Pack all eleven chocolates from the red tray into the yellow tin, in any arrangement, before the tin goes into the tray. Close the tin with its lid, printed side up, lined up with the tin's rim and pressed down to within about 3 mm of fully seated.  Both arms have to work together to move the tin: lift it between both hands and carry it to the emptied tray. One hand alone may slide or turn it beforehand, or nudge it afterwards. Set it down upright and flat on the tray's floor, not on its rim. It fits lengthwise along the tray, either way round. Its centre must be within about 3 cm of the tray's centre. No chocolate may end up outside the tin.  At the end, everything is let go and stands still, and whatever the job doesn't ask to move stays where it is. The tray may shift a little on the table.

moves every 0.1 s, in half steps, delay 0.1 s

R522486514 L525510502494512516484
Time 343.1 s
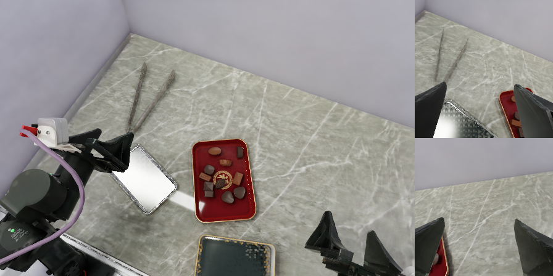C565 R562627269537495593591522465089 L442627316525506596592467478089

R541472528501502497500 L551522501489524534484
R566464529 L576530503485536549471
R572448524505500498500 L590522501484546556482
R568464500506498495500 L590516499486550557470
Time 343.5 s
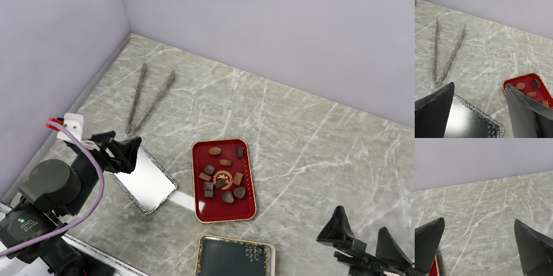C565 R570627272541498591589521460089 L449633317533519592594480471062

R560474477508494494500 L589516497488552556482
R543492465506492495500 L594522495489558558481
R529504456506492495500 L600532494486562561493
R506510471503490497500 L618550495482576567500
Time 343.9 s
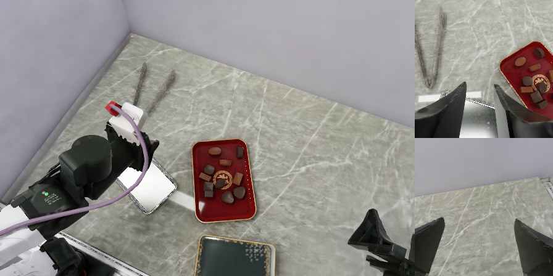C565 R583624267544495590588520458089 L465640317546543578584505447033

R494508487501490497500 L629564494479588571500
R492500501502492499500 L636576491477598570500
R494500501 L637586486475604566500
L631590480474606558500
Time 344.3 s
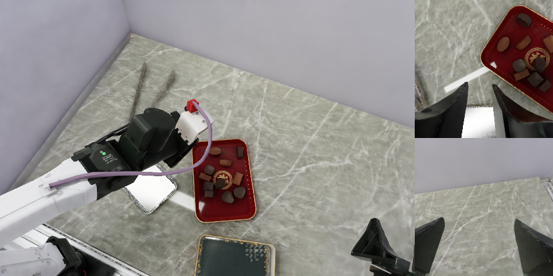C565 R582625265541494591590520461089 L483650319552567553556520420033

L628592477473606552500
L605588474473594543500
L582582474473582537500
R502496499 L541572470476556529500
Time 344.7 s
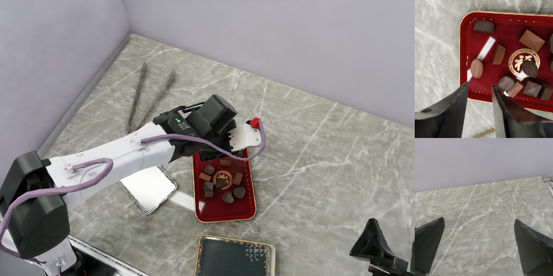C565 R582626265540495592590520462089 L505669320547587516504516401033

R502494499 L516562473479538521500
R502494499 L499536474483522512500
R502494499 L499510478489514505500
R502494499 L507492486493510499500
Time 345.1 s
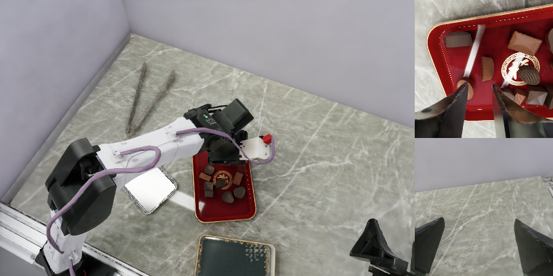C565 R582626265540495591590520461089 L506678318539592504491509401033

R500496500 L510484489494508496500
L511484491495506494500
L510486489494506496500
L507490490494504496500
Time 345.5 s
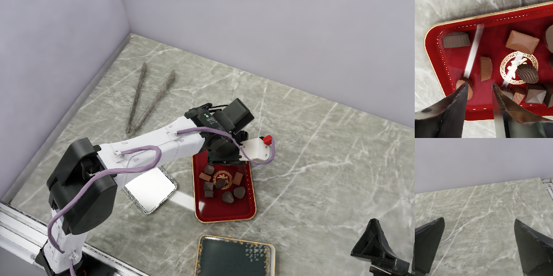C565 R582625265540494591590520461089 L506677318539592503489508401033

L506492493
L502498495
L498502496
hold
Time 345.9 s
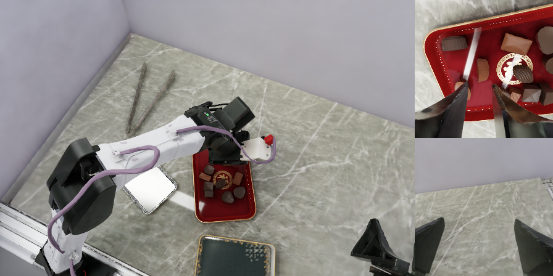C565 R582625265540494591590520461089 L507676317541591500487506401033

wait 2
L504528498496496506500
L509552496492492512500
L509562496492492512500
L503560497492492512500
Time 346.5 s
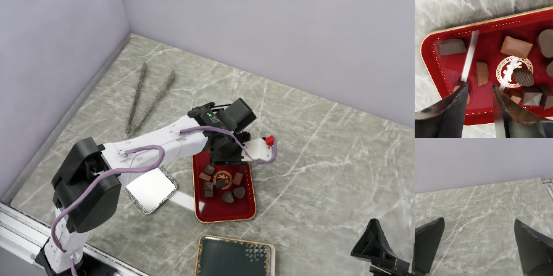C565 R582625265540494591590520461089 L508679316539592498487504401033

L495536498495492509500
L498514505500492504500
L499504507502494504472
L499504507502494504472
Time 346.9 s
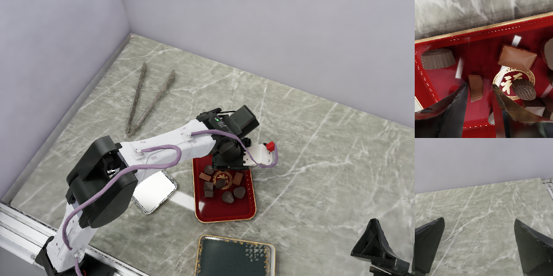C565 R582625265540494591590520461089 L509685315535593495487500401028

L499504507502494504482
L495506504502494504489
L495506504502494504489
L495504504502494504489
L495472504505494498490
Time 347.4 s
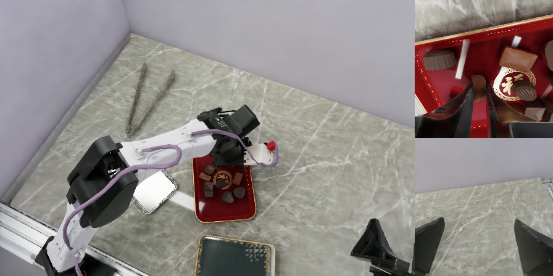C565 R582625265540494591590520462089 L509685315536593495488500401017

L495438504509496491490
L496408502511498491490
L497378497511502491490
L494378472511520491490
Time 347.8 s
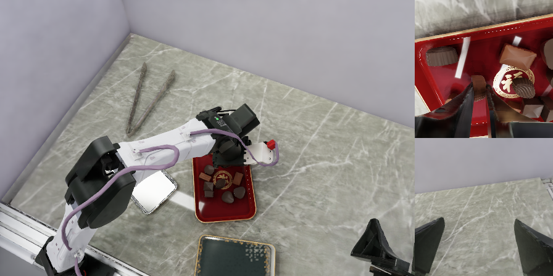C565 R582625265540494591590520462089 L508682315536593497489501401017

L498390448513536490490
L490410397515570493490
L484426358516596497490
L479440327517618499490
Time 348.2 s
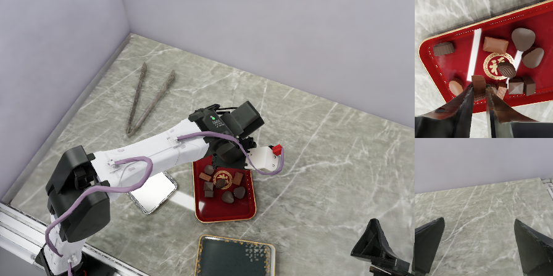C565 R582625265540494591590520462089 L508668305537593495467508406017

L479446318517628494490
L477460319516634491490
L475472323513636490490
L475488329511634486490
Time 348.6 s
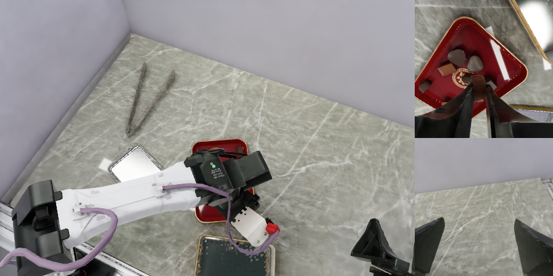C565 R582625265540494591590520462089 L507663280531594482423513437017

L474502332509632487490
L474516360504612489490
L478522389501592493490
L478546433496562506490
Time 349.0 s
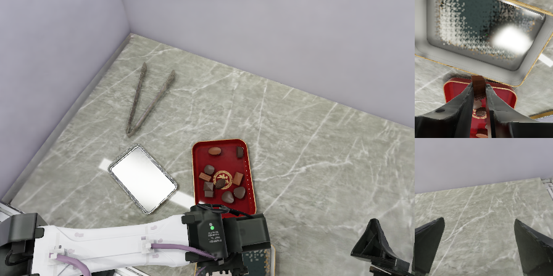C565 R582625265540494591590520462089 L504665255518594471402517494017

L475570463494538516490
L474590481492522526490
L468606488491512533490
L472588491491508528490
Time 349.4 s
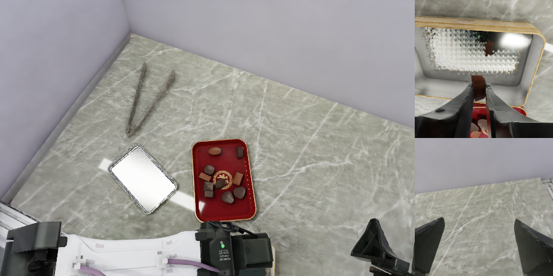C565 R582625265540494591590520462089 L503674250507595469401511512017

L476566491492506521490
L484534490492506512490
L489516490494504505490
L494504492494504501490
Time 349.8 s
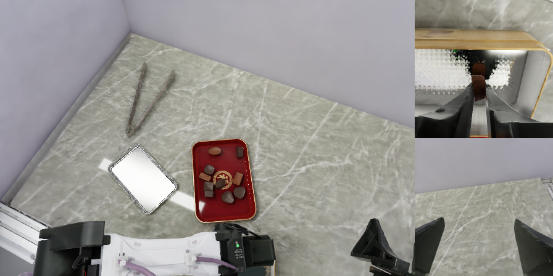C565 R582625265540494591590520462089 L500684250495595468401500513017

L497500493493504499490
L497500493493504499490
L496500491493504499490
L496500491494504501490
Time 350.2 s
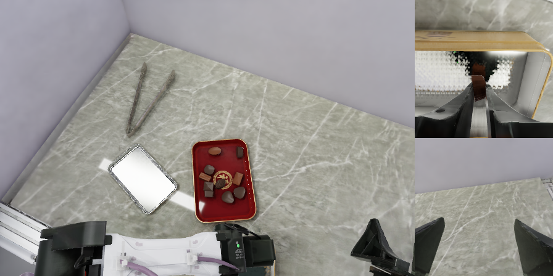C565 R582625265540494591590520462089 L501684250495594467401500514017

L495500494
L494500496
L493502499
L494502501
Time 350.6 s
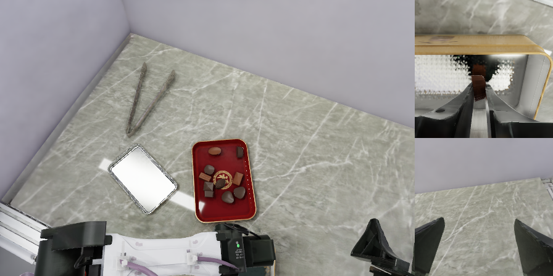C565 R582625265540494591590520462089 L501684249496594465401501516017

L494502501
L492502501
L492502501
L495502502
L496500502
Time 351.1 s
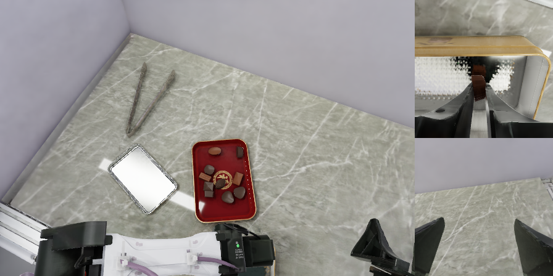C565 R582625265540494591590520462089 L500685249495593465401501516017

hold
hold
L498498501500498500514
L499498503500498500509
L501498502500498500508
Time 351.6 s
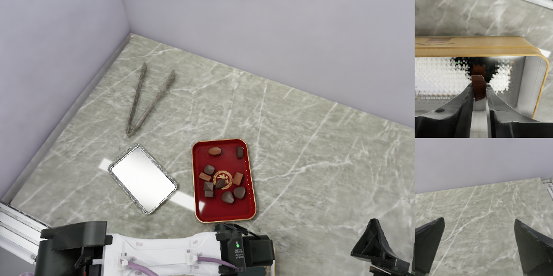C565 R582625265540494591590520462089 L500685249495593465401500516022

L501498502
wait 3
L503466501501500488500
L504432500503500479500
L510394502503496468500
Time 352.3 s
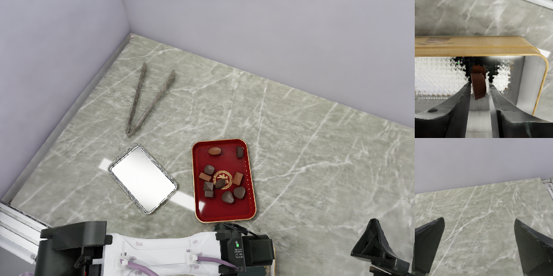C565 R582625265540494591590520462089 L499684249495593465401501516026

L520362504505494458500
L526378523506464469500
L523410542505436482500
L528452566504404498500
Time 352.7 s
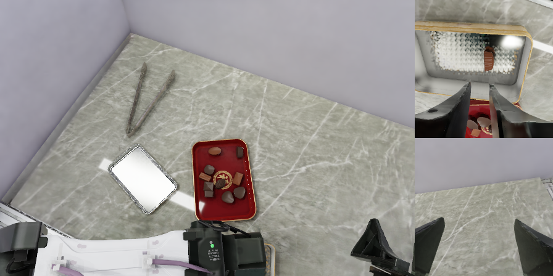C565 R582625265540494591590520462089 L501667249512593466402516509026

L534472584502384505500
L542476593505370506506
L548482597505364506506
L549492599502360505508
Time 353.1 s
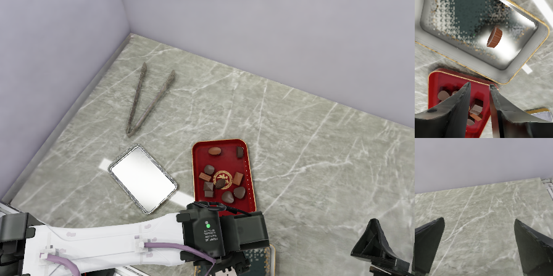C565 R582625265540494591590520462089 L502662260522594475409510460028

L546498598502358504500
L545498600502356499500
L547498599504356494500
L549500599503358488500
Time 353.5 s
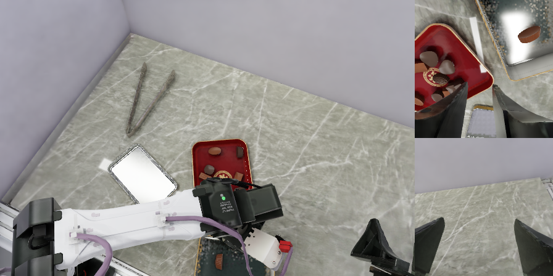C565 R582625265540494591590520462089 L506663272525596491452504412034

L550504600503358483500
L551506602505358478500
L552510604508356474500
L552512606509356472500
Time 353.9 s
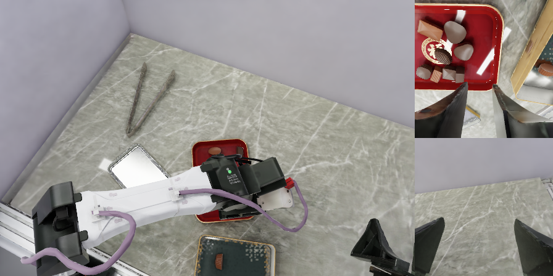C565 R582625265540494591590520462089 L508665285525597507516503401034

L553512608510356469500
L554524605510364469500
L551534602513370470500
L545546580513404476500
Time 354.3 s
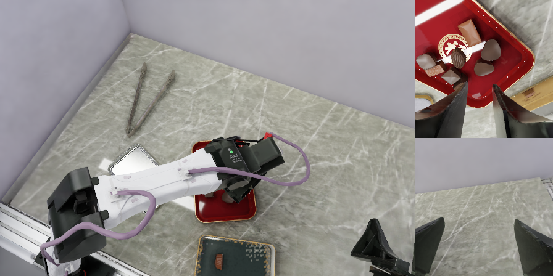C565 R582625265540494591590520462089 L511670296520596522573501431034

L541554562514434483500
L540532545515462484500
L536514536516476486500
L530502532517486488500
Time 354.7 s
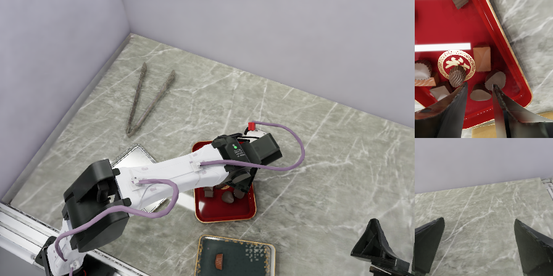C565 R582625265540494591590520462089 L513678302515595527590498457034

L525496530516490491500
L522498529516492493500
L521498528516492493500
L521498526515494493500
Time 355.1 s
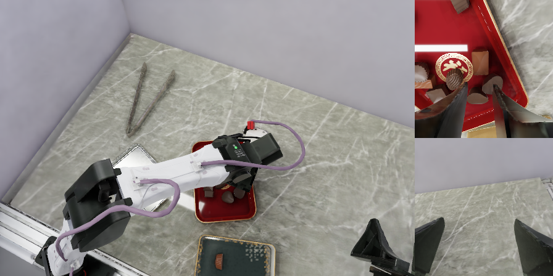C565 R582625265540494591590520462089 L514678303516594529592497460034

L515500519511496495500
L511500510505500498500
L506500504
L504496498
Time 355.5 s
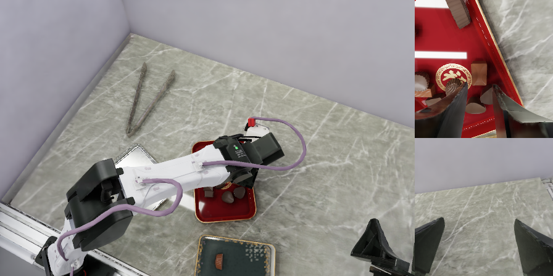C565 R582625265540494591590520462089 L516678306517592535593497462034

L504494498
L503494497
L501494497
L501496497
L501496497
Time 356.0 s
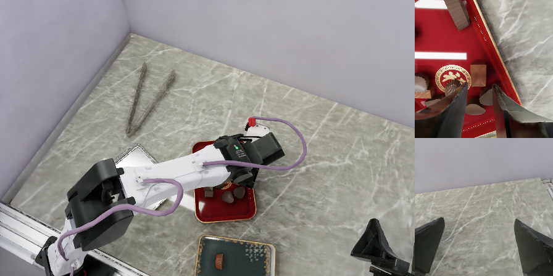C565 R582625265540494591590520462089 L516678306517592535593497462034

L501498497
hold
L498500496
L498500496
L498500496
L498500496
L498500496
L498500496
hold
L494506496499506503500
L490512498500512504500
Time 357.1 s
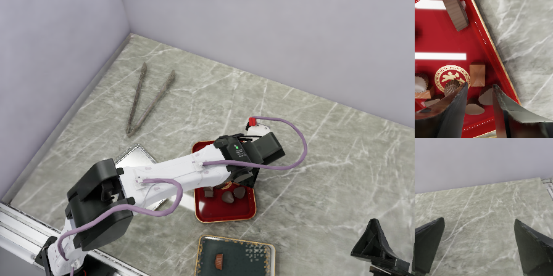C565 R582625265540494591590520462089 L517678306518592535592497462034

L492526497499512507500
L492540497497508508500
L494550496495504509500
L495558498493502510500
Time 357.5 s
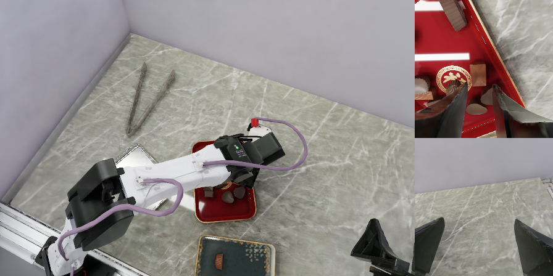C565 R582625265540494591590520462089 L516679306517593534591499458034

L496550500495502509500
L498534501
L502514504500500500472
L504504505501498497472
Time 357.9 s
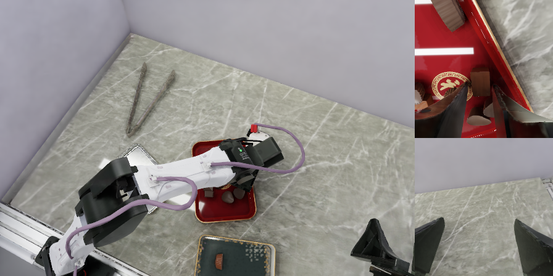C565 R582625265540494591590520462089 L515686305513594531590502456026

L504504505501498497480
L504504505501498497486
L504504505501498497486
L504504505501498497486
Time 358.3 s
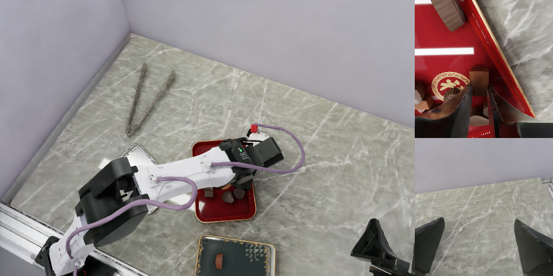C565 R582625265540494591590520462089 L515686305513594531590502456021

L503470503505498491490
L502436504507500486490
L499406498507498486490
L497378493505498487490
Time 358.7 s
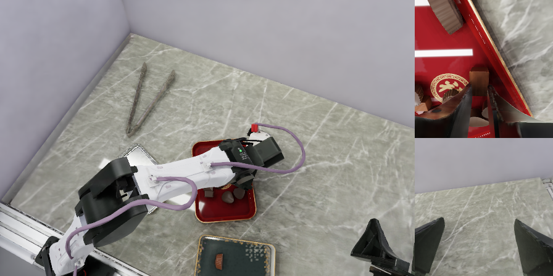C565 R582625265540494591590520462089 L516685305515594532590501456021

L500378465500494485490
L502392437493490485490
L502412387483484481490
L504422344476478480490
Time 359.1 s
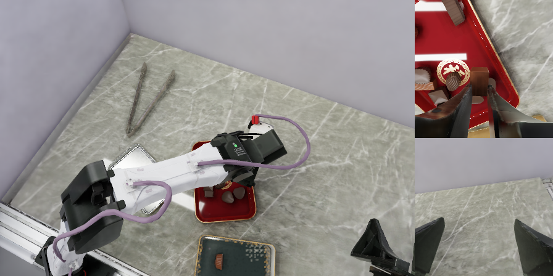C565 R582625265540494591590520462089 L518670301521592533591493459021

L502438315470474476490
L499450303465468476490
L498472307461464478490
L503488314460460479490
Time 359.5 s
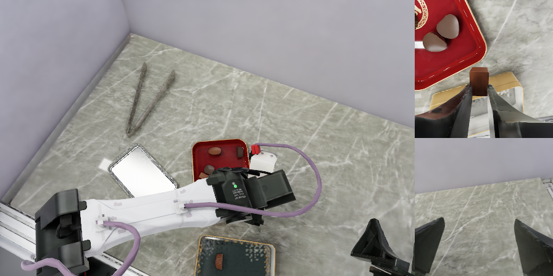C565 R582625265540494591590520462089 L519664276528593524592481467021

L510506337464462483490
L514516357467466486490
L523538395475474494490
L525560425482482504490
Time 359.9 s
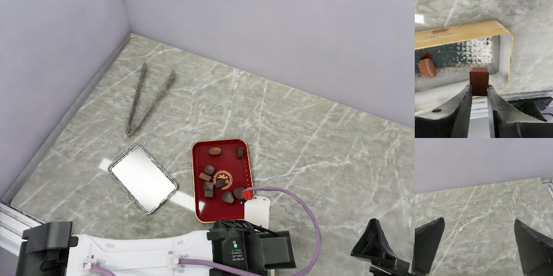C565 R582625265540494591590520462089 L520667249530595512594473481021

L524582452490488511490
L519602465494494520490
L515582476497496517490
L515550480498498510490
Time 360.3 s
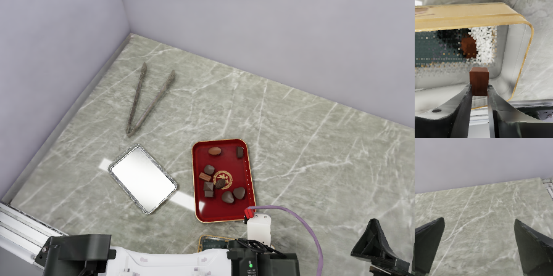C565 R582625265540494591590520462089 L523681243522597509597479487021

L511518486
L507502492
L501502493
L499502494
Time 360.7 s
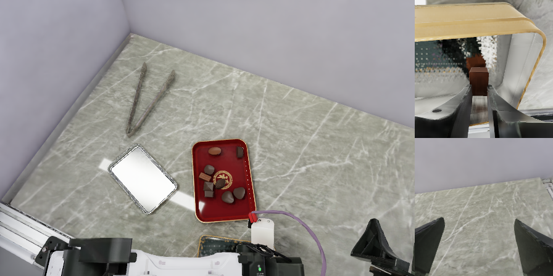C565 R582625265540494591590520462089 L524684241520598509597481487021

L499502494
L499502494
L499502494
L500502496
L497502497
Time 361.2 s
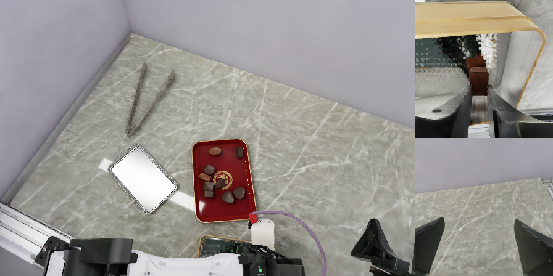C565 R582625265540494591590520462089 L525684241520597509597481488021

L496502500
L494502501
L494502501
L494502501
L494502501
L494502501
L494502501
L496502500
L494502501
L496502500
L496502500
L496502500
L496502500
L496502500
L496502500
L496502502
L496502502500500500514
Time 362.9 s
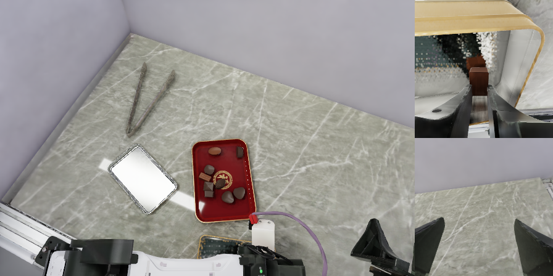C565 R582625265540494591590520462089 L525684240520597509597481488021

L498502501500500500509
L498502501500500500507
hold
L504500500
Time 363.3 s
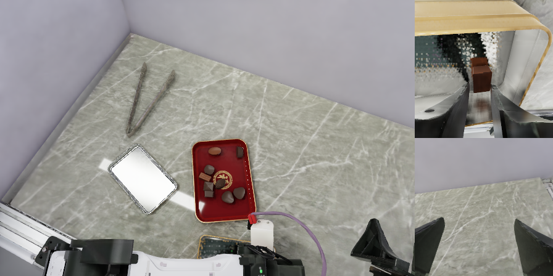C565 R582625265540494591590520462089 L524685241519598509598482488029

L504500500
L504498500
L503466507500498491500
L499434513499498483500
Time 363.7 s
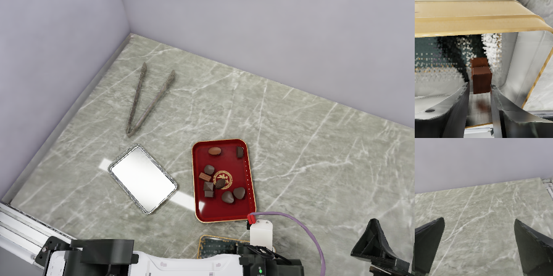C565 R582625265540494591590520462089 L523685241518598509598483488029

L496394524500496476500
L495352533502496466500
L502348558507508466504
L494372579512520473500
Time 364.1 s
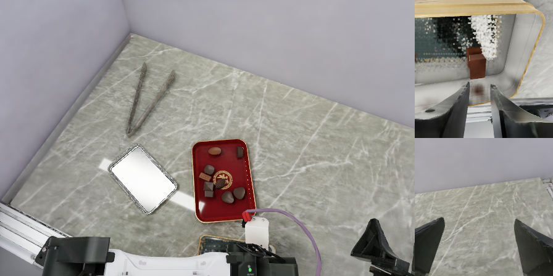C565 R582625265540494591590520462089 L522671243528596509596473489029

L486424614526548488512
L484458639536570501510
L484476659546592505512
L493482672552606507506
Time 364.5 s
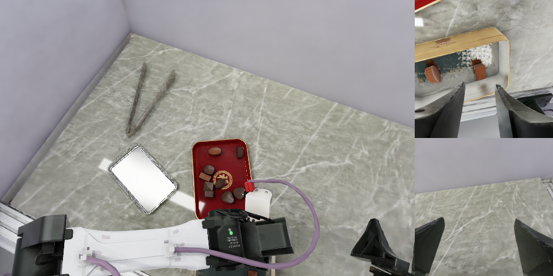C565 R582625265540494591590520462089 L520664259533594512591472470042

L493512668555612510500
L492534662555612515500
L497548629547598512500
L509546608537582505500
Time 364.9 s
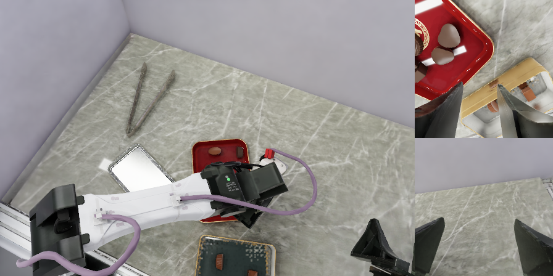C565 R582625265540494591590520462089 L515668283532593516569489428046

L521544572527560497500
L525548546518540496500
L521534528511524495500
L522518519506514493500
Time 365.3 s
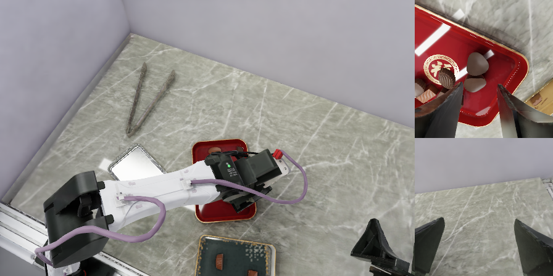C565 R582625265540494591590520462089 L515677292532593517547500412046

L520502515505508491500
L520492515504506489500
L517494514503504492500
L515494513503502492500
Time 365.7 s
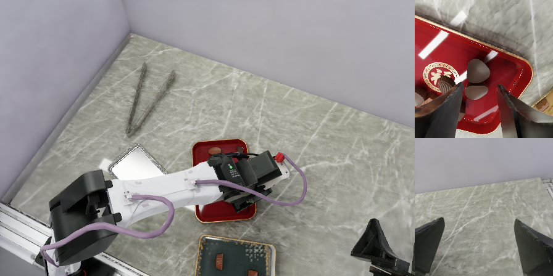C565 R582625265540494591590520462089 L516679293533593517543501410046

L512494512501502493500
L509496511
L505498506
L503498503
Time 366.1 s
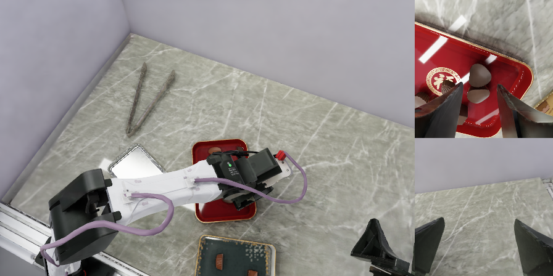C565 R582625265540494591590520462089 L517678295536592517542500409046

hold
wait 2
L498518496500500504500
L497536497498500510500
L497546497496500511500
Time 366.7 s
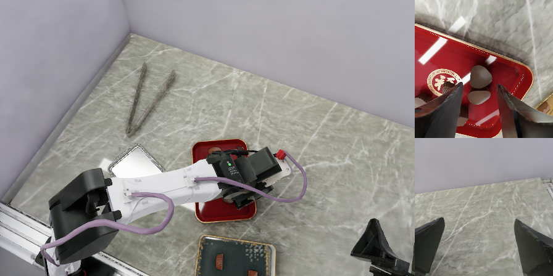C565 R582625265540494591590520462089 L517679295535592517542500409046

L497546497496500511500
L502524499498498505500
L504506500
L507498501502500499466
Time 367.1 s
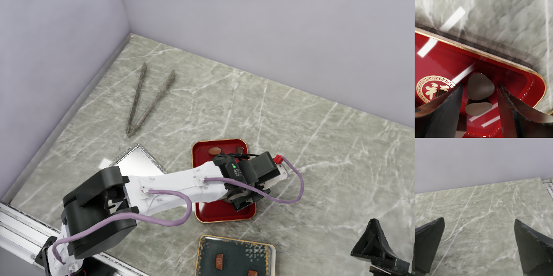C565 R582625265540494591590520462089 L516686294530594515542500409046

L507498501502500499466
L505498502502500499475
L505498502503498501483
L505498502503498501483
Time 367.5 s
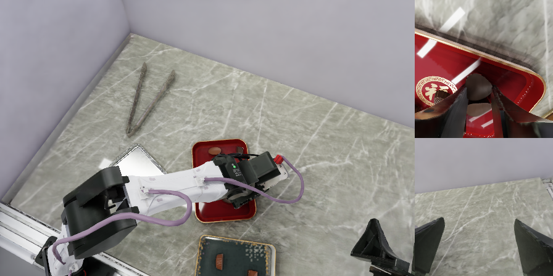C565 R582625265540494591590520462089 L516686294531594514542500409030

L505498502503498501483
L500468500505500496490
L497438499506500489490
L497406497508498488490
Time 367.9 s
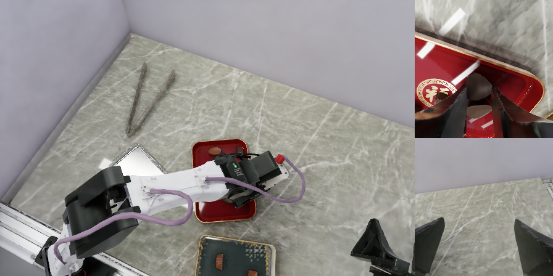C565 R582625265540494591590520462089 L517686294531594515542500409030

L498376495507496486490
L499372474507484486490
L500384456504470485490
L502402413501444482490
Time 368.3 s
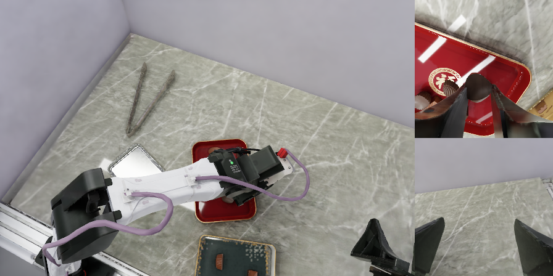C565 R582625265540494591590520462089 L518675294536591518545501410030

L503414380495424480490
L502432354493402470490
L495450344492388462490
L489478360491386456490
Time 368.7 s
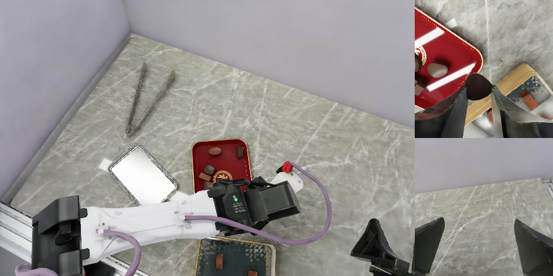C565 R582625265540494591590520462089 L522665275539588528567494426030

L493492382492390449490
L500510428497404455490
L511516462502418460490
L524534504505436473490
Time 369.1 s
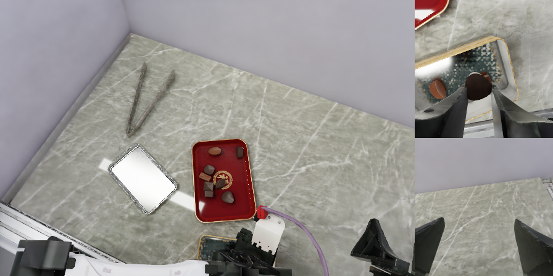C565 R582625265540494591590520462089 L521667252537583541589480459030

L525566526507454492490
L521588537507468506490
L521580537507478510490
L518548534507484506490
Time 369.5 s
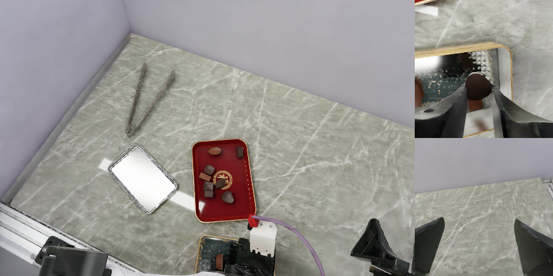C565 R582625265540494591590520462089 L525679251529582549595480477030

L516524530507486501490
L508506523508490499490
L503498521508492499490
L497496519508492499490
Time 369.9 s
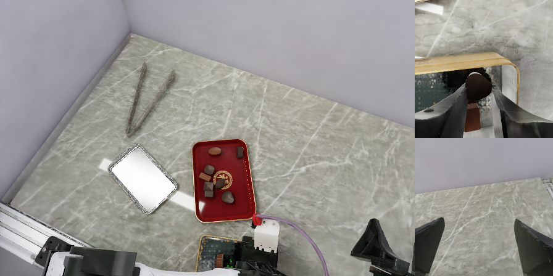C565 R582625265540494591590520462089 L527684253526583550596482480030

L497496519506492499490
L497496519506492499490
L497496519506492499490
L497496517506494499490
L495498513504496500490
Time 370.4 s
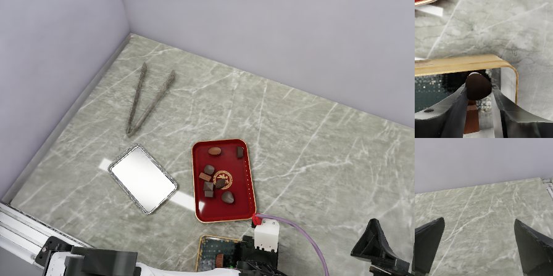C565 R582625265540494591590520462089 L528684254526582552597481482030

L495498509
L495500502
L496500500
L495500498
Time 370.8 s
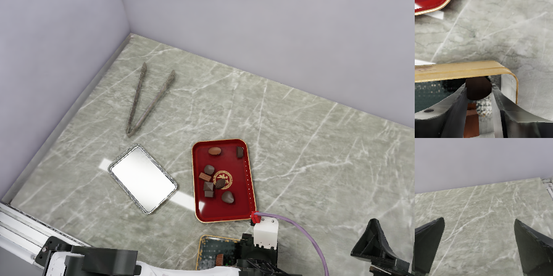C565 R582625265540494591590520462089 L528684256525581553597481483030

L495500498
L495500498
L495500498
L495500498
L495500498
L495500498
L495500498
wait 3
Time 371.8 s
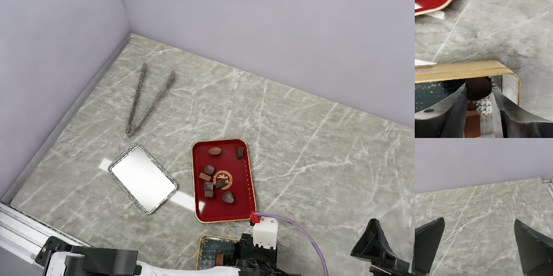C565 R582625265540494591590520462089 L527684256525581553597482483030

hold
L499498498500500500514
L499498498500500500509
L499498498500500500508
hold
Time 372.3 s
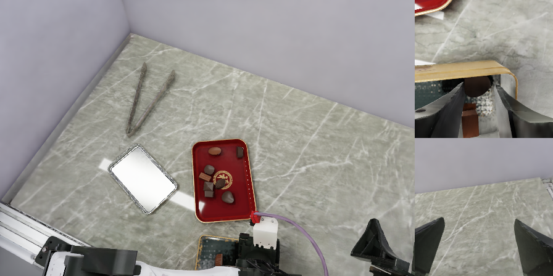C565 R582625265540494591590520462089 L527684256525581553597482483039

hold
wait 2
L495470494499502494500
L489440490499502487500
L482404484498504481500
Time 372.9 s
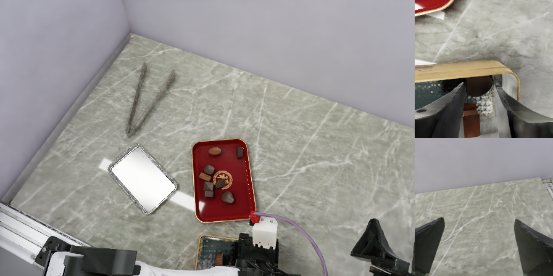C565 R582625265540494591590520462089 L525684256524581553597483483039

L486370480497504473500
L488376492493498475500
L484402507490490483500
L470448546483470497505
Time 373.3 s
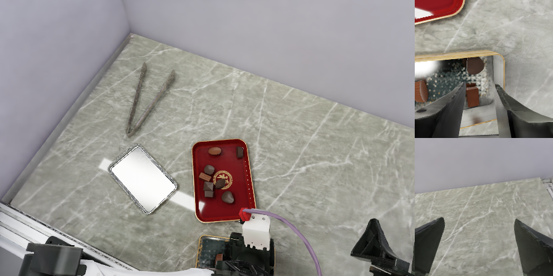C565 R582625265540494591590520462089 L523666255534578552594471482039

L463478578475454509505
L457494618467434515507
L454502640462420517500
L449538635459416521500
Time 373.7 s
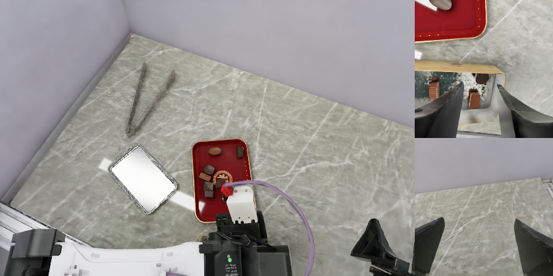C565 R582625265540494591590520462089 L517659268520583551596472507045

L442570625456416524500
L450588589460432523500
L464588560466446518500
L484580527476466511500
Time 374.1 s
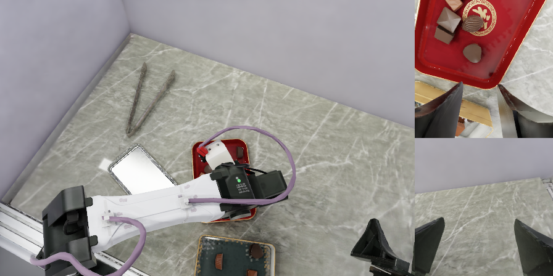C565 R582625265540494591590520462089 L508667290492592539586486549046

L500572509484480507500
L510550498490490502500
L511534500494494501500
L511524500495494498500
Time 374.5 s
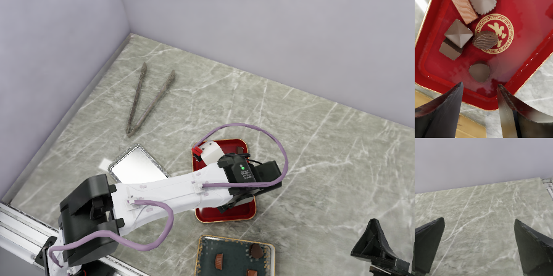C565 R582625265540494591590520462089 L506675293484593532581494558046

L511520500495496498500
L509520500495496498500
L509520500
L507518501
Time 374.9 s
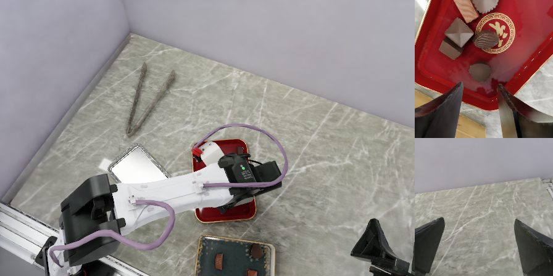C565 R582625265540494591590520462089 L506676292484594531580494559046

L506514504
L507506506
L507498506
L506494504
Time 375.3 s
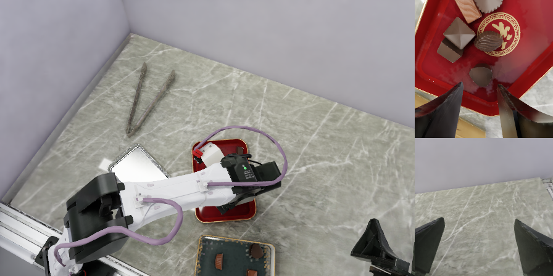C565 R582625265540494591590520462089 L506678292482594529580496560046

L505494502
L504494500
L503494501
L503496501
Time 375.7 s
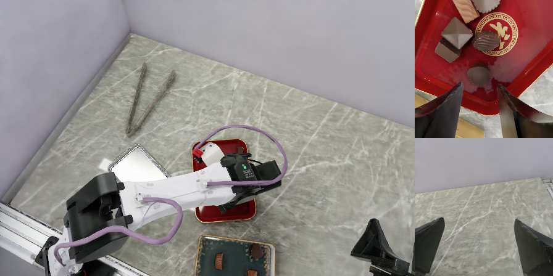C565 R582625265540494591590520462089 L507678292483594529580496560046

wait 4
L499516498498502505500
L500534496498502510500
L500544496497500512500
L496550495495500513500
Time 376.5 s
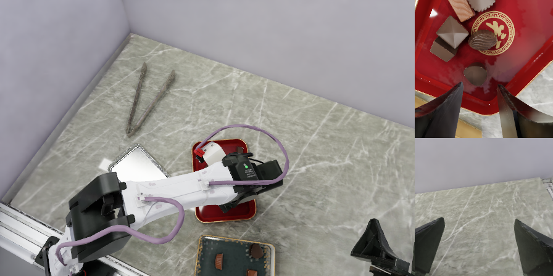C565 R582625265540494591590520462089 L508679293483594529580496560046

L495536494496500511500
L498520495499502507500
L498508496499502503466
L498504496499502503466
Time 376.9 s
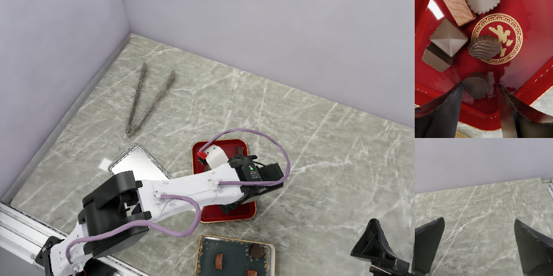C565 R582625265540494591590520462089 L508685293479594527579500561042

L496506495499502503475
L496506495500502504483
L496506495499502503483
L496506495499502503483
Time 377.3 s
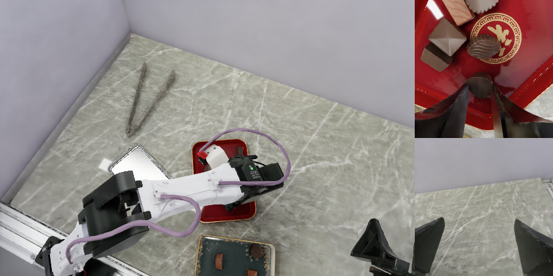C565 R582625265540494591590520462089 L508685293479594527579500561030

L495472494503502497490
L495440494504502489490
L494408492506504489490
L493378490506504489490
L489376466510522493490
L483388442513536501490
L468406396522564510490
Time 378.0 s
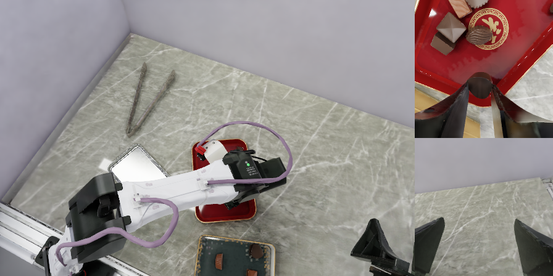C565 R582625265540494591590520462089 L509673292486594531581493559030

L456420364529586515490
L447450353535598519490
L454470360540600515490
L466498401537582514490
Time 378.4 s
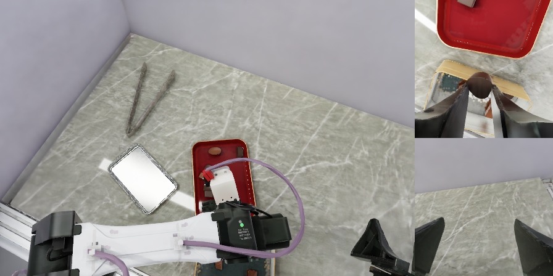C565 R582625265540494591590520462089 L504664268495590544598496520030

L478518437532564512490
L487546486523536518490
L485566520519518522490
L486576537516506526490
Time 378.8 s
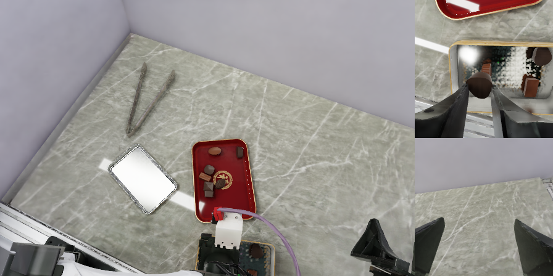C565 R582625265540494591590520462089 L499668255503585553599504488030

L481592540512500532490
L480578538511498528490
L485558531510500522490
L492528521509502511490
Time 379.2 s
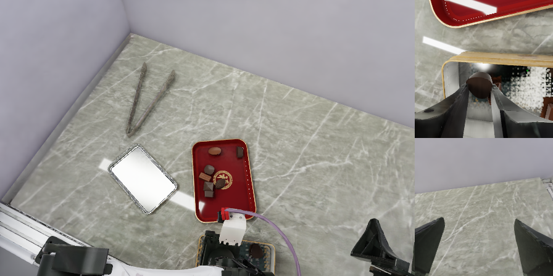C565 R582625265540494591590520462089 L497681258491583555598518489030

L497508517507502506490
L498498516507502501490
L498496514507502501490
L498496514507502501490
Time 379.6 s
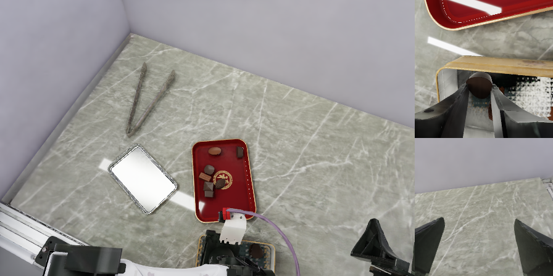C565 R582625265540494591590520462089 L497684258488582556597521489030

L498496514507502501490
L498498514505502502490
L498498510
L499500507
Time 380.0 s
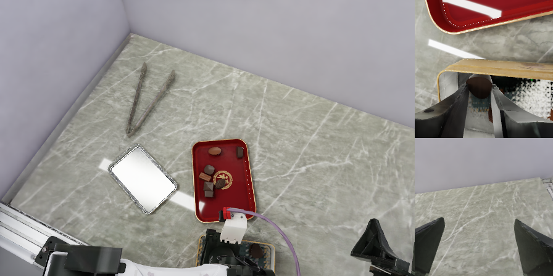C565 R582625265540494591590520462089 L497684260489581558597522489030

hold
hold
hold
hold
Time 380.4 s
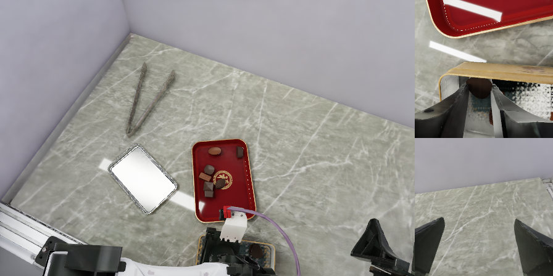C565 R582625265540494591590520462089 L497683260489580559597522489030

L499502498500500500514
L499502498500500500509
L499502498500500500508
hold
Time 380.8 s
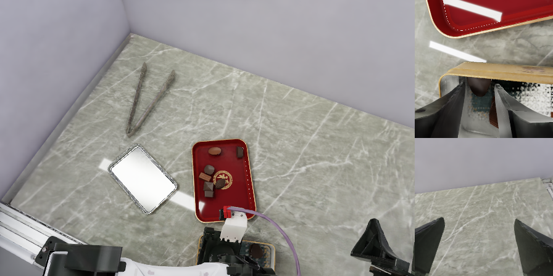C565 R582625265540494591590520462089 L497683260489580559597522489040

hold
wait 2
L501470493498502490500
L505440487498504481500
L510402478498508470500
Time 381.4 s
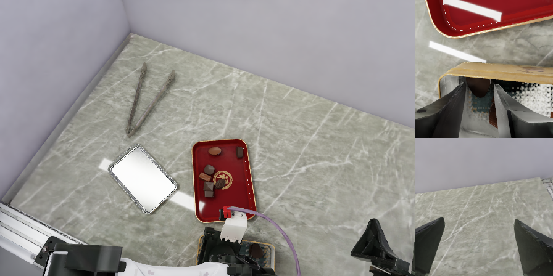C565 R582625265540494591590520462089 L497683261489580559597522489039

L522368470496510458500
L519370485493512461500
L511394504491514471500
L502434548488516488500
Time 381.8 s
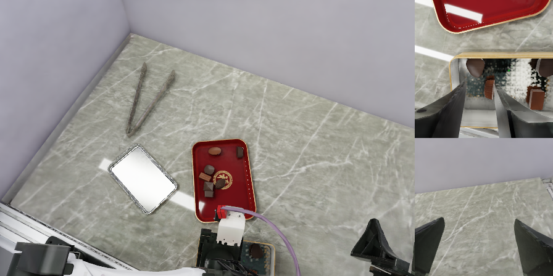C565 R582625265540494591590520462089 L499668258505582558599505485039

L495460581482518499500
L493476620477522504505
L494482637473530503505
L497492644475540498505
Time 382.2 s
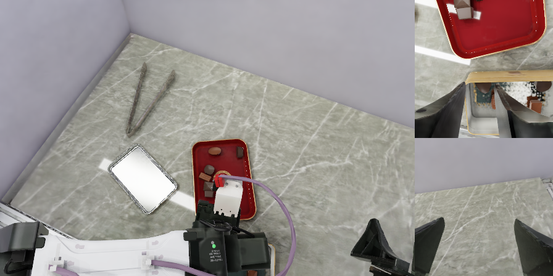C565 R582625265540494591590520462089 L497663274505585553598506482041

L504498643477546493500
L514510637483552488500
L519522630488554483500
L527542604491550484500
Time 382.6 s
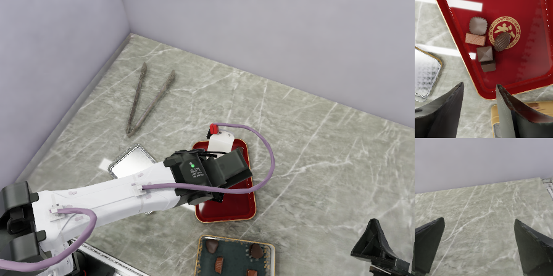C565 R582625265540494591590520462089 L492666301509590542595505468044

L533552582493544485500
L537554547494536487500
L537556523494528487500
L534534507496518486500
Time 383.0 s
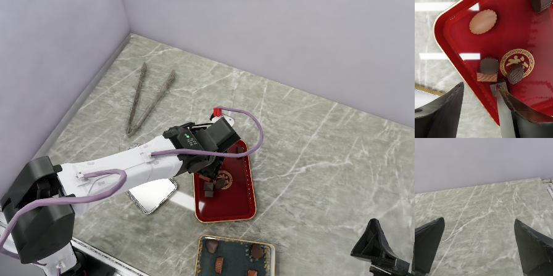C565 R582625265540494591590520462089 L492674312514592537590504456044

L530514504498512486500
L528496505500508485500
L527490505500506485500
L523490503499506487500
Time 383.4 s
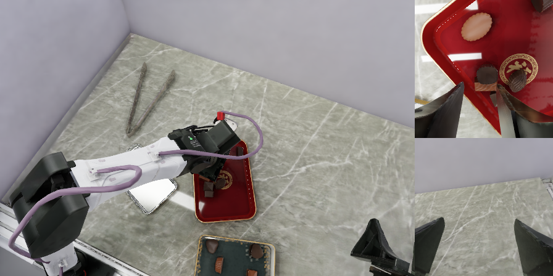C565 R582625265540494591590520462089 L493679312516592536588503452044

L521492502499506487500
L519492503500504489500
L514492502500502491500
L507494501
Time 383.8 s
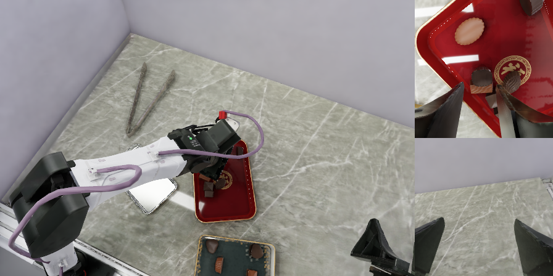C565 R582625265540494591590520462089 L495678312520592535587500451044

L502496499
L499496498
L497496499
L498494501
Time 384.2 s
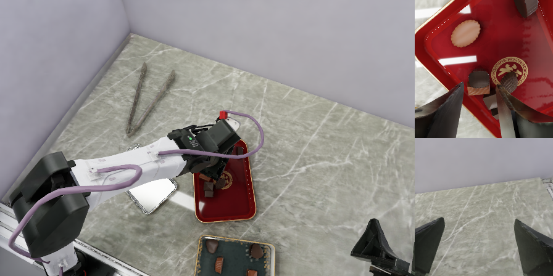C565 R582625265540494591590520462089 L496679312522591534587498450044

L498494501
L498494501
L498494501
L500494500
L500494500
L500494500
L500494500
L500494500
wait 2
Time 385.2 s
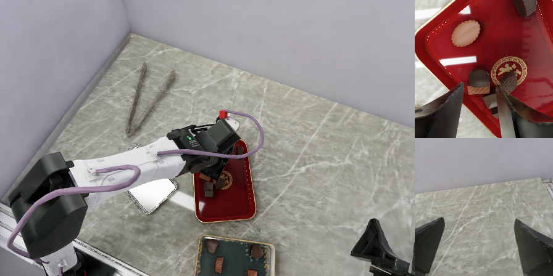C565 R582625265540494591590520462089 L496678312522591535587498450044

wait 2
L497518497496500506500
L494534496492500510500
L497544497491500513500
L497554497491500513500
L497552499491500513500
L497544499493500510500
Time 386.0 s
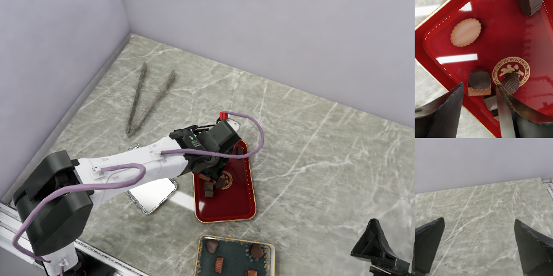C565 R582625265540494591590520462089 L495681312520592533587499450044

L500530500494500507465
L503524501495500504465
L503524501495500504474
L501524502496500506483
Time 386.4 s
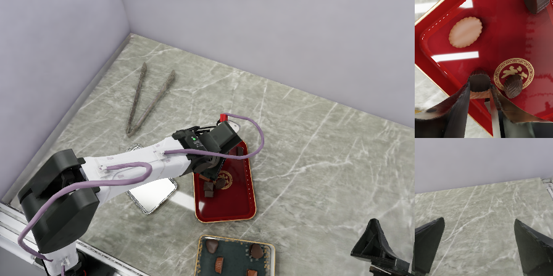C565 R582625265540494591590520462089 L495682312518593532587500450027

L501524502496500506483
L501524502496500506483
L500490500501500497490
L497456497505500491490
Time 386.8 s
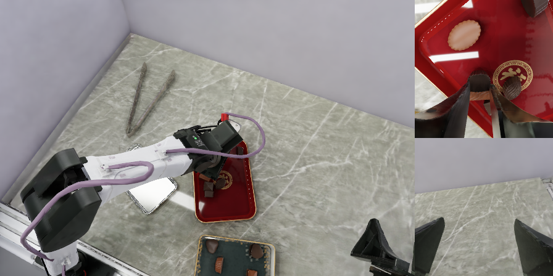C565 R582625265540494591590520462089 L496682312518593532587500450027

L495426494507500490490
L496396491507500490490
L506392471504496489490
L519402450502492490490
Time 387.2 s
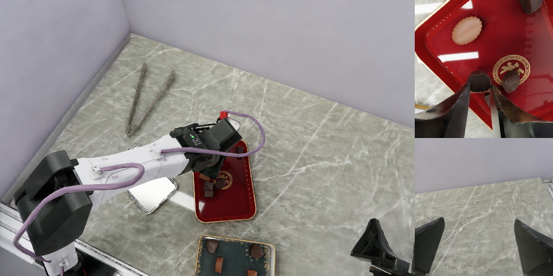C565 R582625265540494591590520462089 L495677312519593533587499451027

L534418406498484490490
L544430366492478493490
L552436338492472493490
L554434333493464490490
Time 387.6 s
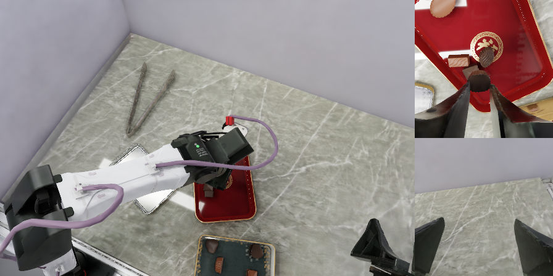C565 R582625265540494591590520462089 L501669299520593531589496454027

L549446337494458487490
L546456341496454486490
L544474350499454487490
L544488355500454489490
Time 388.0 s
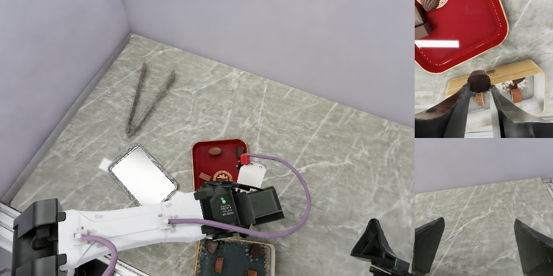C565 R582625265540494591590520462089 L511663271520593529593491465027

L538512386502460495490
L529536414503464501490
L518564457505470511490
L516580486506476517490
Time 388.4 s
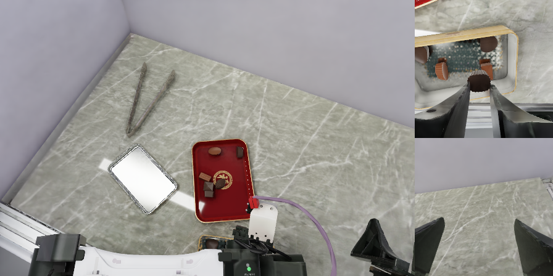C565 R582625265540494591590520462089 L518666251519593530597488477027

L512584501506484519490
L508582503506490519490
L502562504507494516490
L502542504508496512490
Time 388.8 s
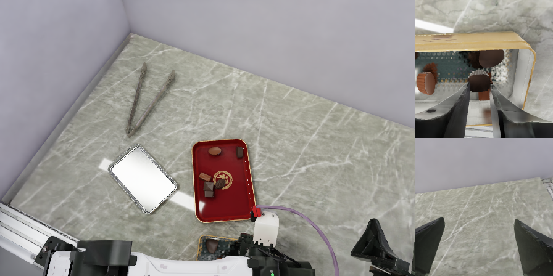C565 R582625265540494591590520462089 L521681250507595531599498484027

L500500500500500500490
L500500500
hold
L496502500
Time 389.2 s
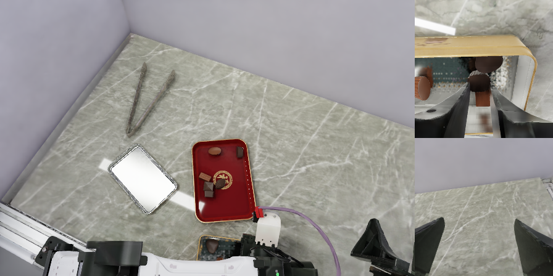C565 R582625265540494591590520462089 L522682250506595531599499484027

L496502500
L494502501
L494502501
L494502501
L494502501501500502514
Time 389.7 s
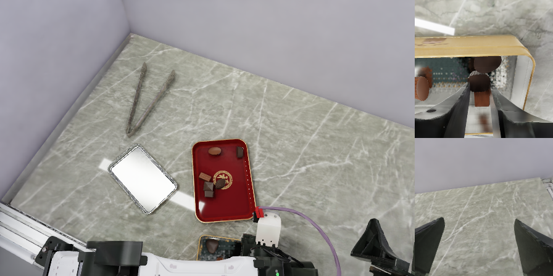C565 R582625265540494591590520462089 L522682250507595531599498484027

L494500501501500502509
L494502501501500502508
L500494500
L504492500
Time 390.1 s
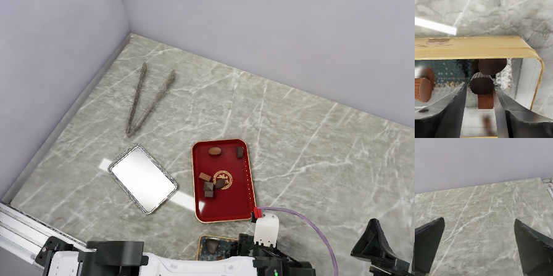C565 R582625265540494591590520462089 L521683250505595531599500484036

L504492500
L504492500
L498460501500500491500
L492430501501500487500
L483396506500500480500
L478370510499500474500
L466384531502498479500
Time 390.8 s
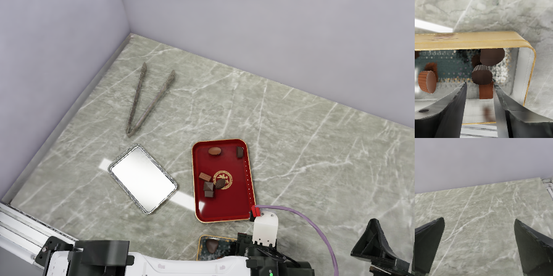C565 R582625265540494591590520462089 L520673250513594531598492484036

L455414551503496488500
L438458590504496500500
L423488616506496508500
L416506639509496509506
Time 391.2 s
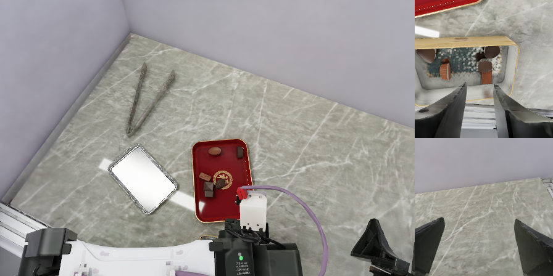C565 R582625265540494591590520462089 L514662259518593532598485488036

L421510646510498507506
L432518641512502501500
L442526634511504500500
L458542607511508500500
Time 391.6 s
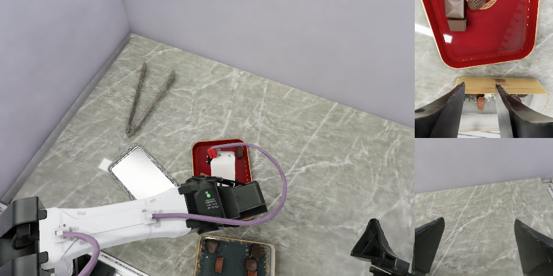C565 R582625265540494591590520462089 L499665282508593535600493495041

L474550584508508499500
L496554550505510498500
L509558529504510498500
L516546517503508497500
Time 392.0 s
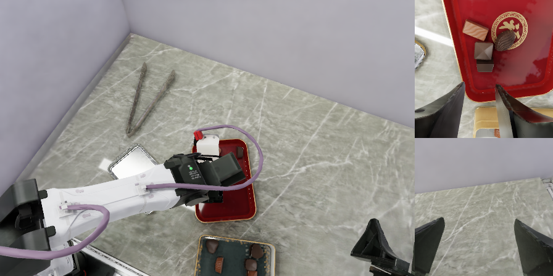C565 R582625265540494591590520462089 L492672294506592538600495495041

L515538509502506499500
L511524506
L511516504
L508516503
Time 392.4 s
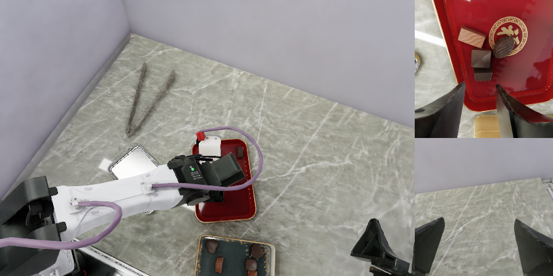C565 R582625265540494591590520462089 L493675295508592538600495493041

L506516504
L505514502
L502512499
L499506498
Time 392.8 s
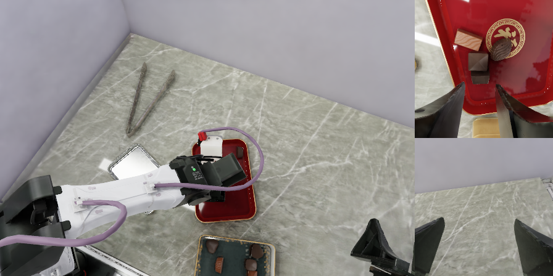C565 R582625265540494591590520462089 L494677295508592538600494492041

hold
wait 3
L500516500495502504500
L503534501493502510500
L503544501492502512500
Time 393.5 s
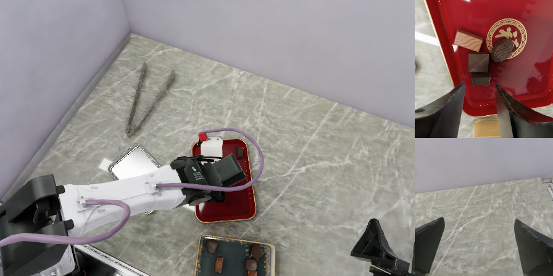C565 R582625265540494591590520462089 L494679295507593537600496491041

L503542503494500511500
L509518505
L515498509
L512494508501500497466
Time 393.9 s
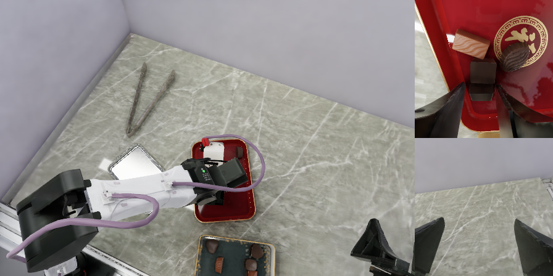C565 R582625265540494591590520462089 L493686294501594534600502491041

L512492508501500497466
L512492508501500497476
L511492506501500497483
L511492506501500497483
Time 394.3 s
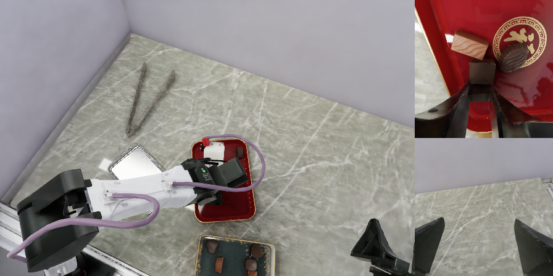C565 R582625265540494591590520462089 L493686295501594534600502491025

L509494505500500500483
L506464504503500492490
L501434502507500486490
L497406497506500484490
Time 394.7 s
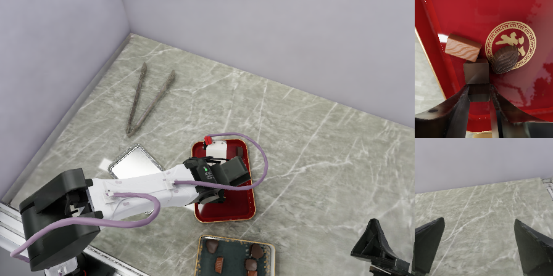C565 R582625265540494591590520462089 L495685296503594535600500491025

L495378494508498483490
L499386474505500487490
L507408453502500490490
L517430411498502495490
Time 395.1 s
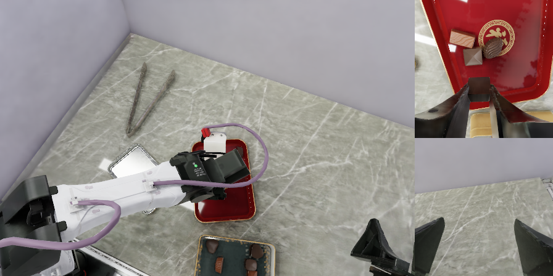C565 R582625265540494591590520462089 L497669296511591539599492490025

L526438374496502495490
L536444347496502491490
L540448341497500488490
L535468350496496486490
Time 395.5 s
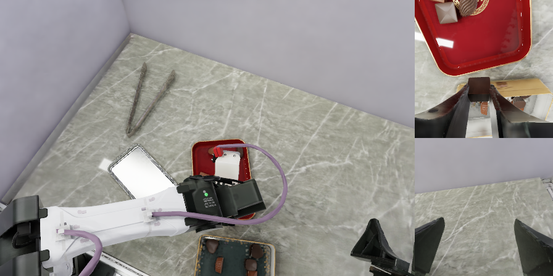C565 R582625265540494591590520462089 L503665277515592535598490483025

L534484362499492487490
L525510396499488494490
L520530423502488499490
L510566460503488512490
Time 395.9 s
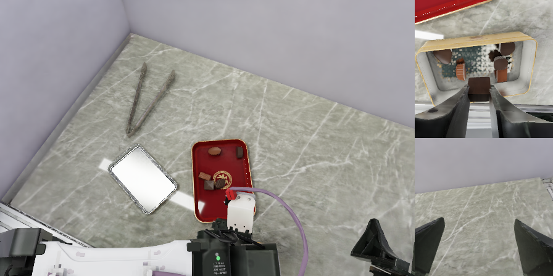C565 R582625265540494591590520462089 L510663254522592532597484480025

L501590487505488522490
L500590500505490522490
L501582502505492522490
L501558502507494515490
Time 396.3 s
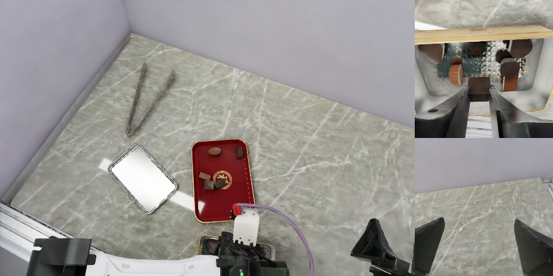C565 R582625265540494591590520462089 L510679250507595532599498483025

L503540501506496508490
L499520503506496504490
L501506502507496501490
L501500502506496499490
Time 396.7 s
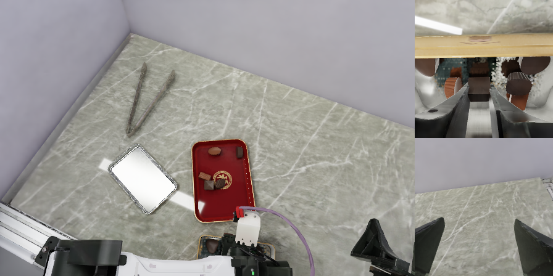C565 R582625265540494591590520462089 L510685250503595532599502483025

L501498502506496499490
L499498503506496499490
L498498501506496499490
L496498502
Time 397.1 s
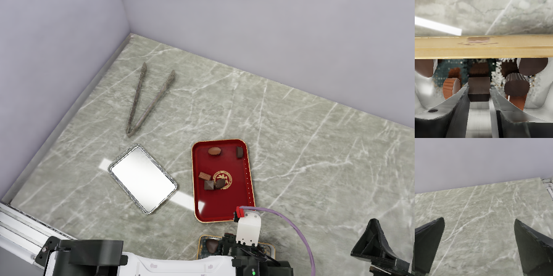C565 R582625265540494591590520462089 L511685251503594533599502484025

L496500502
hold
L496500500
L496500500
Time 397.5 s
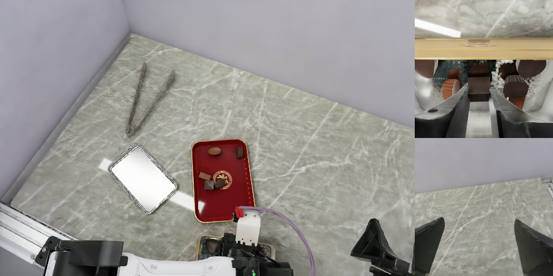C565 R582625265540494591590520462089 L511684251504594535599502486025

L496500500
L496500500
L496500500499502503514
L496500500499500503509
L497500499498502501508
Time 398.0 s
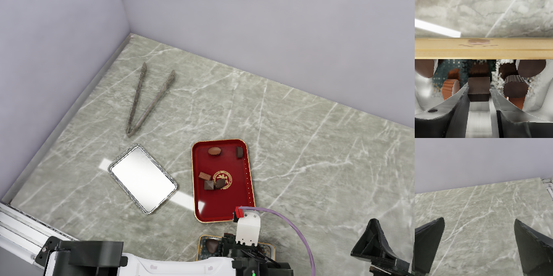C565 R582625265540494591590520462089 L511684251504594535599502486036

hold
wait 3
L497466499499500492500
L497432497499500483500
L496392500499502474500
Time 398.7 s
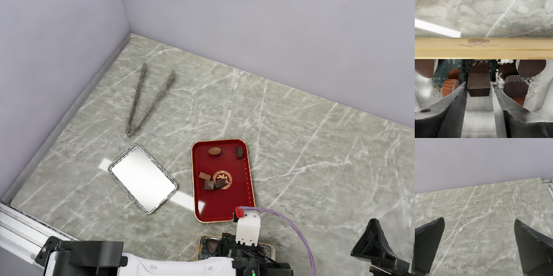C565 R582625265540494591590520462089 L511684251504594535599501486034

L498360501497504464500
L498368525499512470500
L491400544500524480500
L482448587502542499500
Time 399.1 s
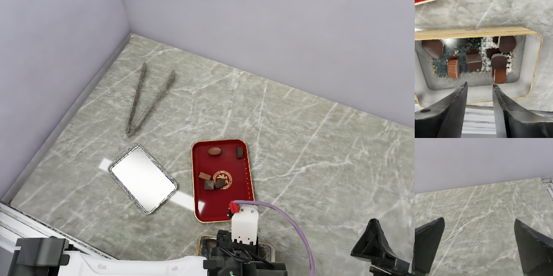C565 R582625265540494591590520462089 L511665252520592534597485483034

L478478626504558509500
L476496656508578512500
L481502667511594510500
L490514663517602503500
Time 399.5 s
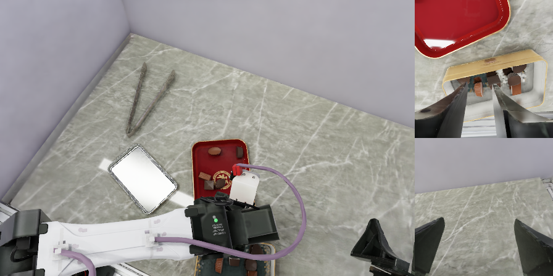C565 R582625265540494591590520462089 L505663276521593530591493459034

L497528657522608499500
L507550626519596498500
L513568602517582499500
L522576563510560498500
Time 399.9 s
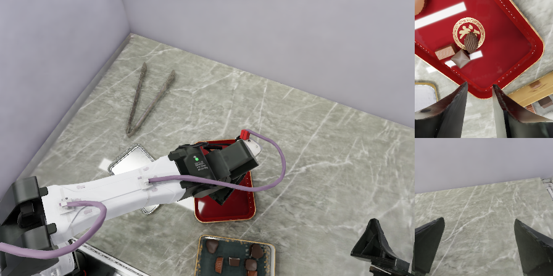C565 R582625265540494591590520462089 L501666296528592527571499429034

L525574535506542495500
L528548518503526492500
L528522514503516488500
L525504513502510486500
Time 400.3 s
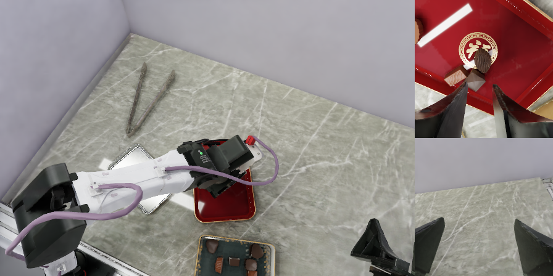C565 R582625265540494591590520462089 L501677301528593522555503416034

L523500512502506486500
L519502509501504488500
L517500508500502489500
L515500509500502491500
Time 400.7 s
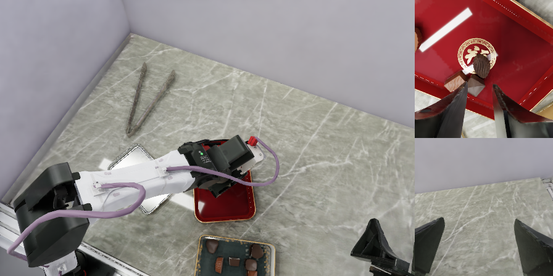C565 R582625265540494591590520462089 L502677301532592522553502415034

L511500506499502494500
L506500504
hold
hold
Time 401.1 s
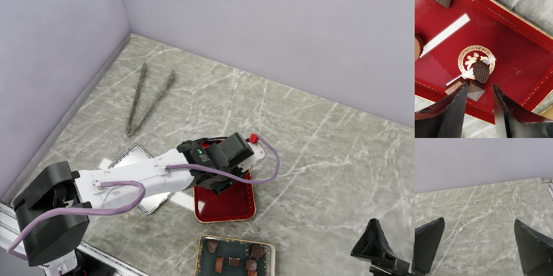C565 R582625265540494591590520462089 L504677302535591522553501415034

L497504499
L497504499
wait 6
L503520501498496505500
L505538502495492509500
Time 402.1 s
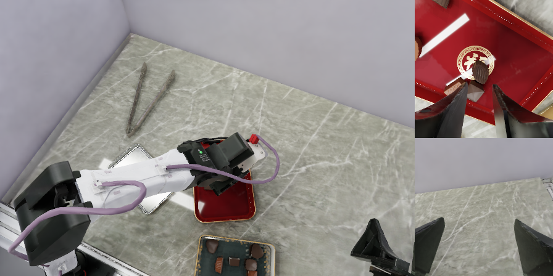C565 R582625265540494591590520462089 L504677302535591522552500415034

L505546502494492511500
L509538505495492509500
L514510507499494503500
L515494509502494499500
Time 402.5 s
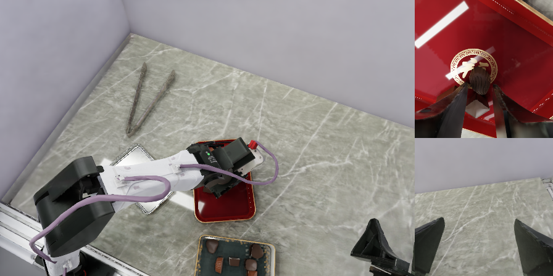C565 R582625265540494591590520462089 L503686302528594518553500415034

L511494506502494499472
L509494505502494499472
L509494505502496499482
L509494505502496499483
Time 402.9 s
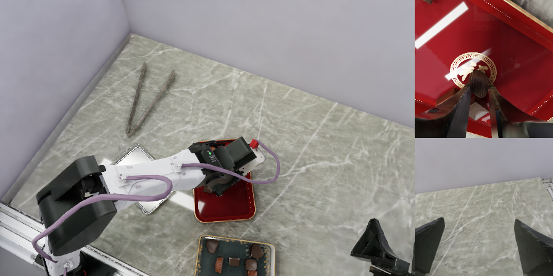C565 R582625265540494591590520462089 L504686302528594518553500415024

L507494506502494499483
L506494504503496501483
L505462502506496493490
L503430501509498487490
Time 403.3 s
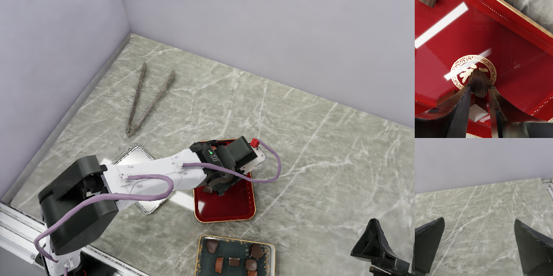C565 R582625265540494591590520462089 L504686302528594519554500416024

L500400496509498485490
L501370493509498485490
L503372468508488488490
L505390447506476489490
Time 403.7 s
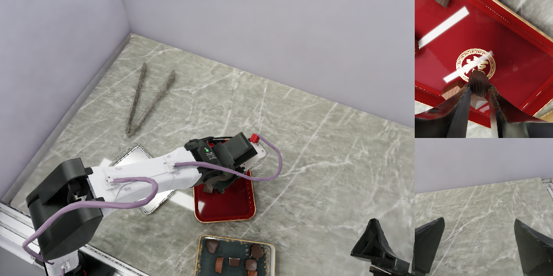C565 R582625265540494591590520462089 L505677303531592522556500417024

L501412401502454490490
L498422365500438491490
L494436340502422484490
L486450333503410479490
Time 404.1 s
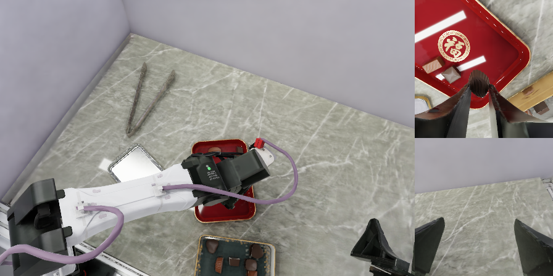C565 R582625265540494591590520462089 L509666289531590529570499428024

L478478345506406471490
L477496361510406465490
L477516405513418470490
L481522443513430476490
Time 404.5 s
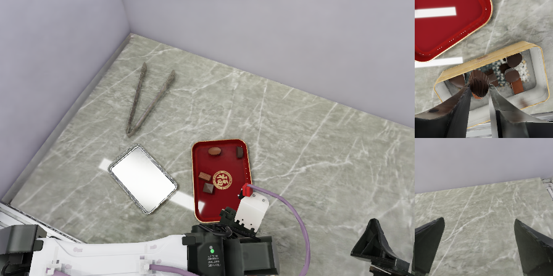C565 R582625265540494591590520462089 L509665257528586543591491460024

L484540490514446492490
L480572524515458509490
L475594538513470525490
L475594538511480530490
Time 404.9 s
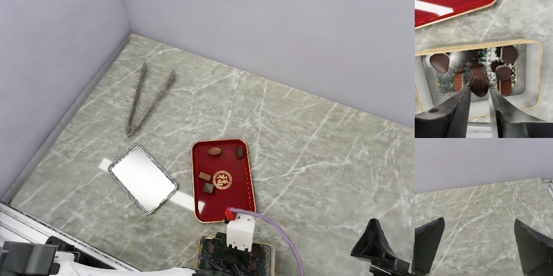C565 R582625265540494591590520462089 L509674255519584552597490480024

L478566534509486525490
L487540530509492516490
L478536519505496515490
L472536515505496515490
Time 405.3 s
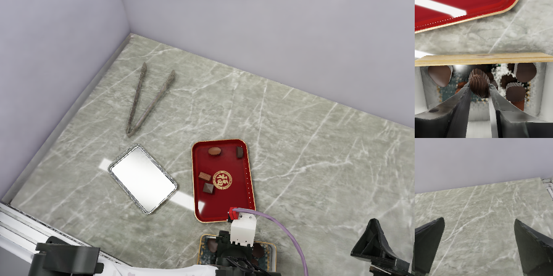C565 R582625265540494591590520462089 L510679257513583555599495484024

L471536513503498516490
L470536511503498516490
L470536511503498516490
L470536511503498516490
L468536512503498516490
L470536511503498516490
L477524508501498513490
L486512504501500506490
L492504501500500504490
L496498500501500502490
L496498500501500502514
L496498500501500502509
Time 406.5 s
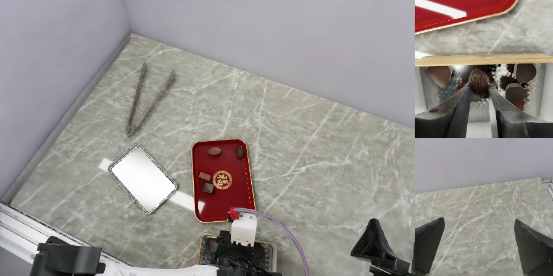C565 R582625265540494591590520462089 L510679258513582555599495484024

L496500500501500502508
L496498500
L496498500
L496498500
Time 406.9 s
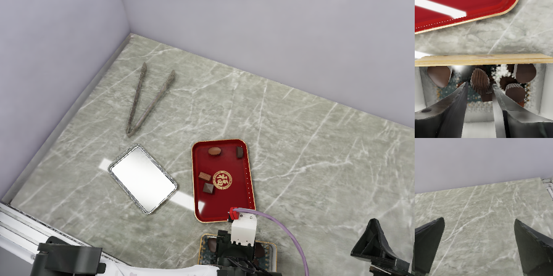C565 R582625265540494591590520462089 L510679258513582555599495485033

L496498500
L491470495500502496500
L487440491499504487500
L483412492498504481500
L481388497497506475500
L473402519494506483500
L465430540493506494500
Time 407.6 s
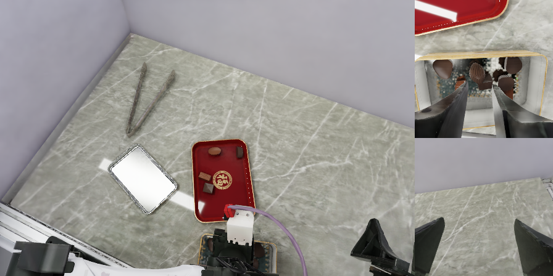C565 R582625265540494591590520462089 L510665257523581554597483484033

L452470579490508511508
L442492614488510521508
L436508639485514524509
L435514642483520521500
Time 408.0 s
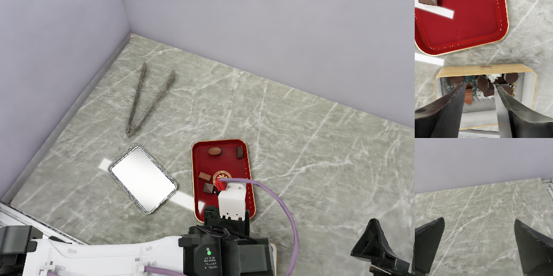C565 R582625265540494591590520462089 L506661271519584551598485487041

L442526629483524516500
L454536617484528509500
L473550587487528506500
L486566566488526503500
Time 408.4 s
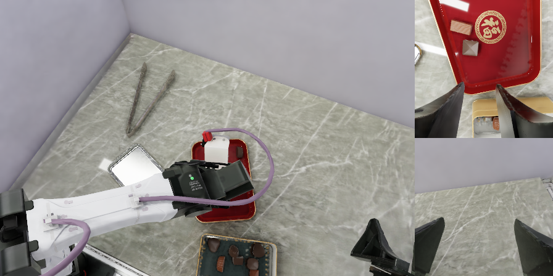C565 R582625265540494591590520462089 L496664293512589544599494486043

L498578534491524504500
L503580516493520503500
L508552507496514500500
L511528506498510496500
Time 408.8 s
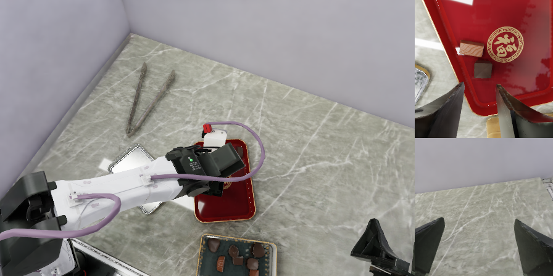C565 R582625265540494591590520462089 L493675299510592538598498480043

L510510507501506493500
L507506506501506493500
L504506505500504496500
L502506504500504496500
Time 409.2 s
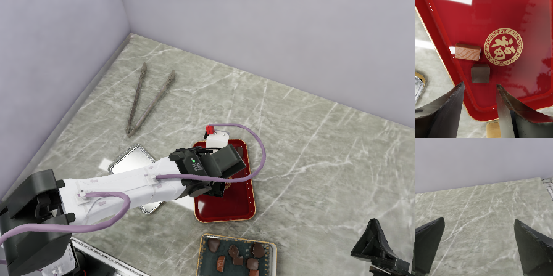C565 R582625265540494591590520462089 L494677299511592538597497478043

L502504504
L501504502
hold
L503496501
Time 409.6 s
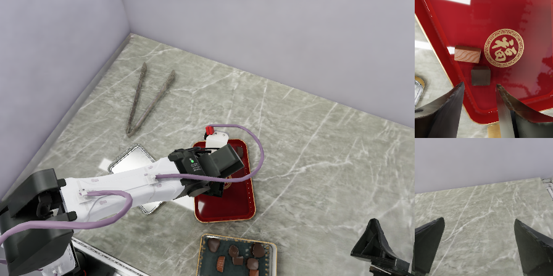C565 R582625265540494591590520462089 L494678300513592537597496476043

L502496499
L500496500
L499496498
L499496498
L499496498
L499496498
L499496498
L497496499
hold
hold
L500496500
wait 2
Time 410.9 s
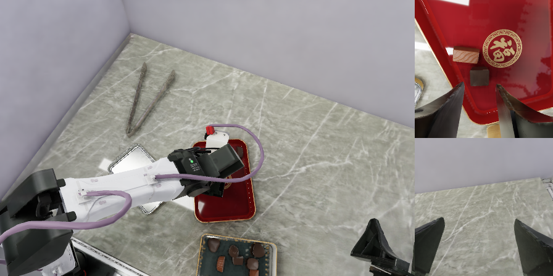C565 R582625265540494591590520462089 L495678300514592537597495476043

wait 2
L499516498496504506500
L498532496494506511500
L498542496492506512500
L500552496491504515500
L501550497492504512500
L504538498493502510500
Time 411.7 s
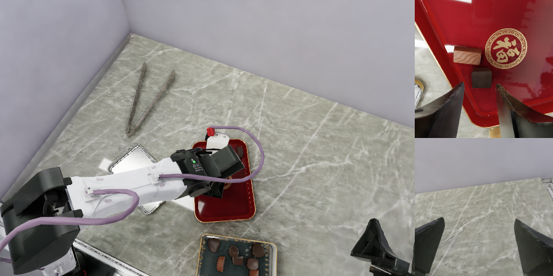C565 R582625265540494591590520462089 L494681299511593536597498475043

L506524499496502506465
L507518501497502503465
L507518501497502503475
L507518501497502503484
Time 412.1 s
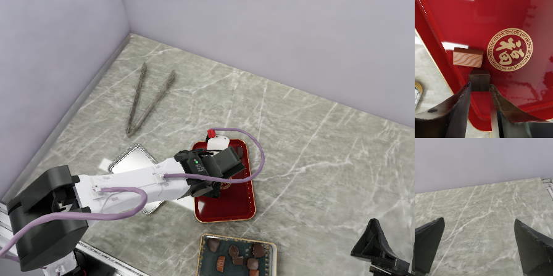C565 R582625265540494591590520462089 L493682299509593535597500475026

L507518501495502504484
L506518499497502503484
L501486497501502497490
L496454495506502489490
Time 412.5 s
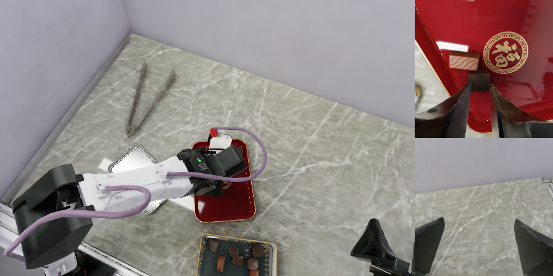C565 R582625265540494591590520462089 L495683300509593535597500475026

L497424493506502489490
L496394491507502486490
L502388471501500488490
L506396451498498490490
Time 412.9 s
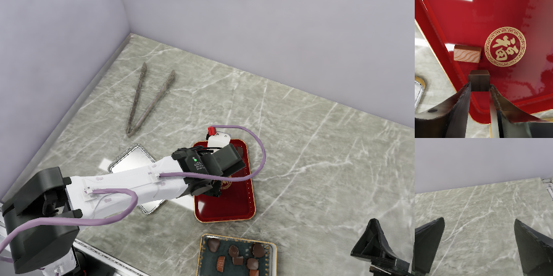C565 R582625265540494591590520462089 L494677299511593536597498474026

L509412408487494495490
L509426369479490498490
L508438338472486502490
L505444327472480502490
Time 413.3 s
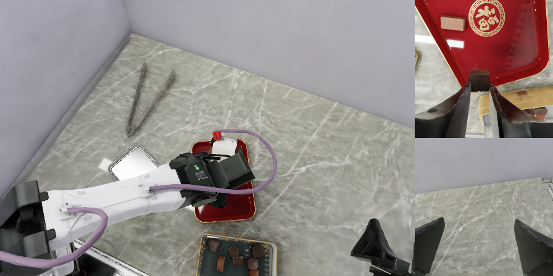C565 R582625265540494591590520462089 L498667287512594531596496473026

L501462328471476504490
L499478333475472507490
L494500360479472512490
L492522385483476516490
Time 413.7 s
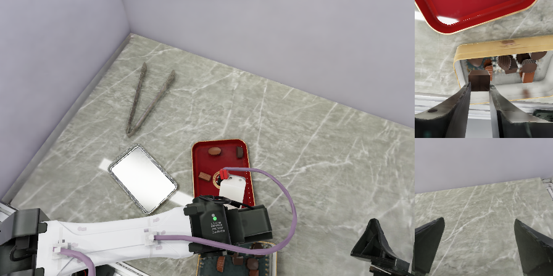C565 R582625265540494591590520462089 L500664261509598520597496478026

L480558421488482527490
L470582443492488536490
L466584463496492535490
L466576469499496531490
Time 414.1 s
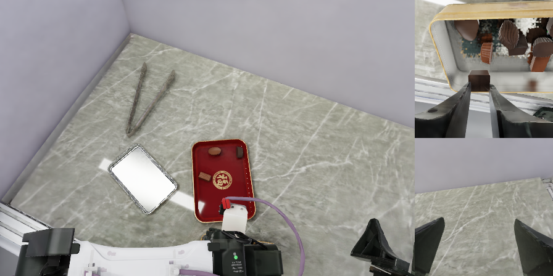C565 R582625265540494591590520462089 L499675248493599514598509482026

L470556478500498524490
L474544486501498522490
L479526492500496515490
L482512495500496511490
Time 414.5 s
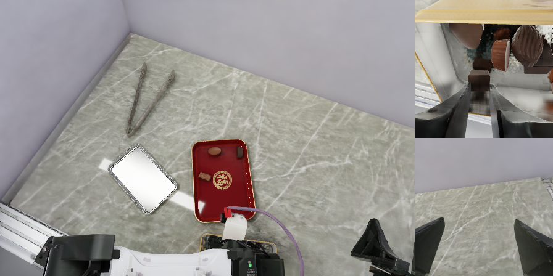C565 R582625265540494591590520462089 L498682245485598514597517481026

L483512497500496511490
L481512497500496511490
L480512496501496508490
L481512497501496508490
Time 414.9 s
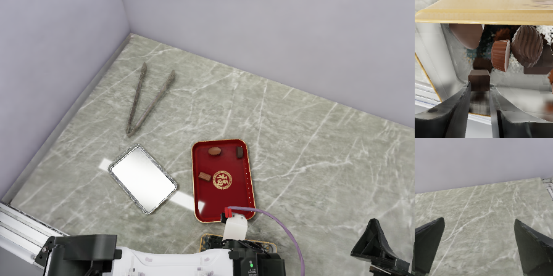C565 R582625265540494591590520462089 L498682245485598514597518481026

L481512497501496508490
L481512497501496508490
L481512497501496508514
L481512497501498508509
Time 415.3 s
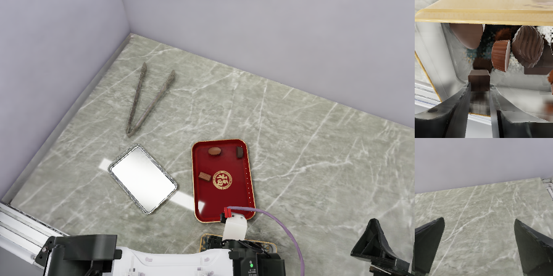C565 R582625265540494591590520462089 L498682245484598514597518482026

L481512497501498508508
L490500498
L500488500
L503486501
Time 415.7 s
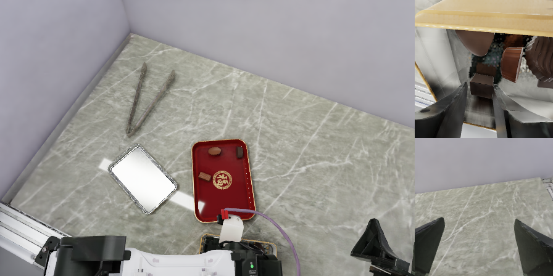C565 R582625265540494591590520462089 L495686245479597514596523483035

L503486501
L507456506501500487500
L514428511501498478500
L523392522500496467500
L527368531501494458500
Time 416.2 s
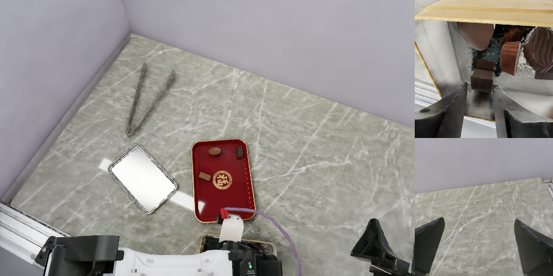C565 R582625265540494591590520462089 L496682245484598514597518484035

L523382551498510461500
L522402569498526466500
L514436595497560475500
L509458608495590480500
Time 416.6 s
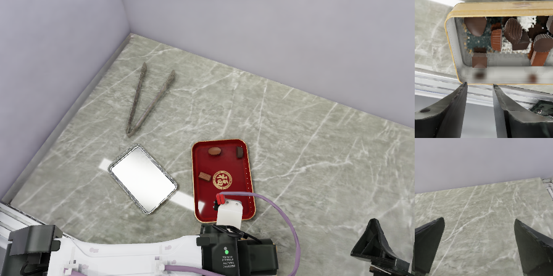C565 R582625265540494591590520462089 L497665253501599513598502479035

L506472620496614482500
L512472628498630477500
L517478630504638470500
L520488631509642467500
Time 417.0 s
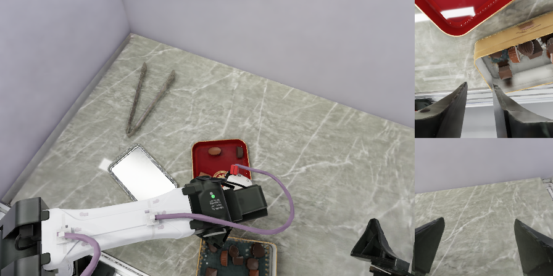C565 R582625265540494591590520462089 L494663269507600507581499442035

L519504630517644464500
L520512631522644461500
L520524631528642459500
L517532629532640459500
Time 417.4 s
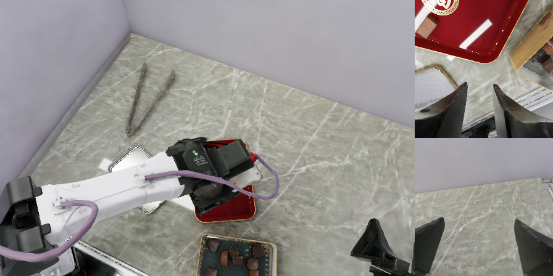C565 R582625265540494591590520462089 L491663287520598501533494406035

L521544614528622461500
L527550598525608462500
L536556569518578468500
L538564544511556475500
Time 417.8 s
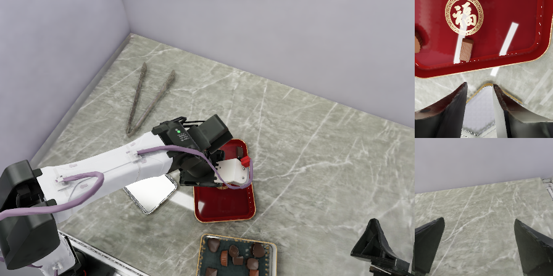C565 R582625265540494591590520462089 L488670302530595496483501402035

L537548527507536481500
L535526519505522482500
L533508520505514482500
L530504517503510483500
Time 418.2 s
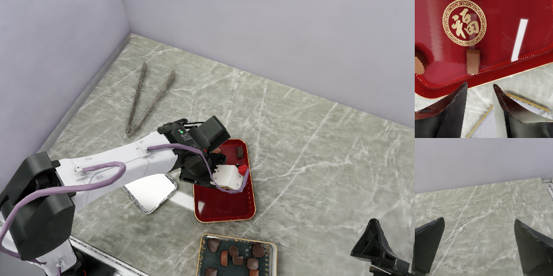C565 R582625265540494591590520462089 L489676304532595493467504406035

L526504514502508484500
L524504513500506485500
L520504511501504487500
L513506509499502492500
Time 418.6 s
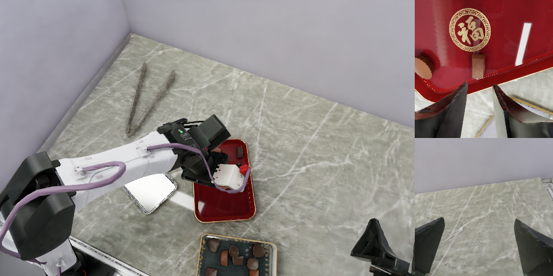C565 R582625265540494591590520462089 L491676305536593492465506407035

L506506504
L503504501
hold
hold
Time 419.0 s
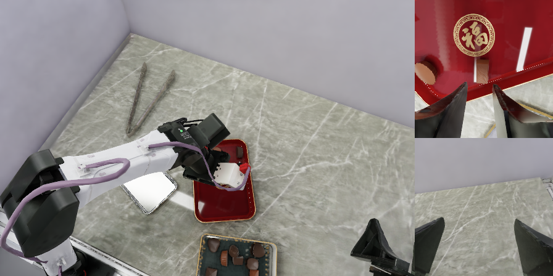C565 R582625265540494591590520462089 L493677306538592491464506407035

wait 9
L501516497498502505500
L502534495496504511500
L502546495492504512500
L503548497492504512500
L505530498497504508500
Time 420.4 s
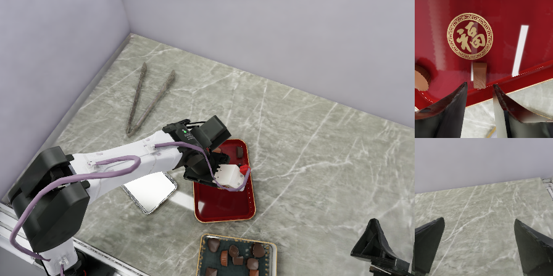C565 R582625265540494591590520462089 L492682305535593488464502407035

L509510500
L510498502503504501471
L512496503503504501471
L512496503503504501480
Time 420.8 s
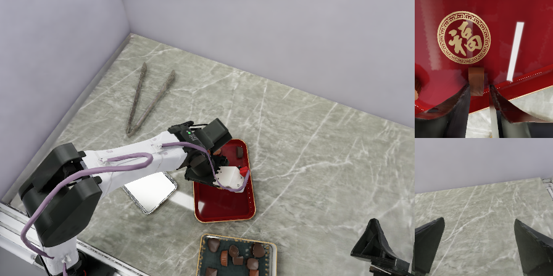C565 R582625265540494591590520462089 L492685305533594487464499407017

L510498502503504501489
L506500499501504502489
L504500498501502502489
L503470501506502495490
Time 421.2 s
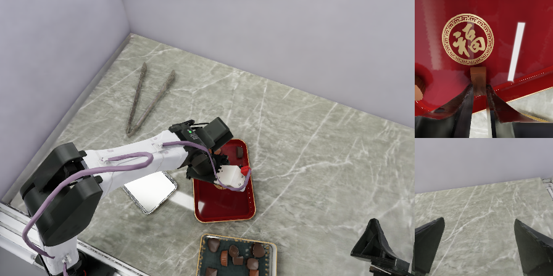C565 R582625265540494591590520462089 L492685306533594487463500407017

L502438499510500489490
L501408497512502488490
L502380495513502485490
L507386477509514487490
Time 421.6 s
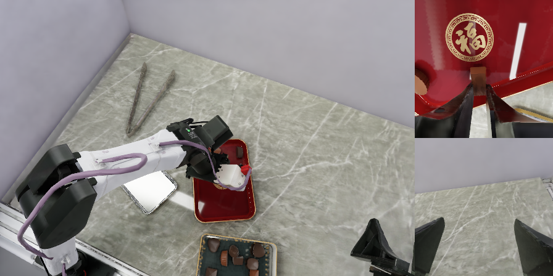C565 R582625265540494591590520462089 L492680306534593488463502407017

L512404459506526489490
L517428416502552490490
L520440379499572492490
L527440347494592487490
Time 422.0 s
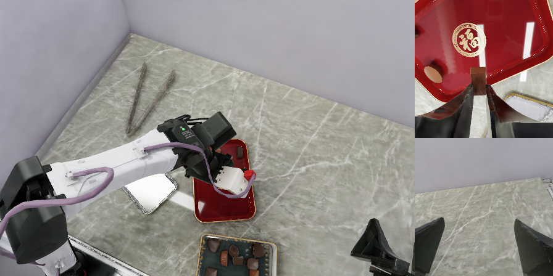C565 R582625265540494591590520462089 L495668298535592485446507416017

L531438332493602484490
L533448327490608478490
L531460326489610476490
L530476328487608475490
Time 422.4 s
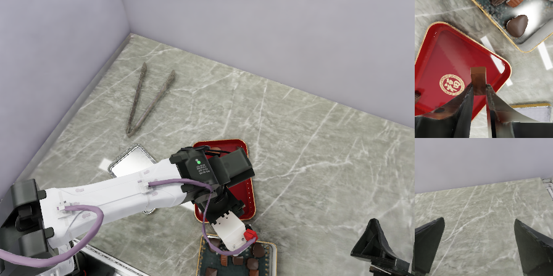C565 R582625265540494591590520462089 L500664276528591468415508448017

L528486334484604474490
L524504359482588480490
L517524382482572489490
L503560415483548506490
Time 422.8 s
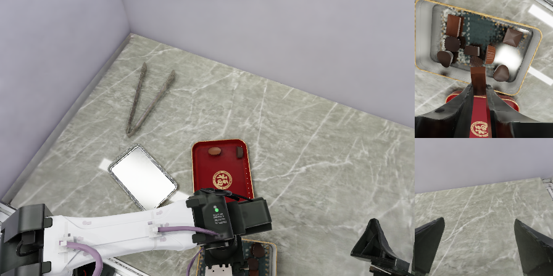C565 R582625265540494591590520462089 L505663253516587453401516495017

L494582439484532518490
L488584455487518524490
L488578464487512524490
L489556472489506518490
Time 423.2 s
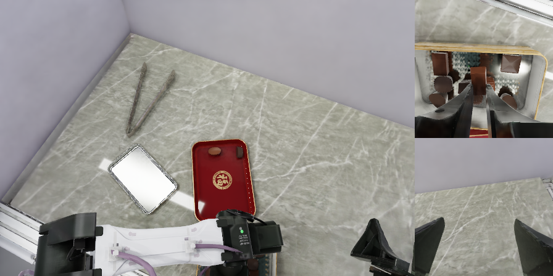C565 R582625265540494591590520462089 L505679245498585447401506512017

L493538475489504514490
L494516481491502509490
L495502485491500504490
L493496485491500504490
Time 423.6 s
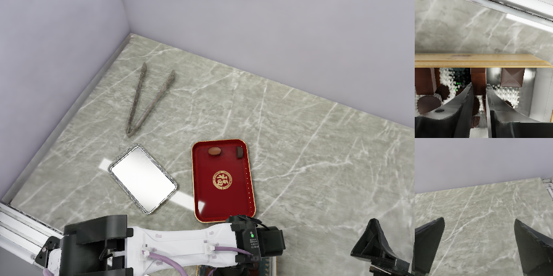C565 R582625265540494591590520462089 L505684244493584447401501514017

L493494485493500503490
L493494484491500504490
L491496484491500504490
L489496485493500503490
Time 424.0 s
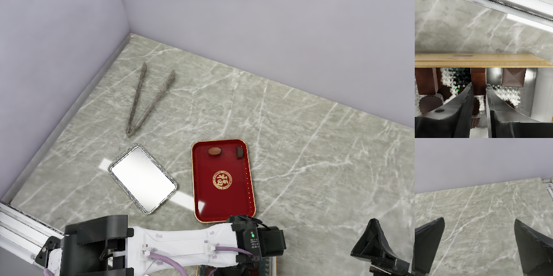C565 R582625265540494591590520462089 L505684243493584446401501514017

L493498490495500502490
L495500494
L494500496
L496500500
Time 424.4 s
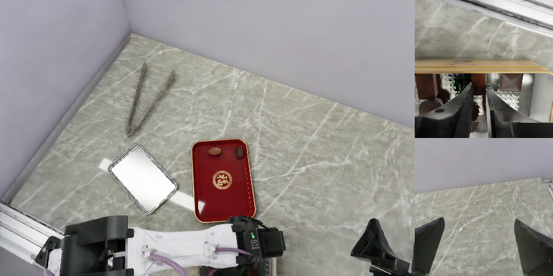C565 R582625265540494591590520462089 L505683242493582444401501514017

hold
hold
hold
hold
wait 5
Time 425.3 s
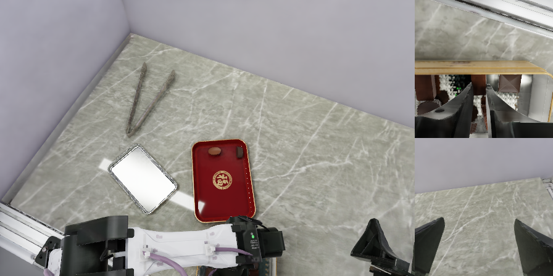C565 R582625265540494591590520462089 L504683242492582443401500514017

hold
hold
L501500502500500500514
L501500502500500500509
L501500502500500500507
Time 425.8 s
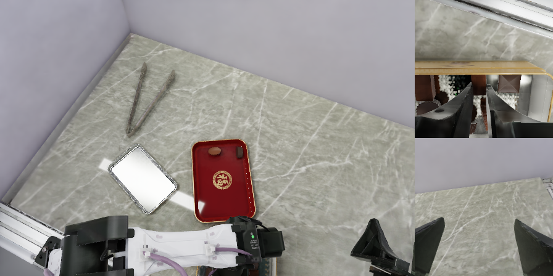C565 R582625265540494591590520462089 L504683242492582443401500514023

hold
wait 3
L502466505502498490500
L507434510503496481500
L509398520505492472500
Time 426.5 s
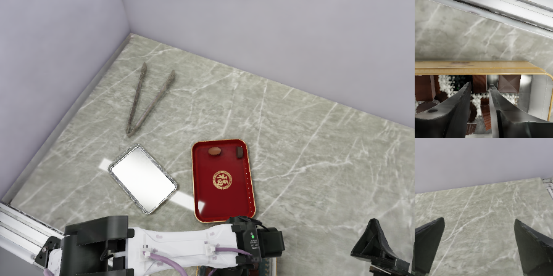C565 R582625265540494591590520462089 L504683242492582443401500514025

L516366530507488462500
L512378556508474470500
L504408577508460483500
L496450616509434500505
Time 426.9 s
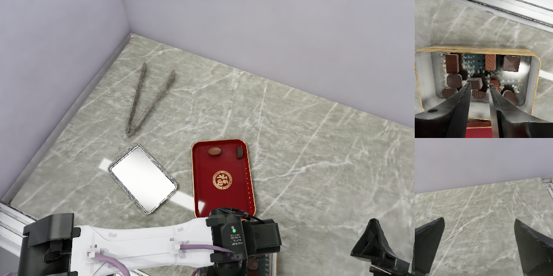C565 R582625265540494591590520462089 L506666245509583445402517510025

L493476644510412513505
L493484672512394517507
L494482690513382518500
L501482697513376514500
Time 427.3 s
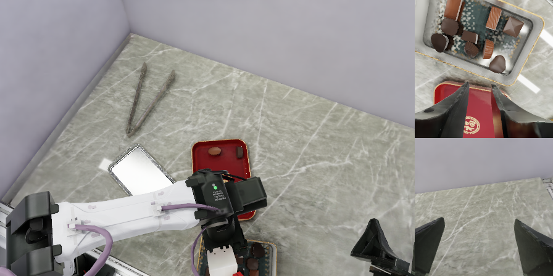C565 R582625265540494591590520462089 L502663268522586455406506465032

L508484703515374509500
L510502702511372506500
L508524701510370507500
L508534696507372506500
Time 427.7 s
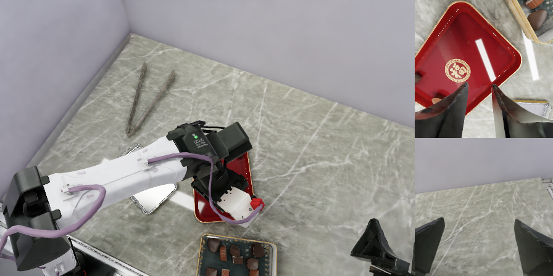C565 R582625265540494591590520462089 L500663295536590476441502419033

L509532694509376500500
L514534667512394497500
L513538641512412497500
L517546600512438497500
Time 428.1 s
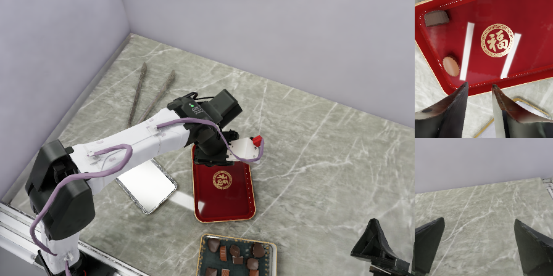C565 R582625265540494591590520462089 L498670315537592493484499401033

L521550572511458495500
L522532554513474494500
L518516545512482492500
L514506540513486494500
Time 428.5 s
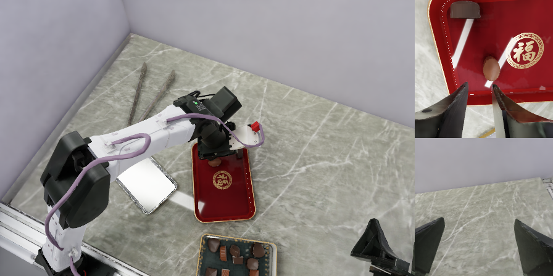C565 R582625265540494591590520462089 L499677321537593500501499400033

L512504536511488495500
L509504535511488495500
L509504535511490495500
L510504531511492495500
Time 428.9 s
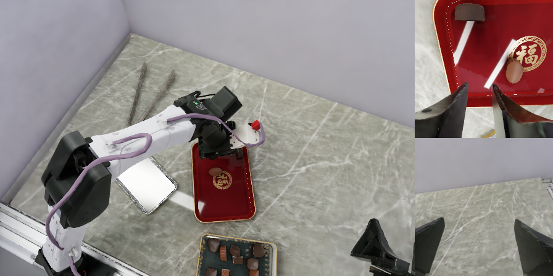C565 R582625265540494591590520462089 L499677322537593501503500400033

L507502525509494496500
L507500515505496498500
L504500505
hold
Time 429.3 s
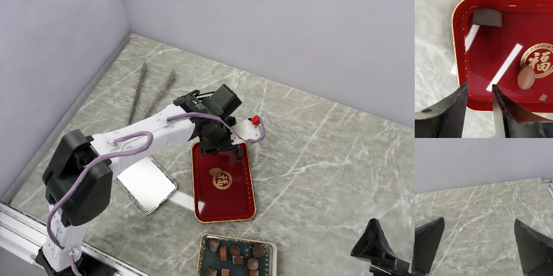C565 R582625265540494591590520462089 L500677326539592507507505400033

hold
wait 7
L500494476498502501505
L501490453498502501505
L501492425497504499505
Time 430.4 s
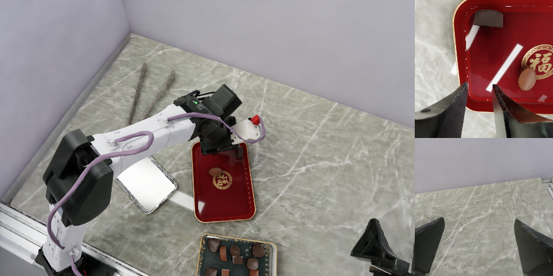C565 R582625265540494591590520462089 L500678325538592506507504400035

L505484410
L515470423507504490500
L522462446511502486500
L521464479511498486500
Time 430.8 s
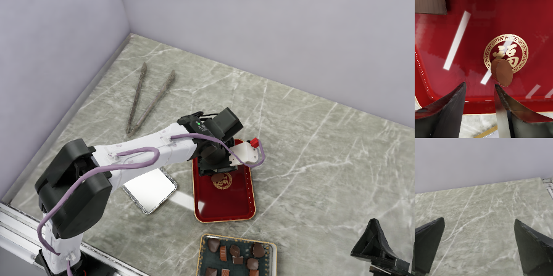C565 R582625265540494591590520462089 L498682311534594500504499400038

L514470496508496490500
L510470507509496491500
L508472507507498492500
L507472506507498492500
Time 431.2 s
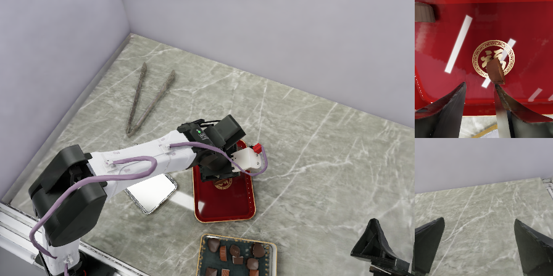C565 R582625265540494591590520462089 L500681309536593502504501400038

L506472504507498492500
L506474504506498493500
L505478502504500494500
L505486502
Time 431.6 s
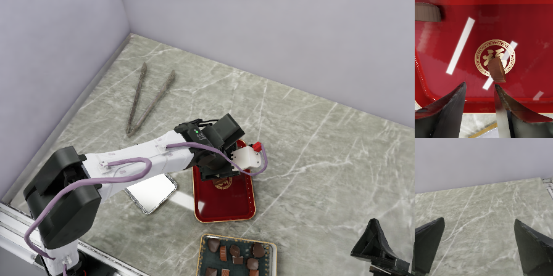C565 R582625265540494591590520462089 L500679309538592504505503400038

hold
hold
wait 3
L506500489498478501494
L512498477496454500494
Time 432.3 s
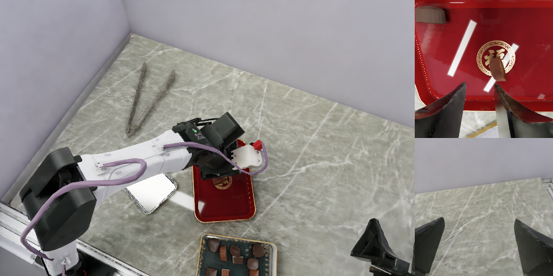C565 R582625265540494591590520462089 L501678309539592505506503400038

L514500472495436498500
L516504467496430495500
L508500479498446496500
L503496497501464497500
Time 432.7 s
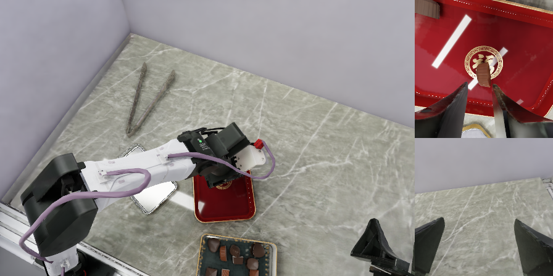C565 R582625265540494591590520462089 L503679304536593512529501404033

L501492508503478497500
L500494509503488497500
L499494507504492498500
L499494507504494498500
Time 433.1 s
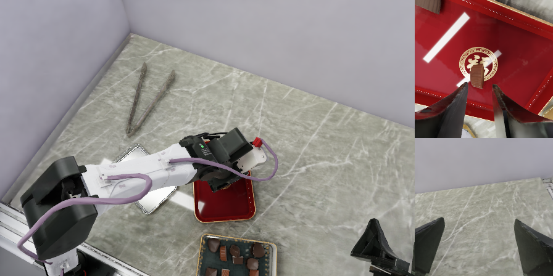C565 R582625265540494591590520462089 L503679303535592515539500408033

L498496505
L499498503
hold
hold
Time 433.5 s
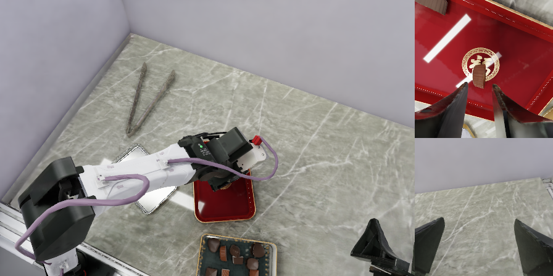C565 R582625265540494591590520462089 L503678304536592518541501409033

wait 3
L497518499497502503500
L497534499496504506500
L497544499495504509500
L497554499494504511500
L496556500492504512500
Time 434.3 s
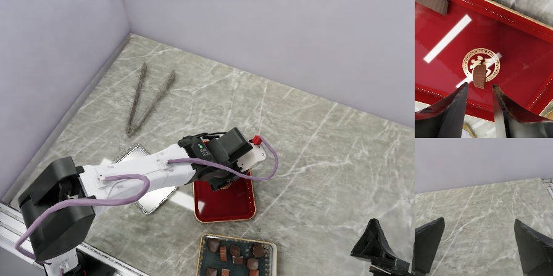C565 R582625265540494591590520462089 L504678304536592518541502409033

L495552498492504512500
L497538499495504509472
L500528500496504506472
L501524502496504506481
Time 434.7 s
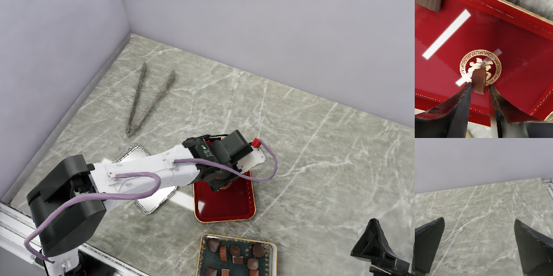C565 R582625265540494591590520462089 L503682304533593516541501409020

L501524502496504506491
L500524500496504506491
L501524502496504506491
L500490500501504497490
L497456499505504491490
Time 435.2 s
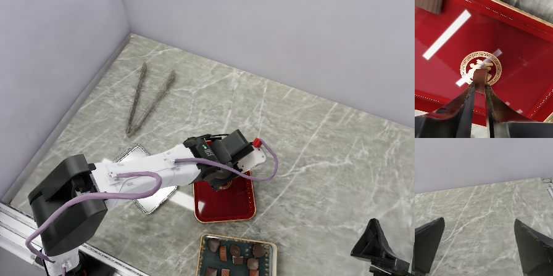C565 R582625265540494591590520462089 L504682304533593516541501409015

L495426494505502491490
L496396491504500489490
L502394466496486491490
L508404441489472494490
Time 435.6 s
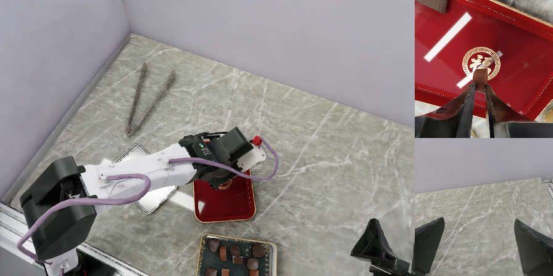C565 R582625265540494591590520462089 L503676304535592518541502409015

L515420392475448498490
L516434352464430503490
L517444323458412504490
L513448316458400504490
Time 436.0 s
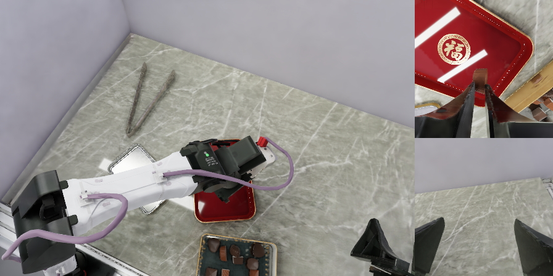C565 R582625265540494591590520462089 L508667290533593515558493419015

L508466319462390504490
L508480323466386507490
L508496347473394508490
L506510372478404510490
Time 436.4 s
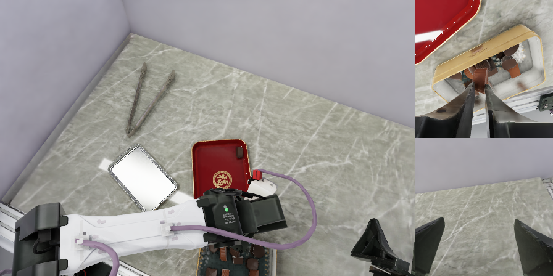C565 R582625265540494591590520462089 L512665257524597510588483457015

L502542413489428518490
L500574443495450527490
L496598467499470531490
L489604476502484534490
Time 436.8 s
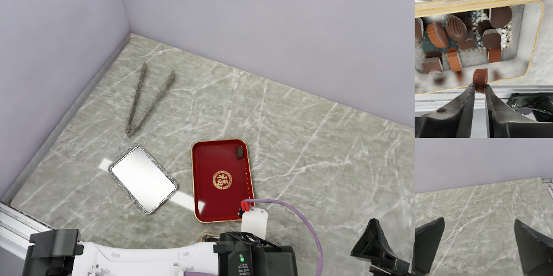C565 R582625265540494591590520462089 L514670245516598509597486480015

L487578486503492527490
L491552491505496520490
L490524493504498514490
L488514499505498511490
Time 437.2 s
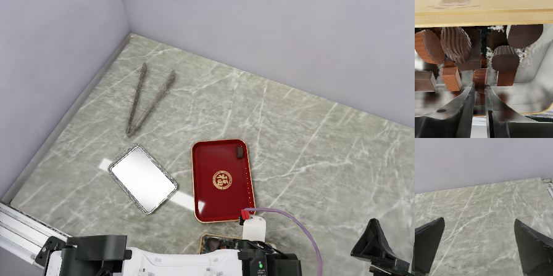C565 R582625265540494591590520462089 L515683243504599509599497484015

L484514498505498511490
L482514499505498511490
L482514499505498511490
L482514499505498511490
L482514499504498509490
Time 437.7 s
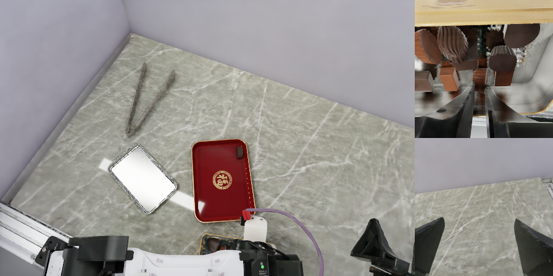C565 R582625265540494591590520462089 L515683242504599510599497484015

L483514501502498510490
L485514500501498508490
L487512501501500508490
L487512501501500506490
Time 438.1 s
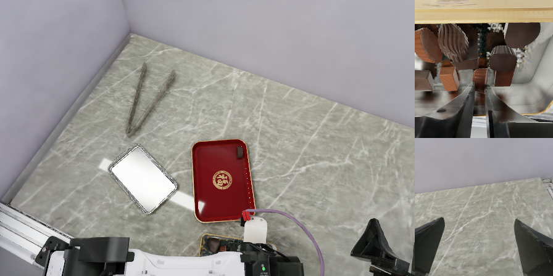C565 R582625265540494591590520462089 L515683242504599511599498485015

L487512501501500506490
L487512501501500506490
L487512501501500506490
L487512501501500506514
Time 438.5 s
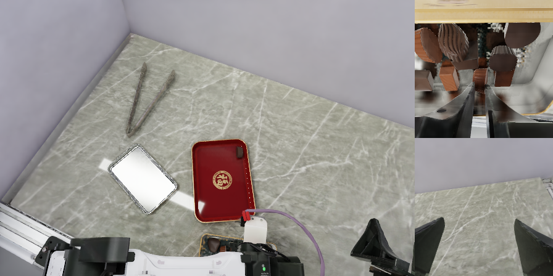C565 R582625265540494591590520462089 L515683242503599511599498485015

L487512501501502506509
L487512501501502506507
L491504500
L496490500
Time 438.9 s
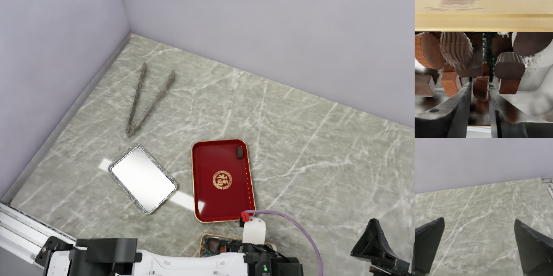C565 R582625265540494591590520462089 L514686242500599511599502485024

L498488501
L500488500
L501454506500500489500
L504422514500498480500
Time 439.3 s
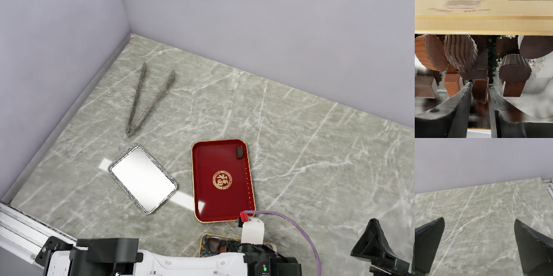C565 R582625265540494591590520462089 L513686242498599511599503485023

L504384524499496470500
L509358533501494462500
L511374559501504464500
L510404579504516470500
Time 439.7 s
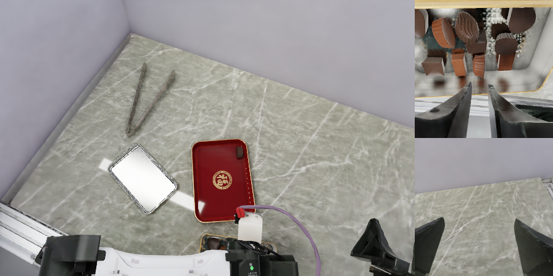C565 R582625265540494591590520462089 L513669245513598512598489487023

L509448612510538478509
L513474635513558481509
L525480658518576477514
L536478671520590471508
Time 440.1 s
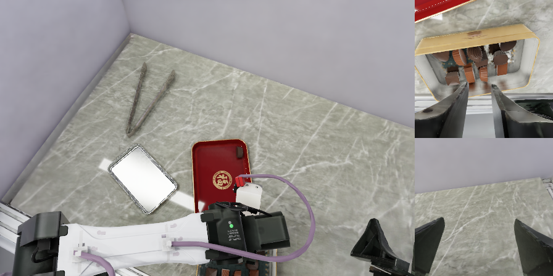C565 R582625265540494591590520462089 L511664265520597513594485470033

L542482674528598470509
L551486676533602467505
L555504675542604468500
L553514676549604467500
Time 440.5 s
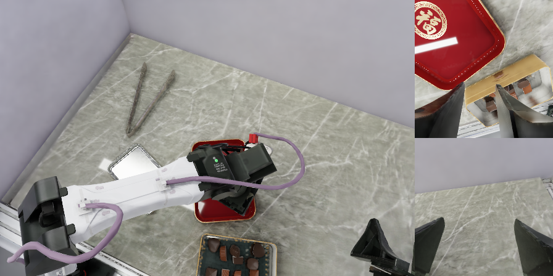C565 R582625265540494591590520462089 L511663291533594513574483435043

L552518674555600466500
L556514672559598465500
L558516647552584465500
L561522624546570466500
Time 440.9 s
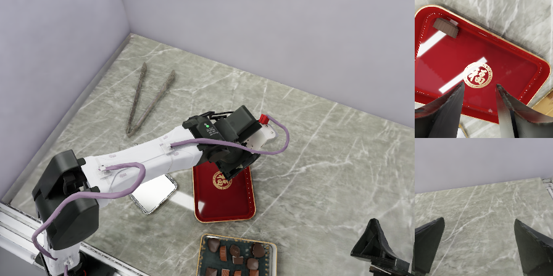C565 R582625265540494591590520462089 L511670311543589514545492411043

L558530584533552472500
L553536555522536475500
L546524534514524478500
L537512523509516481500
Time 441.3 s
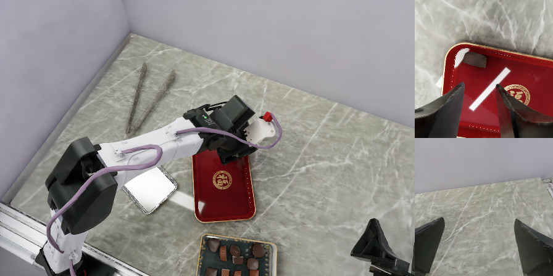C565 R582625265540494591590520462089 L514677322551585514523502403043

L531500521505512482500
L531494519505508482500
L528494518504506485500
L526496519504506485500
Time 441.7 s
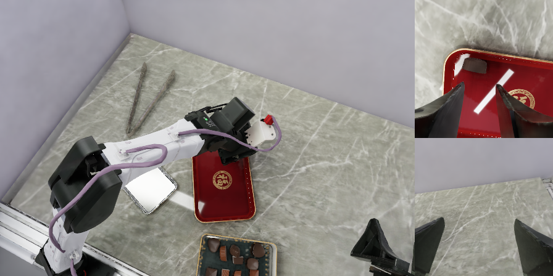C565 R582625265540494591590520462089 L515678323553583514521503402043

L523496516502506486500
L517496514502504490500
L513494509501502493500
L511492504
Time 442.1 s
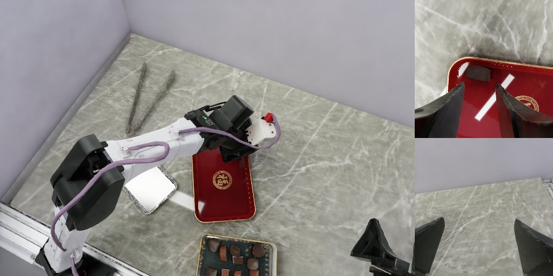C565 R582625265540494591590520462089 L517678324557581513519503402043

L507492501
L505492502
L503492503
L503494501
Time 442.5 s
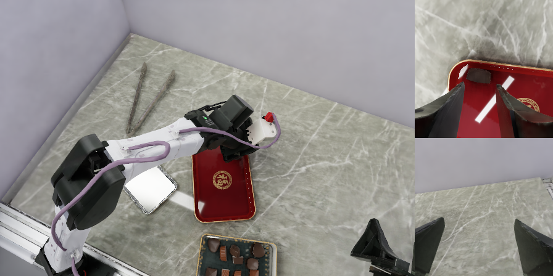C565 R582625265540494591590520462089 L518678325558580513519502402043

L502496499
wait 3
L499520498498498505500
L497538499495498509500
L497548499493498510500
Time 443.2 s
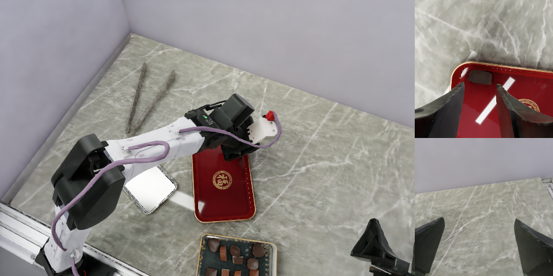C565 R582625265540494591590520462089 L518678325559580513519503402043

L495552498493498510500
L493536494495500509500
L497518497
L497506499499500503472
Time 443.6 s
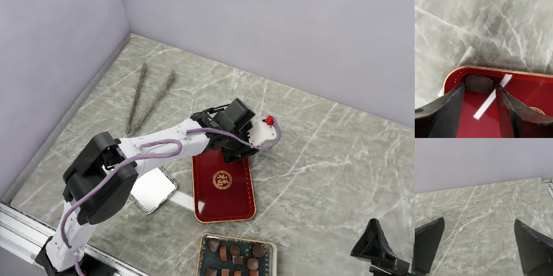C565 R582625265540494591590520462089 L518685325556582511518500402043

L497502499499498503472
L497504497499498503480
L496506495499498503482
L496506495499500503482
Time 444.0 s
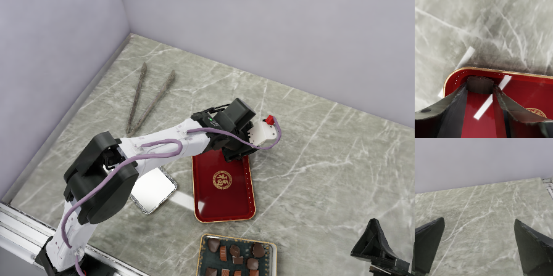C565 R582625265540494591590520462089 L519685325556582511518501402034

L496506495499500503482
L495472498504498498490
L495440498507498492490
L494410496507500492490
L492382493507502492490
L490380469512518497490
L490388450515532500490
L481406405521562508490
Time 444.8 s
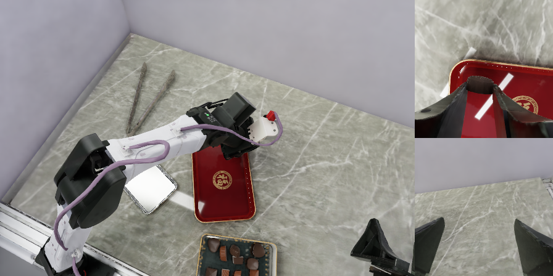C565 R582625265540494591590520462089 L518676324557582511516502401034

L474424365522588514490
L463438330524610520490
L453450315524622524490
L443464311523628522490
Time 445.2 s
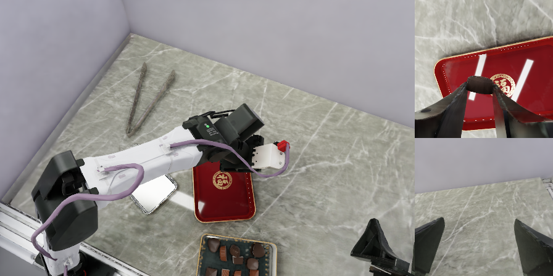C565 R582625265540494591590520462089 L516665307554584499477514404034

L439476312522630521490
L431492314520632520490
L433500318516632517490
L434506326513630514490
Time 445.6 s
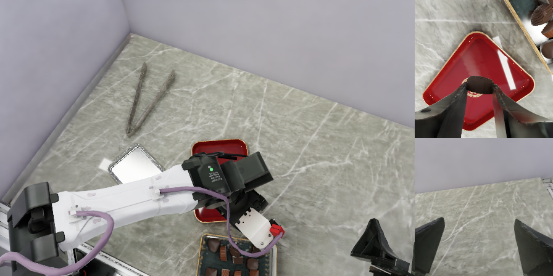C565 R582625265540494591590520462089 L511662279538591481424519438034

L436510334512628512490
L438520363506608513490
L442528390503588516490
L443552433497558523490
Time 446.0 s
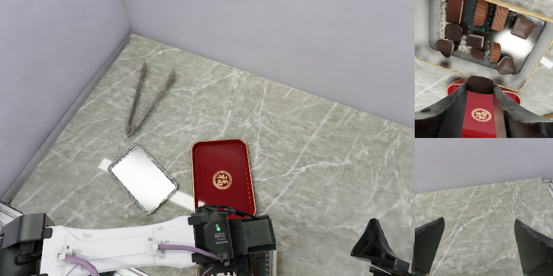C565 R582625265540494591590520462089 L506665254517594470402516493034

L445578461495536533490
L445598481494520540490
L444606484493512543490
L450584487492506536490
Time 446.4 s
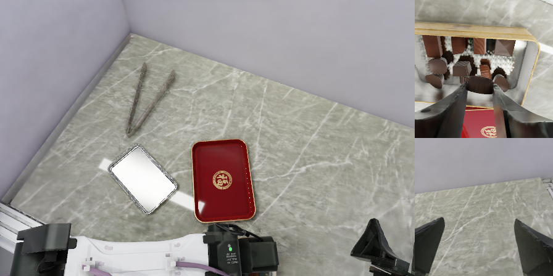C565 R582625265540494591590520462089 L503675249502595469401506511034

L459560488494504529490
L466534489494504520490
L471518489494504516490
L474504490496504511490
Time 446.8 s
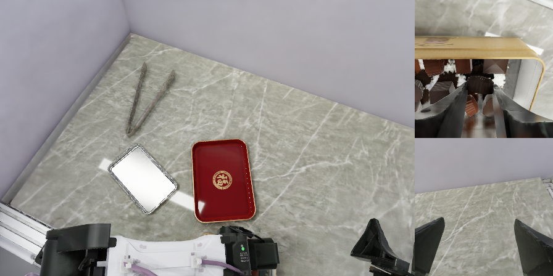C565 R582625265540494591590520462089 L500684249492594468401496512034

L475500489495504509490
L475500489495502509490
L475500489495502509490
L475500489495502509490
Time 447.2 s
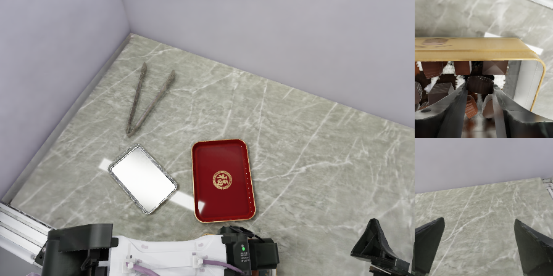C565 R582625265540494591590520462089 L500684249491594468401495513034

L478500490495502509490
L481500493496502506490
L488500497
L493500499
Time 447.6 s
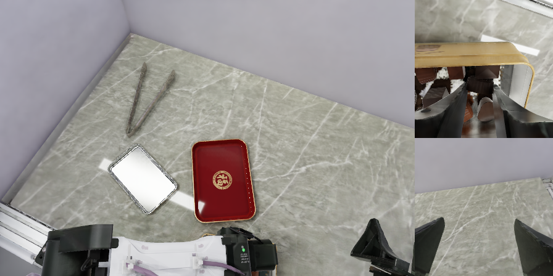C565 R582625265540494591590520462089 L498684248488593466401492514034

L496500500
L496500500
L496500500
L496500500
hold
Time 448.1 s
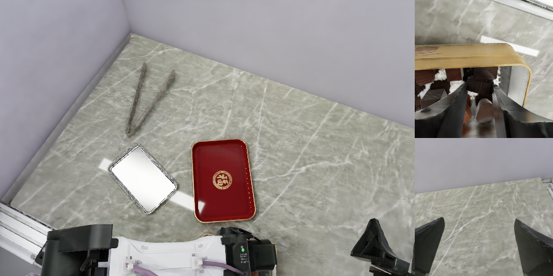C565 R582625265540494591590520462089 L497684247488593466401492514034

hold
hold
hold
L501500502500498500514
L501500502500498500509
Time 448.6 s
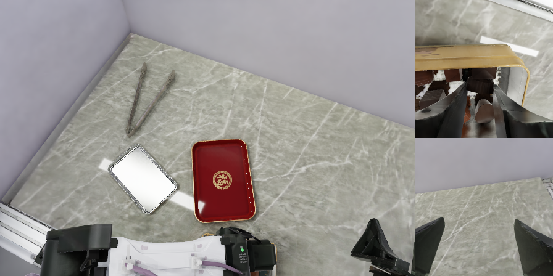C565 R582625265540494591590520462089 L497685247487593466401492514034

L501500502500498500508
L505496502
L510494502
L510494502
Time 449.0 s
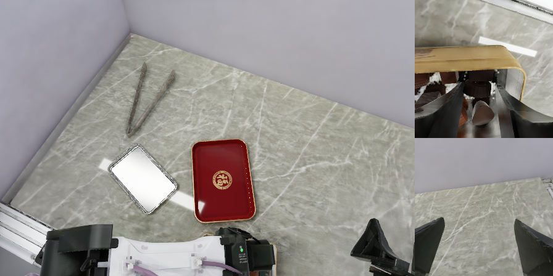C565 R582625265540494591590520462089 L496685247486593466401491514043

L509494500
L513460501502500486500
L519426503502500475500
R483514506486494504483 L525382506504492465500
R466528511472488511483 L526350508507484457500
R453540517459484516471 L506360508513448475494
R447540518454482519482 L492382510515416493494
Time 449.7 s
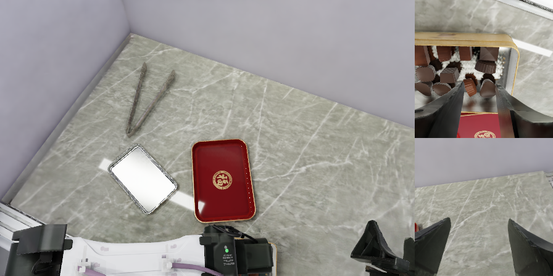C565 R580628266538501593591520463070 L499669247503594467401507511042

R447550513449482519470 L475416513515386513491
R446566507445484518481 L465438516515370524495
R441574500440482518478 L459452516514360526492
R436574494438482519490 L460452518514356522495
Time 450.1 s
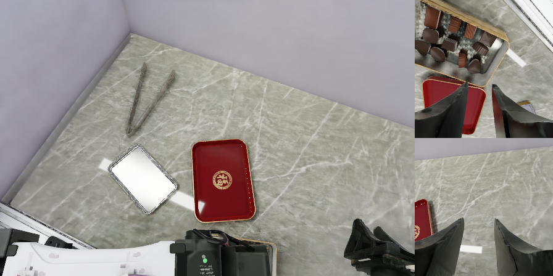C565 R570634270525527593593520469035 L495655247511597477409501458031

R417588481422478518493 L465458514514354516500
R397602467408474520500 L468464512515352509500
R382620444390470515500 L475472507516350502500
R381630418379470509500 L482478504515350495500
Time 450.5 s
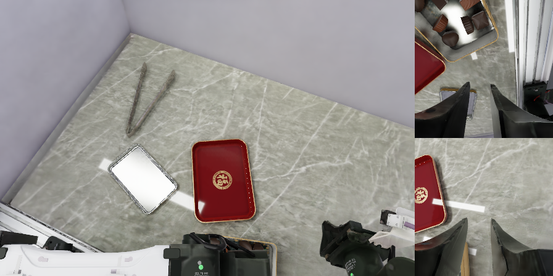C565 R557644271510556582596518477029 L489652248511599489447496415028

R396626398382474501500 L489492505515350489500
R414612388390478495500 L491506504514350487500
R450592404420488492500 L499524507513352481500
R476574427446496492500 L512532508514352474500
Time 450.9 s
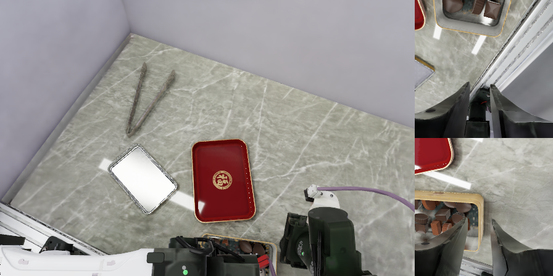C565 R539663261496591542599510487029 L484650247511599503512502401028

R496542453471502494500 L525542511515352465500
R504522470484504494500 L533546516516352458500
R505514473489502494500 L541552517518354452500
R507514473489502494500 L544556520518354448500
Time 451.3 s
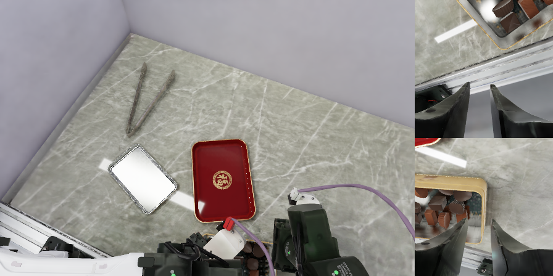C565 R536668257496595530599508488029 L481658246509598516571505429028

R507514473489502494500 L548558520516382453500
R507514473489502494500 L547560522516408458500
R506512475489502496500 L548536524513440466500
R503506483492502497500 L543518522514464472500
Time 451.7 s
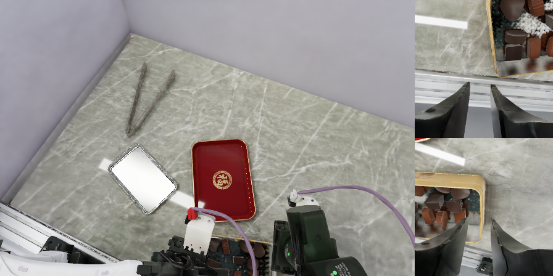C565 R537669255498596527599506487029 L482669246509596527597497478028

R502502490 L540502521512480479500
L531500521512488483500
L524502520512492488500
L522502519513494490500
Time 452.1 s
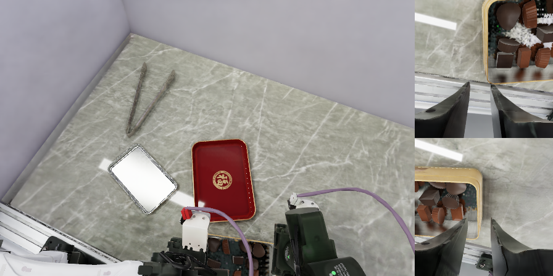C565 R537670253499597525599505486029 L485669246512595528598492484028

L516502517512494492500
L510504513509496496500
L504504509506498499500
L500506504
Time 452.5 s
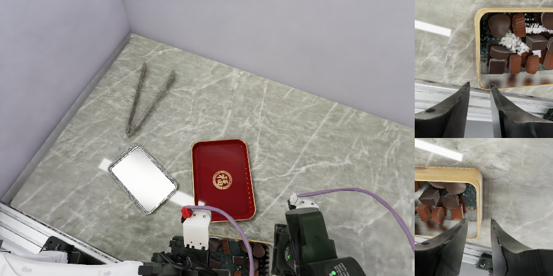C565 R537670253499597524599504486029 L487668248516593533598488486028

L498504501
L497506497
L497504497
L497502497
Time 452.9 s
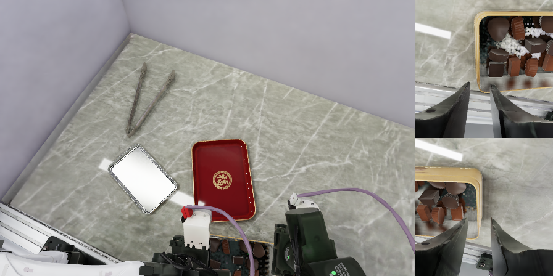C565 R537670253499597524599504486029 L488669249516593534598488486028

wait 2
R495518504497500499500 L498510501500502504500
R492536506493502499500 L499518503500504509500
R493550508486502498500 L500534504499504513500
R494556507483502497500 L501542502499504518500
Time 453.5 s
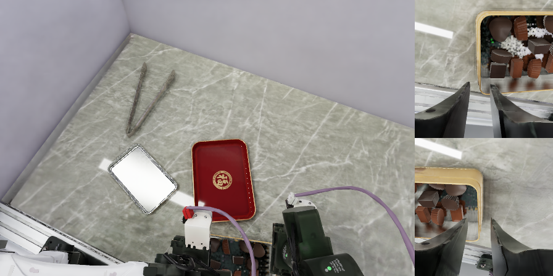C565 R536674253499598520599503486029 L487672249512593535599492486028

R499550507483502497500 L504540500500504515500
R500540509486502498500 L506534499499504513500
R499522512493502499500 L513516499499504507500
R498506516 L515504500
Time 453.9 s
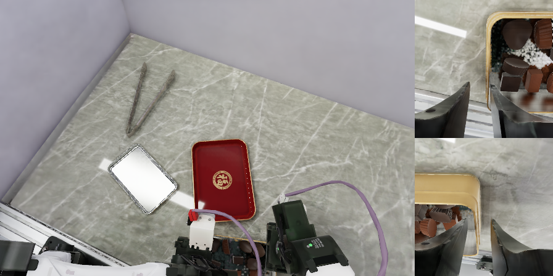C565 R536682252501600508599500486029 L485679249503593535599503486028

R498492521506502499472 L519492498498504496472
R497488521507500501472 L517488499498504495472
R498488521507500501483 L514488498498504496482
R504490518506500499500 L500490500
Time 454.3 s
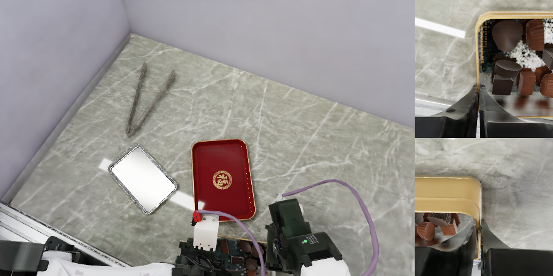C565 R535683252501600507599500486004 L488680249505593535599501485004

R504490518506500499500 L502490499
R503492516 L502490499
R502482514 L499480498
R501476513 L498472496
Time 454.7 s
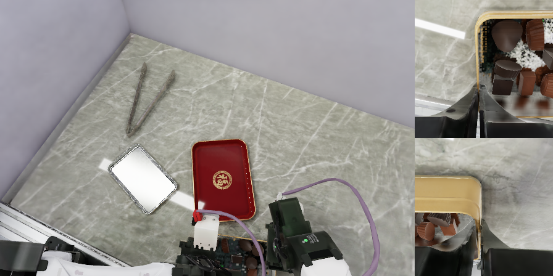C565 R535682253501600508599500486004 L488680249505593536599501485004

R501458508 L500454496
R501442506 L500438496
R502426504 L500424496
R501416502 L499414494
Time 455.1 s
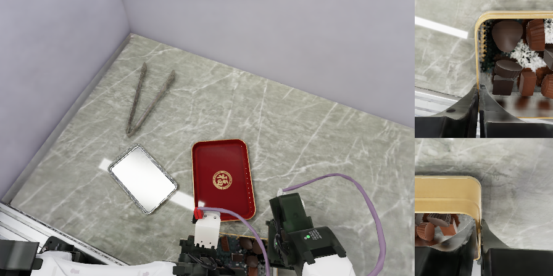C565 R535678254502600507599499487004 L488675250502593536599504486004

R502434499505504502497 L497432493496504495497
R499456498505504502497 L497454493496504495497
R499478498503504503497 L496476491496504495497
R497486499504504505497 L498482490494504496497
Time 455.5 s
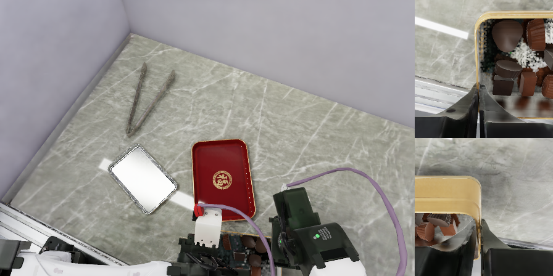C565 R536670254503600508599498487004 L488667250502593537599503486004

R497488499504504505497 L500482489494504496497
R497488499504504505497 L498482490494504496497
R497488499504504505497 L499484492496502495497
R497490499 L499486492
R499494503 L499492494
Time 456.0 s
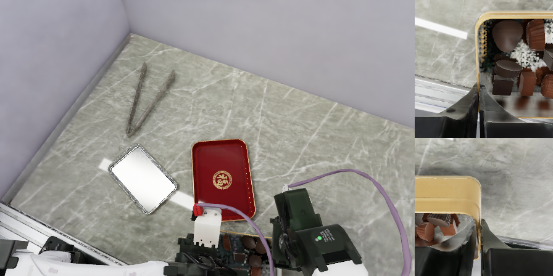C565 R536669254502600508599499486004 L488666250503593537599502486004

L501498493
R500504504 L501500493
R500504504 L502502495
R500504504 L502502495
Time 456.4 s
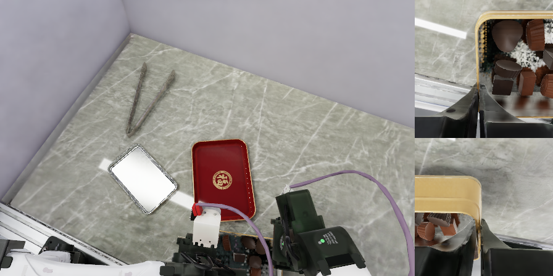C565 R535668253501600508599500486004 L488665250504593536599502485004

R500504504 L502502495
R500504504 L502502495
R500504504 L502500495
R500504504 L502500495
R500504504 L502502495
R500504504 L502502495
R500504504 L500502496
R500504504 L501502497
R500502504 L501502497
R501502506
R501502506
R502502504
R499500512502514499497 L497500528498514501497
R497500519501526497497 L493500558498528501497
R497498519501528497497 L493500558498528501497
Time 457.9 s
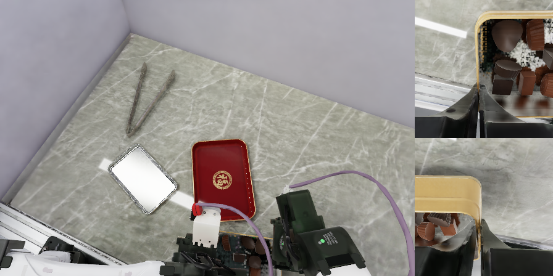C565 R535668253500600509599501484004 L488665251504593536599502484004

R495498527501534497497 L495500571500536500497
R495496527498540496497 L495500581503542501496
R497496521498534496497 L499502571504536498496
R494494525498538495497 L502502576504540498496
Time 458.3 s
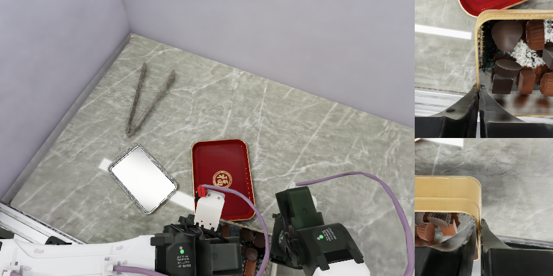C565 R534669256500600510596503471004 L486664260508594533595503470004

R493492523498542495497 L502502582504544498496
R495492518496536495497 L503502569504536498496
R489494520496540495497 L505502574504542498496
R487494519496544495497 L505504579502544499496
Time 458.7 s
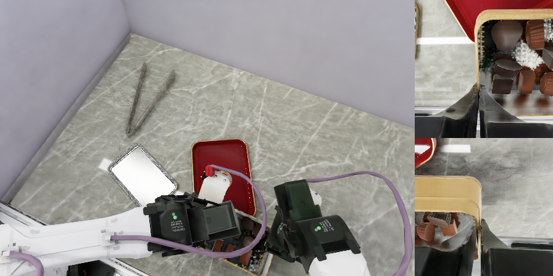C565 R533668260502599511590503457004 L487664271513594531590503456004

R487496515493538494497 L504504566502538499496
R482496519494542496497 L505504574502542499496
R481496517493546494497 L510506579502544499496
R487498510493540494497 L510506566500538500496
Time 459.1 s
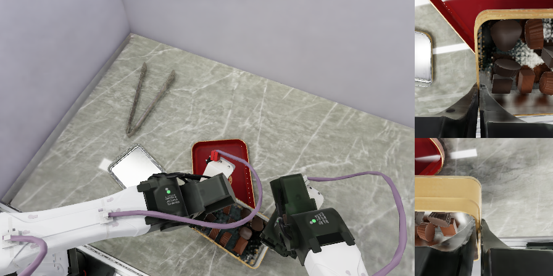C565 R530668263503599511583504444004 L486664281519594529582501442004

R485500516491544495497 L517508571501544502496
R481500515491548495497 L518510579501546502496
R484500514491540495497 L516510565500538500496
R477502517493544494497 L519510571502544499496
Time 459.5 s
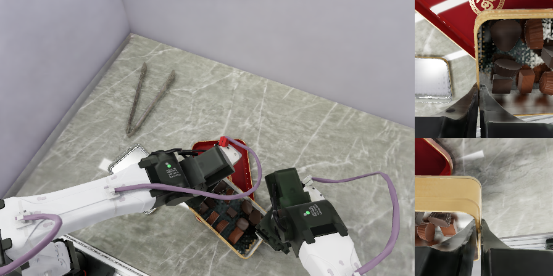C565 R528668266504599509572504431004 L488663291523594525571502429004

R473502517491546495497 L519510577500546500496
R467504524491554495497 L523512590500552500496
R463506530491556495497 L526514596500556500496
R457510526489558496497 L523518590498556501496
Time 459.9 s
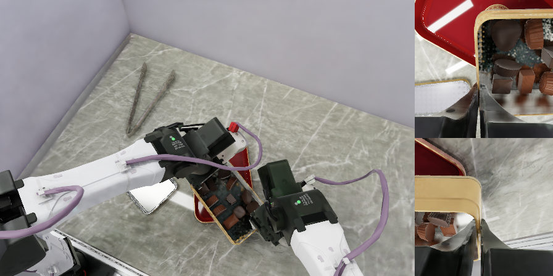C565 R525668271506599509557504418004 L490664304527594521556502417004

R453510523490558498497 L523518584496556502496
R452510524490558498497 L523520580496556502496
R450510525490558498497 L523522575496556500496
R450514525488554499497 L521526570494554501496
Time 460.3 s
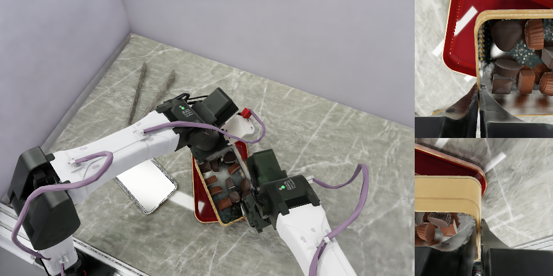C565 R519670279508599507532504405004 L495665320532594514531504405004

R450516525488552499497 L520528563492552501496
R459530512488542499497 L513542543492540501496
R468538501488530497497 L505554522490530502496
R476534487488518497497 L496550502487518501496
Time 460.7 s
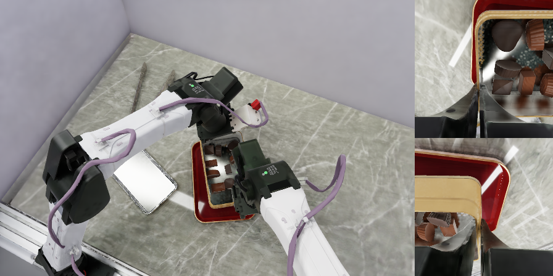C565 R514672284508600505513504401004 L498667329534594509513505401004

R483536488489512496497 L494548496490512502496
R488536488491506495497 L494548496490506502496
R491540489492504497497 L493550494490504502496
R492542486491502495497 L490554492488502503497
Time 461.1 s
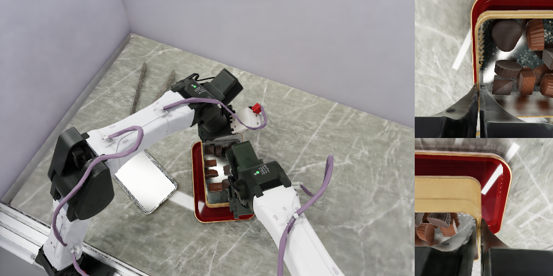C565 R512675285508600504507503400004 L499670330535593508507506400004

R493544484491500495497 L489558490488500503496
R493542484491500495497 L488556488488500503497
R493542484491500495497 L488556488488500503497
R493540484491500495497 L488554488486500504497
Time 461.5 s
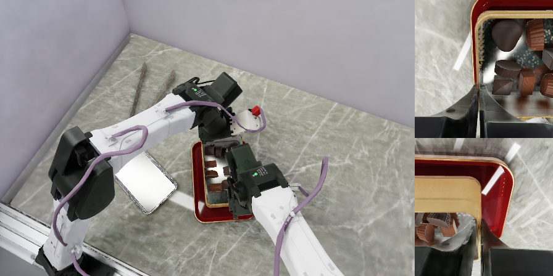C565 R512678285508600504507503400004 L499673330535593508507506400004

R494534483491500495497 L488550488486500504497
R494530483491500495497 L488544488486500504497
R494526481489498496497 L487542486486500504497
R494524481489498496497 L485540487486500504497
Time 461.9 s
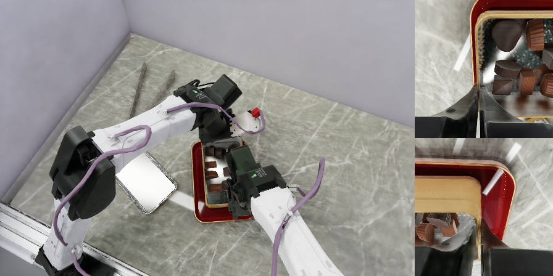C565 R512680285508600504507504400004 L499675331535593508506506400004

R494522481489498496497 L485540487486500504497
R494520481489498496497 L487538486486500504497
R496516482491500495497 L487532486488500503497
R500508485494500496497 L488520488490498502497
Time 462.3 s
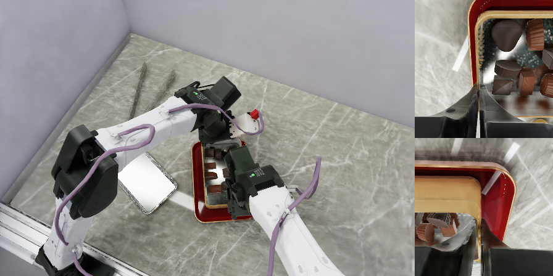C565 R511683284508600502506501400004 L499678330535593506506504400004

R501502487496498495497 L491508491493498503497
R503502488496498495497 L491506491495498502497
R504502489496498495497 L492504493
R504502489 L492504493
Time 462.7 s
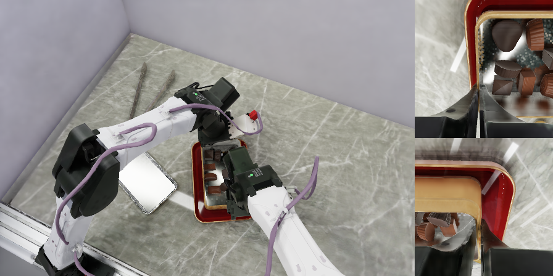C565 R511683284508600502506501400004 L499679330536593504506502400004

R504502489 L493504494
R505502491 L493502494
R505502491 L494502496
R503502497499500498514 L497502497499500503514
R500500504502500499512 L499500498501500502512
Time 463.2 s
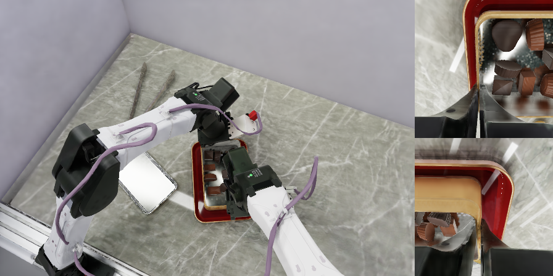C565 R511683284508600501506501400004 L498679330536593504506502400004

R502500504502500499518 L500500500501500502518
R502500499500498500508 L505496515508500499507
R501500497498498501506 L508496518510500498505
R501500493 L507496525514500498500
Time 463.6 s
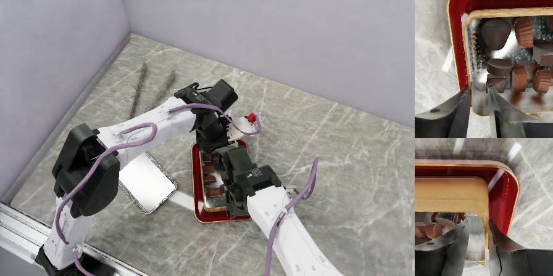C565 R511683285508600503505503400023 L497680326535594498505495400023

R501500493 L507496525514500498500
R501500493 L506496524513500501500
R501468493 L505466522513500501500
R501436493 L505434522513500501500
R498400501504488505506 L501410522512492501500
R493374510512480512506 L497392521512482501500
R486370522529458526521 L468412517507450506500
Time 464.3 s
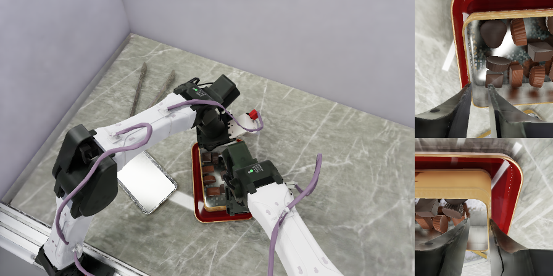C565 R510676288507600506507505400028 L498672327535594499507496400023

R475362533544436539518 L438434508500422511500
R471360548560420545523 L416444509499396513506
R469368558573408546511 L406446512502380514506
R463390559581402538507 L400452521508368512505
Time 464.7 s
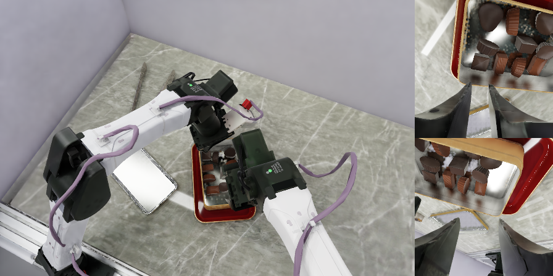C565 R507660296486595527531531410056 L491668323527596502542490410028

R457402559588398530500 L398460527512362512500
R454404563600400523500 L400470526515360509500
R455398565611402518500 L407476531520360506500
R459394565619406510500 L410482534528358503500
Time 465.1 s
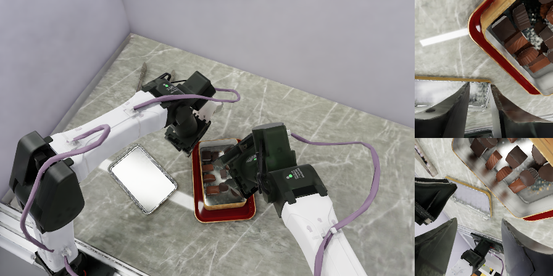C565 R502656304462581544554558439056 L477668320513599509584494445028

R462390566628410506500 L413486540534358502500
R466392561625420500500 L413492541539360500500
R469406553618426499500 L412496544544360500500
R478424534587446498500 L413504546546364499500
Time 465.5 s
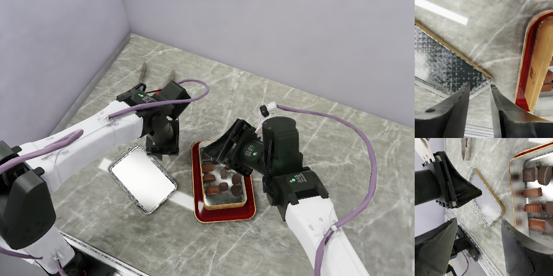C565 R497647314440553559564577496056 L464670317498599516600501506028

R487450519558464498500 L415510550548368500500
R495470504534478498500 L436520553546398499500
R502476499522484499500 L452526555542426501500
R503482497515488500500 L474510558536454501500
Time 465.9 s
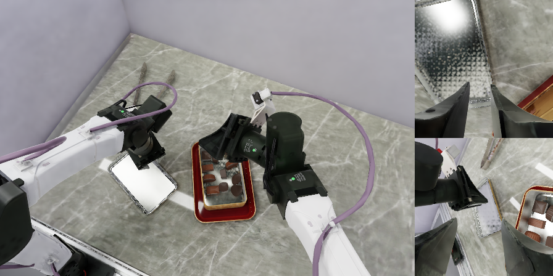C565 R494641318431538561563574525056 L453677315485597520582501557028

R505486496513490501500 L485494559534472502500
R505488498511492500500 L489480558530482504500
R503492497507494501500 L486480552527488505500
R500492496 L483480545523492507500
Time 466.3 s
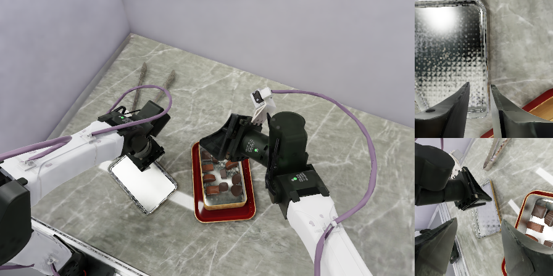C565 R495640318428535560562572532056 L453679317483596523574497568028

R498494496 L482480543521494508500
R499496498 L482482539519494507500
R501496497 L485482531516496506500
R502496499 L490484522512498503500
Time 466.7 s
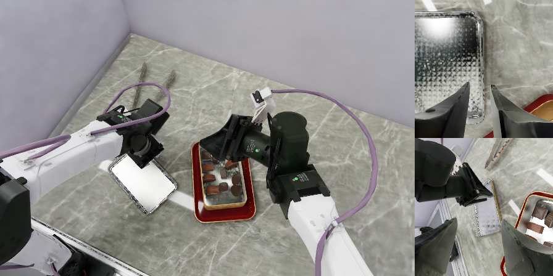C565 R494640318427534560561572533056 L451679321480594528572494569028

L498486514508500503500
R500494500 L500490509
R502494499 L501496502
R500494500
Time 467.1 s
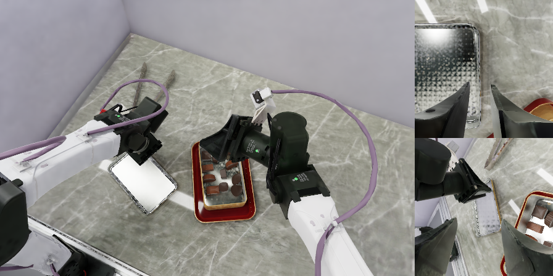C565 R494640317427534560561572533056 L450677322479592532572492569028

R500494500
R500494500
R500494500
R500494500 L501502497
R500496500 L500502496
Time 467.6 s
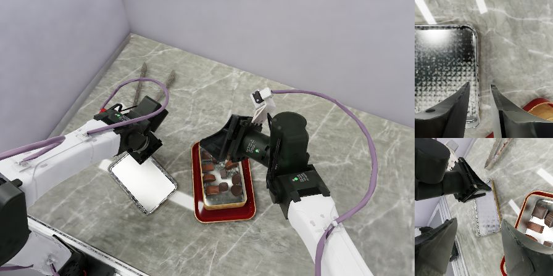C565 R494640317427534560561572533056 L450676323479592532572492569028

R500496500 L500502496
R500496500 L500504496
R500496500 L499504494
R500496500 L500504496
R500496500 L500504496
L500504496
R500496500 L501502497
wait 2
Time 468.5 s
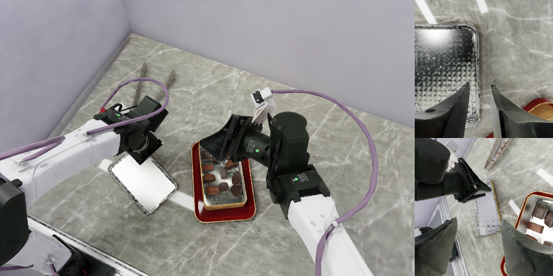C565 R494640318427534560561572533056 L450677323479592532572492569028

hold
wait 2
L503524501493500503500
L502544504487498506500
L502554504484498509500
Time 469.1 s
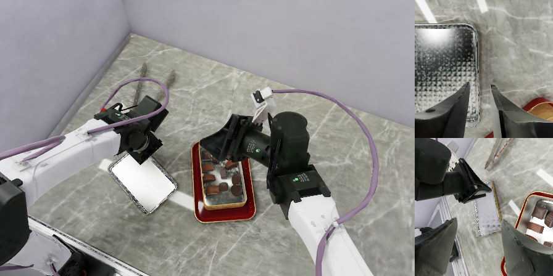C565 R495639318428534560561572533056 L451677323479593531572493569028

L497556499484498509500
L497538499490498507500
L497526499493498503500
L498518501
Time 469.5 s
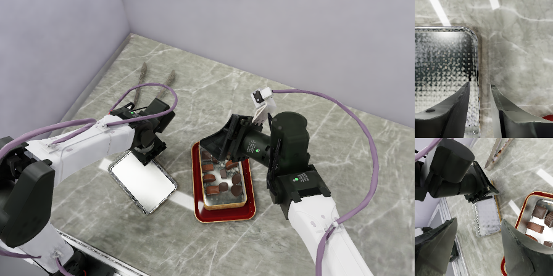C565 R495639318428534560561572533056 L451685323475594524572502569028

L498516501
L496512502
L496510502
L496508502
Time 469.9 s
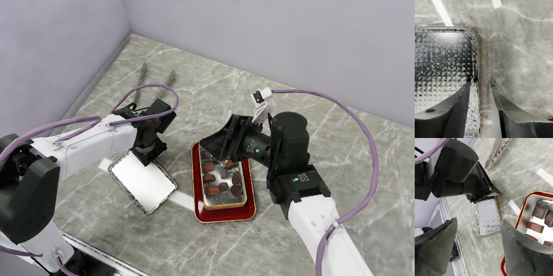C565 R495639317428534560561572533056 L451686323474594522572503569028

L496508502
L496508502
L496506502
L496506502
L497504503
L497504503
L499504503
L499504503
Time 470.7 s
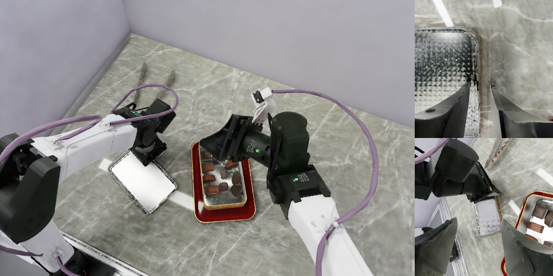C565 R495639317428534560561572533056 L451687323474594522572503570028

L498504501
L498504501
L498504501
L498504501
L498504501
L498502501
L500498500
L500498500498500501471
L500498500498500501471
L501498502500500500481
hold
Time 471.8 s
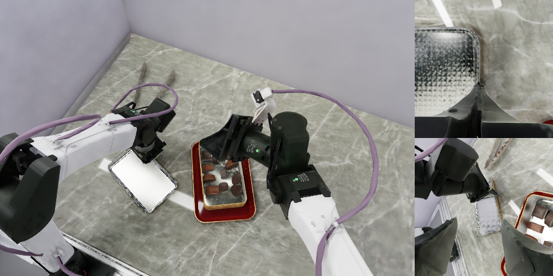C565 R495639317428534560561572533056 L451686323474594522572503570001

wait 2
L501490497
L501482497
L501450497
L501418497
L516374510507498486499
L525342517514496472499
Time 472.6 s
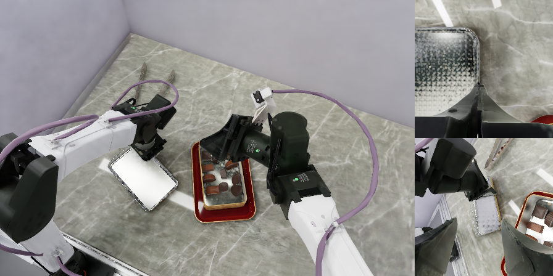C565 R495639317428534560561572533056 L452683325474594522572503570002

L544328530526496451499
L559324543536494433499
L574348552541498422499
L587368561547502415499
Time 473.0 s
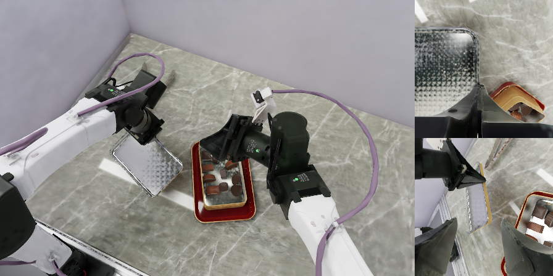C565 R495639317428534560561572533056 L457661332496594535567477571002

L591392564549508419499
L586410560547510424499
L567426542536510444499
L548430529528508461499
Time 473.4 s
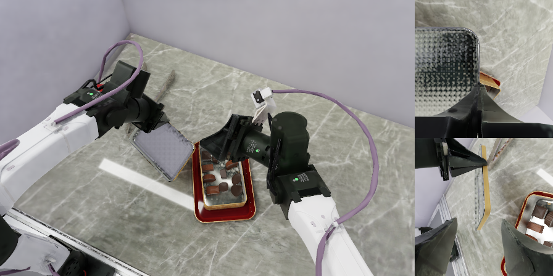C565 R495639317428534560561572533056 L465655339521585548557450565002

L533432516523506472499
L523440507517504479499
L516448502514504483499
L513450499513502485499
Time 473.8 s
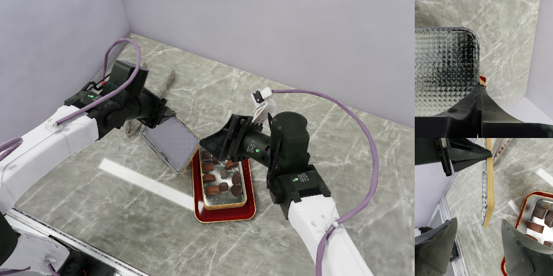C565 R495639317428534560561572533056 L469652342529580552553441561002

L510456498512502488499
L506466499509502491499
L504484500
hold
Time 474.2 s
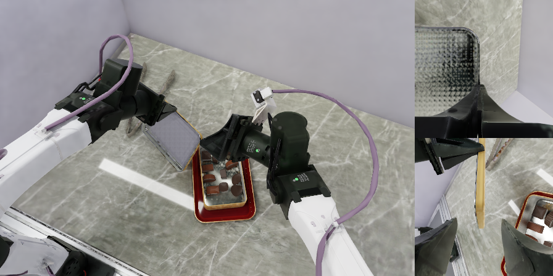C565 R495639318428534560561572533056 L470645342534575557549434557002

L499512498
L499512498
L500510500
L500506500
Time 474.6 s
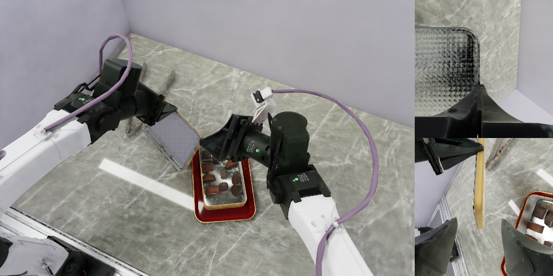C565 R495639318428534560561572533056 L471645342535575557549434557002

L500506500
L500506500
L501506502
L500506500
L500506500
L500506500
L500506500
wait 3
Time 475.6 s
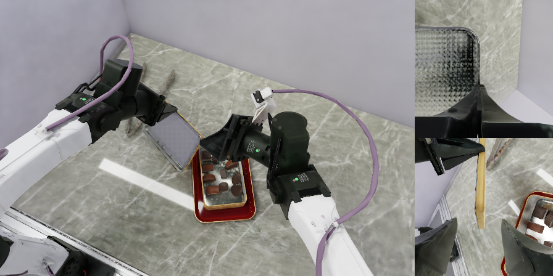C565 R495639318428534560561572533056 L471646342535575556549435557002

hold
R477514508501502497495
R453528517503502497495
R445538525501502497490
R437548526499500498493
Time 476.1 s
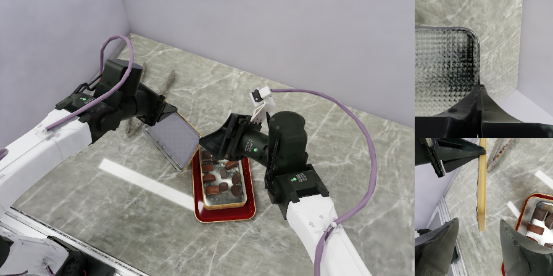C565 R492639318428533561562571534051 L471646342535575556549435557002

R460554523497502497495
R484548518495504498500
R498532514
R499524513
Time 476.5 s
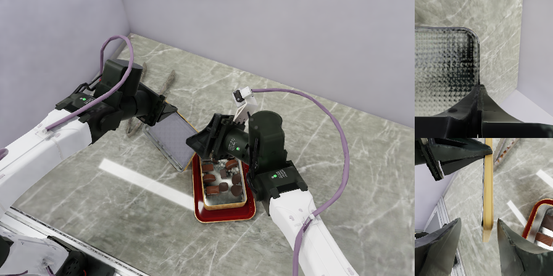C565 R486642320428534560562571534045 L471646342535575556549435557002

R499522512
R499522512
R500524509
R501520506
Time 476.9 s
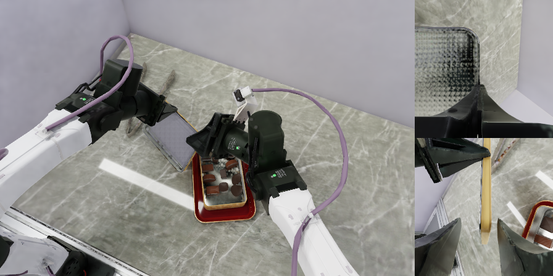C565 R486644321428534561562571533045 L471646342535575556549435557002

R499512503
hold
hold
hold
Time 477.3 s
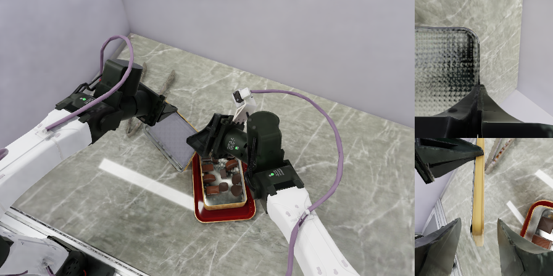C565 R486645321429535561562571533045 L471646342535575556549435557002

hold
hold
R501500497500500500460
R501500497500500500460
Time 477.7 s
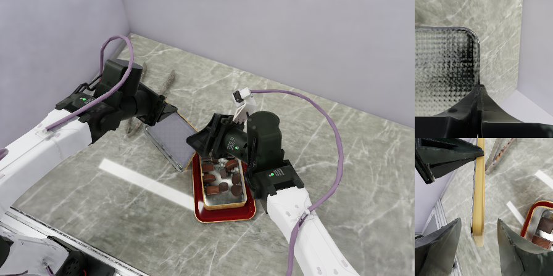C565 R486645321429535561562571533039 L471646342535575556549435557002

R501500497500500500469
R501500497500500500487
R501500497500500500487
R501500497500500500487
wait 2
L500500500500500500523
L500500500500500500523
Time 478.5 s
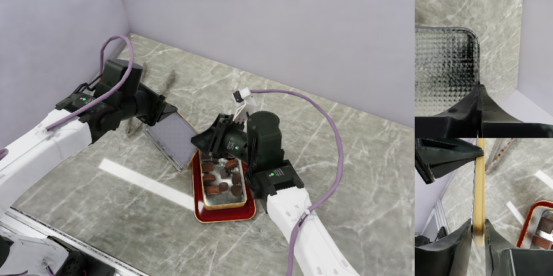C565 R486645321429535561562571533014 L471646342535575556549435557003

L500498500500500500519
hold
R500496500
R500494500
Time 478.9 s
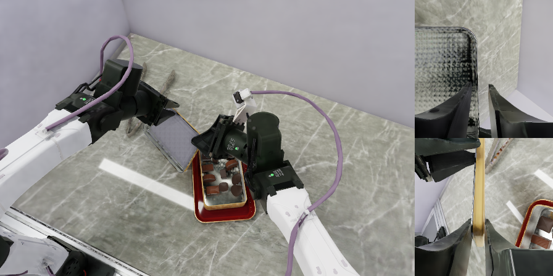C565 R486646321429535561563571532014 L471646342535575556549435557024

R500494500
R500494500 L480476489
R500494500 L460454479
R500496500 L445432470
R500496500 L435410468
R503482488519502478490 L449416470505502498516
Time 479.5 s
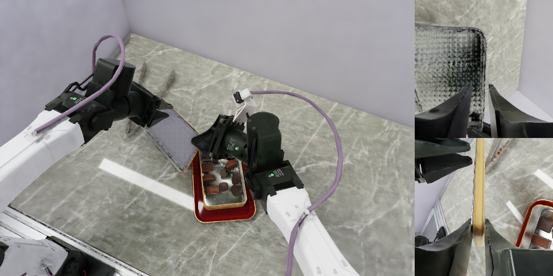C565 R486646321429535561563571532014 L465643340533577555549437560024

R506468475537502457490 L464434474504504498516
R509454463553504437490 L473454475500506500522
R511434457563504425490 L471460476498506501511
R515438460567504419490 L462448475502506499508
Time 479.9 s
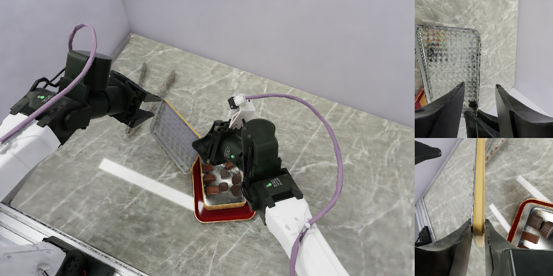C565 R486643318436538567574555540014 L460635337532576556548436560045

R526458464564508414490 L456432471504506498500
R534488469557512408490 L469440475505506498500
R537504470554514405490 L483454481505506498500
R538510472553516404490 L496476486504506498500
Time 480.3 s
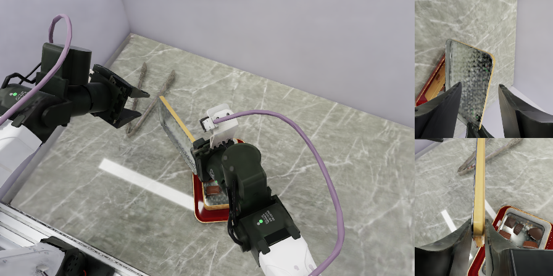C565 R486635310450536578586511550014 L454629335532576556548436560050

R538504472555516403490 L498486490
R539502474555518403490 L499486494
R539500476555520403490 L500484496
R541508475550522403490 L498484496
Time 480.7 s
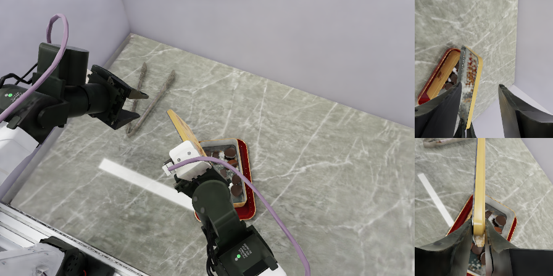C565 R488640303468536587580462545014 L454628334533577555549436559050

R543516474548524402490 L499484498
R542530472542528400490 L498486501
R540546471538530399490 L500490500
R536570473531532403490
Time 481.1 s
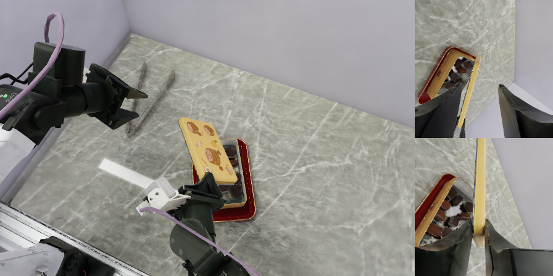C565 R491644297487526596556422529014 L454627333534575556549435558050

R537584470524532408490
R532570479520526432490
R526554486516520458490
R517522494514514478490
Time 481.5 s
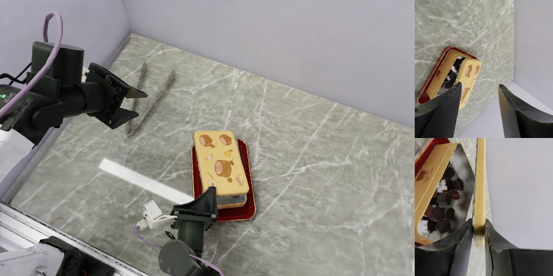C565 R494659292505518598521404517014 L454626333534575556549434557050

R512506497510510489490
R507502497506508493490
R505510496501506493490
R503516497498504490490
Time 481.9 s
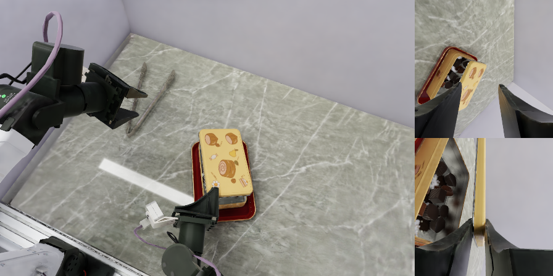C565 R495658292510511599519402509014 L454626333534575556549434557050

R503520497496502491490
R501520497496502491490
R501516497495502494490
R501510497
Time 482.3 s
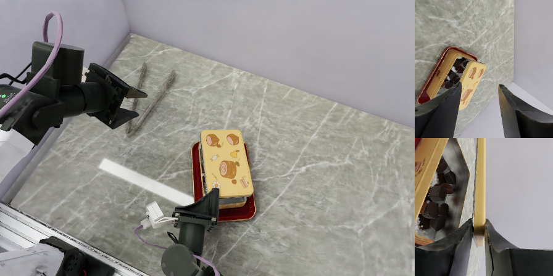C565 R496659292511512599516402510014 L454626333534575556549434557050

hold
hold
hold
hold
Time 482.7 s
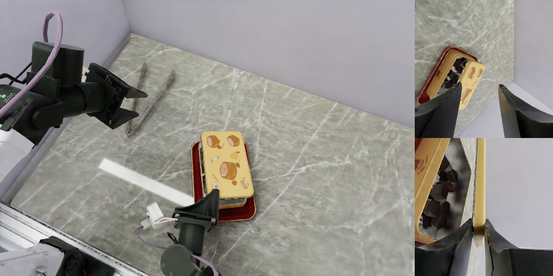C565 R496660292512512599515402511014 L454626333534575556549434557050

hold
hold
R498496501
R499496503
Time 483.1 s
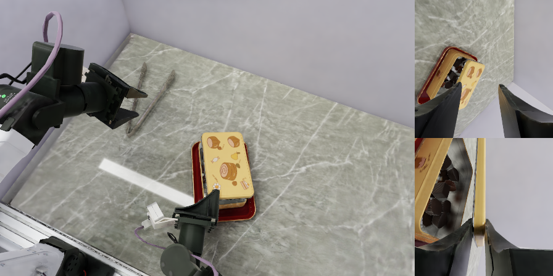C565 R496661292512513598514402512014 L454626333534575556549434557050

R499496503
R498494501
R497504508
R496514515503502503490
R498528514
R497540512
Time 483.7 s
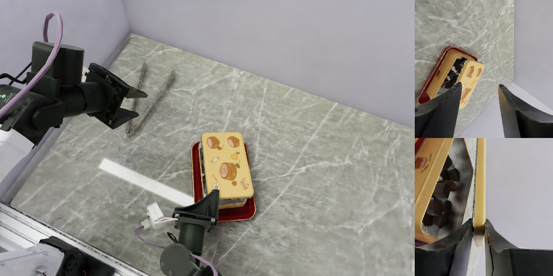C565 R496662292512514598513402512014 L454626333534575556549434557050

R500530509
R499510507506500504490
R499494507507500506490
R499490507507500506490
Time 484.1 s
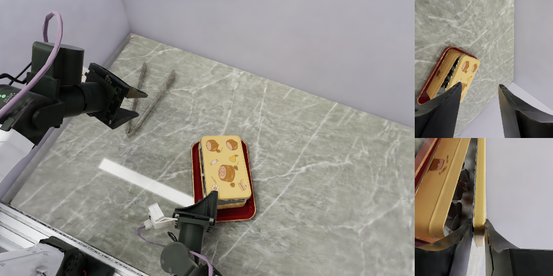C565 R495667292512514598513402513014 L454626333534575556549434557050

R490498493505500502490
R479502479507500501490
R475512474507502497490
R473522470509502491490
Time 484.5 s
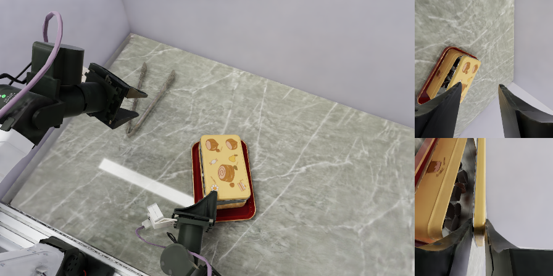C565 R494667292512512599514402510014 L454626333534575556549434557050

R485518481507502492490
R492506493507502497490
R497498497
R497496499
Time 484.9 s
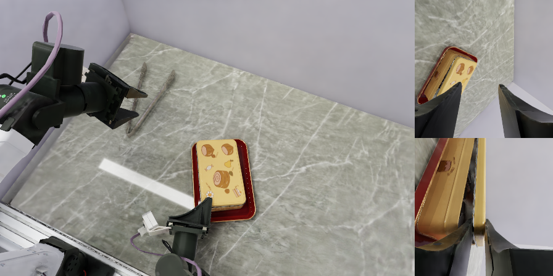C565 R492670289513509599511401507014 L454626333534575556549434557050

R497500499502500499514
R497504499
R497506499500500500518
R497508499500500500507
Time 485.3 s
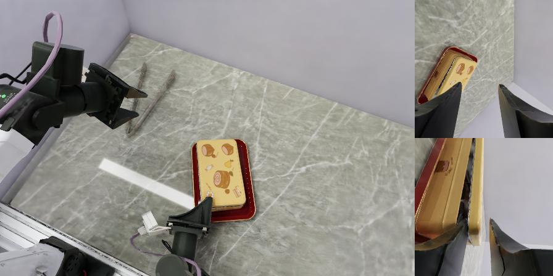C565 R492669289513508599511401507027 L454626333534575556549434557050

R497506499
R497508499
R490506487
R484506474
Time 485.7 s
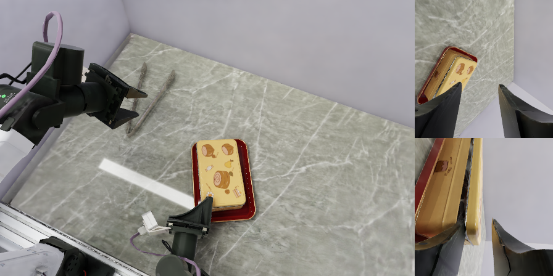C565 R492669288514507599512401506031 L454626333534575556549434557050

R481504469
R487504471
R496504476
R502504479
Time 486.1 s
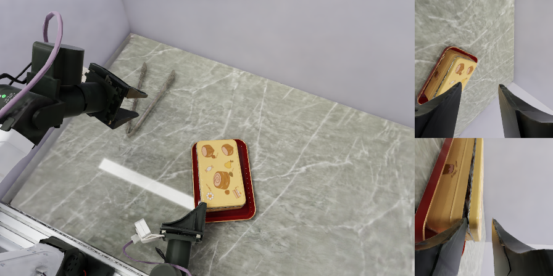C565 R488669285512507599511401505032 L454626333534575556549434557050

R502504479
R502504479
R501504478
R504504480
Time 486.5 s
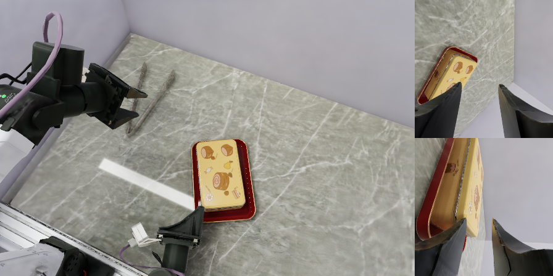C565 R486669282512506599511401505032 L454626333534575556549434557050

R507504486
R510504489
R512504492
R512504492
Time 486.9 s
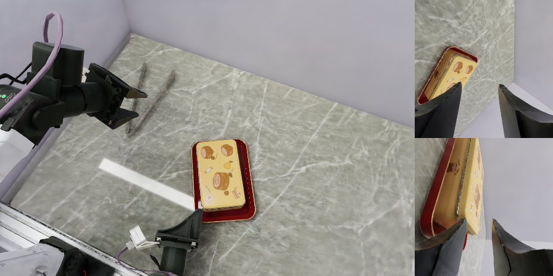C565 R486669281512506599511401505032 L454626333534575556549434557050

R510504493
R510504493
R508502494
R505496498
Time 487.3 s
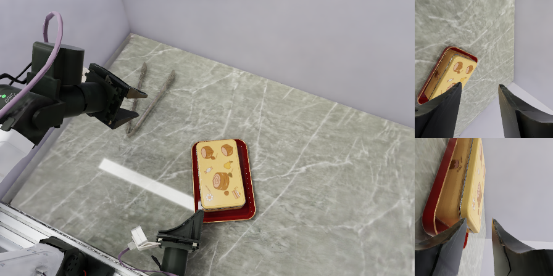C565 R487670280513508599510401506032 L454626333534575556549434557050

R502490499
R500488500
R500490500
hold
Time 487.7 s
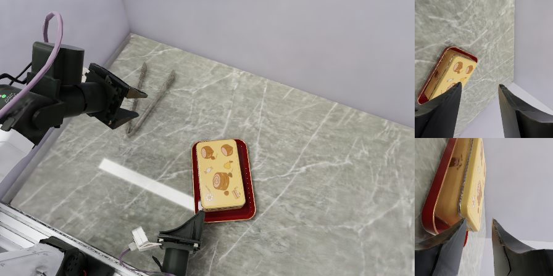C565 R487669280513508599511401507032 L454626333534575556549434557050

hold
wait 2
R500476500497498499500
R498452501
R503440512490492493489
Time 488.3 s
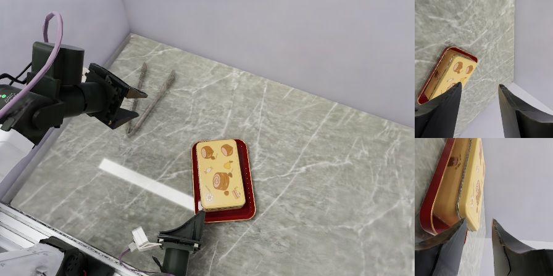C565 R487668280513508599510401507032 L454626333534575556549434557050

R505442526484486490489
R514470544473478479478
R523496560463474471486
R532522580449466466484
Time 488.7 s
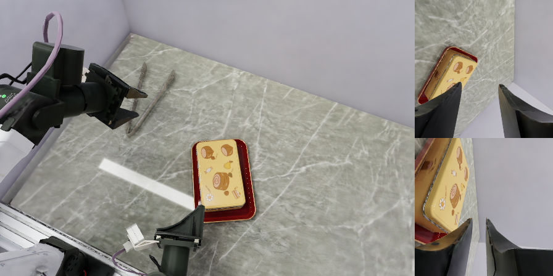C565 R489656284507514599507401513005 L454626333534575556549434557050

R530530590439458466495
R526542607424450477500
R524550616412442485500
R517570596415446492500
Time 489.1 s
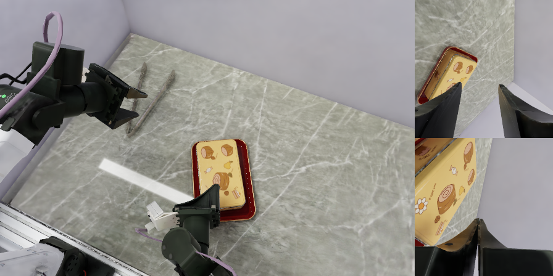C565 R496658297499537593494407537000 L454626333534575556549434557050

R510590566423450495500
R492618521438460495500
R479636498453466493500
R480608489469476494500
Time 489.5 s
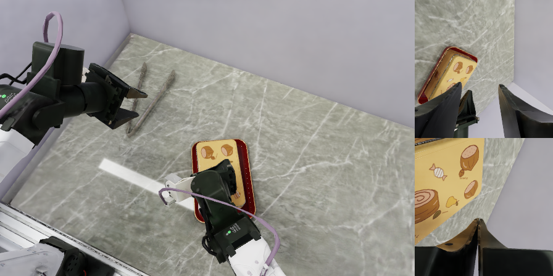C565 R501663310486562578487421560000 L454626333534575556549434557050

R486564498483484497500
R492542497491490500500
R496544495493492499500
R500550491493492499500
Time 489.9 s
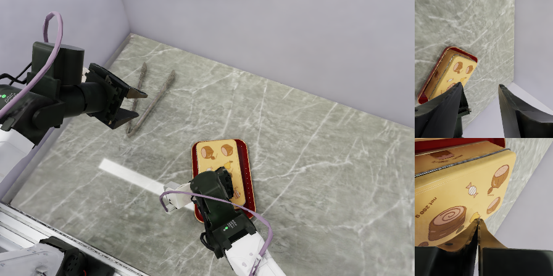C565 R500671308482568571483426566000 L454626333534575556549434557050

R500552489495492498500
R496542495496492500500
R493530503498494501500
R494524505498494501500
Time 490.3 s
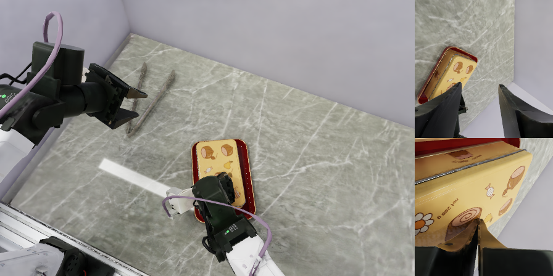C565 R501674306483569570482428567000 L454626333534575556549434557050

R494526505498494501500
R494498505498494501514
R491468504498494501506
R487436486497494499519
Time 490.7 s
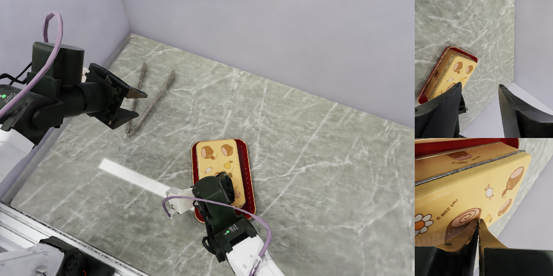C565 R500674306482569570482427566005 L454626333534575556549434557050

R486412465496496500511
R484394461499496503522
R478392462502496504511
R486426478502498504508
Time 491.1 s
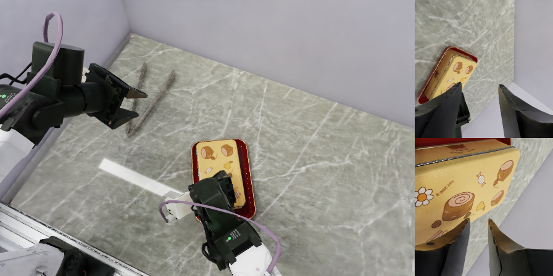C565 R499662301480569569480428566029 L454626333534575556549434557050

R495464489
R501488497
R500492500
R499488503
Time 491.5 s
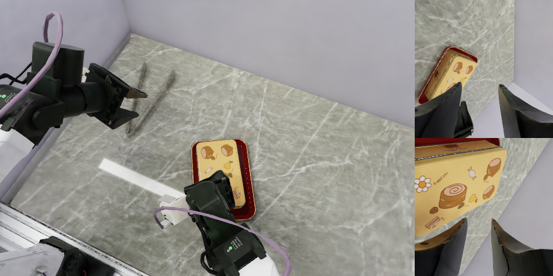C565 R498659299480570568479429567030 L454626333534575556549434557050

R498486505
R496486506
R497486508
R498492505
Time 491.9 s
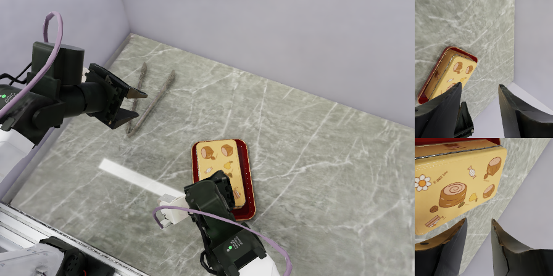C565 R498658299480570568480429567030 L454626333534575556549434557050

hold
hold
hold
hold
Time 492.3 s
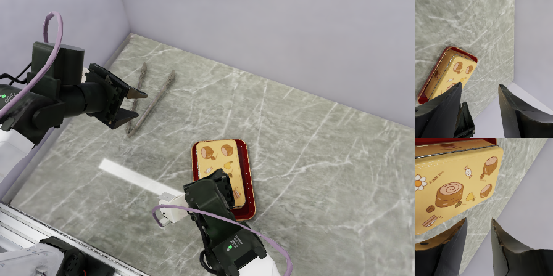C565 R498658299480570569480428567030 L454626333534575556549434557050

hold
hold
hold
hold
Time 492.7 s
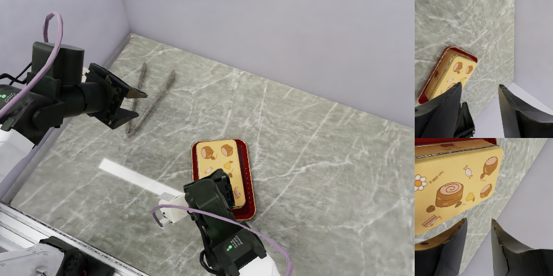C565 R498658299480570569480428567030 L454626333534575556549434557050

hold
hold
hold
hold
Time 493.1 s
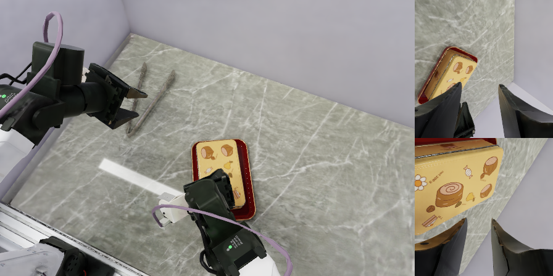C565 R498658299480570569480428567030 L454626333534575556549434557050

hold
hold
hold
hold
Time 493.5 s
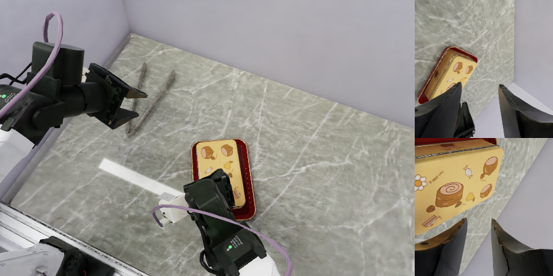C565 R498658299480570569480428567030 L454626333534575556549434557050

done
